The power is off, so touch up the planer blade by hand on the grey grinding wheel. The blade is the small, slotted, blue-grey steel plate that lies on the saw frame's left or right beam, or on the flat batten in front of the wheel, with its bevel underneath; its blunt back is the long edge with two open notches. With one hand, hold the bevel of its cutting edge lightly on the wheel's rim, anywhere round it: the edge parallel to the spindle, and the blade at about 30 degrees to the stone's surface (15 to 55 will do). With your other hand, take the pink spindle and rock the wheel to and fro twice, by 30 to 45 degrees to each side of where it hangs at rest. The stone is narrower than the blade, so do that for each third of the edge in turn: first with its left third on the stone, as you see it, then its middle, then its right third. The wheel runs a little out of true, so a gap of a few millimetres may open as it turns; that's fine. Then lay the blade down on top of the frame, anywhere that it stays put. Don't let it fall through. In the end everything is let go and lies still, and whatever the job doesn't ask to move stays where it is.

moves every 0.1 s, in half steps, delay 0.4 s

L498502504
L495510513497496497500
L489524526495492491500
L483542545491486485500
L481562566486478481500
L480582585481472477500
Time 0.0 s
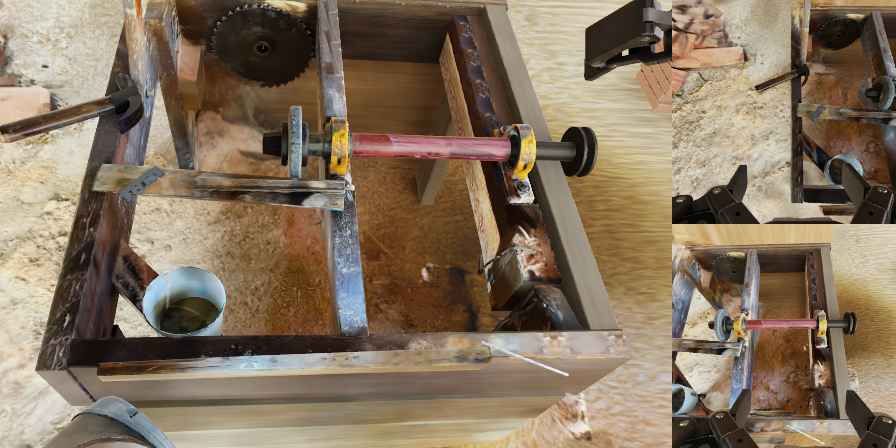C555 R570573347497586551600501503088 L413579339497589546600500508087

L486604602478466476500
L492628618474462474500
L505652630471458475500
L519674636469456476500
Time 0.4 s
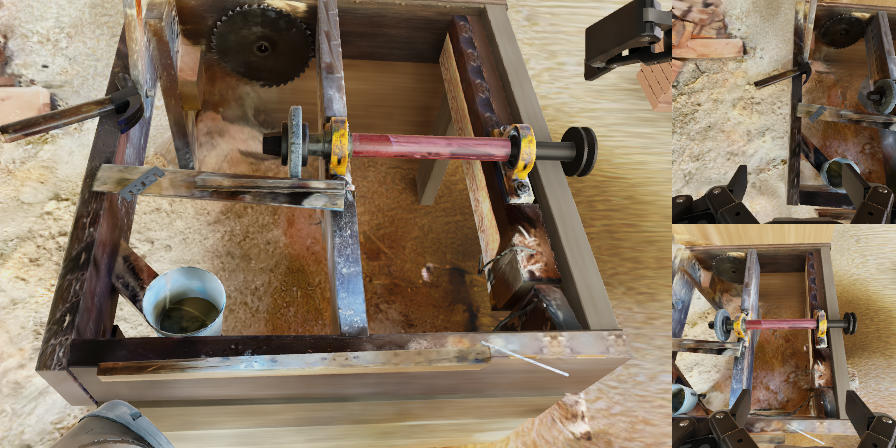C555 R570573347497586551600501503088 L411585345500591542599494514087

L536694638465452479500
L554712635466452484500
L549666601472462489500
L561674593473462493500
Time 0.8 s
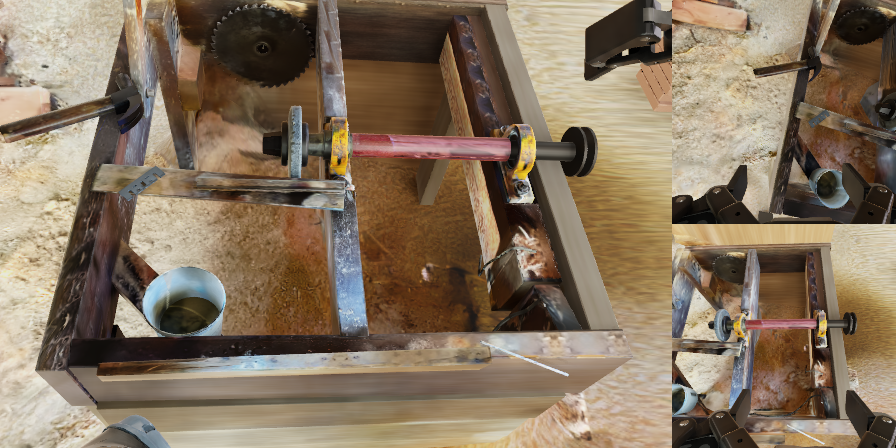C555 R570573347497586551600501503088 L410601359504595532594485531087

L571682584474462496500
L586698581472460499500
L595710574471460501500
L600708561474460505500
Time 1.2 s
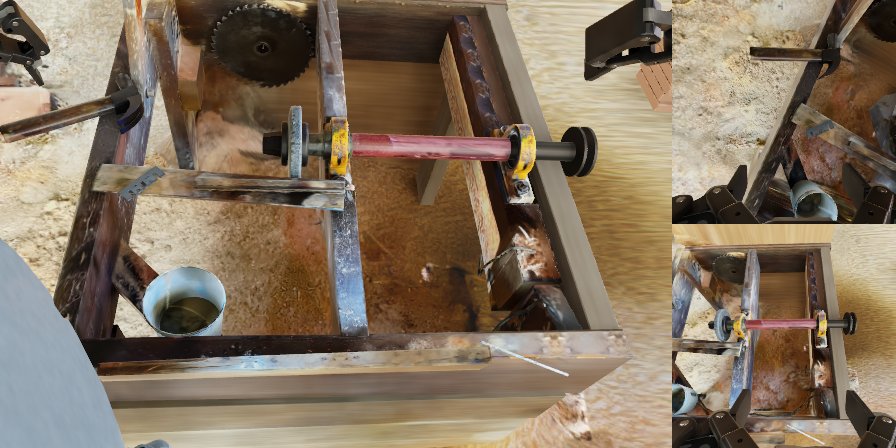C555 R570573347497586551600501503088 L415623374506598520585485550087

L597694547476464505500
L588672532480468507500
L575640522484476506500
L555604514489482506500
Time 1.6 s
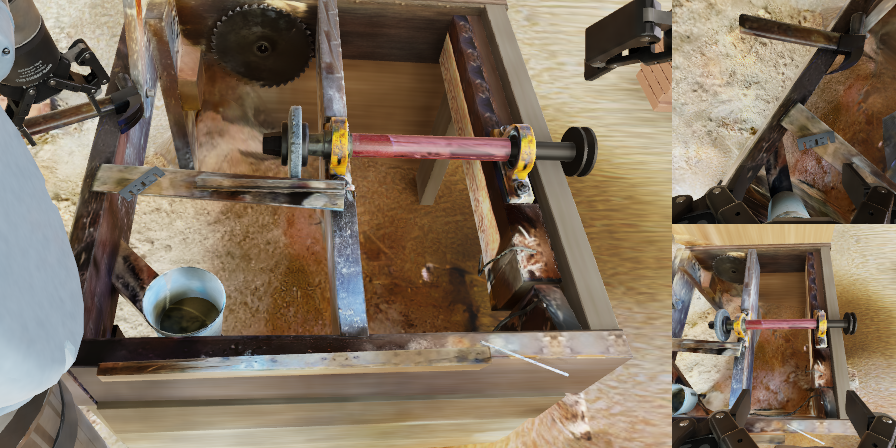C555 R570573347497586551600501503088 L425647383504600509576491565087

L536566508494488504500
L520538504497494503500
L512520503
L506510502
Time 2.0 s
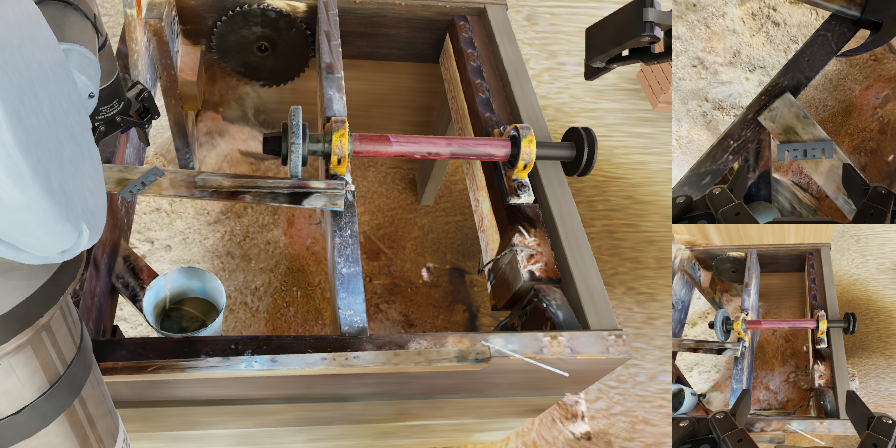C555 R570573347497586551600501503088 L435667387501600501567498574087

L504506502
hold
hold
hold
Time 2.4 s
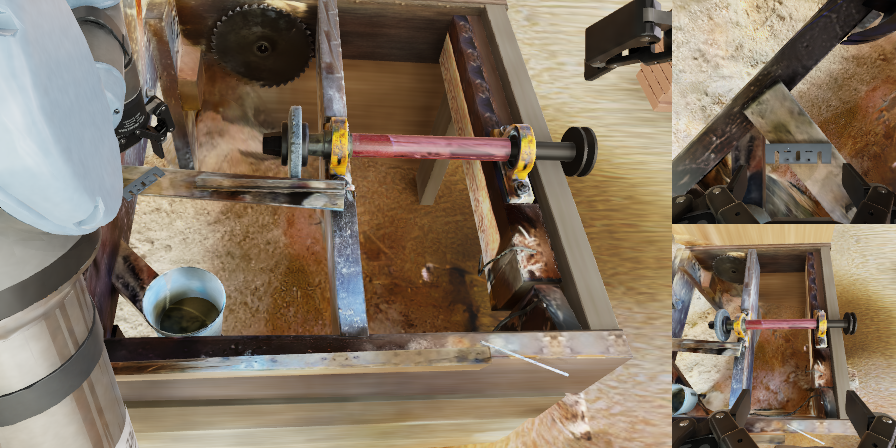C555 R570573347497586551600501503088 L438671388500600500565500576087

hold
hold
L498514504
L498544510503502497500
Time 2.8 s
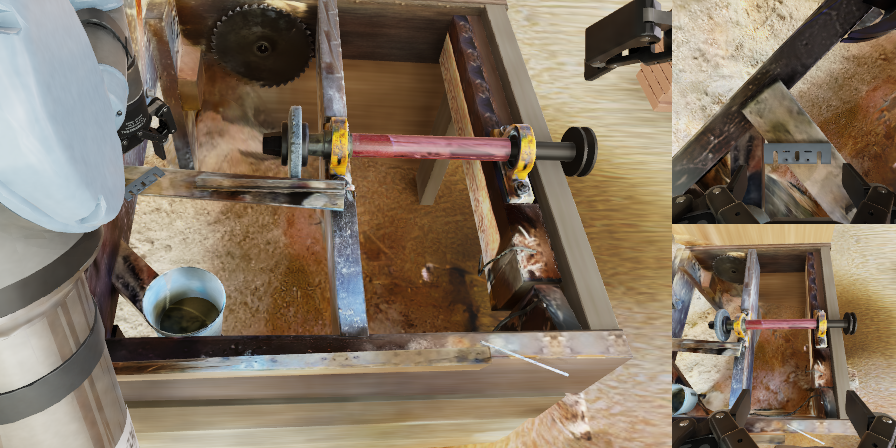C555 R570573347497586551600501503088 L438672388500600500565500576087

L499560513504502495500
L500554511504502495500
L498540506
L499524502
L498512499
L498506499
L499504497
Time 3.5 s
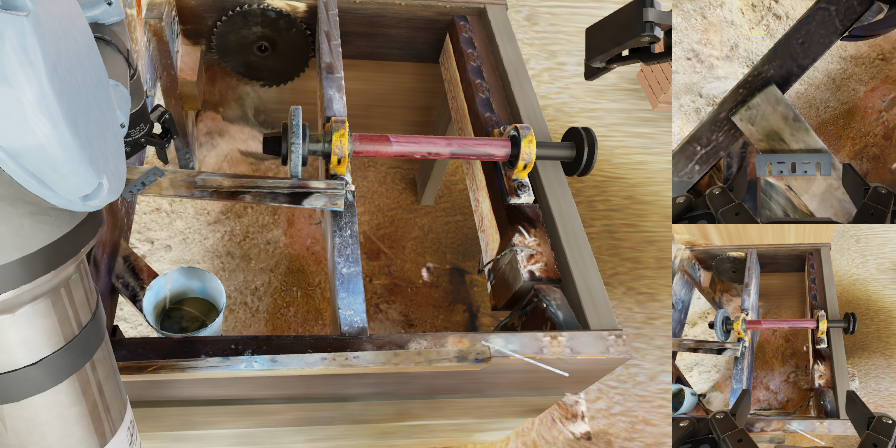C555 R570573347497586551600501503088 L438678390501600502566498575087

hold
hold
hold
hold
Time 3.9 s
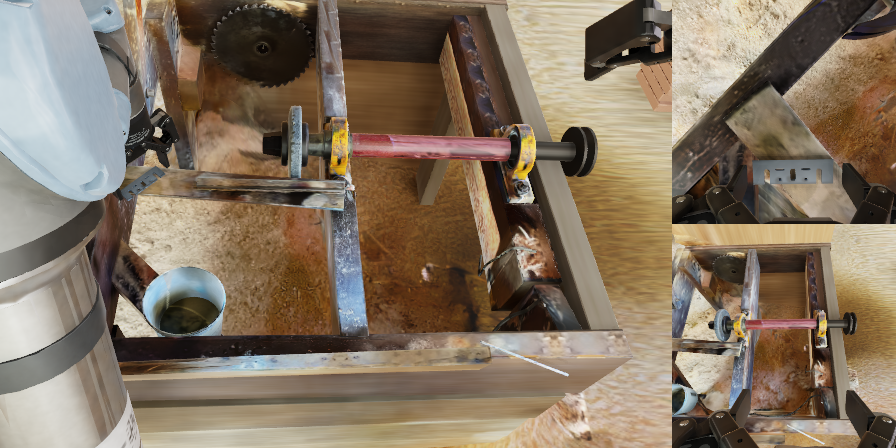C555 R570573347497586551600501503088 L438679390502600502566498575087

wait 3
L500500500
L500500500500500500460
L500500500500500500460
L500500500500500500460
hold
L500500500500500500460
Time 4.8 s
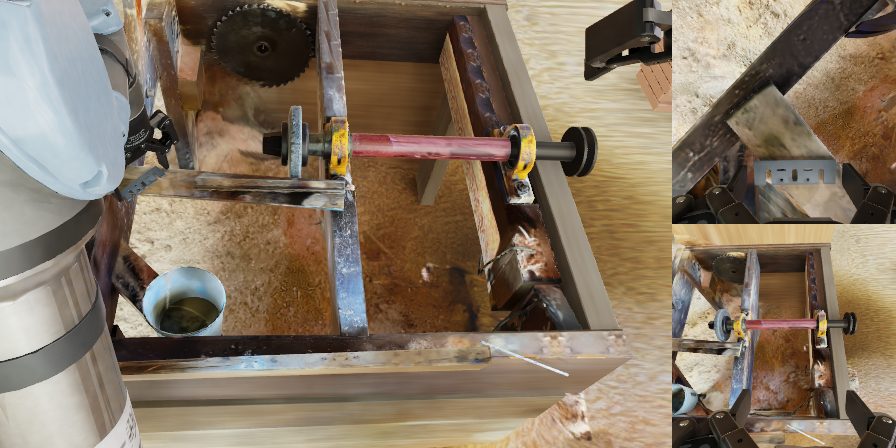C555 R570573347497586551600501503088 L438679389502600502566498575087

L500500500500500500460
L500500500500500500460
L500500500500500500460
hold
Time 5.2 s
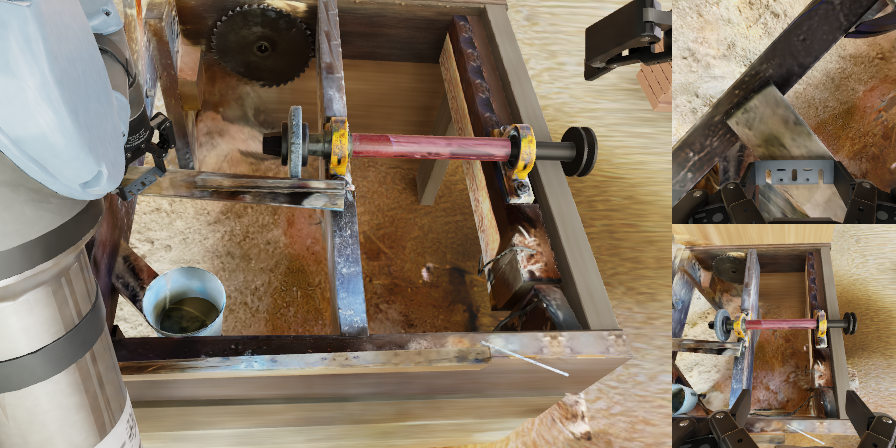C555 R570573347497586551600501503088 L438679389502600502566497575073

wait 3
L500456500
L500410500
L499366502
L499338502
L499368502
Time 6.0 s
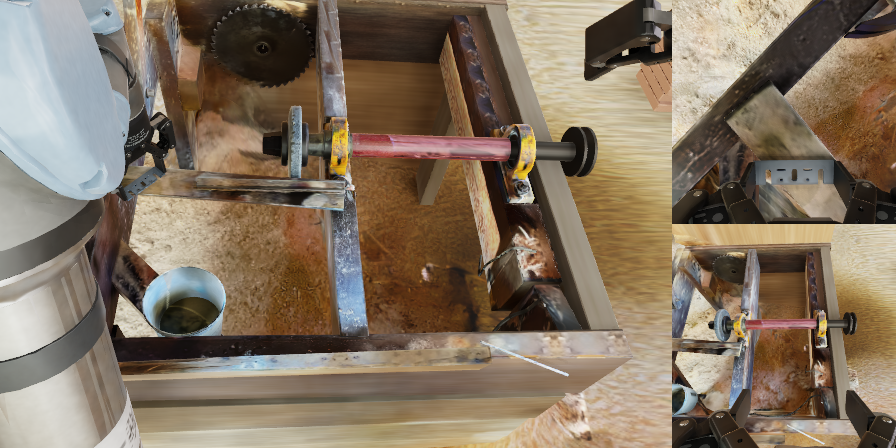C555 R570573347497586551600501503088 L438679389502600502566498575073

L500406500
L500444500
L500470500
L499484502
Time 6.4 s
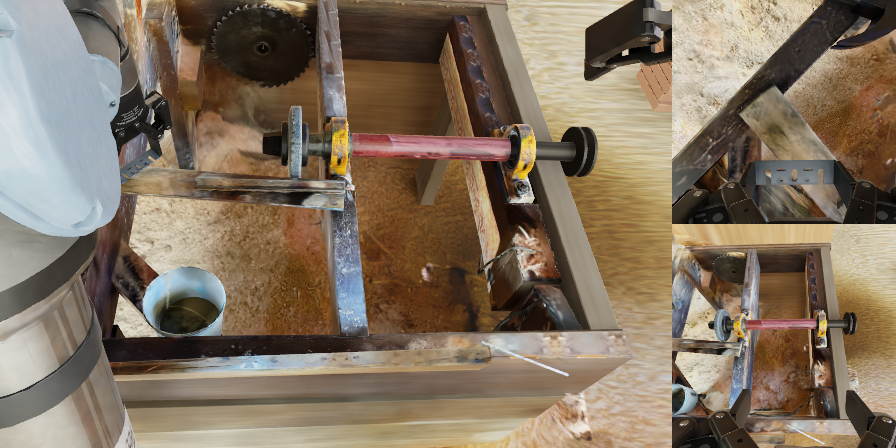C555 R570573347497586551600501503088 L438664389502600501566498575073

L499492502
L499496502
hold
hold
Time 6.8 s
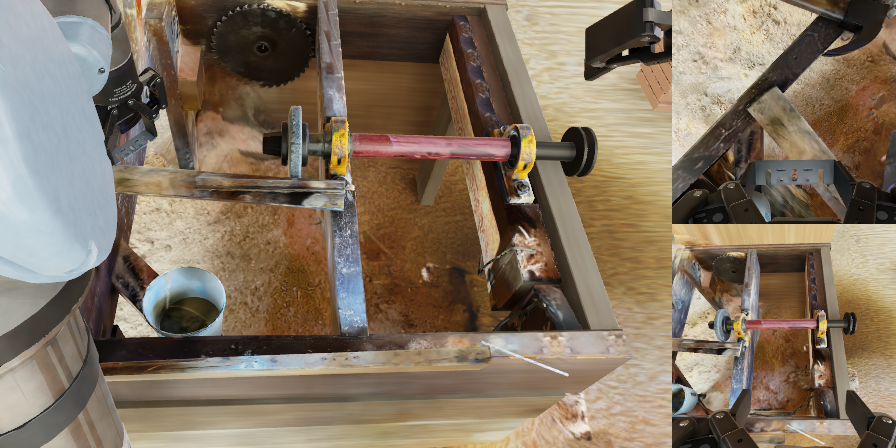C555 R570573347497586551600501503088 L438658389502600501566498575073

hold
hold
hold
L503502503500496500490
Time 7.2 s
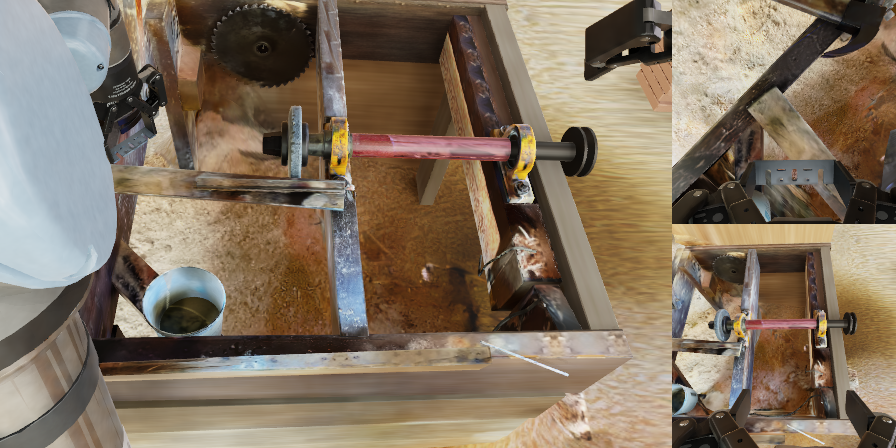C555 R570573347497586551600501503088 L438657389502600502566497575073

L507502505500492500490
L509502510498486499490
L514500514498480499490
L520500519498476499490
L525498523498470499490
L530498527498464499490
L533498531498458499490
L537498535498454499490
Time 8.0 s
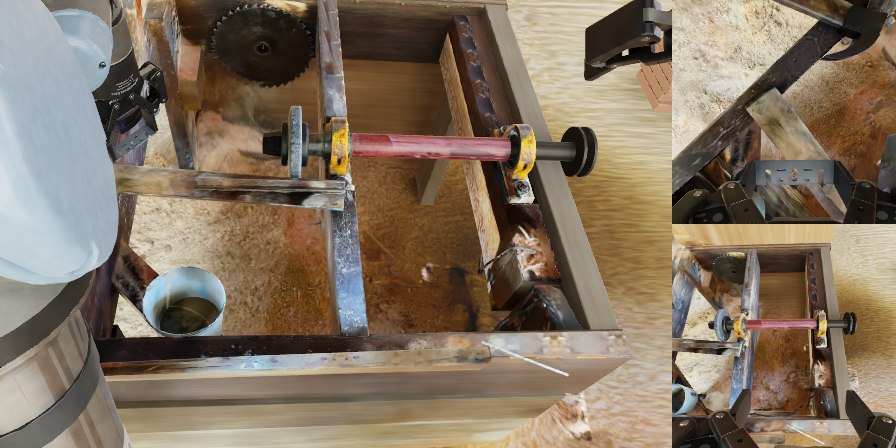C555 R570573347497586551600501503088 L439657391502600502561497579073

L541498537498448499490
L544500540498444499490
L550500542498440499490
L553500544498438499490
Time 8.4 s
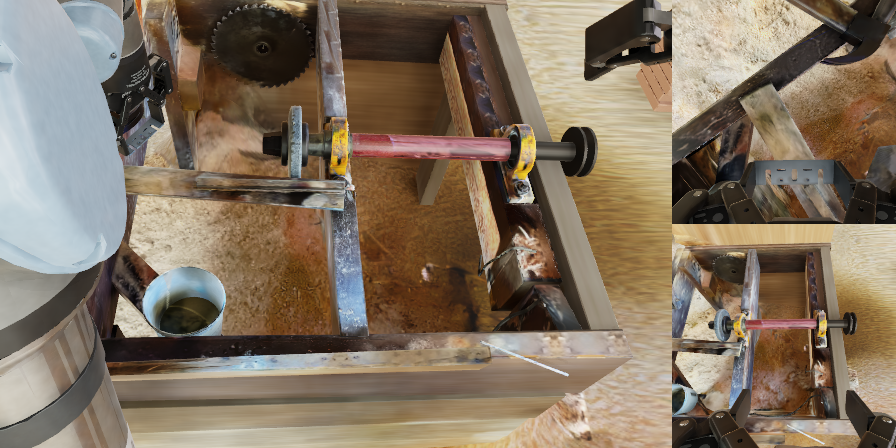C555 R570573347497586551600501503088 L442656394502600502548498588073

L557500545498434499490
L561500545497432501490
L565500547497428501490
L568500545497426501490
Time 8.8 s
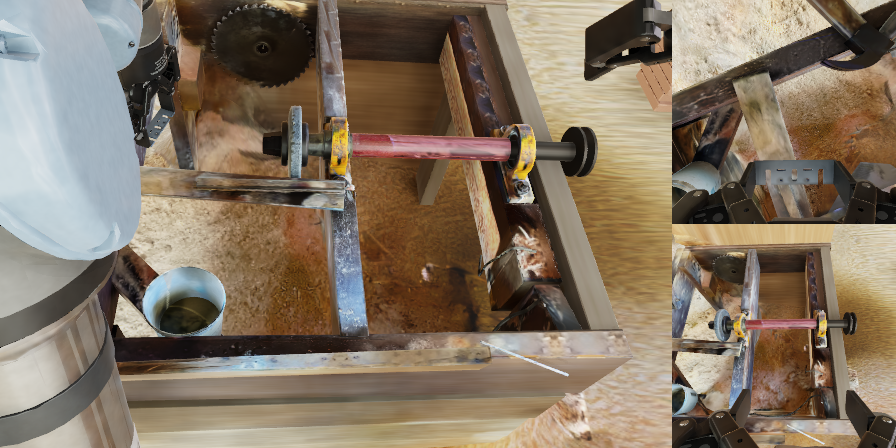C555 R570573347497586551600501503088 L447656399502600502526498597073

L571502547498424499490
L574502546498424499490
L577502545498422499490
L579504544496422498490
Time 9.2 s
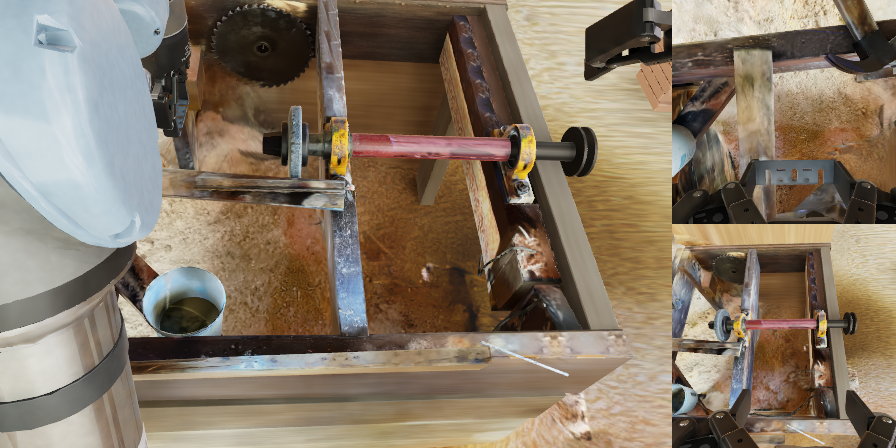C555 R570573347497586551600501503088 L454656405501600502497499600073

L580504542496422498490
L583504541498422499490
L584506537498422499490
L585506535497422501490
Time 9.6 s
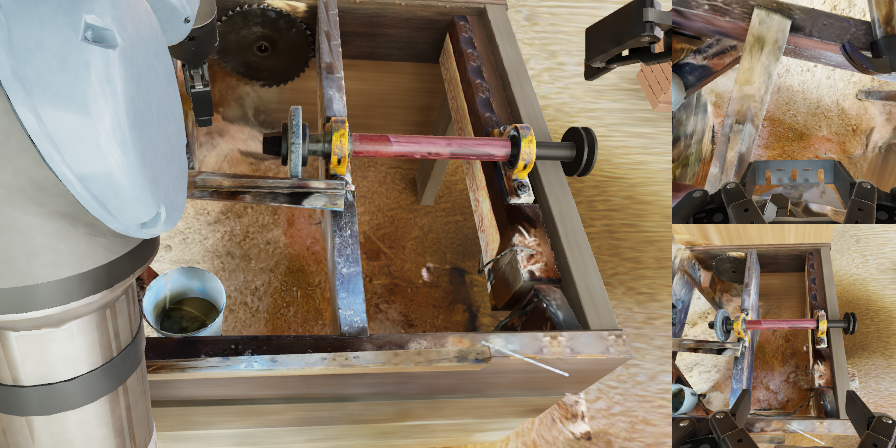C555 R570573347497586551600501503088 L463655411501600501465499594073

L584506533497424501490
L583508530497426501490
L582508527497428501490
L581508525498430499490
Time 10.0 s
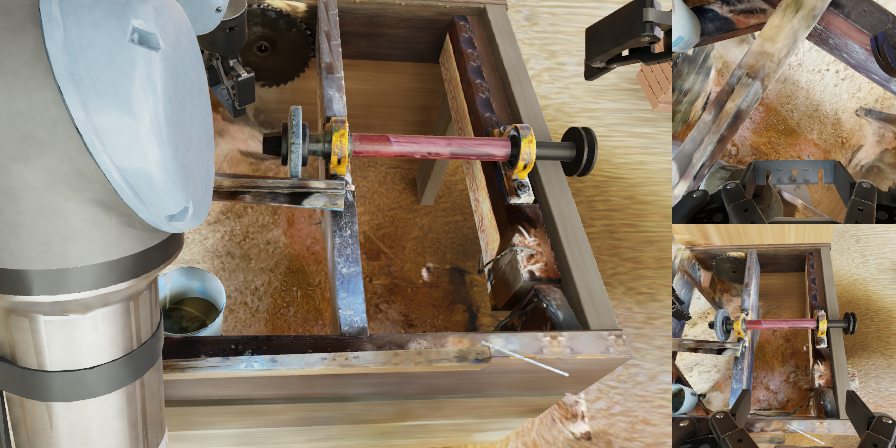C555 R570573347497586551600501503088 L472656416501600501437500577073

L579508524498432499490
L578508521500434500490
L575508518500438500490
L571508516500442500490
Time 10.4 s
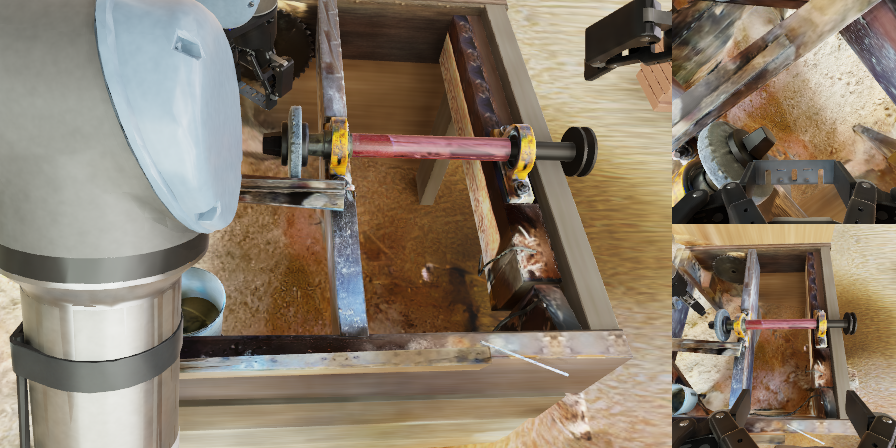C555 R570573347497586551600501503088 L482656420500600500416500554073

L566508514497446501490
L560508512497450501490
L556508510497456501490
L551508508498460499490
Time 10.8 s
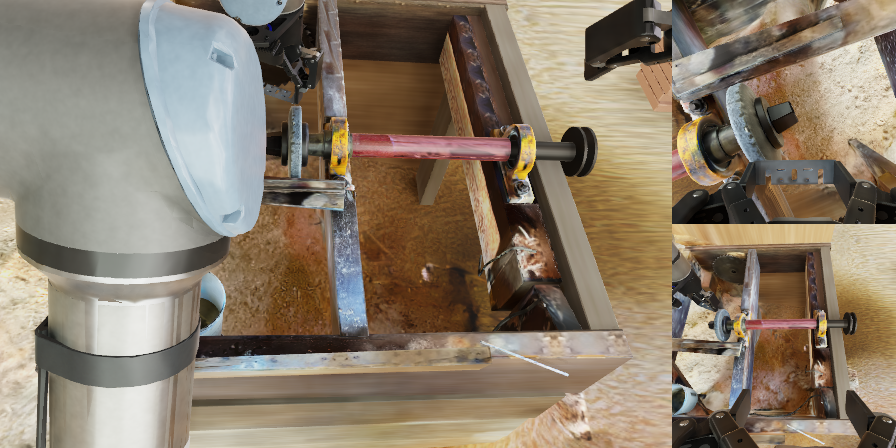C555 R570573347497586551600501503088 L491657422501600501404500529073

L543508505500466500490
L538508503500472500490
L530506501500478500490
L523506501500484500490
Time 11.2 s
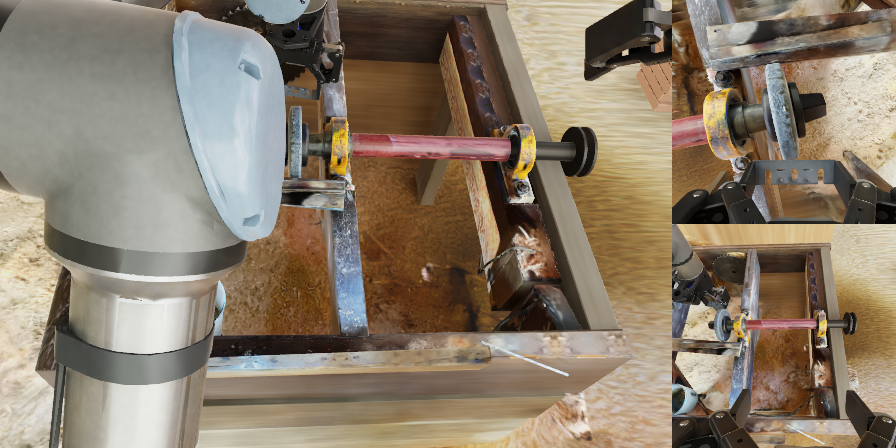C555 R570573347497586551600501503088 L498658424500600500400500509073

L515504500500490500490
L509504499497494501490
L507504499
L505504498
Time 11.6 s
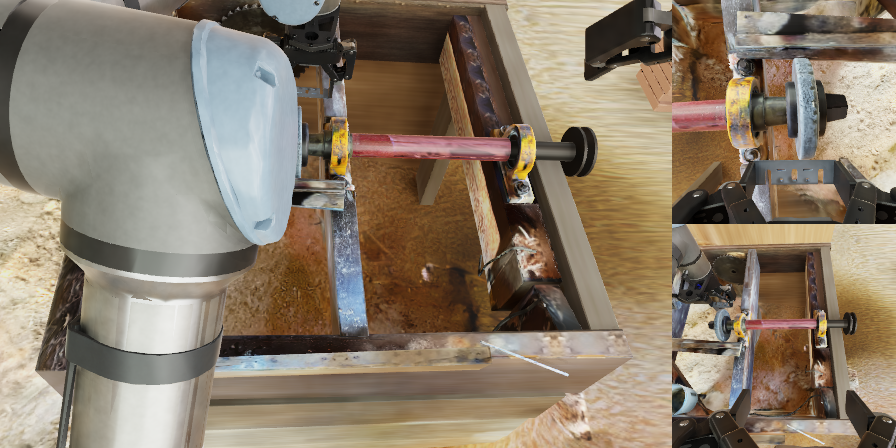C555 R570573347497586551600501503088 L502658425500600500400500498073

L503504497
L503502499
hold
hold
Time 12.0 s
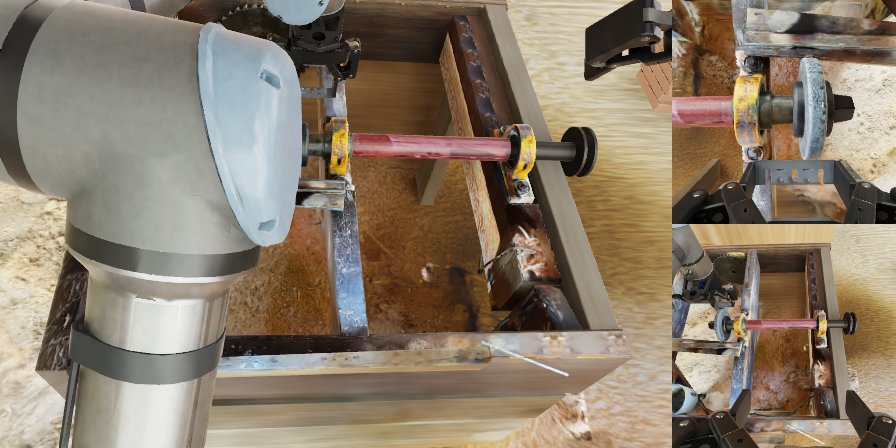C555 R570573347497586551600501503088 L503658425500600500400500495073

hold
hold
hold
R499502502
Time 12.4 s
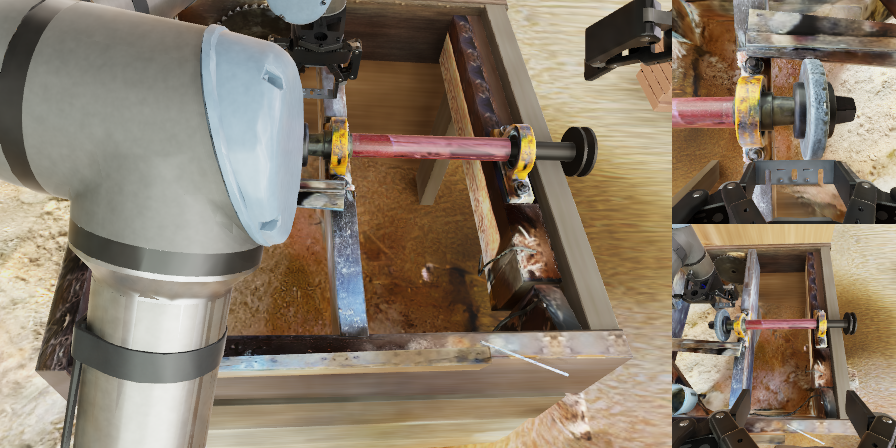C555 R570573347497586551600501503088 L503658425500600499400500495073

R492504508496494498500
R483510519491488496500
R472516532485478494500
R461524547482470492500
R449534559476460490500
R439546574472452490500
R432558586467444491500
R426572599464438494500
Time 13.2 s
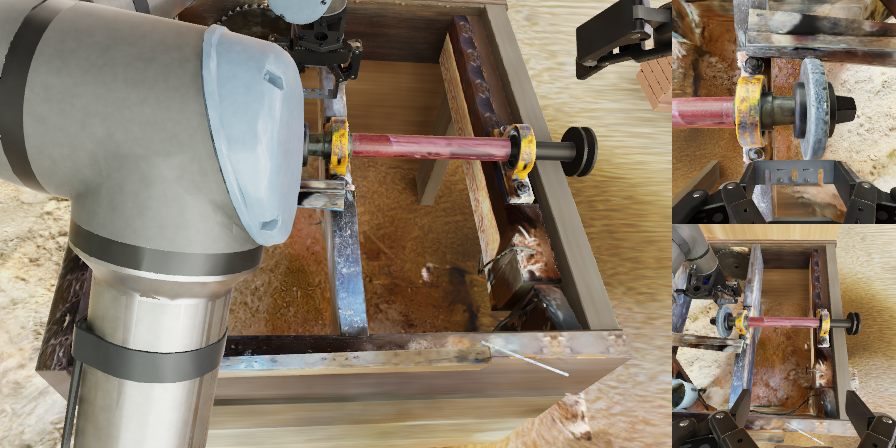C555 R568574349496588548600500509088 L503658425500600499400500495073

R422584609462432497500
R421600619462428504500
R420614625462424508500
R420628629462422514500
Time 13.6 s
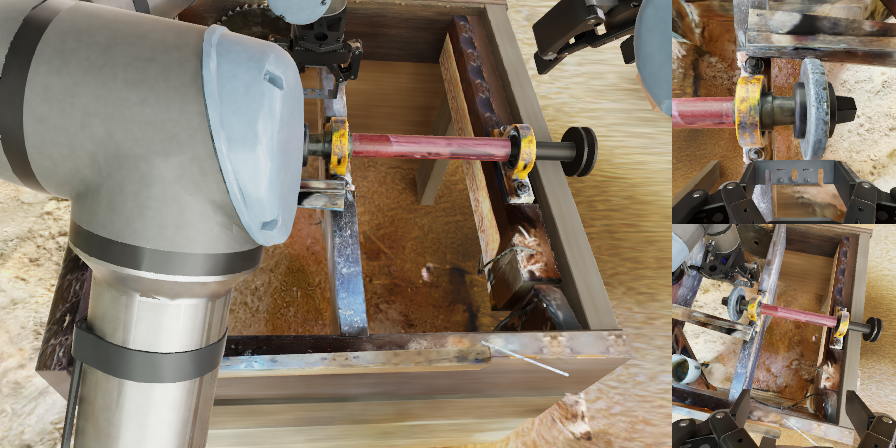C555 R560580358491593535595498530088 L503659425500600499400500495073

R425644634463422521500
R429656635465422527500
R436670634469424533500
R442680630473428539500
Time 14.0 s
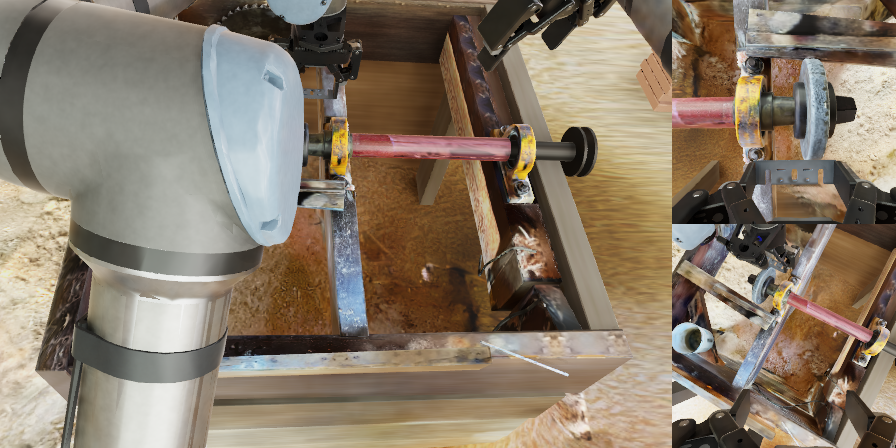C555 R550592373482597515582506557088 L503659425500600499400500495073

R449688624475432544500
R456692616480438548500
R464694607484444550500
R473694597487452551500
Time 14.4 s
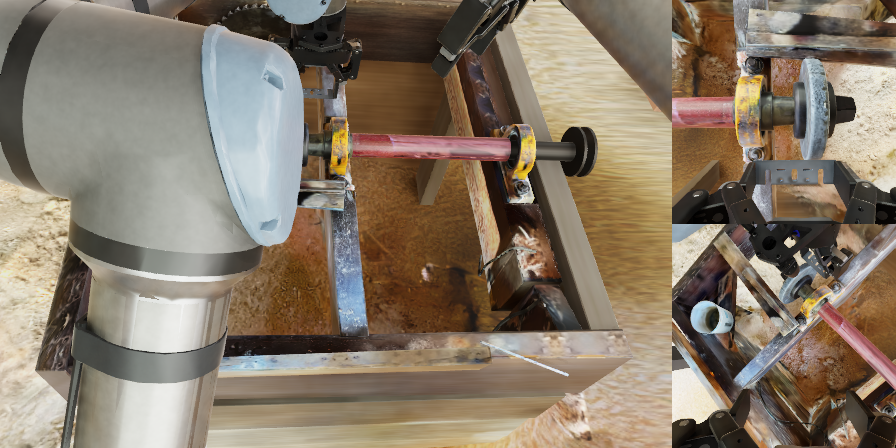C555 R542611389470595493558524578088 L503658425500600499400500495073

R480688585490458550500
R485680574493464547500
R489666563497470544500
R494650552498476540500
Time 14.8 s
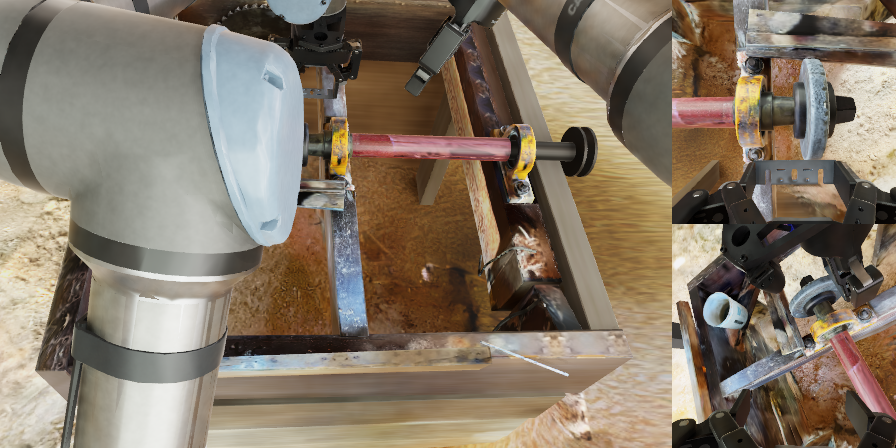C555 R536634403456587476530540587088 L503658425500600499400500495073

R496628542501480535500
R498604532501486529500
R500576522500490520500
R501548513501494513500
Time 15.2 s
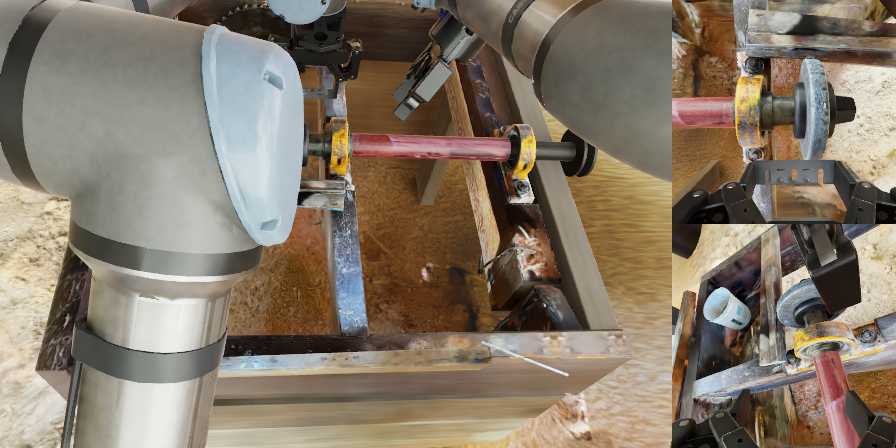C555 R534655412445576466508546589088 L503658425500600499400500495073

R501528507501496509500
R500514504
R501508503
R502504501
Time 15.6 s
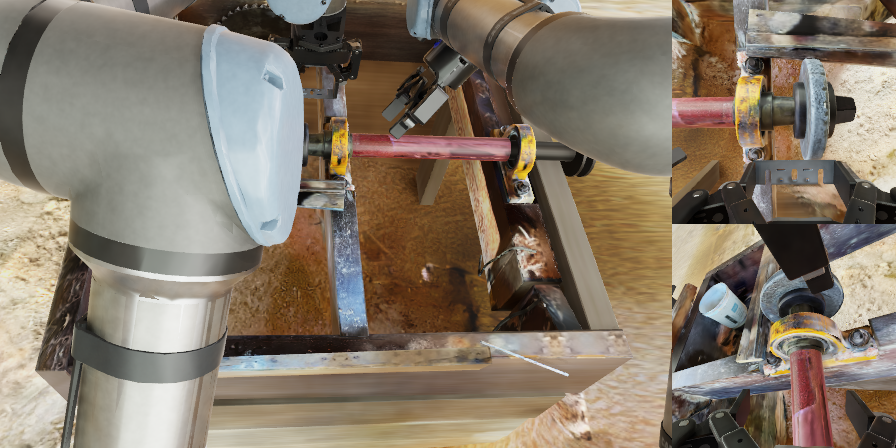C555 R534667415439570463498546589088 L503658425500600499400500495073

hold
hold
hold
hold
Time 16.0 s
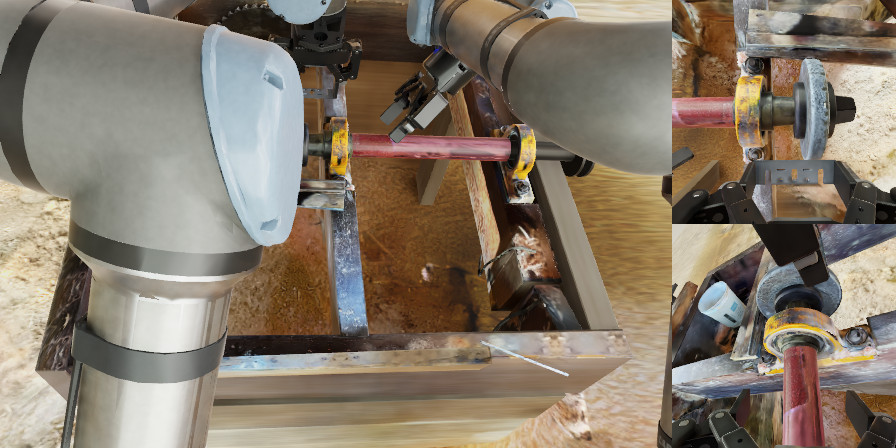C555 R534669416437568462496545589088 L503658425500600499400500495073

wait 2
R499506497501500498478 L500504500
R499512497500500500478 L499508502
R500516496500500500478 L499512502
R499518493 L499514502
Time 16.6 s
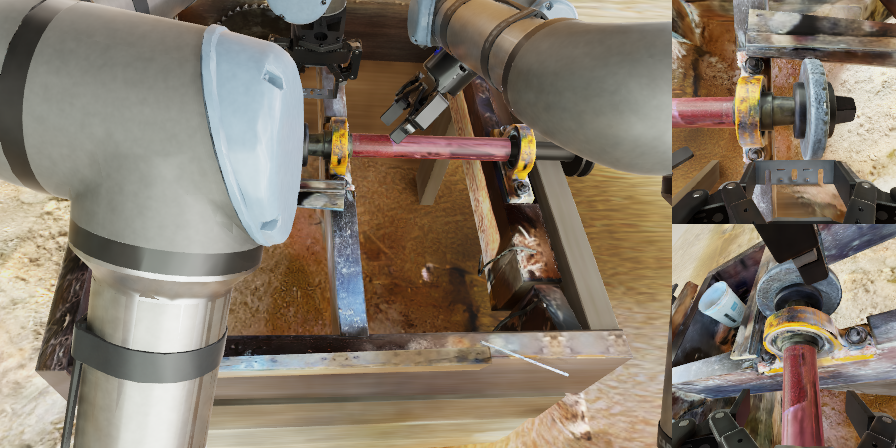C555 R535669416437568462496545589088 L503658425500600499400500495073

R499520493500500500485 L497516501
R499518493 L497518501500498500490
R499518493 L497516501
R498516495 L497516501
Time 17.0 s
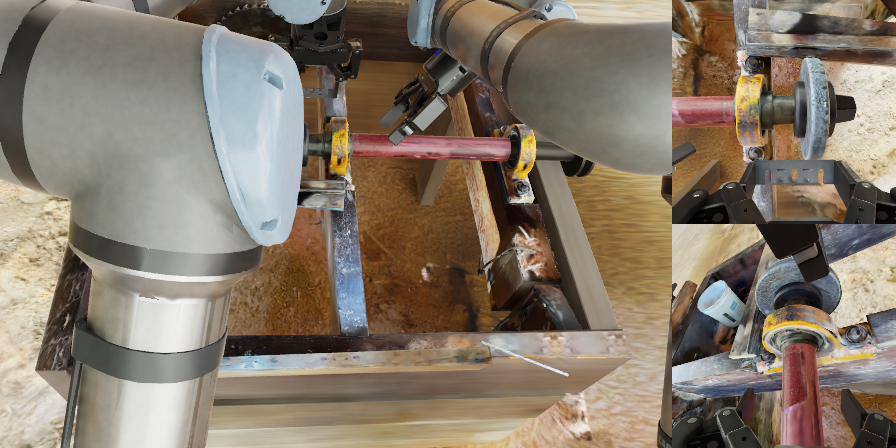C555 R535670415437568462496545589066 L503659425500600500400500495073

R500516496 L498514499
R500514496 L498514499
R500512496 L498514499
R500512496 L498512499
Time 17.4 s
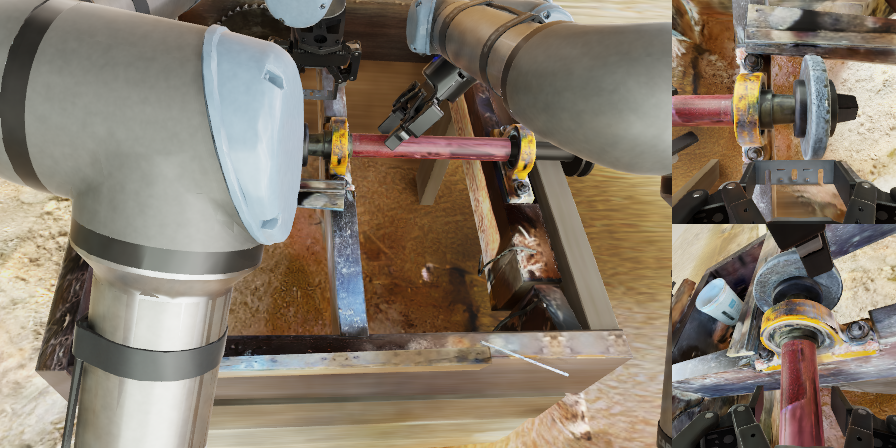C555 R535672415437568463496545589066 L503660425500600500400500495073

R500510496 L498512499
R499510497 L498512499
R499510497 L498512499
R499510497 L498512499
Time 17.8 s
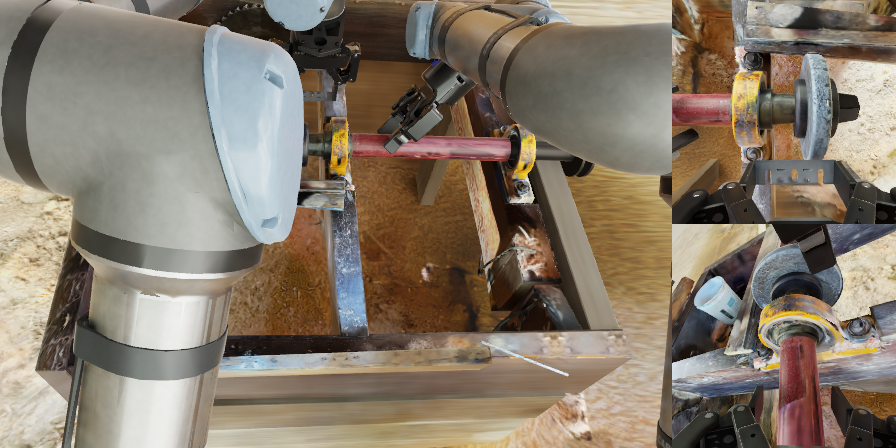C555 R535674414437568463496545589066 L503661425500600500400500495073

R499510497 L500510500
R500510496 L500510500
R500510496 L500510500
R500510496 L500510500
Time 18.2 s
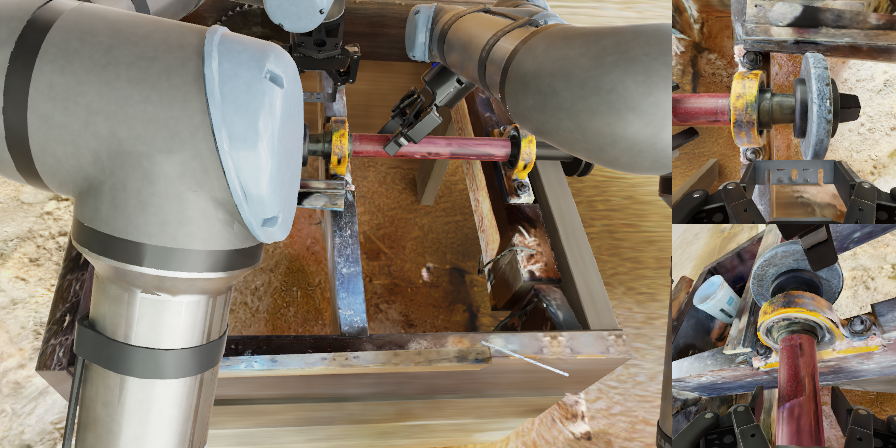C555 R535675414437568463496545589066 L503661426500600500400500494073

R500510496 L499510502
R499508497 L499508502
R499506497 L498506499
R498504499 L498502499
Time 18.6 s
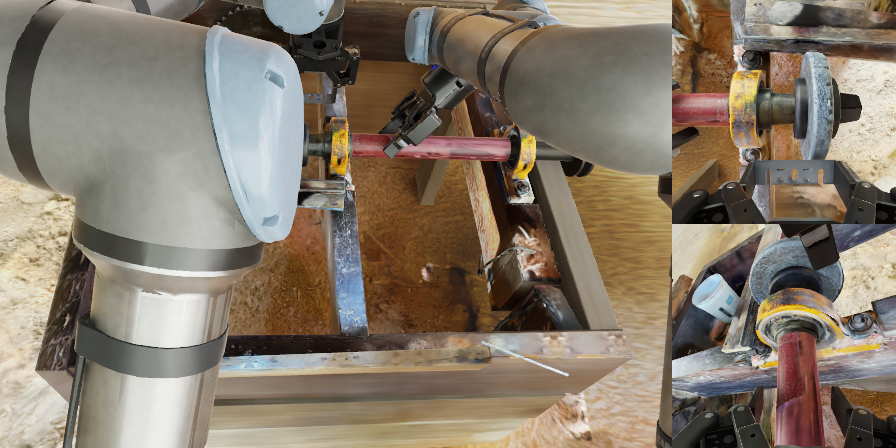C555 R535676414437568463496545589066 L503662426500600500400500494073

hold
hold
hold
hold
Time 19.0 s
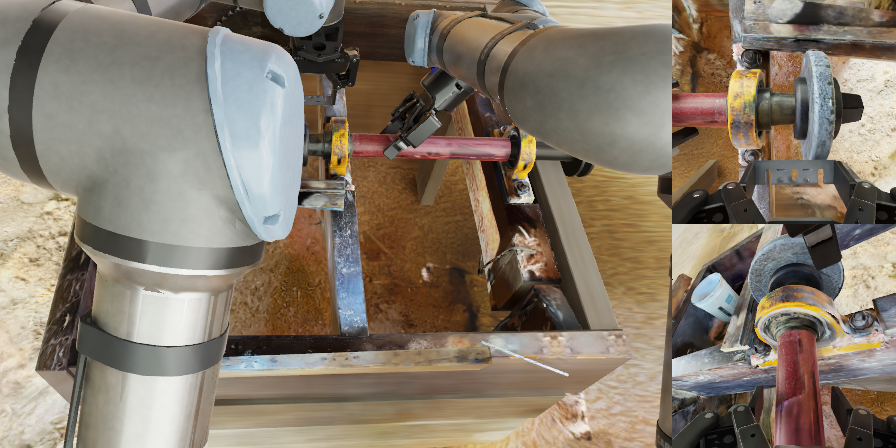C555 R535677414437568463496545589066 L503663426500600500400500494073

hold
R498500499500498500473 L500500500
R500500500500498500473
R500500500500498500473
hold
R500498500500500500481
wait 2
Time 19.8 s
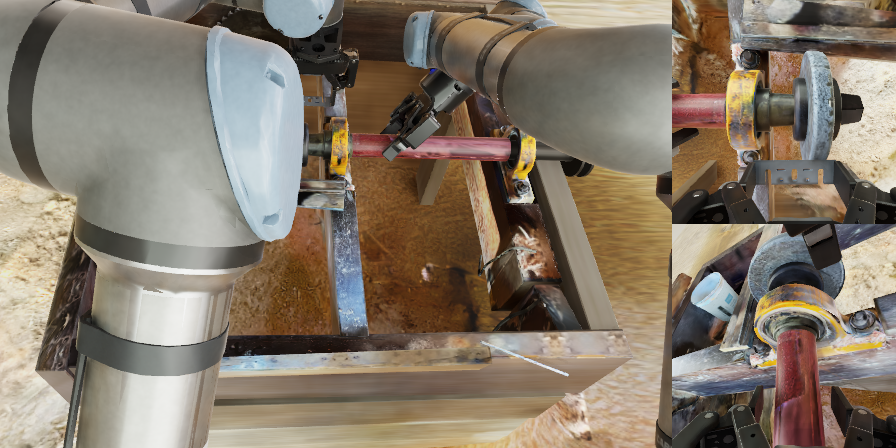C555 R534677413437568462496545589059 L503664426500600500400500494073

hold
L501500498
hold
hold
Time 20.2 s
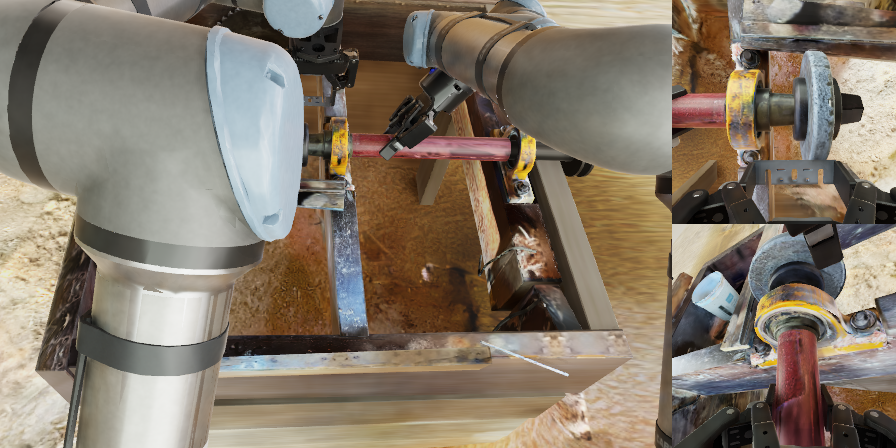C555 R534677413438568462495545589042 L503664425500600500400500494073

hold
hold
hold
L500502500
L501502498
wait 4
R500500500496500500500
R500500500491500501500
R501500498481500499500
R499498497472500499500
R500498496464500498500
R500496496455500499500
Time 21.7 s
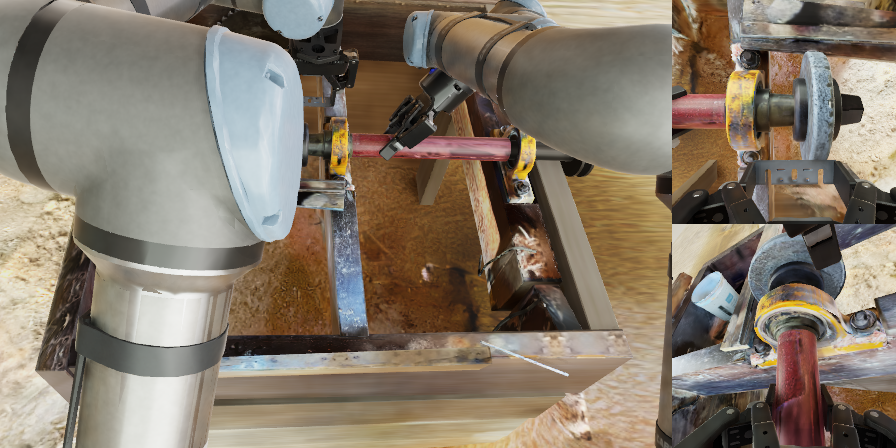C555 R534677413438568462496546589042 L503664425500600500400500494073

R500496494451500499500
R500494494447500497500
R500494494445500497500
R500494494443500496500
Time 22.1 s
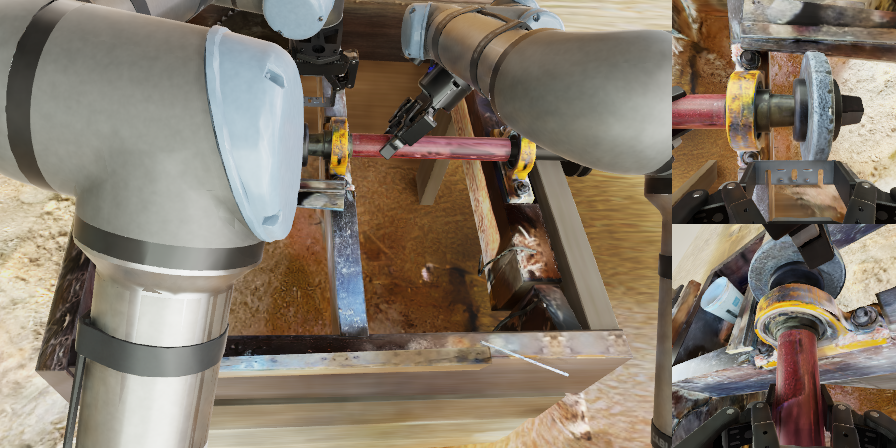C555 R534677413438563454496556583042 L503664425500600500400500494073

R500494494447500497500
R500494494451500497500
R500496496460500498500
R501498498468500500500
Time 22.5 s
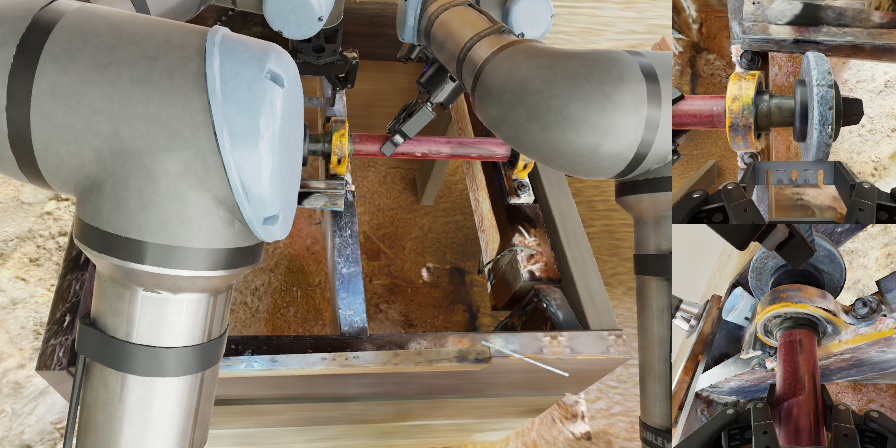C555 R534676412439552441497573568042 L503664425500600500400500494074

R501498498477500499500
R501498498485500500500
R500500500491500501500
hold
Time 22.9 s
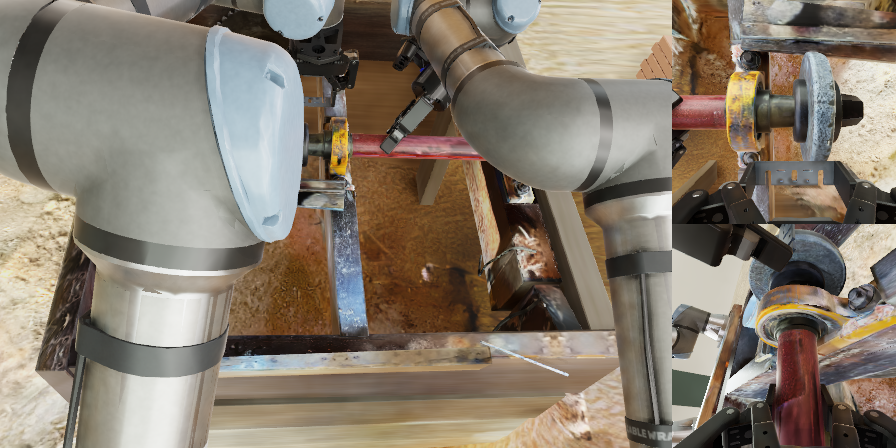C555 R535676412439541432497585553042 L503664425500600500400500494074

hold
hold
hold
hold
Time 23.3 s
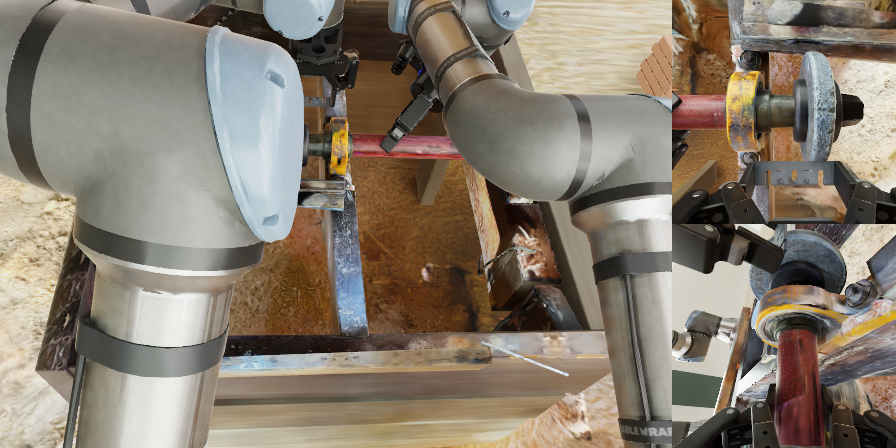C555 R535676412440537429497588548042 L503664425500600500400500494074

hold
hold
R500500500506500500500
R500500500511500500500
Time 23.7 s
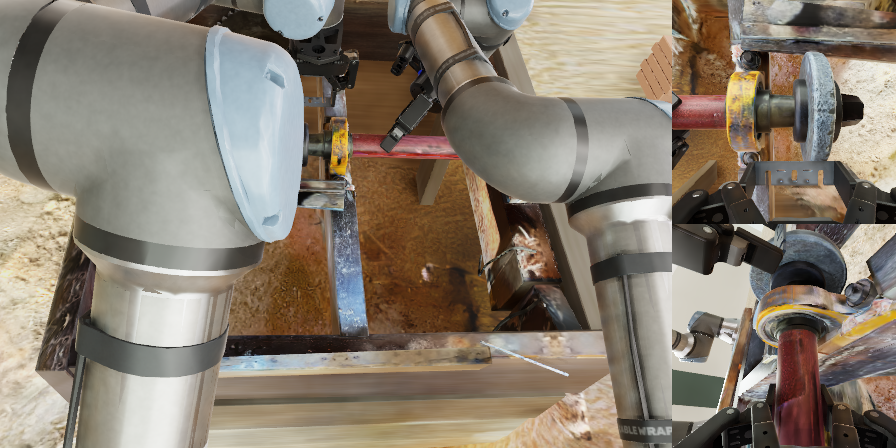C555 R535676412440536429497588547042 L503664425500600500400500494074

R500500500520500500500
R500502500528500501500
R500502500539500501500
R500502500547500502500
R500502500553500503500
R499502502556500501500
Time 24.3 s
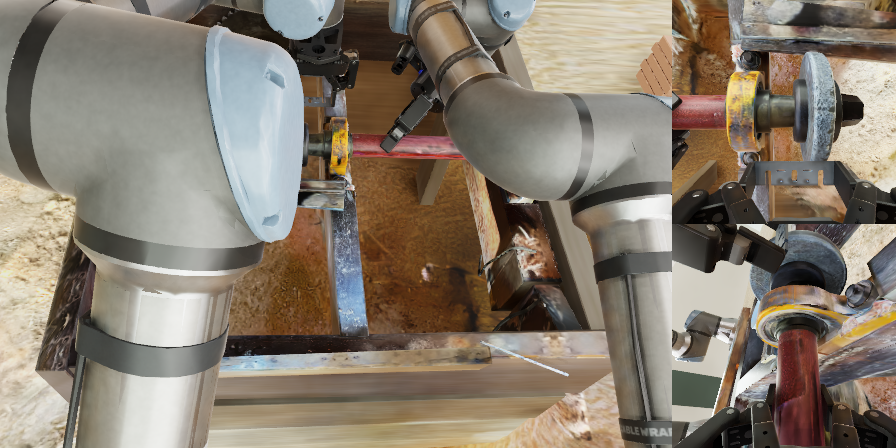C555 R535676412439539431497586551042 L503664425500600500400500494074

R499502502558500502500
R499502502558500502500
R499502502555500503500
R499500502551500502500
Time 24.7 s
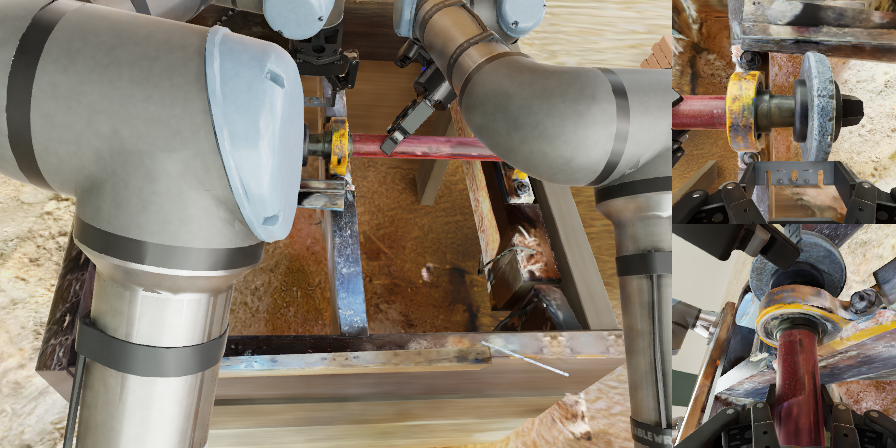C555 R534676412439551440496575567042 L503664425500600500400500494074

R499502502542500502500
R499502502534500501500
R499500502523500501500
R500500500515500500500
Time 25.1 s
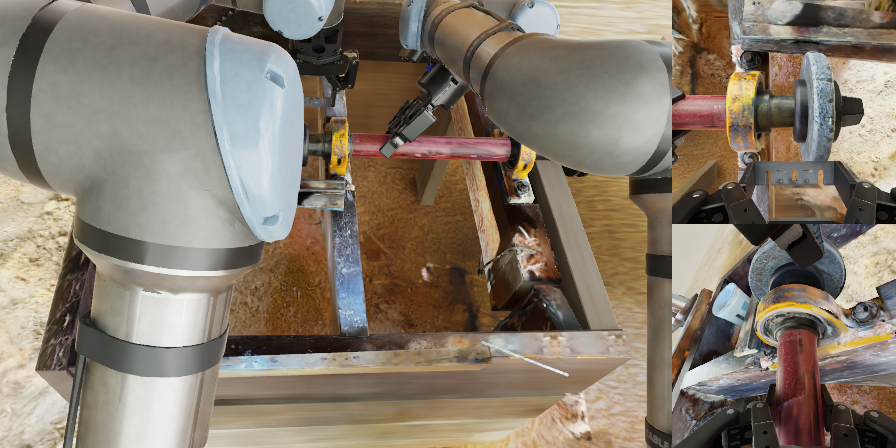C555 R534677413438563453496557582042 L503664425500600500400500494074

R500500500509500499500
hold
hold
hold
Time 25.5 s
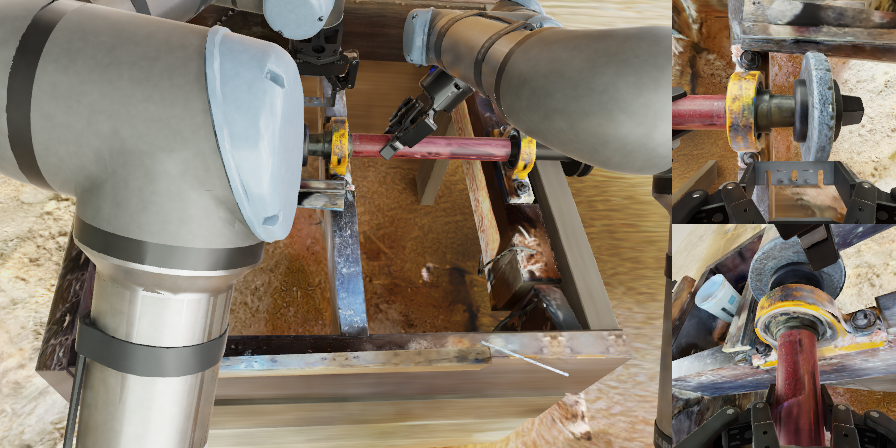C555 R534677413437568461495547588042 L503664425500600500400500494074

hold
hold
R500500500506500500500
R500500500511500500500
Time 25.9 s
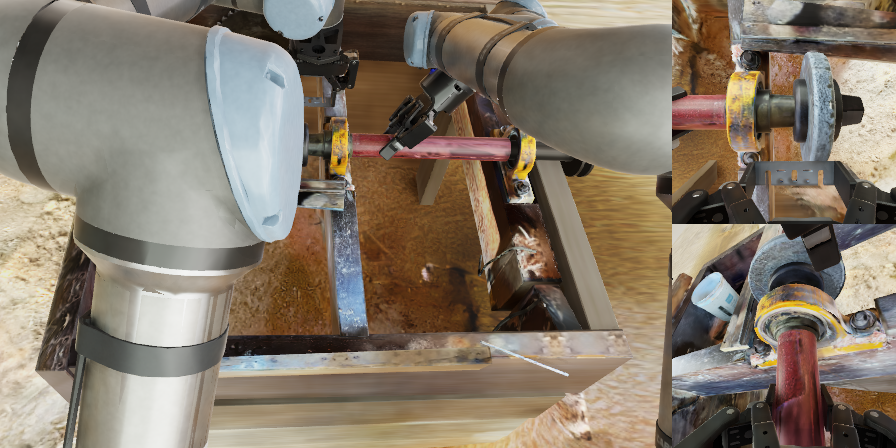C555 R534677413437568462495545589042 L503664425500600500400500494074

R499500502523500501500
R499500502532500500500
R499498502545500501500
R499498502553500503500
R499498502559500503500
R499496502564500503500
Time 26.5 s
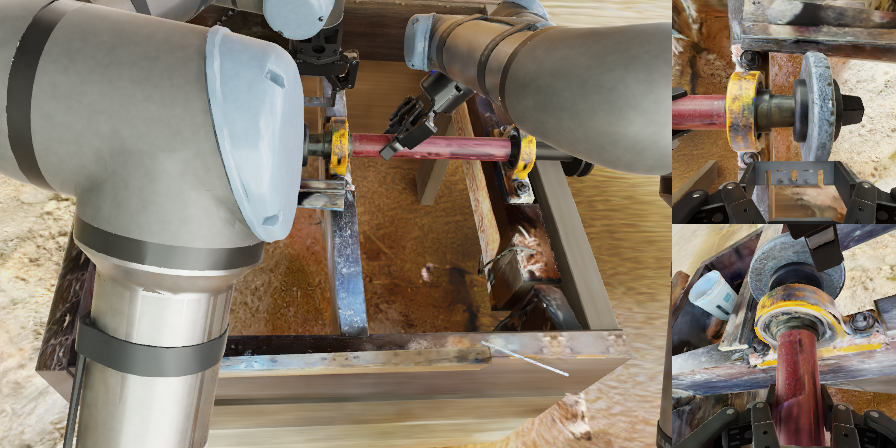C555 R534677413437570466495540591042 L503664425500600500400500494074

R499496502566500503500
R499496502568500502500
R499496502558500502500
R499498502549500501500
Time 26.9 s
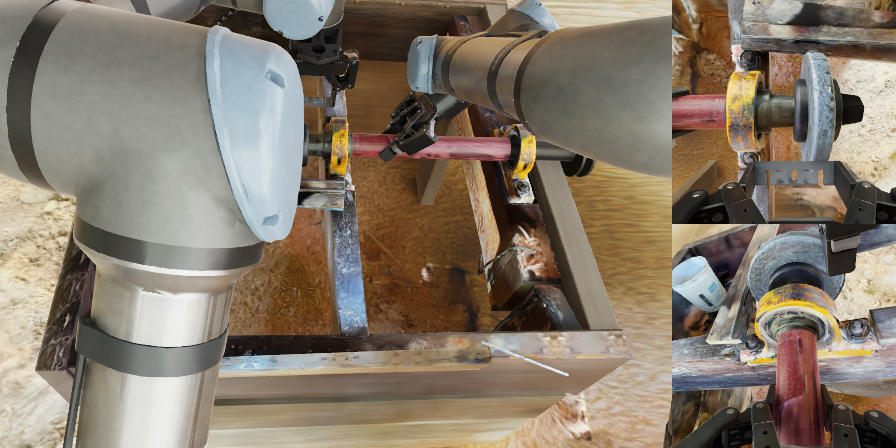C555 R534677414436575482495520598042 L503664425500600500400500494074

R499500502526500500500
R499500502509500499500
R501500498484500498500
R500498496464500498500
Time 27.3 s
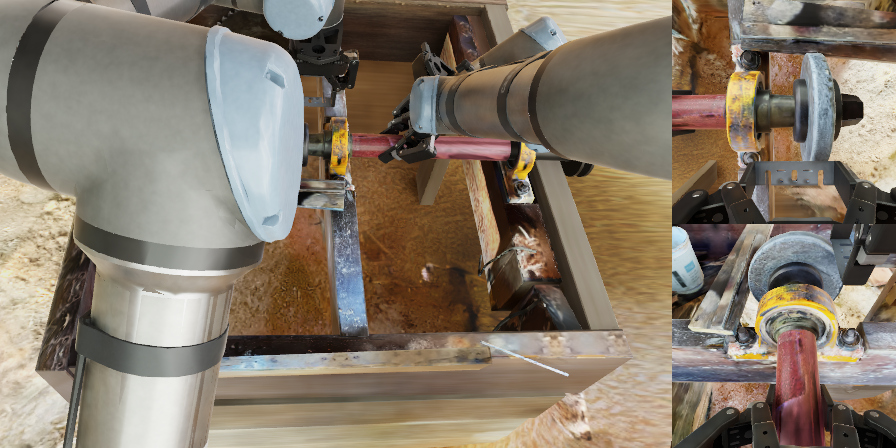C555 R534677415435576501495494600042 L503664425500600500400500494074

R500498494450500496500
R501496492443500496500
R501496492439500496500
R499496491437500495500
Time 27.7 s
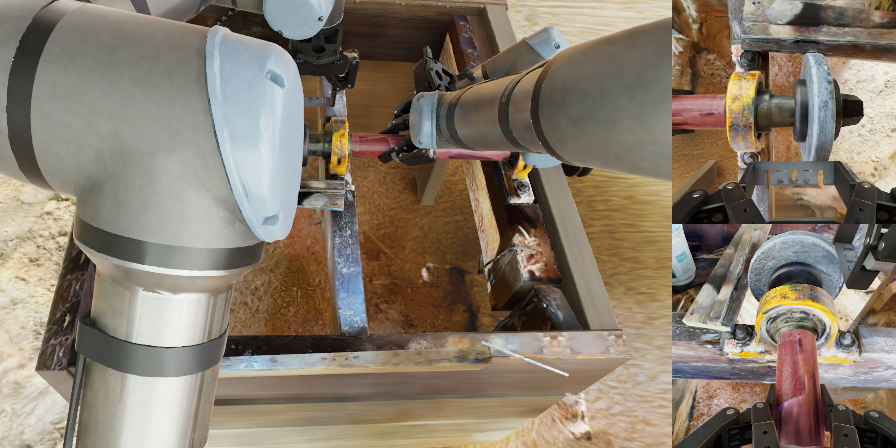C555 R534677415435576502495493600042 L503664425500600500400500494074

R501496492441500497500
R500496494445500497500
R500498496455500499500
R499498497464500498500
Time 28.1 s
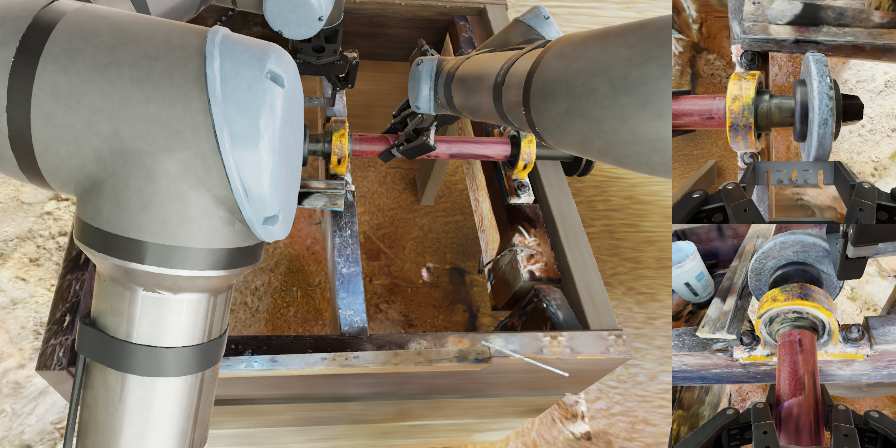C555 R534677414437575483495518598042 L503664425500600500400500494074

R499500497477500499500
R500500500486500498500
R500500500494500500500
hold
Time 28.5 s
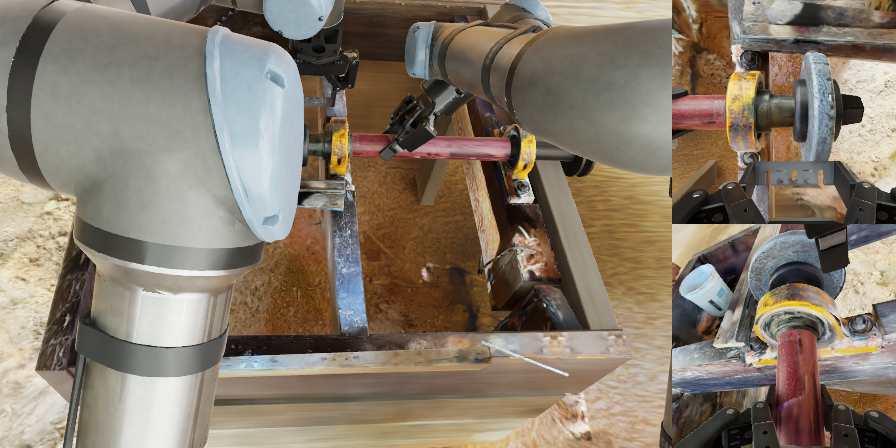C555 R534677413437570466495540592042 L503664425500600500400500494074

hold
hold
hold
hold
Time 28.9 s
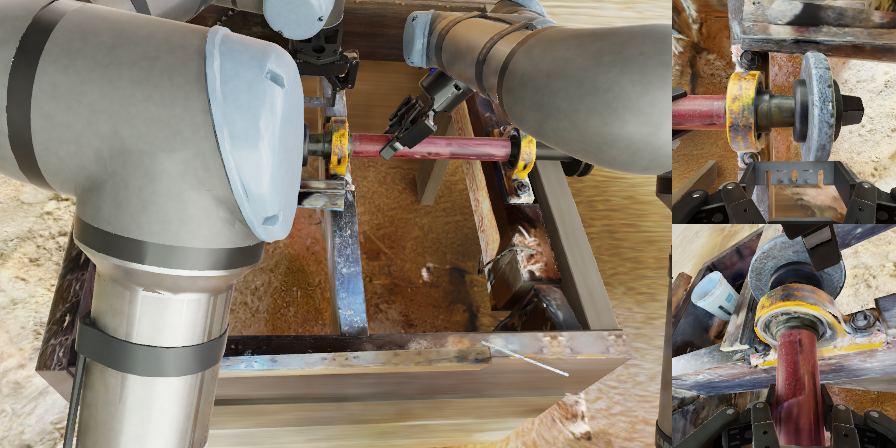C555 R534677413438568462495546589042 L503664425500600500400500494074

R500500500496500500500
R500500500492500499500
R501498498483500499500
R499498497475500498500
R500496496464500498500
R500496496455500499500
R500496494449500498500
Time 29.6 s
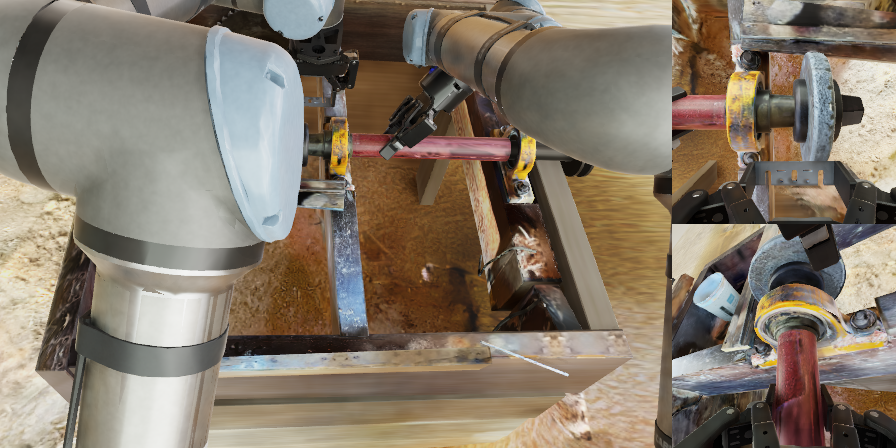C555 R534677413438567460496548588042 L503664425500600500400500494074

R500494494447500497500
R500494494445500497500
R500494494443500496500
R500494494447500497500
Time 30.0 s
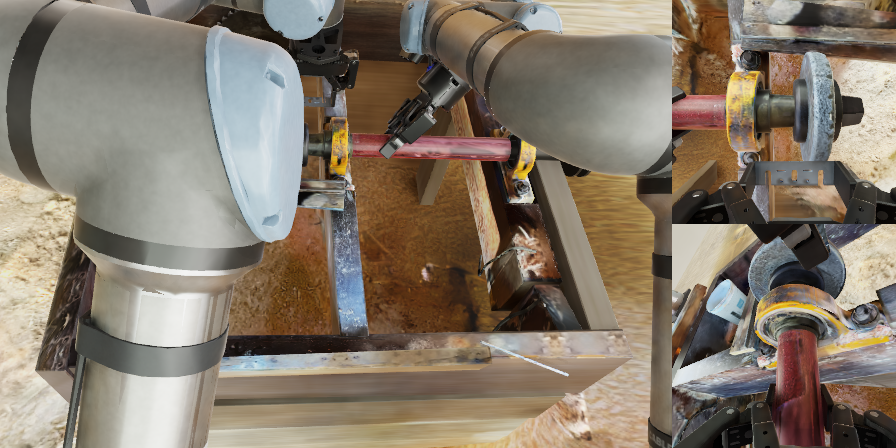C555 R534677413438560449496562579042 L503664425500600500400500494074

R500494494450500496500
R500496496460500498500
R499496497468500500500
R501498498483500499500
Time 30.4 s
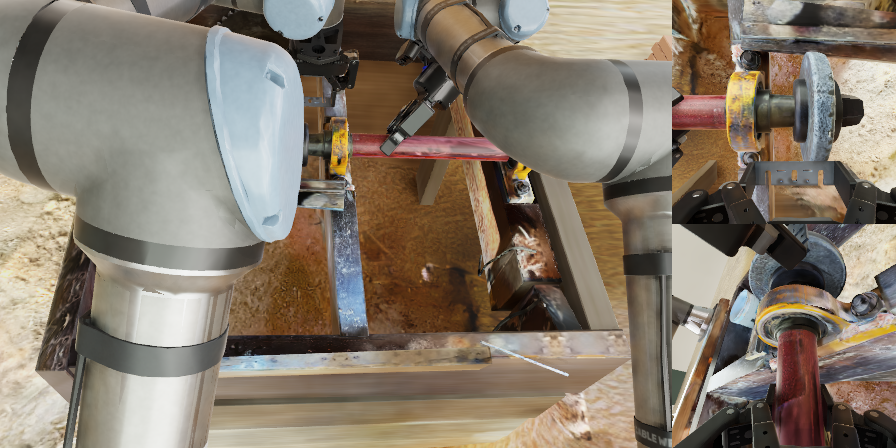C555 R534676412439548437497578562042 L503664425500600500400500494074

R500498500496500500500
R500500500513500501500
R500500500525500502500
R500502500540500502500
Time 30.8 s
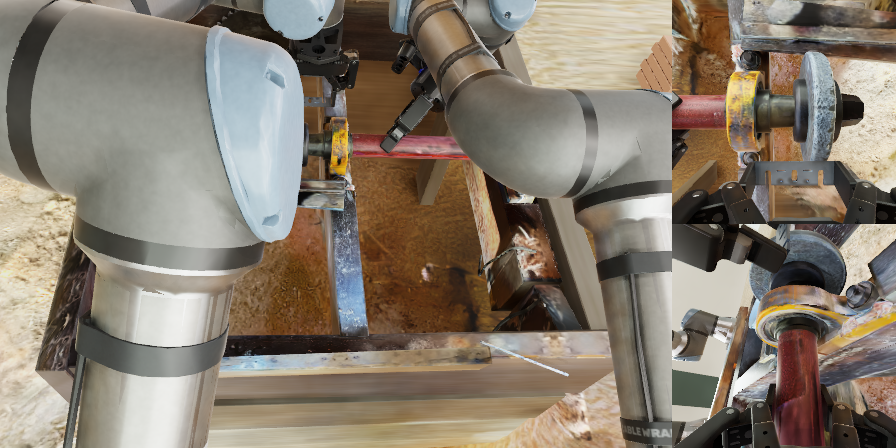C555 R534676412439537430497587548042 L503664425500600500400500494074

R500502500551500502500
R500502500558500502500
R500502500562500502500
R499502502564500503500
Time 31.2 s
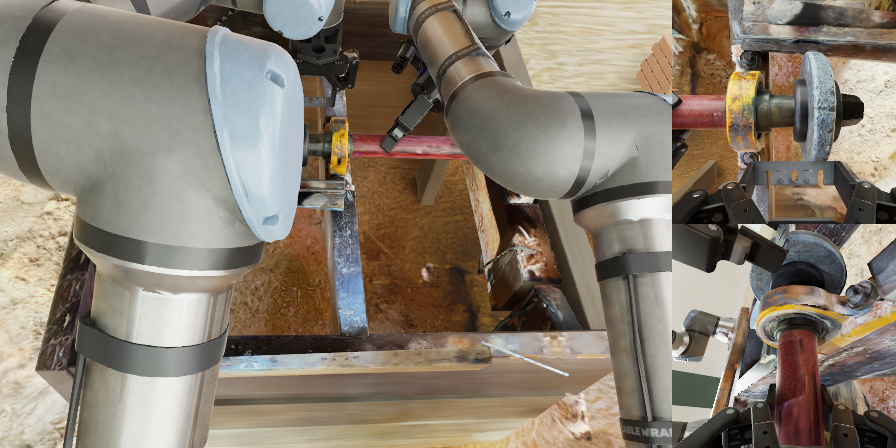C555 R534676412439540432497585553042 L503664425500600500400500494074

R499500502564500503500
R499500502564500503500
R499500502564500503500
R499500502564500503500
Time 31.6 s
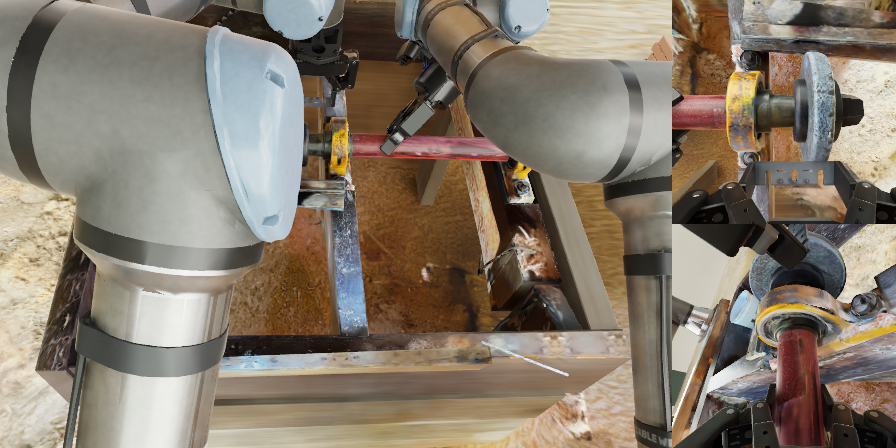C555 R534676413438555443496570571042 L503664425500600500400500494074

R499498502564500503500
R499498502564500503500
R501498503564500503500
R501498503564500503500
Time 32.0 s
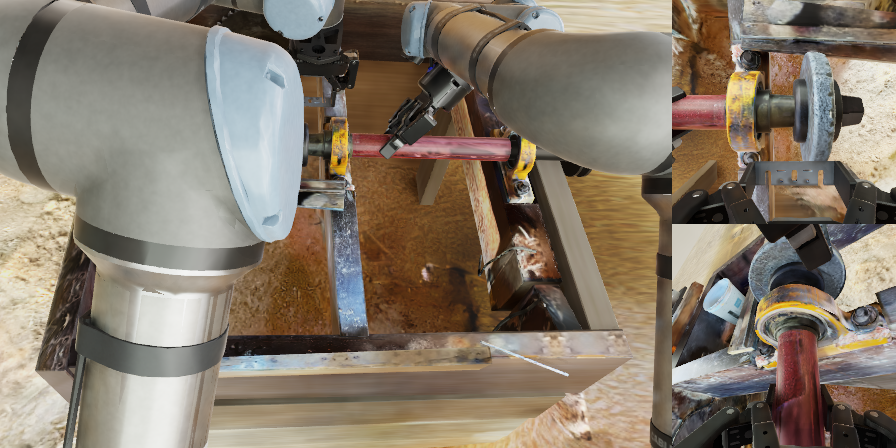C555 R534677413438567459495549587042 L503664425500600500400500494074

R501496503564500503500
R499496502564500503500
R499496502564500503500
R499496502555500503500
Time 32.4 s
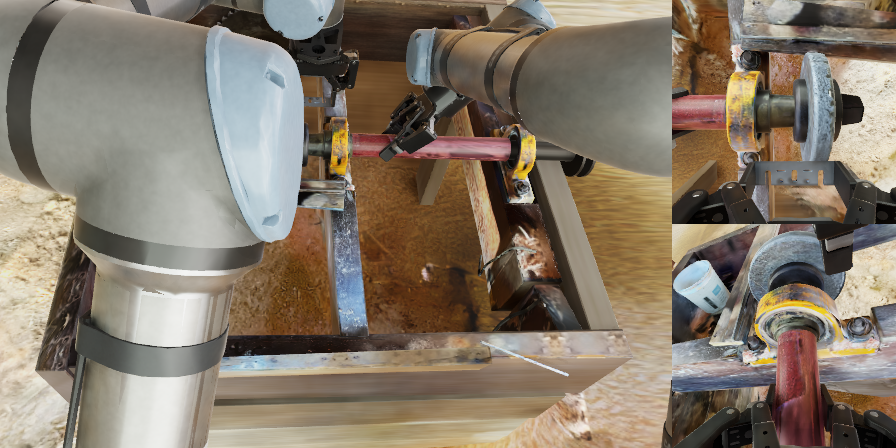C555 R534677414437574478495524597042 L503664425500600500400500494074

R499498502547500502500
R499500502525500502500
R500500500507500499500
R501500498484500498500
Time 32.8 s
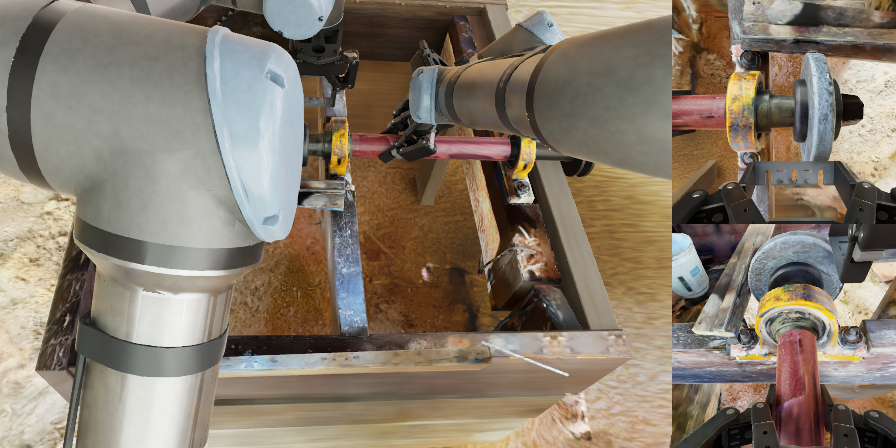C555 R534677415436576498495499600042 L503664425500600500400500494074

R500498496465500496500
R500498494450500496500
R501496492443500496500
R501496492439500496500
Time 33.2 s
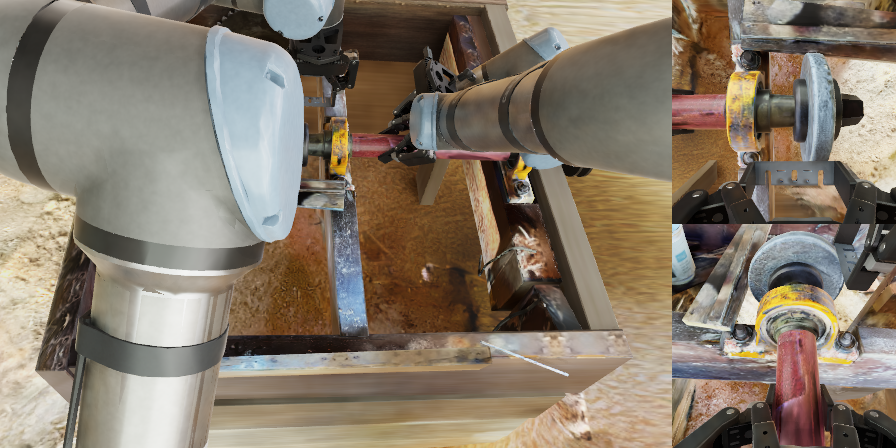C555 R534677415435576504495490599042 L503664425500600500400500494074

R501496492436500497500
R501496492441500497500
R500496494443500496500
R500498496453500498500
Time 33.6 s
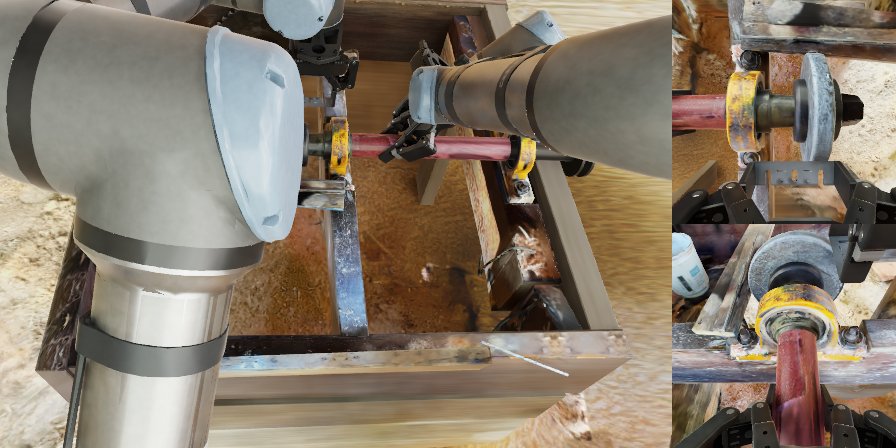C555 R534677414436576488495511599042 L503664425500600500400500494074

R500498496464500498500
R499500497477500499500
R501500498487500499500
R500500500494500500500
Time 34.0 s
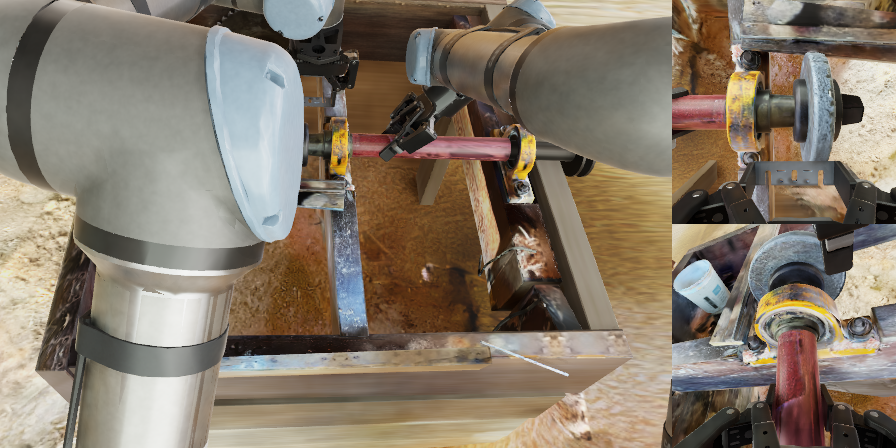C555 R534677414437572469495536593042 L503664425500600500400500494074

hold
hold
hold
hold
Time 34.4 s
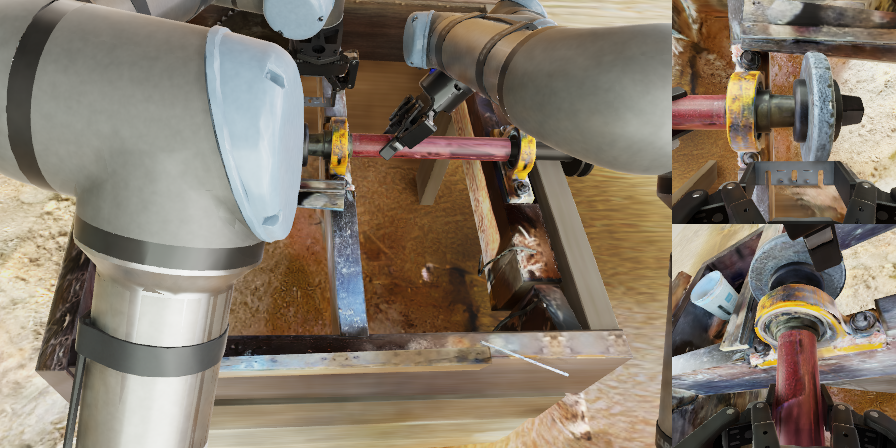C555 R534677413438568462495545589042 L503664425500600500400500494074

hold
L489502500
L466502499
L455502499
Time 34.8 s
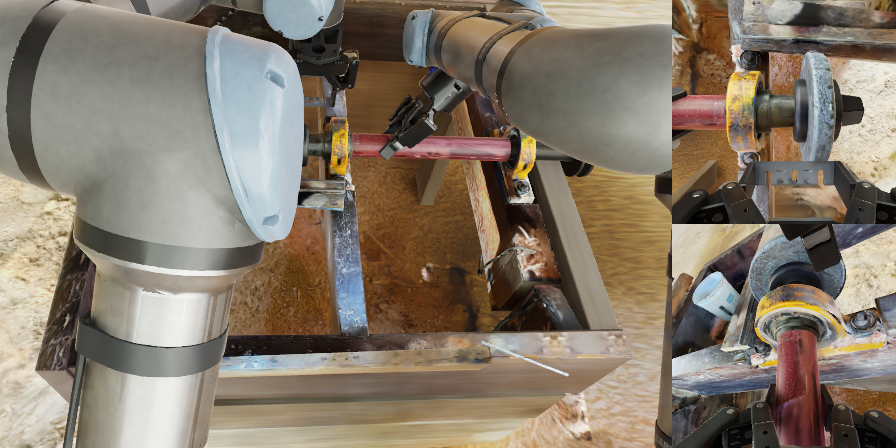C555 R534677413438568461495546589042 L503664425500600500400500494074

L458500498
L468500498
L481500499
L490500498
L494500498
L496498498
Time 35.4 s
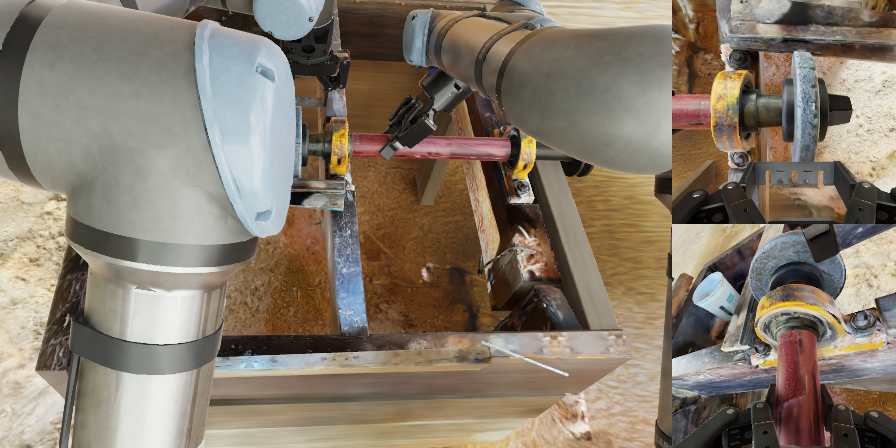C555 R534677413438568461495546589042 L498664425500600500400500494074

hold
hold
R500500500497500501500
R500500500494500500500
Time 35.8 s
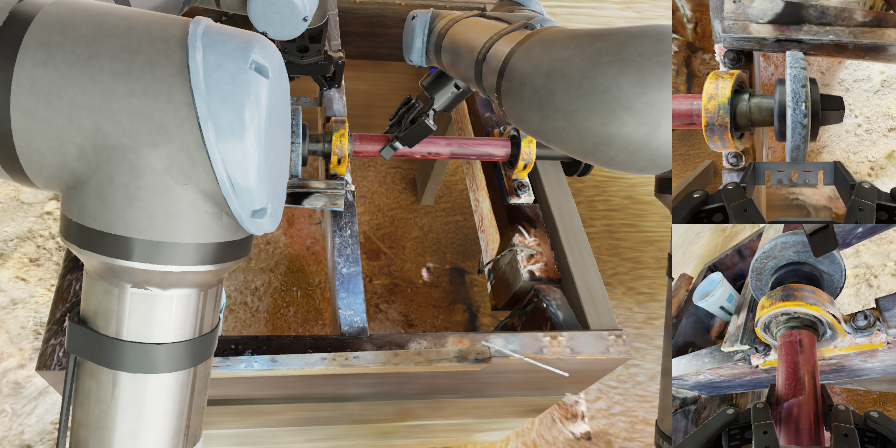C555 R534677413438568461495546589042 L497664425500600500400500494073

R501498498483500499500
R499498497475500498500
R500496496464500498500
R500496496456500497500
R500496496450500496500
R500494494447500497500
R500494494445500497500
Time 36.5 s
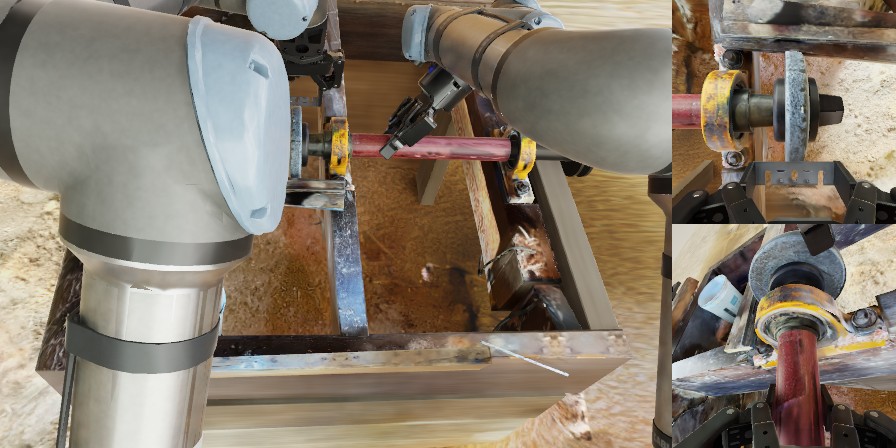C555 R534677413438565456495553585042 L497664425500600500400500494073

R500494494445502497500
R500494494447502497500
R500494494451502497500
R500496496460500498500
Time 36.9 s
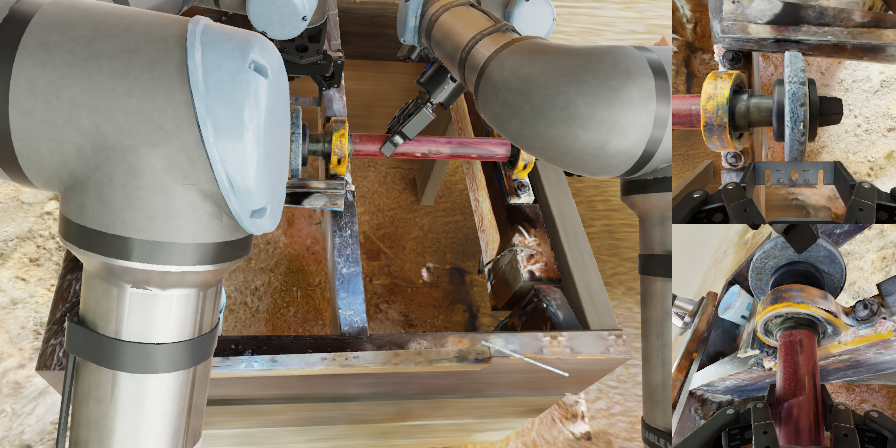C555 R534676413439555443496570571042 L497664425500600500400500494073

R499496497468500498500
R501498498483500499500
R500498500496500500500
R500500500513500501500
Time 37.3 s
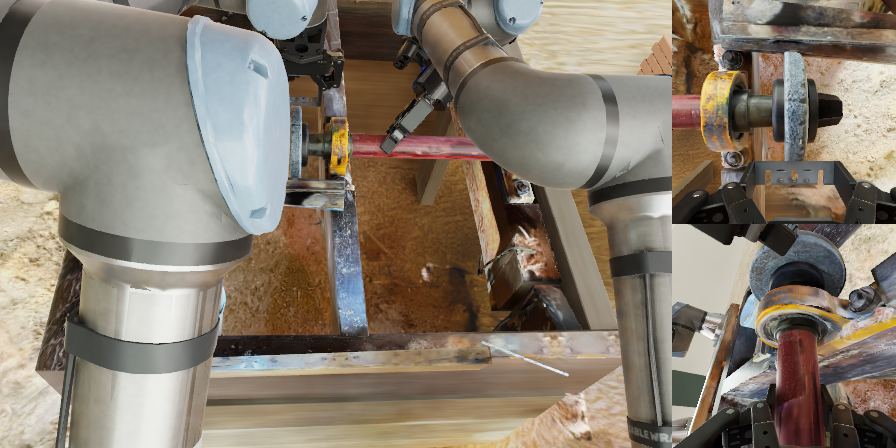C555 R534676412439542433497584555042 L497664425500600500400500494073

R500500500525500502500
R500502500540500502500
R500502500551500502500
R500502500558500502500
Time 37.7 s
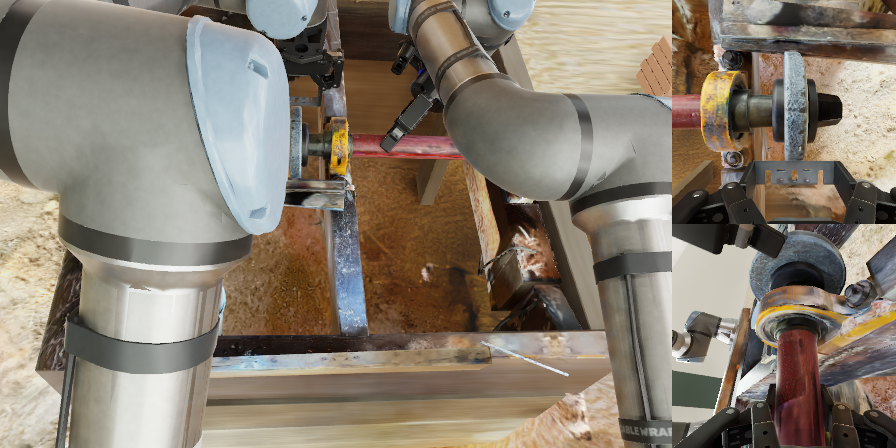C555 R534676412439537430498587549042 L497664425500600500400500494073

R500502500562500502500
R499502502564500503500
R499500502564500503500
R499500502564500503500
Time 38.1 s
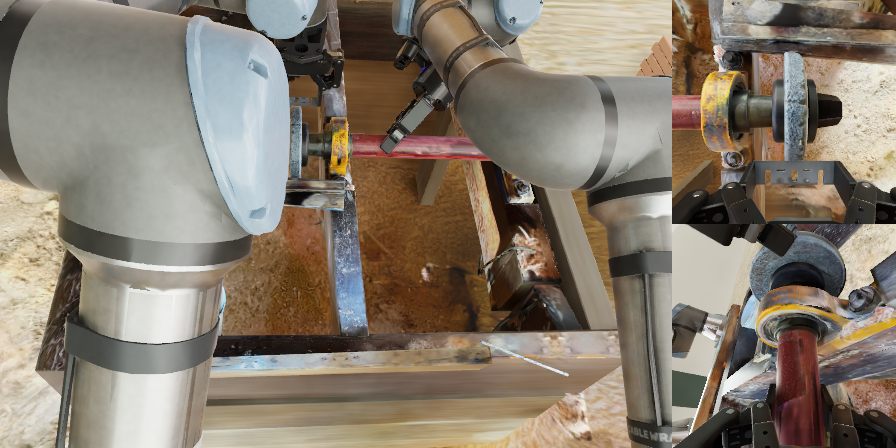C555 R534676412439548437497578563042 L497664425500600500400500494073

R499500502564500503500
R499500502564500503500
R499498502564500503500
R499498502564500503500
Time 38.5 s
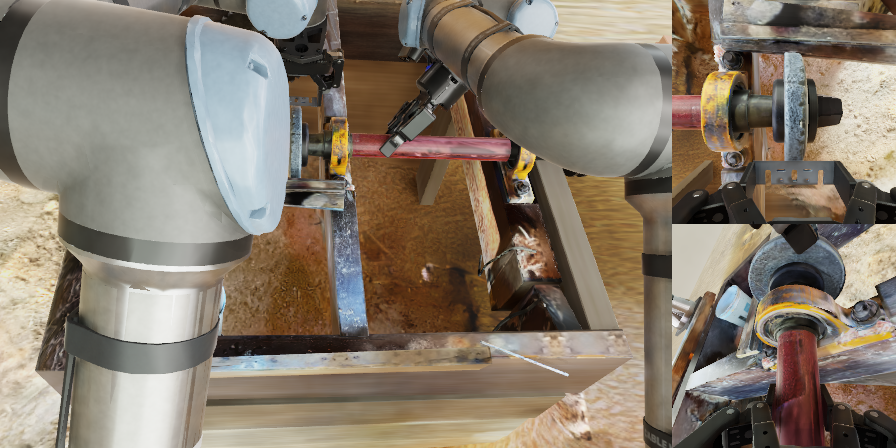C555 R534676413438562452496559581042 L497664425500600500400500494073

R499498502564500503500
R499498502564500503500
R499496502564500503500
R499496502564500503500
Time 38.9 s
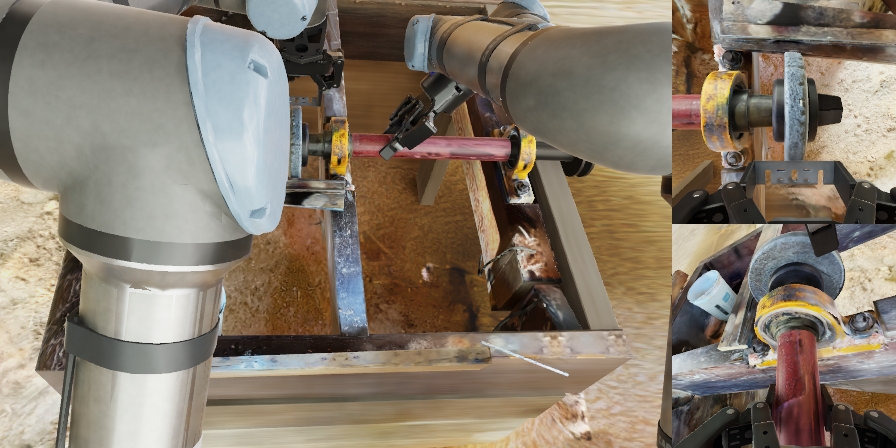C555 R534677414437571469495536593042 L497664425500600500400500494073

R499496502564500503500
R499496502556500501500
R499498502547500502500
R499500502526500500500
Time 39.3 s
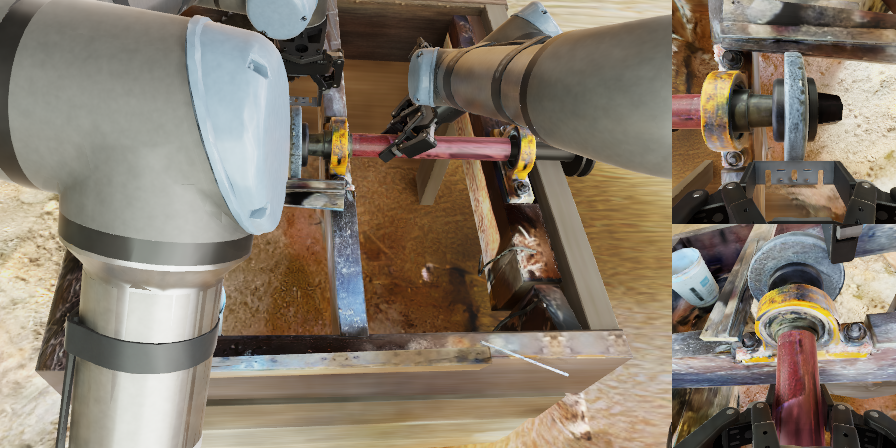C555 R534677414436576489495511599042 L497664425500600500400500494073

R500500500506500500500
R501500498483500499500
R500498496464500498500
R500498494450500496500
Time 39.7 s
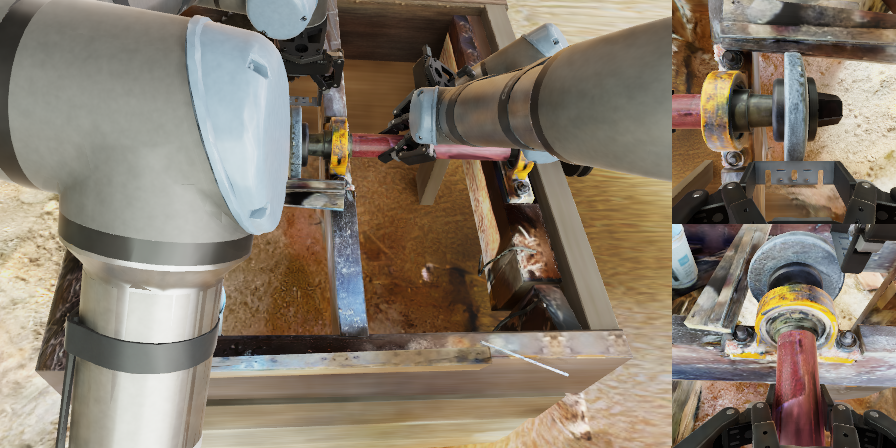C555 R534677415435576505495489599042 L497664425500600500400500494073

R501496492443500496500
R501496492439500496500
R501496492437500495500
R501496492441500497500
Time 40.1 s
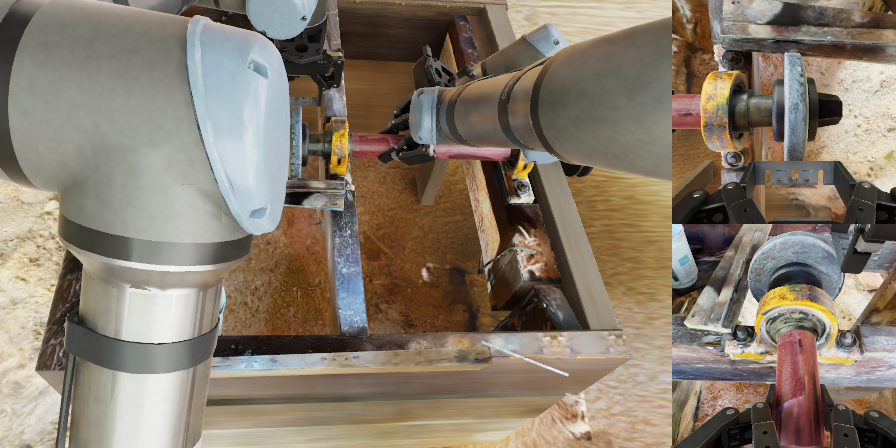C555 R534677415435576499495498600042 L497664425500600500400500494073

R500496494443500496500
R500498496453500498500
R500498496464500498500
R501500498477500499500
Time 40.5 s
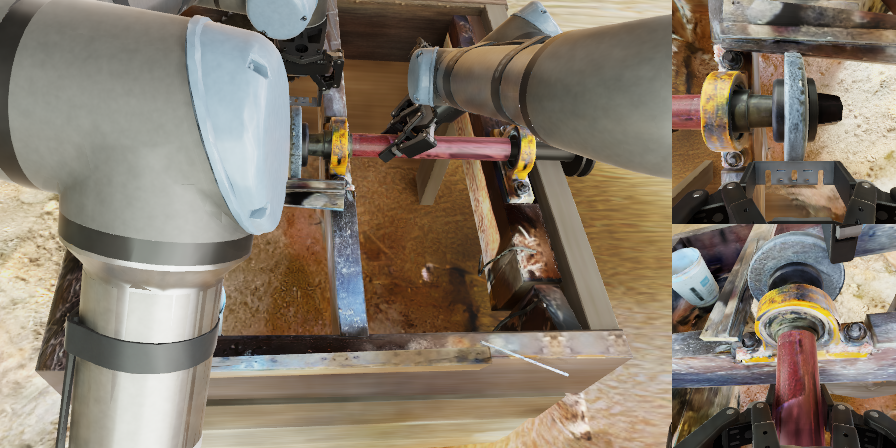C555 R534677414437574479495524597042 L497664425500600500400500494073

R501500498487500499500
R500500500494500500500
hold
hold
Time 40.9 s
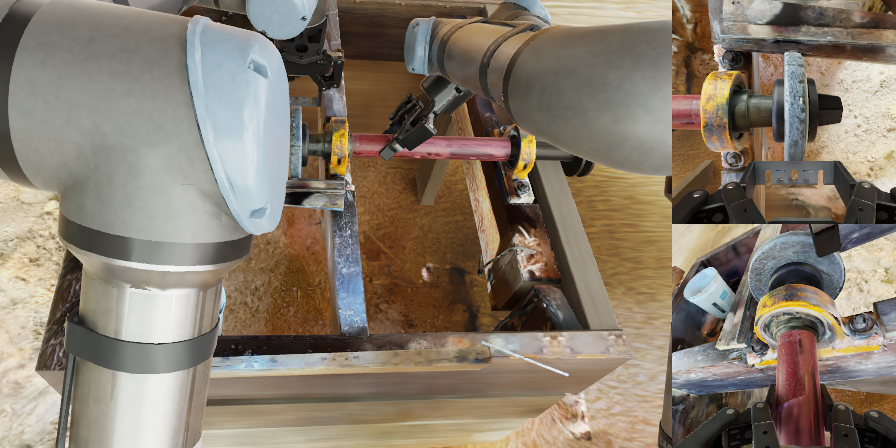C555 R534677413437570465496542591042 L497664425500600500400500494073

hold
hold
hold
R500500500497500501500
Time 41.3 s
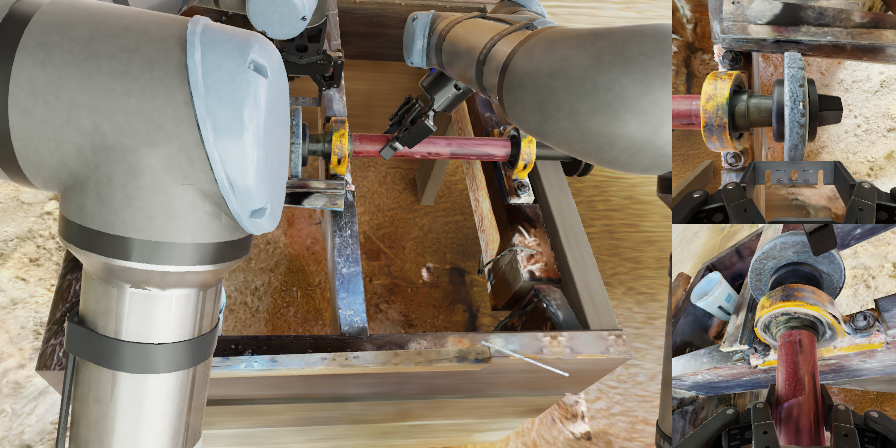C555 R534677413438568462496545589042 L497664425500600500400500494073

R500500500494500500500
R499498497483500499500
R499498497475500498500
R500496496464500498500
R500496496455500499500
R500494494449500498500
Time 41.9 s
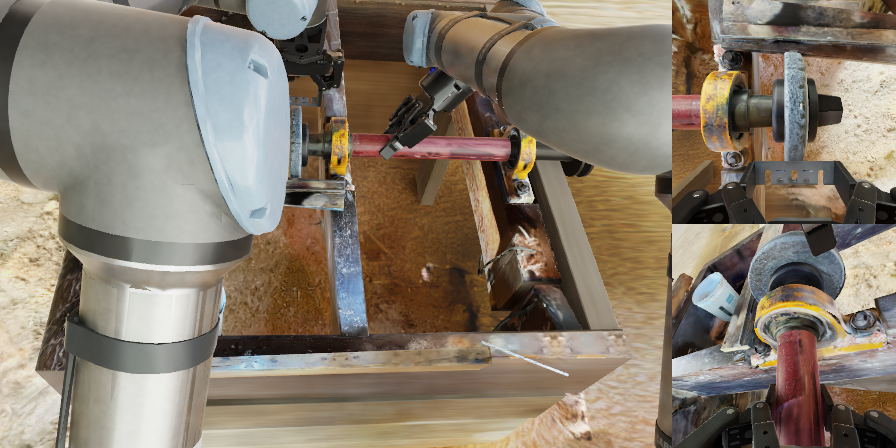C555 R534677413438568461496547588042 L497664425500600500400500494073

R500494494445500497500
R500494494445500497500
R500494494443500496500
R500494494447500497500
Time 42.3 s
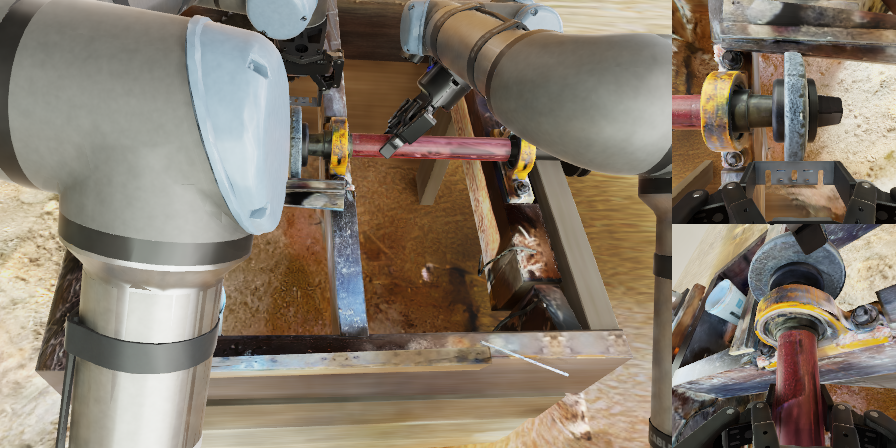C555 R534676413438561450496561579042 L497664425500600500400500494073

R500494494450500496500
R500496496460500498500
R499496497468500500500
R501498498483500499500
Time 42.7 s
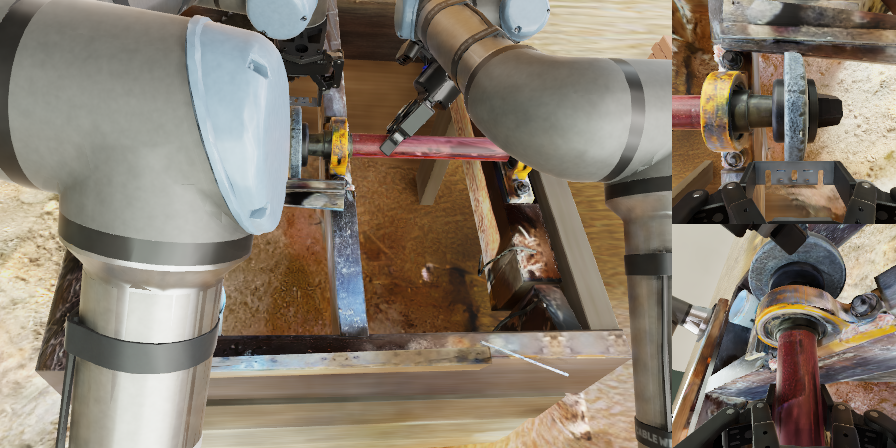C555 R534676412439548437497578563042 L497664425500600500400500494073

R500498500496500500500
R500500500513500501500
R500500500525500502500
R500502500540500502500
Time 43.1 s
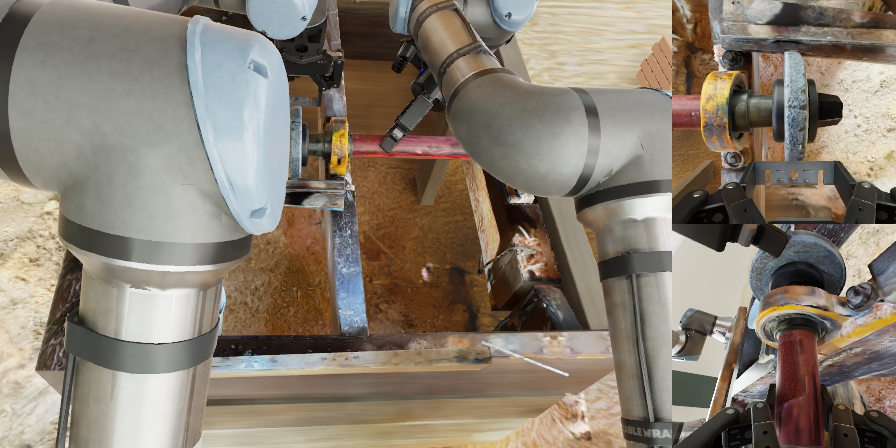C555 R534676412439538430497587549042 L497664425500600500400500494073

R500502500551500502500
R500502500558500502500
R500502500562500502500
R499500502564500503500
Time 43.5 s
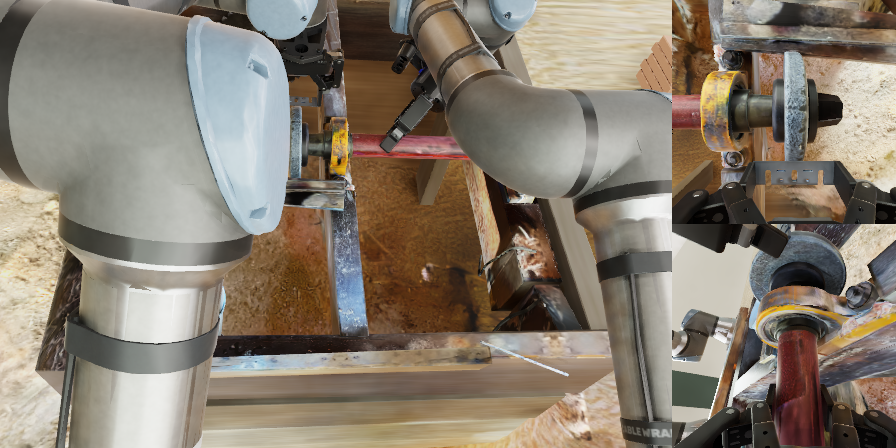C555 R534676412439541432497584554042 L497664425500600500400500494073

R499500502564500503500
R499500502564500503500
R499500502564500503500
R499498502564500503500
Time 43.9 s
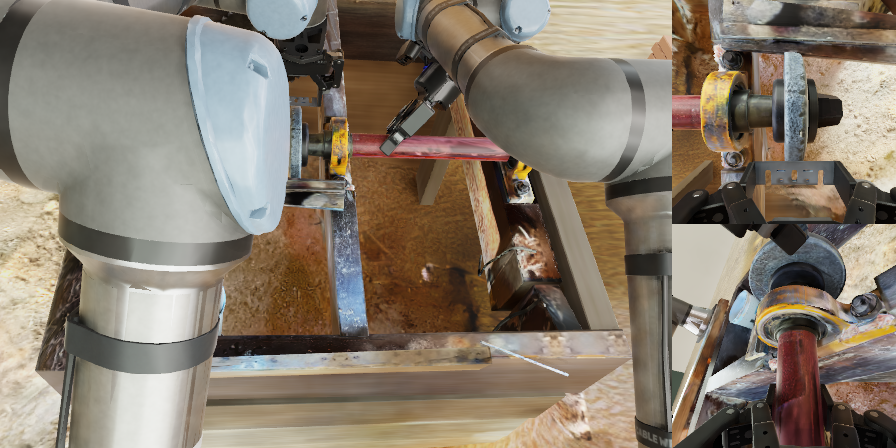C555 R534676413438555444496569572042 L497664425500600500400500494073

R499498502564500503500
R499498502564500503500
R499498502564500503500
R499498502564500503500
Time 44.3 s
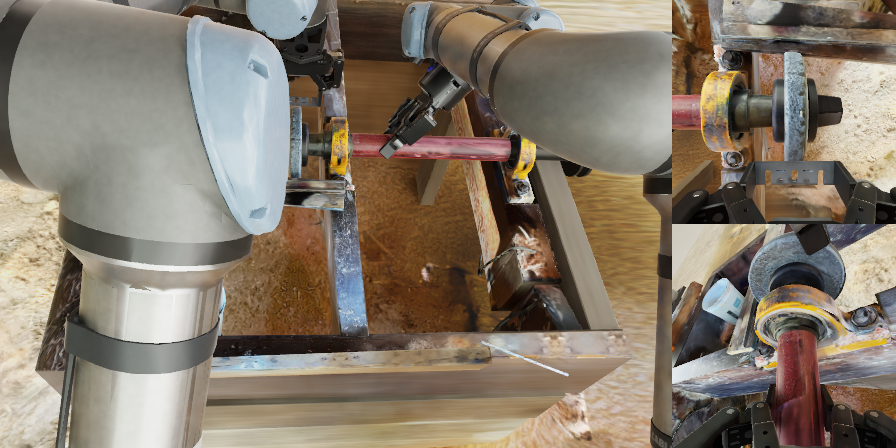C555 R534677413437567460496548588042 L497664425500600500400500494073

R499496502564500503500
R499496502564500503500
R499496502564500503500
R499496502555500503500
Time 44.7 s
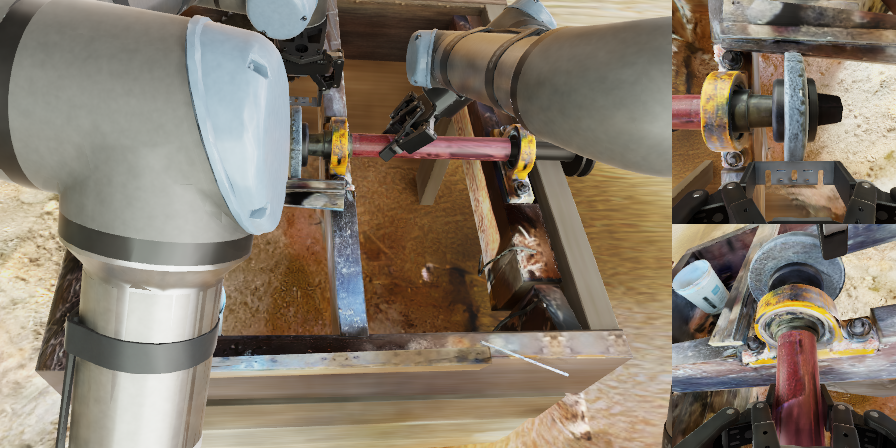C555 R534677414436574479495523597042 L497664425500600500400500494073

R499498502547500502500
R499498502525500502500
R500500500507500499500
R501500498484500498500
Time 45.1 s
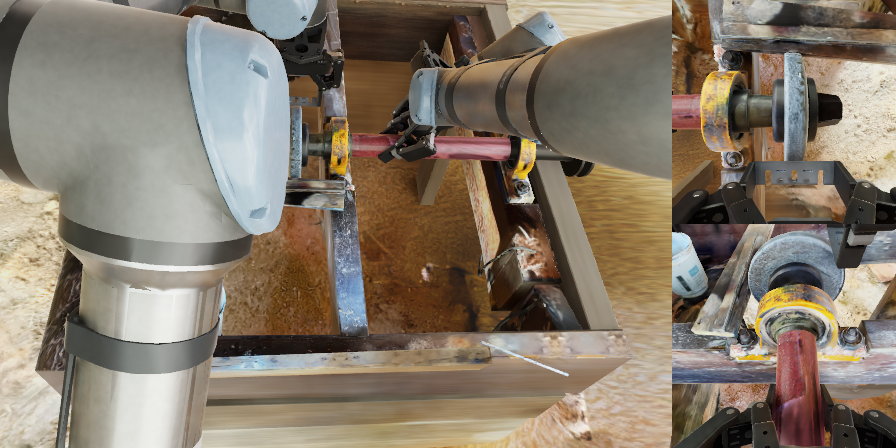C555 R534677415435576499495498600042 L497664425500600500400500494073

R500498496465500496500
R500498494450500496500
R501496492443500496500
R501496492439500496500
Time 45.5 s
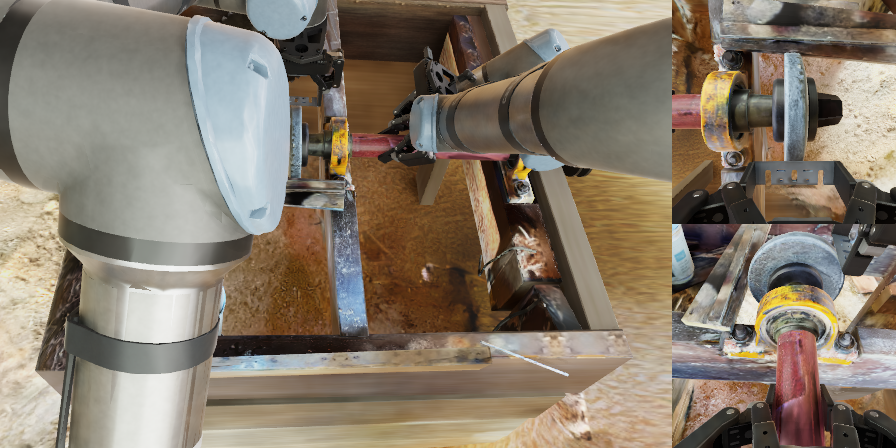C555 R534677415435576505495489599042 L497664425500600500400500494073

R501496492436500497500
R501496492441500497500
R500496494443500496500
R500498496453500498500
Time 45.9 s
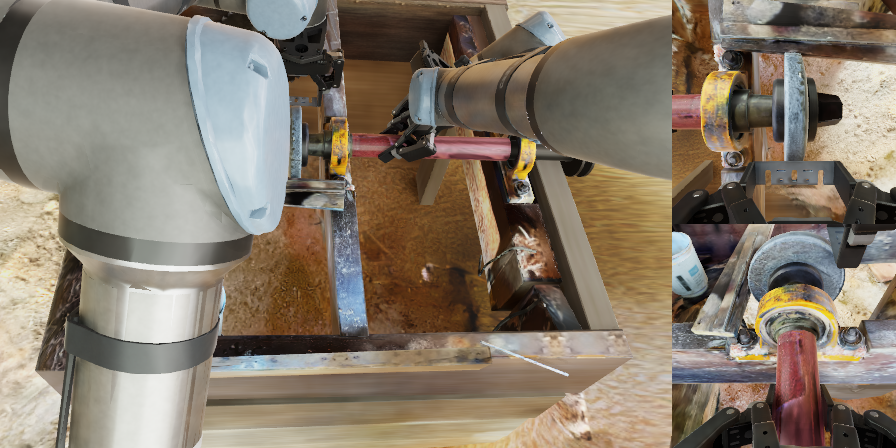C555 R534677414436576489495510599042 L497664425500600500400500494073

R500498496464500498500
R501500498477500499500
R501500498487500499500
R500500500494500500500
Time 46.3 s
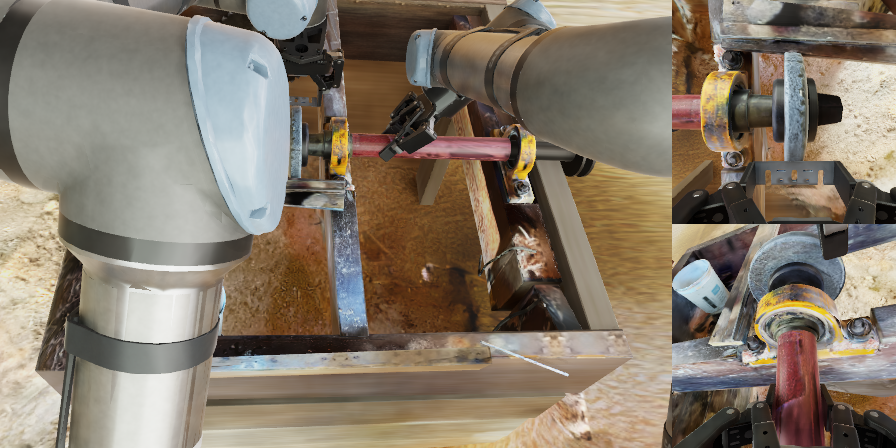C555 R534677414437572470495535593042 L497664425500600500400500494073

hold
hold
hold
hold
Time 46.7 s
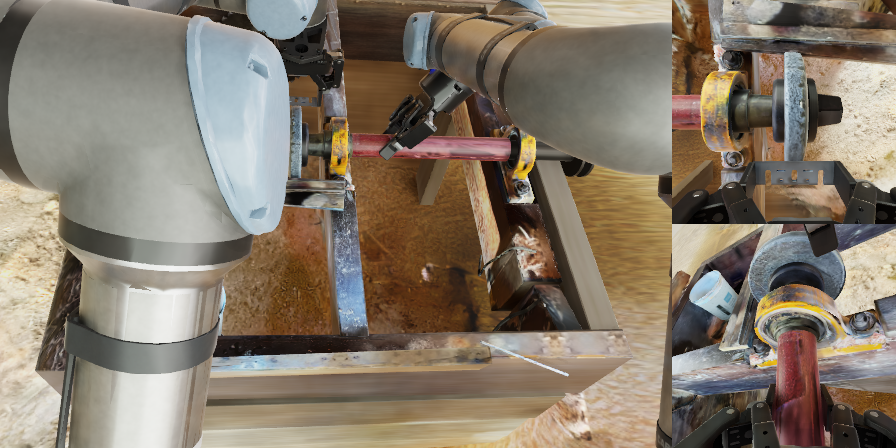C555 R534677413438569463495544590042 L497664425500600500400500494073

hold
L487500499
L466500499
L453500498
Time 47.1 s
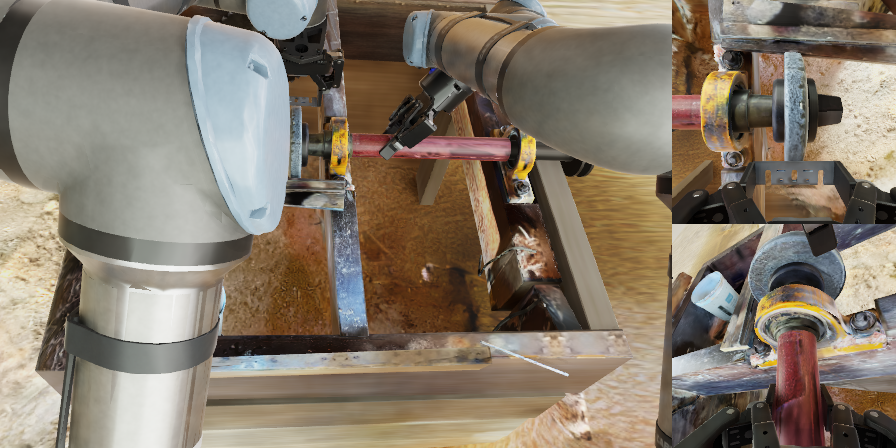C555 R534677413438568462495545589042 L497664425500600500400500494073

L458500498
L468500498
L481500499
L488500497
L492500499
L494500498
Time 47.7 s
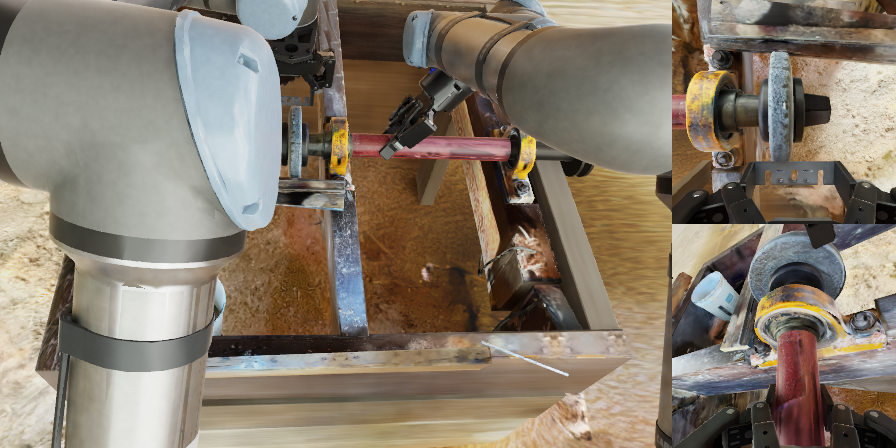C555 R534677413438568462495545589042 L493664425500600500400500494073

hold
hold
hold
hold
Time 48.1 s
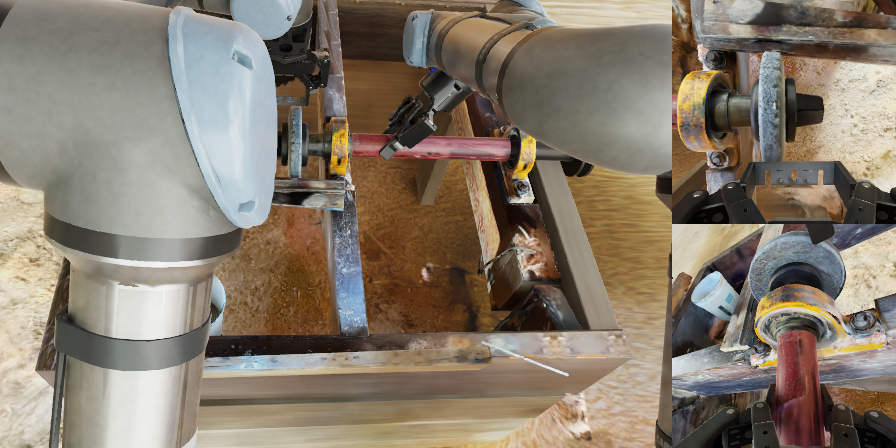C555 R534677413438568462495545589042 L492664425500600500400500494073

R500500500497500501500
R500500500494500500500
R499498497483500499500
R499498497475500498500
R500496496464500498500
R500496496455500499500
R500494494449500498500
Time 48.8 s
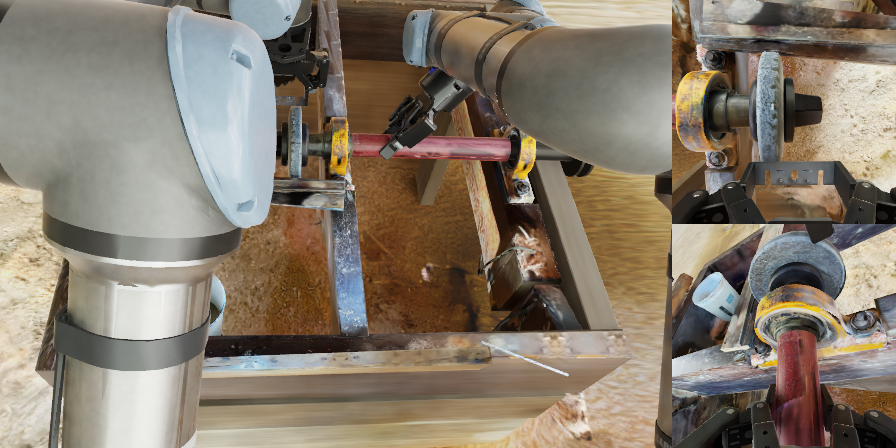C555 R534677413438568461495547588042 L491664425500600500400500494073

R500494494445500497500
R500494494443500496500
R500494494443500496500
R500494494447500497500
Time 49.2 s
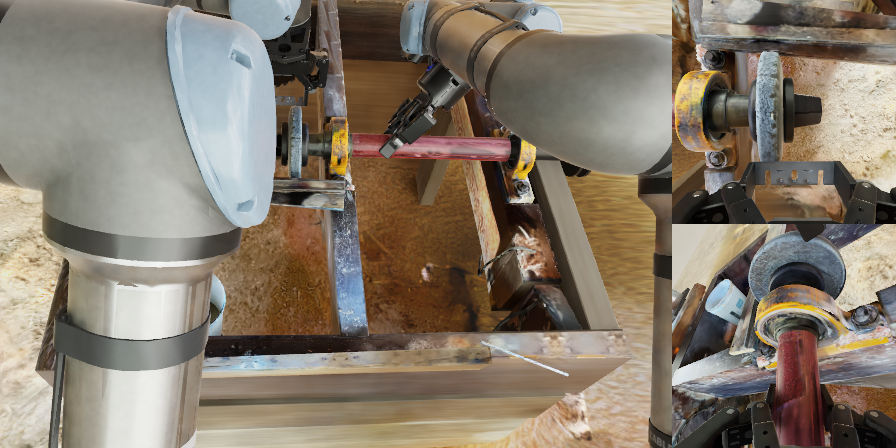C555 R534676413438561450496561579042 L491664425500600500400500494074

R500494494451500497500
R500496496460500498500
R499496497468500498500
R501498498483500499500
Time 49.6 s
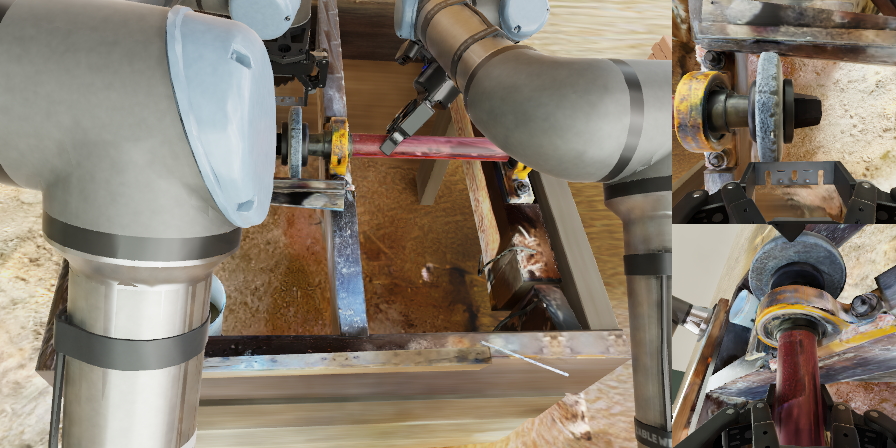C555 R534676412439548437497578563042 L491664425500600500400500494074

R500498500496500500500
R500500500513500501500
R500500500525500502500
R500502500540500502500
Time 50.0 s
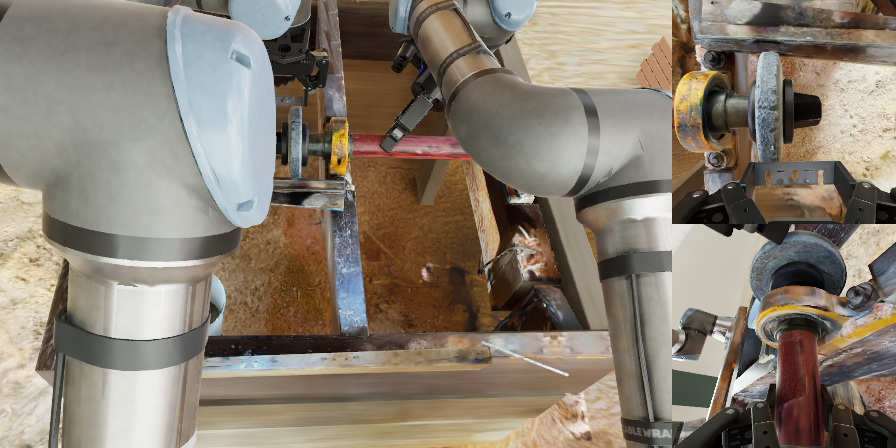C555 R534676412439538430497587549042 L491664425500600500400500494074

R500502500551500502500
R500502500558500502500
R500502500561500504500
R500500500562500502500
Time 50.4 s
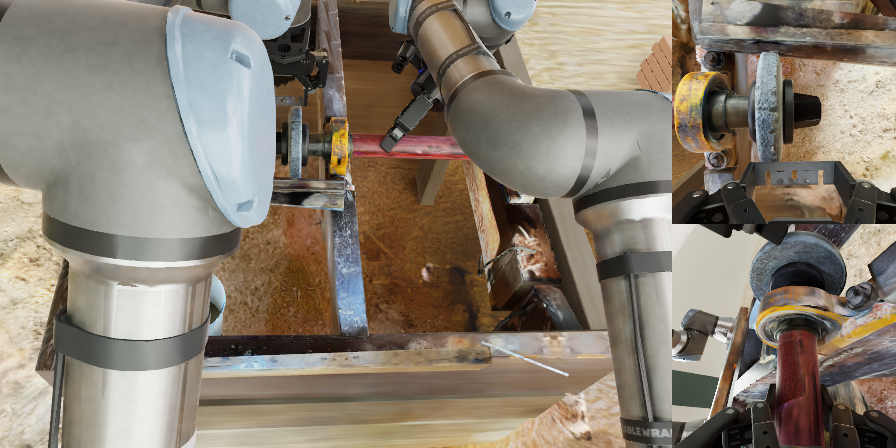C555 R534676412439541432497584554042 L491664424500600500400500494074

R499500502564500503500
R499500502564500503500
R499500502564500503500
R499498502564500503500
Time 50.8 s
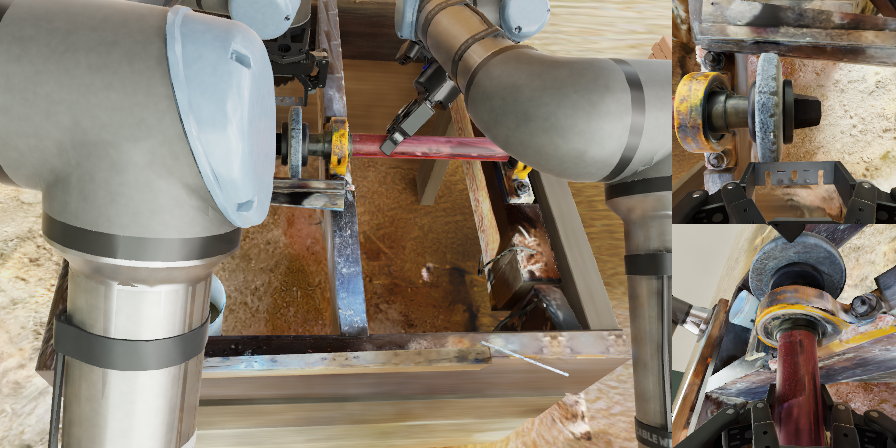C555 R534676413438555444496569572042 L491664424500600500400500494074

R499498502564500503500
R499498502564500503500
R499498502564500503500
R499496502564500503500
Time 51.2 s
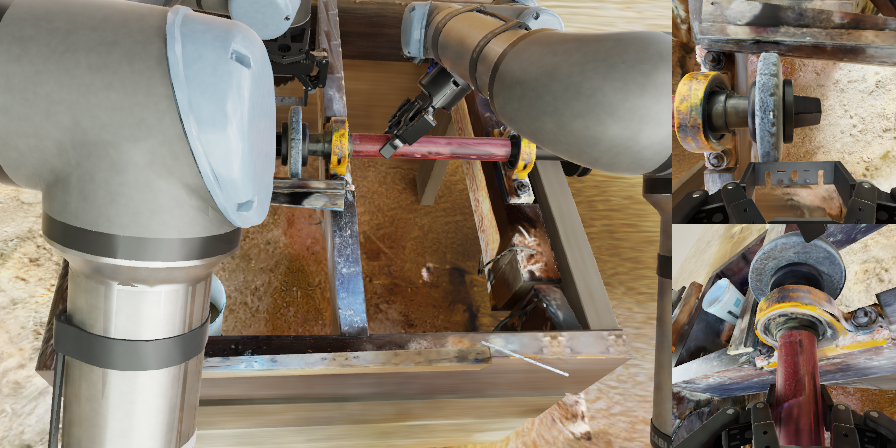C555 R534677413438567460495548588042 L491664425500600500400500494074

R499496502564500503500
R499496502564500503500
R499496502564500503500
R499496502555500503500
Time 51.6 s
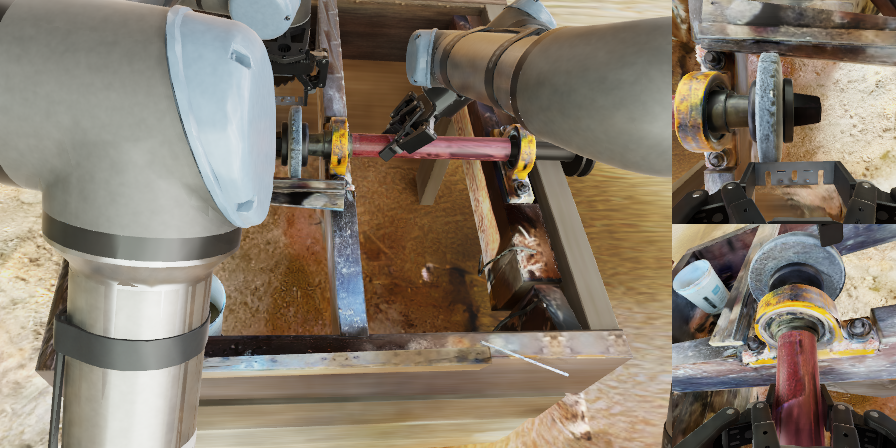C555 R534677414437574479495524597042 L491664425500600500400500494074

R499498502547500502500
R499498502525500502500
R500500500506500500500
R501500498484500498500
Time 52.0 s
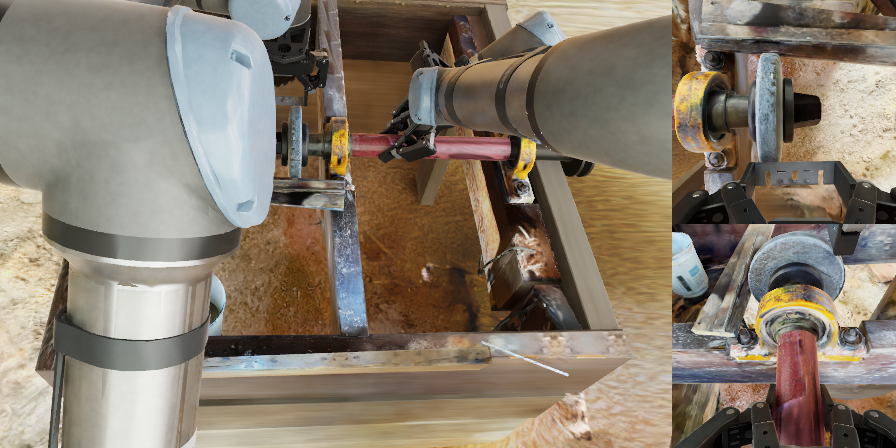C555 R534677415436576498495498600042 L491664425500600500400500494074

R500498496465500496500
R500498494451500497500
R501496492443500496500
R501496492439500496500
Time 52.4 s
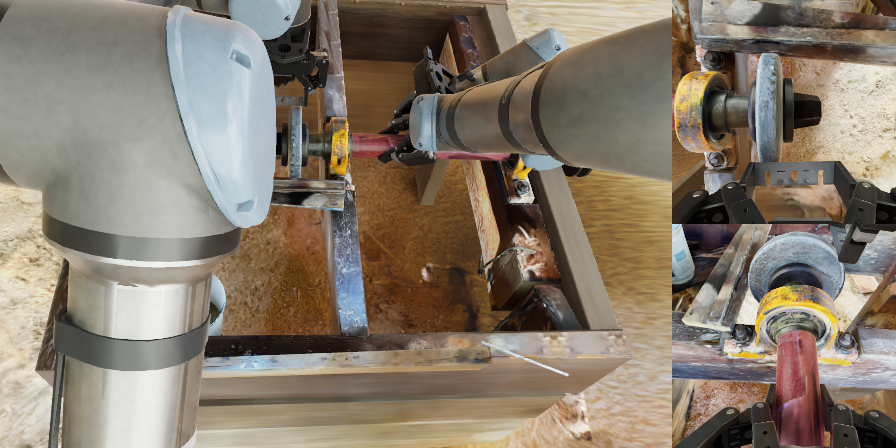C555 R534677415435576505495489599042 L491664425500600500400500494074

R501496492437500495500
R501496492439500496500
R500496494443500496500
R500498496453500498500
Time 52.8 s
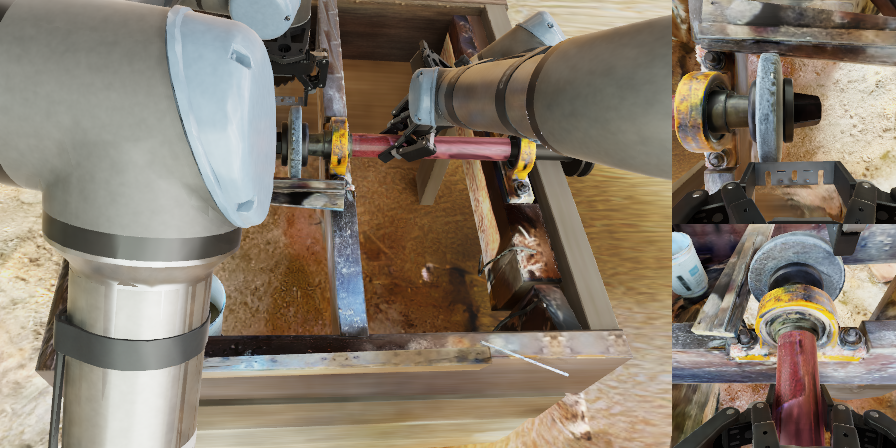C555 R534677414436576489495510599042 L491664425500600500400500494074

R500498496464500498500
R499500497477500499500
R501500498487500499500
R500500500494500500500
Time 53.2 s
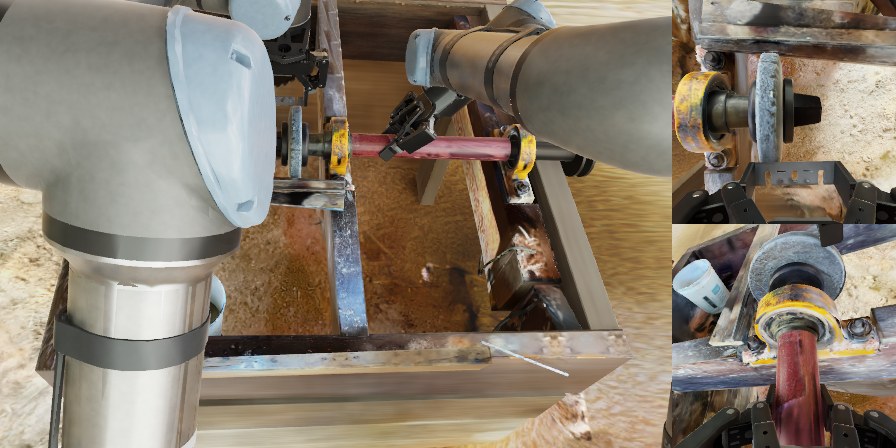C555 R534677414437572470495535593042 L491664425500600500400500494074

hold
hold
hold
hold
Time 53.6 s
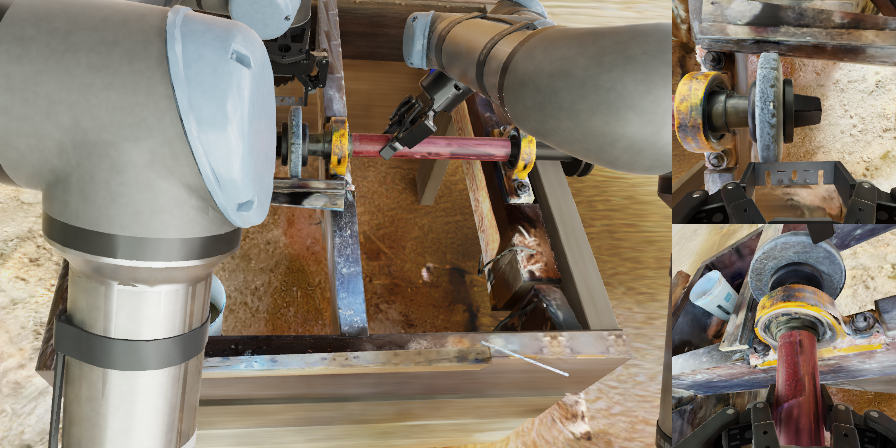C555 R534677413438569463495544589042 L491664425500600500400500494074

hold
R500500500497500501500
R500500500494500500500
R499498497483500499500
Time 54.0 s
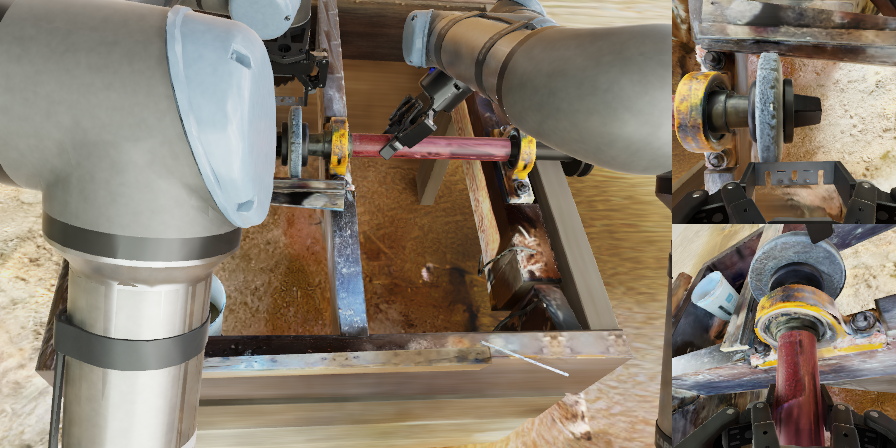C555 R534677413438568462495545589042 L491664425500600500400500494074

R499498497475500498500
R500496496464500498500
R500496496455500499500
R500494494449500498500
R500494494445500497500
R500494494445500497500
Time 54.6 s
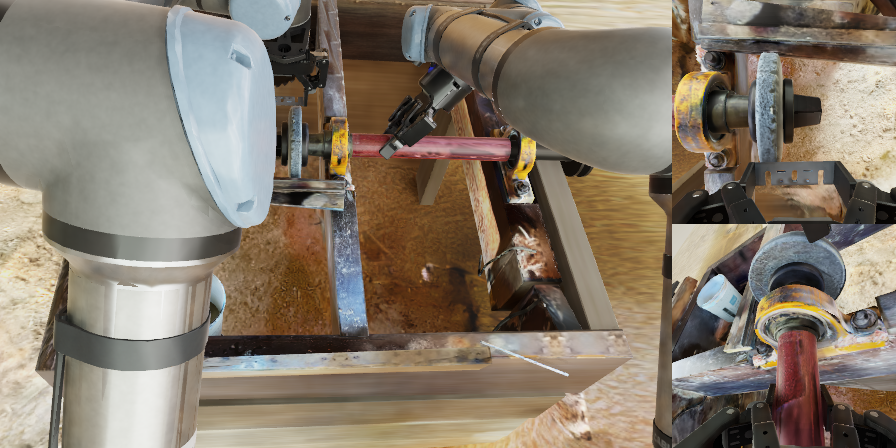C555 R534677413438565456495552585042 L491664425500600500400500494074

R500494494443500496500
R500494494447500497500
R500494494450502496500
R500496496460502498500
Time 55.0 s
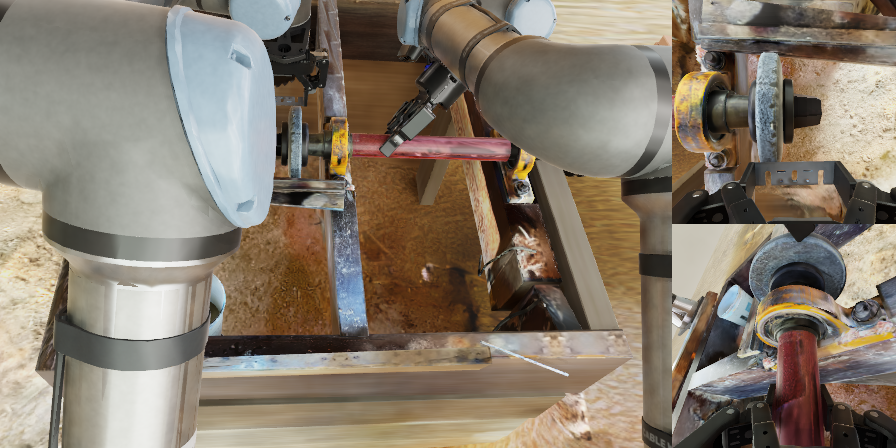C555 R534676413439555443496570572042 L491664425500600500400500494074

R499496497467500497500
R501498498483500499500
R501498498496500500500
R500500500513500501500
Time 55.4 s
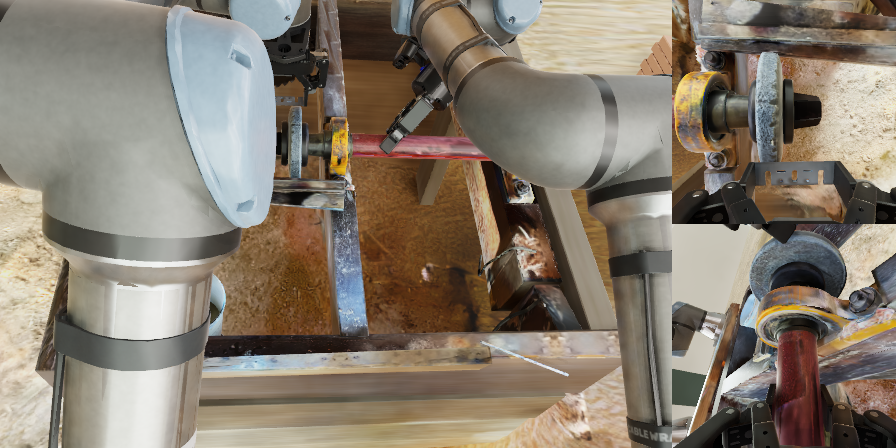C555 R534676412439542433497584555042 L491664425500600500400500494074

R500500500525500502500
R500502500540500502500
R500502500551500502500
R500502500558500502500
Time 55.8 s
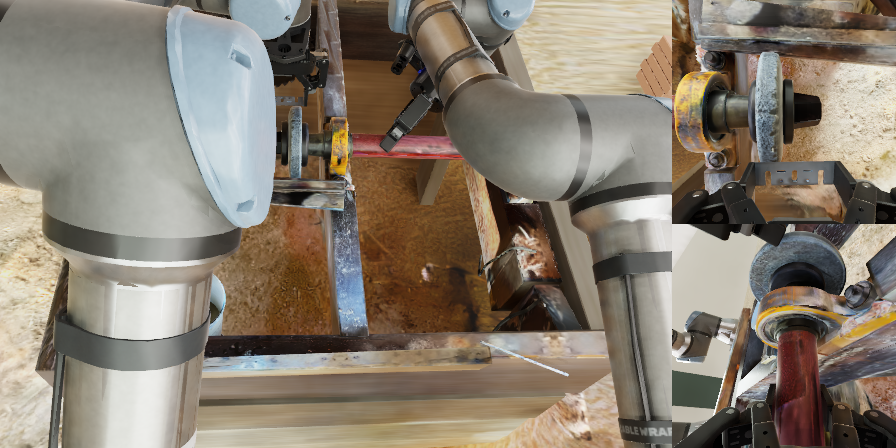C555 R534676412439537430498587549042 L491664425500600500400500494074

R500502500562500502500
R500500500564500503500
R499500502564500503500
R499500502564500503500
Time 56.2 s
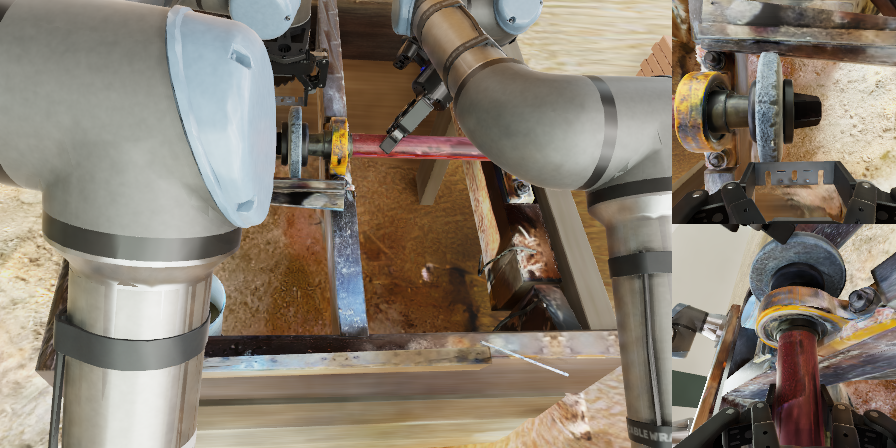C555 R534676413439548437497578563042 L491664425500600500400500494074

R499500502564500503500
R499498502564500503500
R499498502564500503500
R499498502564500503500
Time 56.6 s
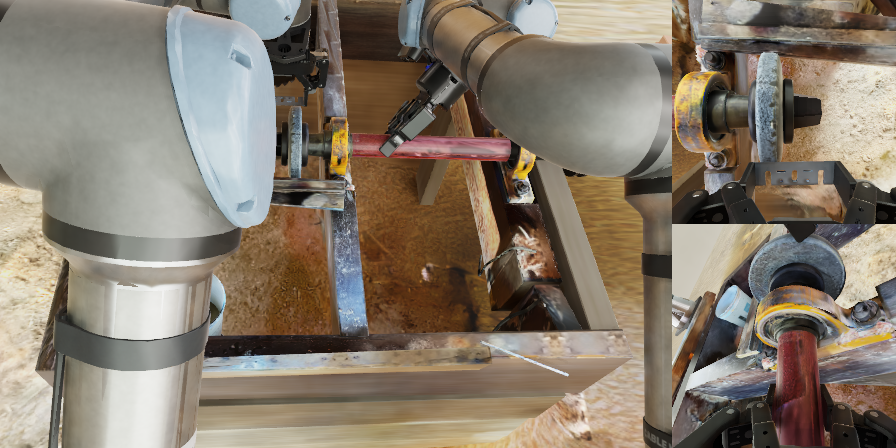C555 R534676413438562452496559581042 L491664425500600500400500494074

R499498502564500503500
R499496502564500503500
R499496502564500503500
R499496502564500503500
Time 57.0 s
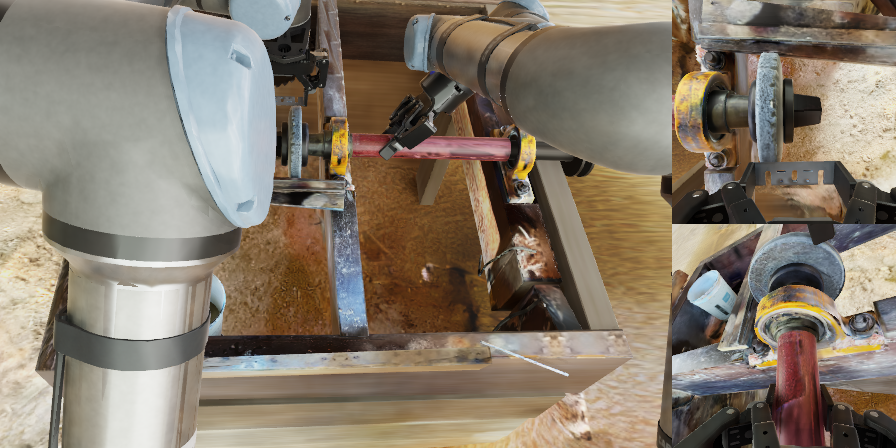C555 R534677414437571469495536593042 L491664425500600500400500494074

R499496502564500503500
R499496502555500503500
R499498502547500502500
R500498500526500500500
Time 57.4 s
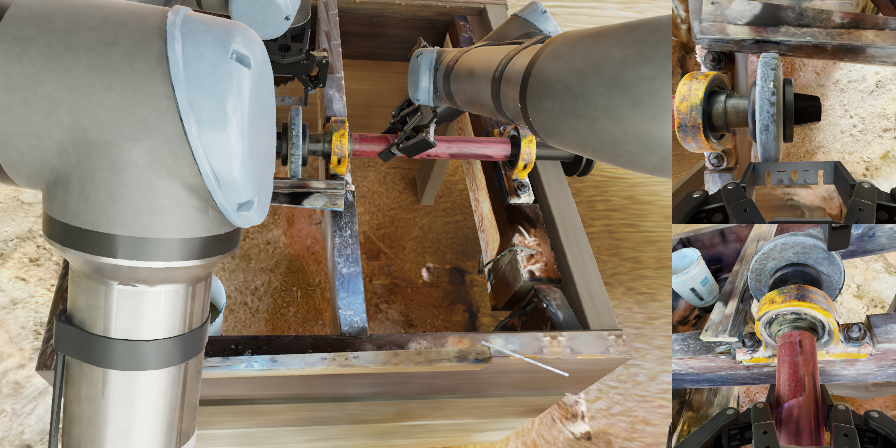C555 R534677414436576489495511599042 L491664425500600500400500494074

R500500500507500499500
R501500498484500498500
R500498496464500498500
R500498494450500496500
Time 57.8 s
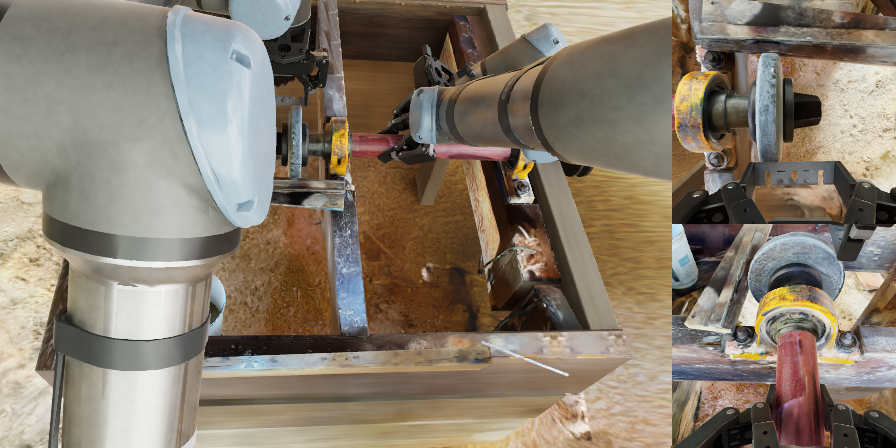C555 R534677415435576505495489599042 L491664425500600500400500494074

R501496492442500498500
R501496492439500496500
R501496492437500495500
R501496492441500497500
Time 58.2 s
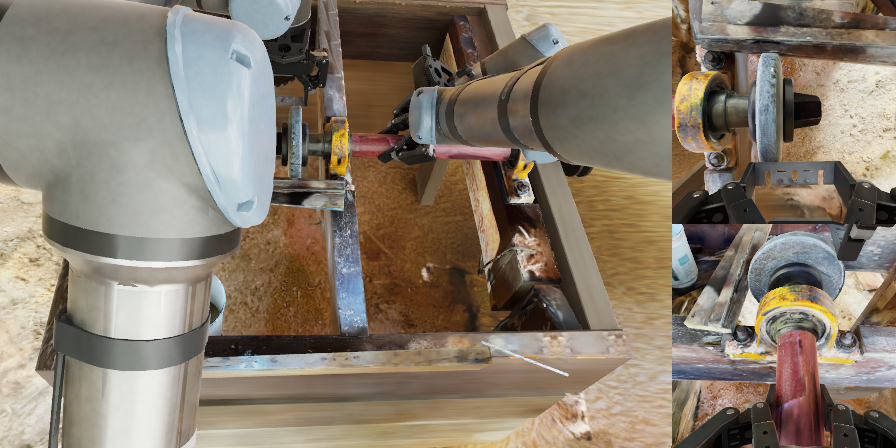C555 R534677415436576499495498600042 L491664425500600500400500494074

R500496494443500496500
R500498496453500498500
R500498496464500498500
R501498498477500499500
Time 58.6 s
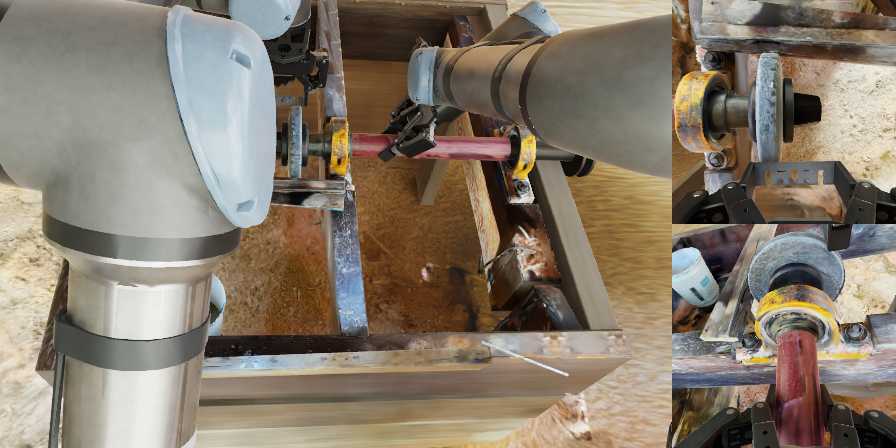C555 R534677414437574479495524597042 L491664425500600500400500494074

R501500498487500499500
R501500498494500500500
hold
hold
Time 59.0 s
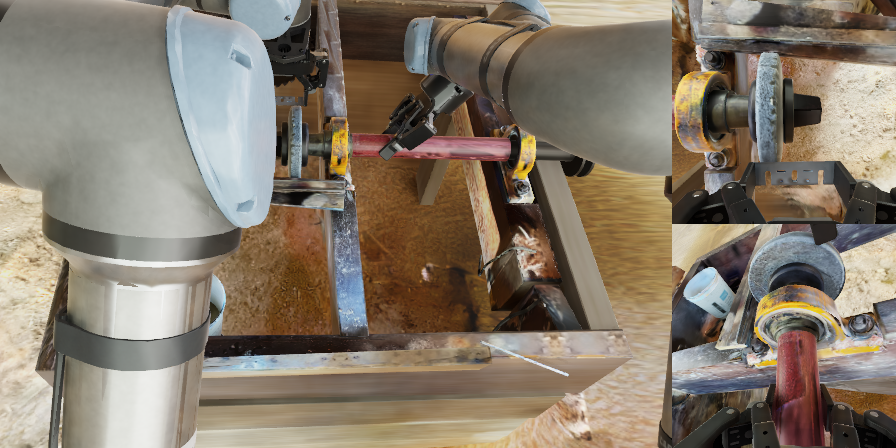C555 R534677413438570465495542591042 L491664425500600500400500494074

hold
hold
hold
R500500500500500500530
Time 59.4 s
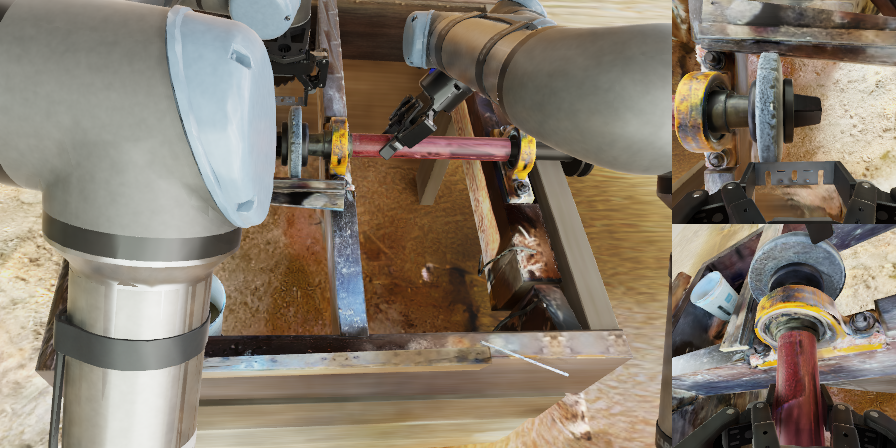C555 R534677413438569463495545589042 L491664425500600500400500494073

R500500500500500500530
R500500500500500500530
R500500500500500500530
R500500500500500500524
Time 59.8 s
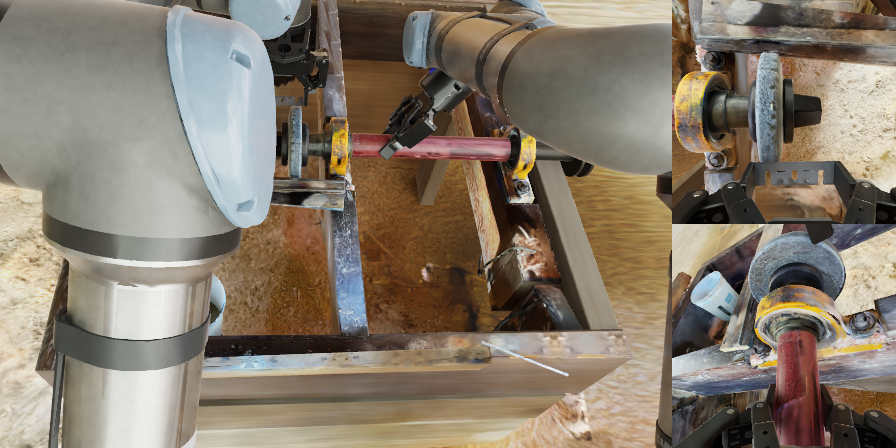C555 R534677413438569462495545589042 L491664425500600500400500494073

R500500500500500500508
hold
hold
hold
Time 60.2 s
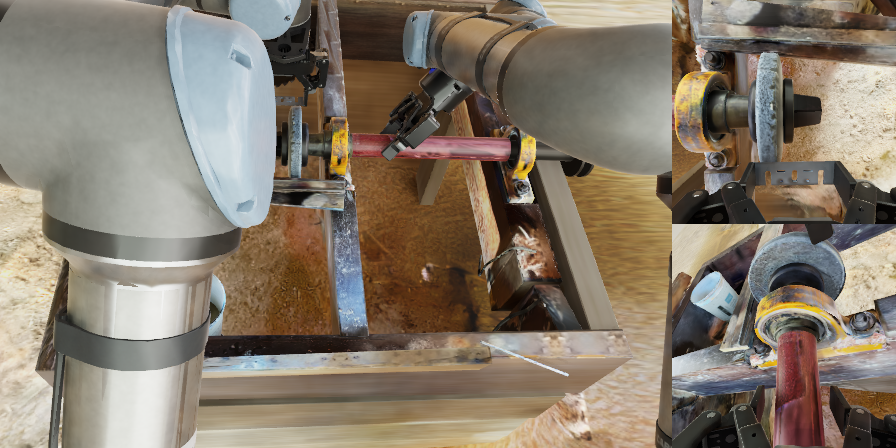C555 R534677413438569463495545589072 L491664425500600500400500494073

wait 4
R498458521500500500515 L500470500
R498416540500500500515 L500440500
R498418540500500500515 L500440500
R498432532500500500515 L501448503
R499456519500500500510 L502468501
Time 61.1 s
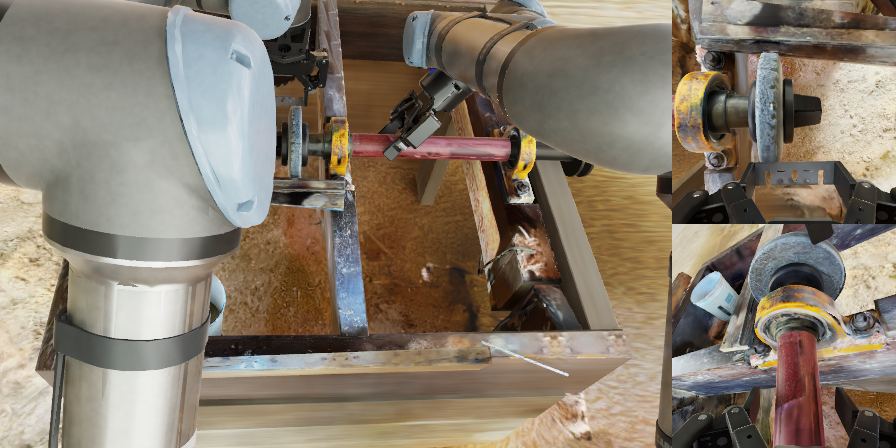C555 R534676414438569463495545589072 L491664424500600500400500494073

R501476509 L500482500
R500486504 L500488500
R501492503 L500492500
L501494503
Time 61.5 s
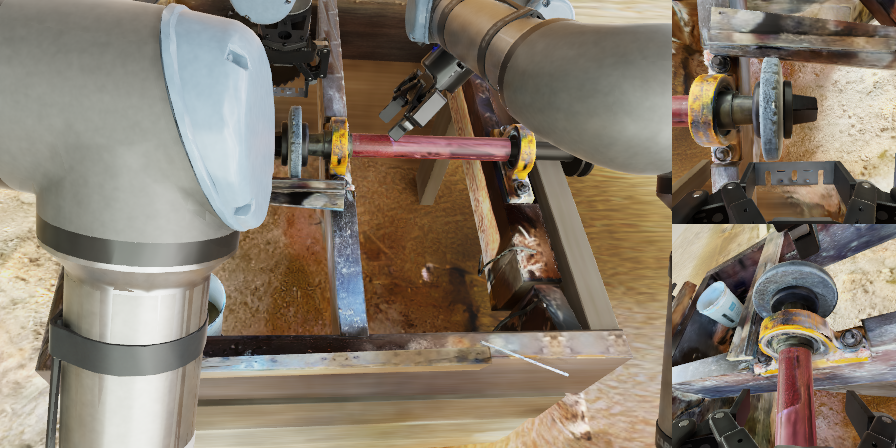C555 R534668418438568462495545589087 L491658424500600499400500494073

hold
hold
R501504498
R501504498
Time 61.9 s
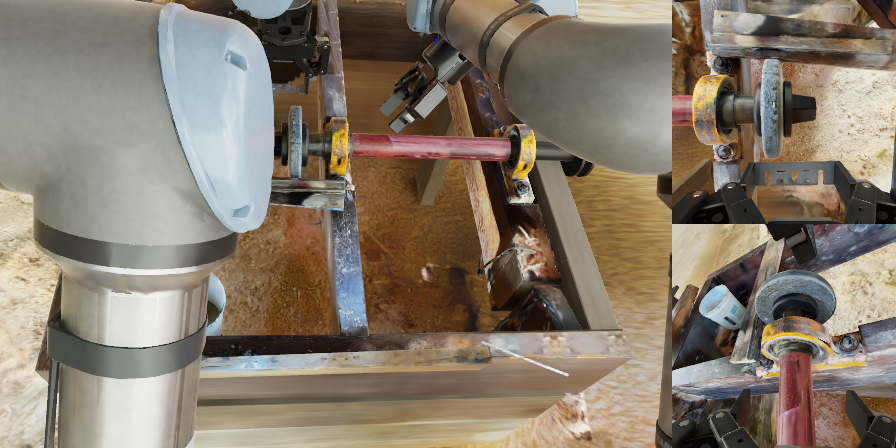C555 R534666419438568462495545589087 L491657424500600500400500494073

R501504498
hold
hold
hold
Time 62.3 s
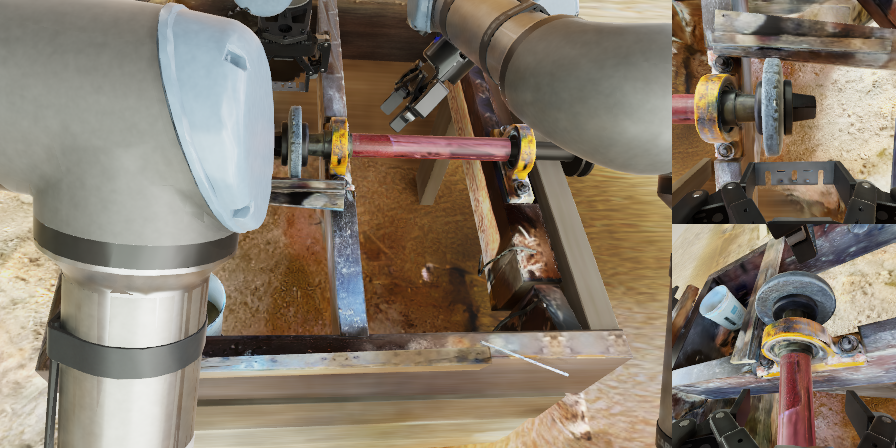C555 R534666419438568462495545589087 L491656425500600500400500494073

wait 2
L489504495
L460504488
L416508474
L362510456
L315514430
L278522399
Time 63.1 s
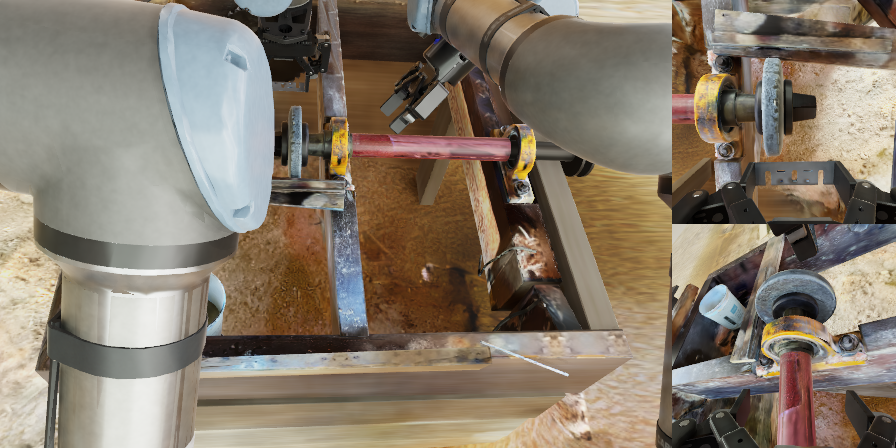C555 R534666419438568462495545589087 L491657424500600500400500494073

L320518412
L309522386
L305528360
L292536327
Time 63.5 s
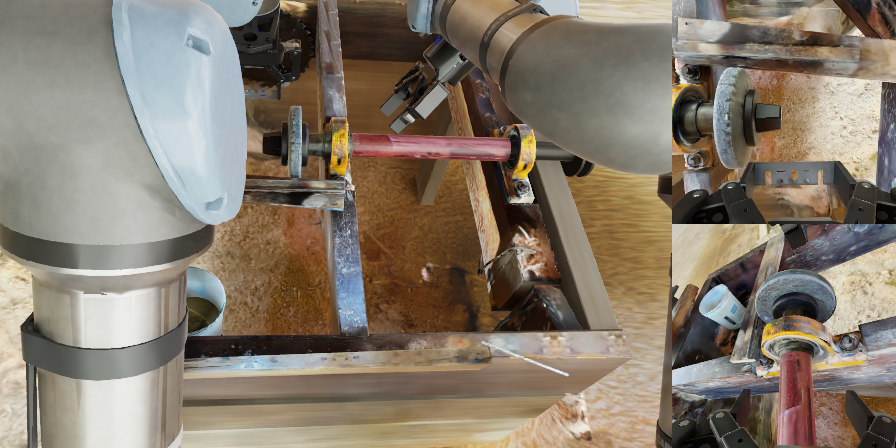C555 R534666418438568462495545589087 L474659419500600499400500494073

L337530355
L347534337
L362536326
L374540313
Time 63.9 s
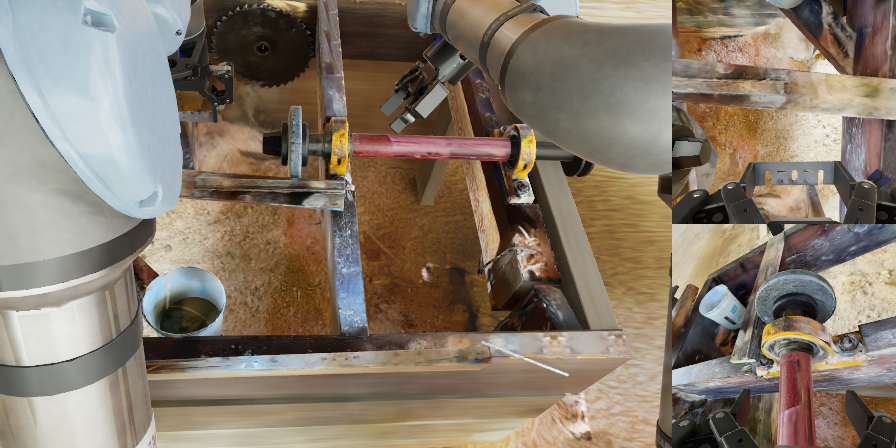C555 R534666419438568462495545589087 L450662404500600499400500494073

L388540315
L413538334
L440528373
L464518416
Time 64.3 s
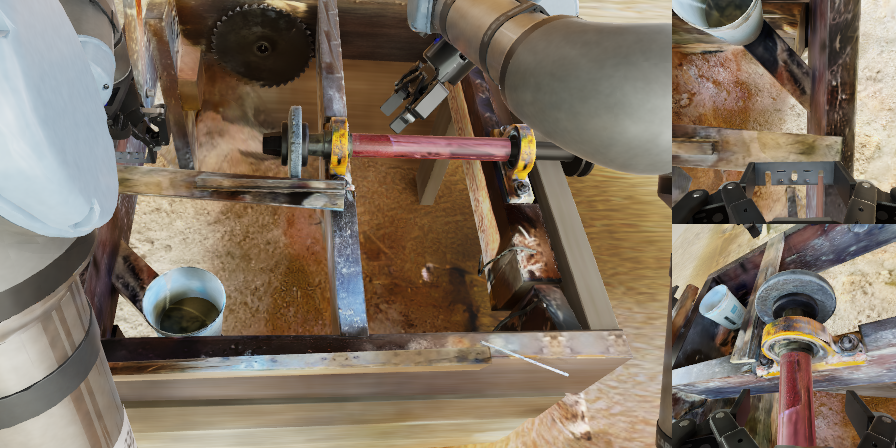C555 R534666419438568462495545589087 L431667384500600500400500494073

L479510450
L489504474
L494500489
L498500495
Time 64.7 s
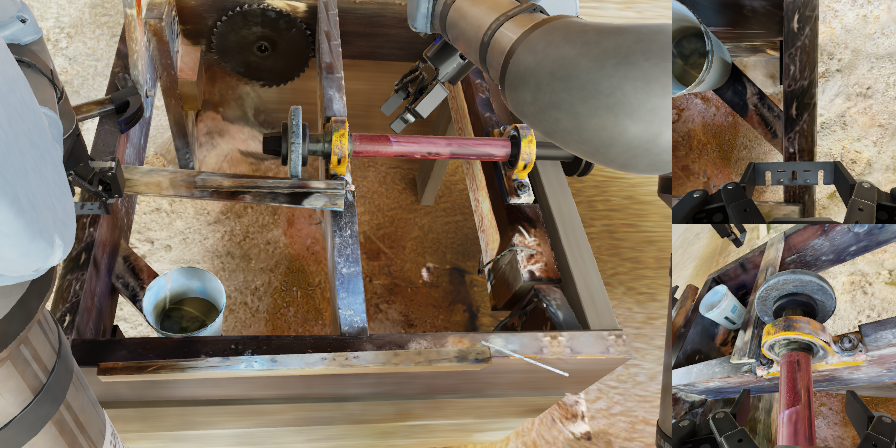C555 R534666419438568462495545589087 L421671365500600500400500494073

hold
hold
hold
hold
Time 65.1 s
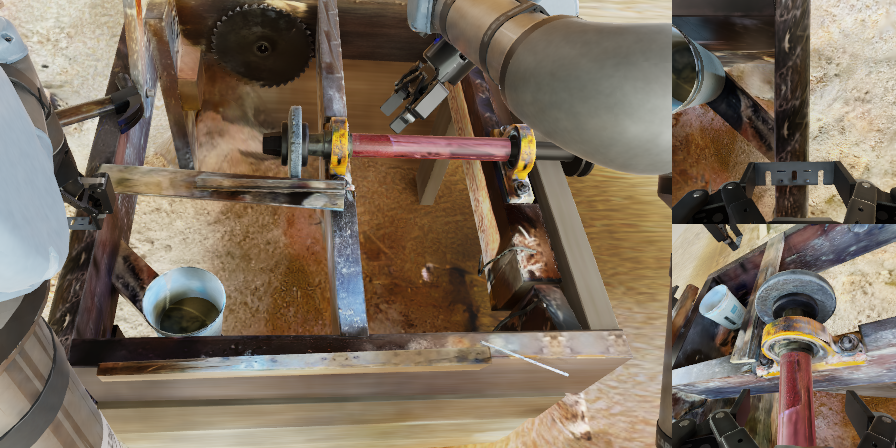C555 R534666419438568462495545589087 L420672362500600500400500494073

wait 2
L500512500
L500524500
L500536500
L500544500
L500548500
L500550500
L500548500
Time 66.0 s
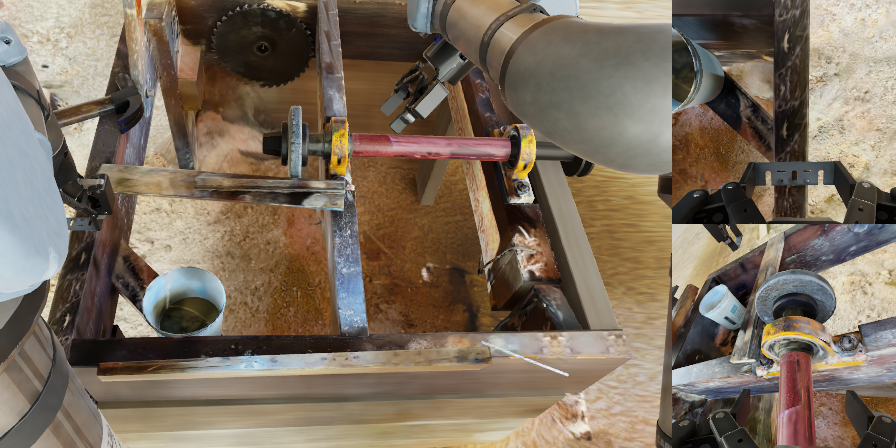C555 R534666419438569462495545589087 L420673362500600500400500494073

L501536498
L501524498
L501514498
L501508498
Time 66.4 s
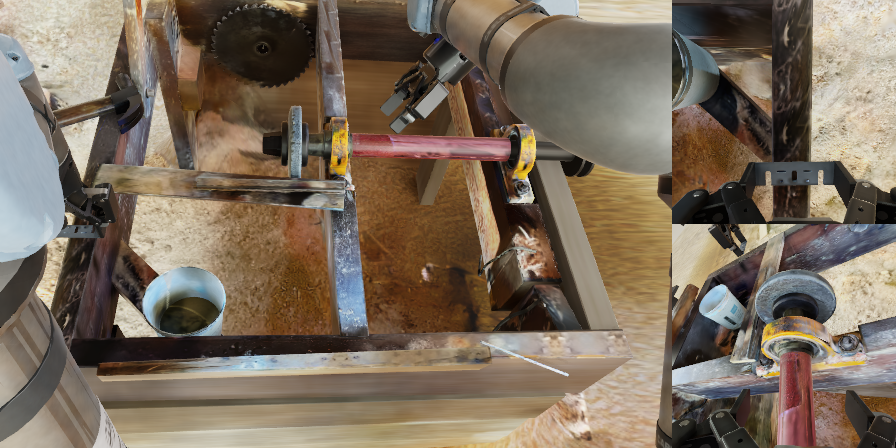C555 R534666419438568462495545589087 L420679363500600500400500494073

L501506498500502500514
L500504500500502500514
L500502500500502500514
L500500500500500500514
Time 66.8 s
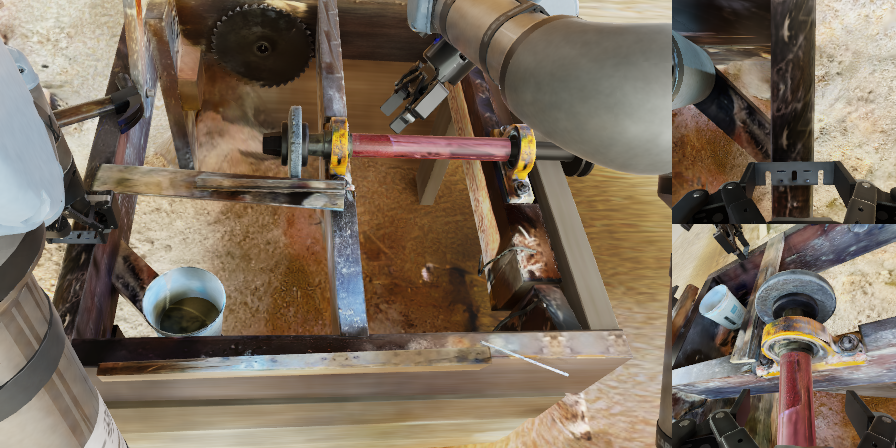C555 R534666419438568462495545589087 L420681362500600500400500494073

L500500500500500500514
hold
hold
hold
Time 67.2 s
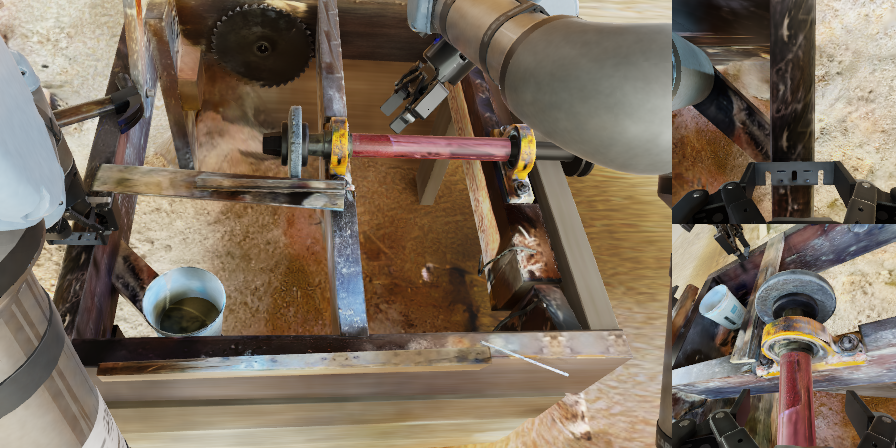C555 R534666419438568462495545589087 L420682362500600500400500495086

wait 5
L500450500
L500402500
L499404502
L499424502
L500452500
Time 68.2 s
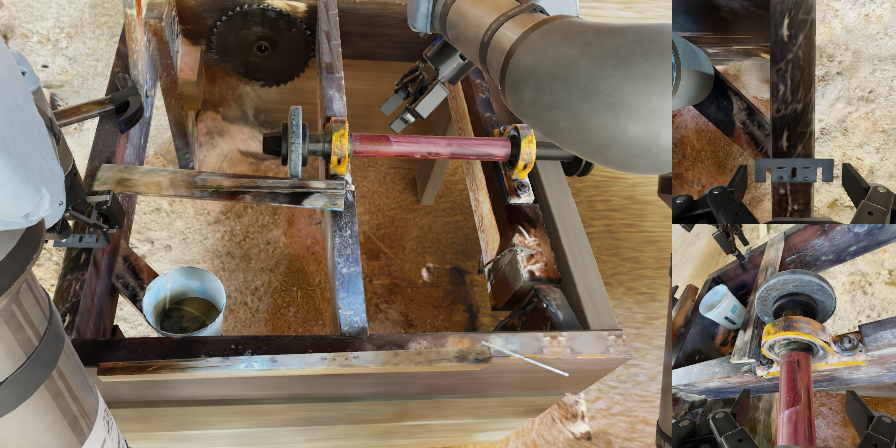C555 R534666419438568462495545589087 L420682362500600500400500495087

L500476500
L499488502
L499494502
L499496502
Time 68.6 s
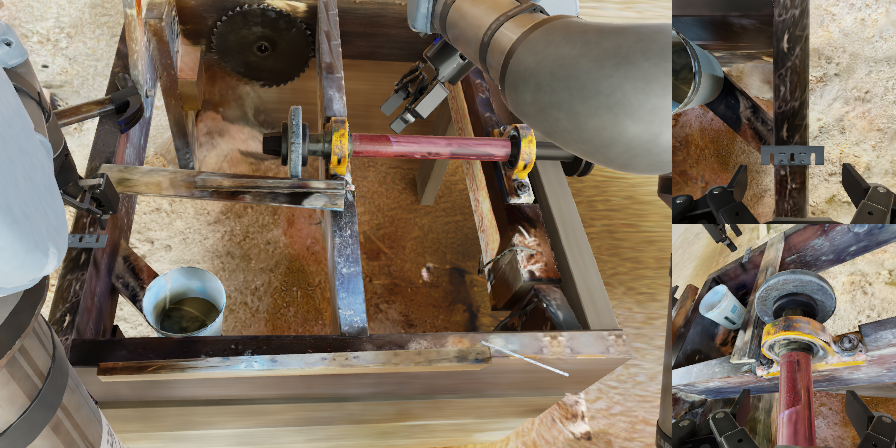C555 R534666419438568462495545589087 L420671362500600500400500495087

hold
hold
hold
hold
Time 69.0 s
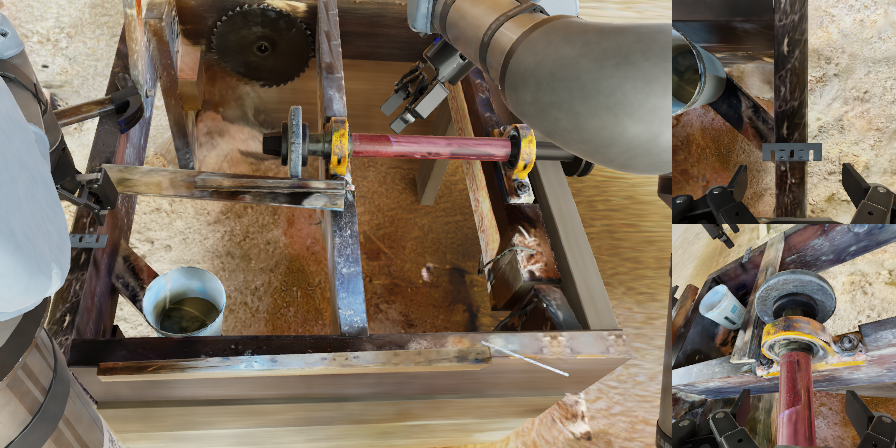C555 R534666419438568462495545589087 L420670362500600500400500495087

hold
hold
hold
hold
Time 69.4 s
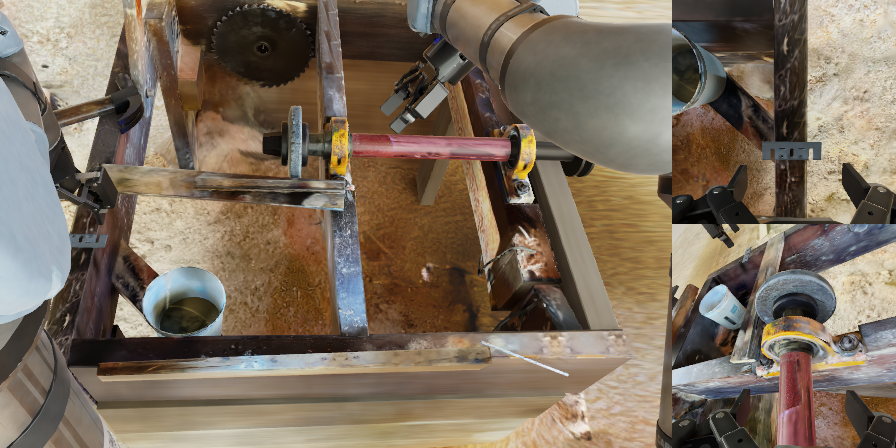C555 R534666419438568462495545589087 L420669362500600500400500495087

hold
hold
hold
hold
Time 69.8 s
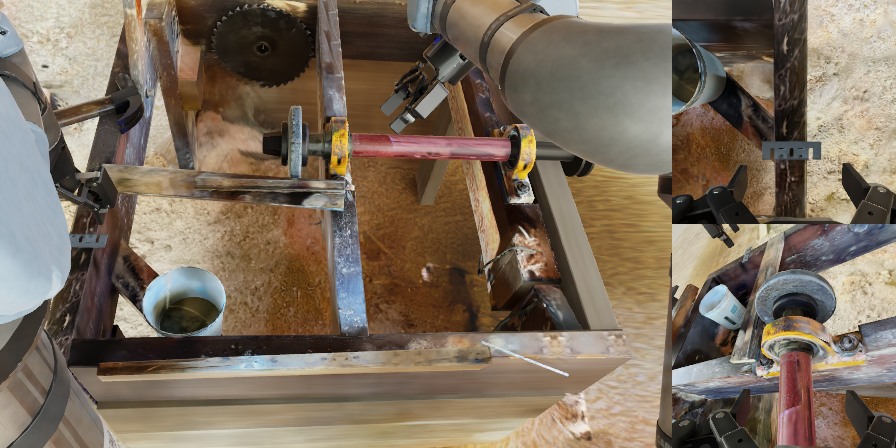C555 R534666419438568462495545589087 L420669363500600500400500495087

hold
hold
hold
hold
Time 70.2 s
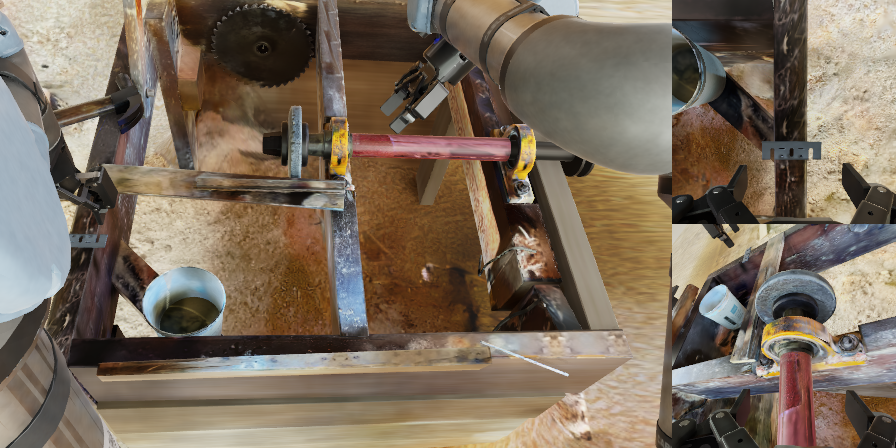C555 R534666419438568462495545589087 L420670362500600500400500495087

done
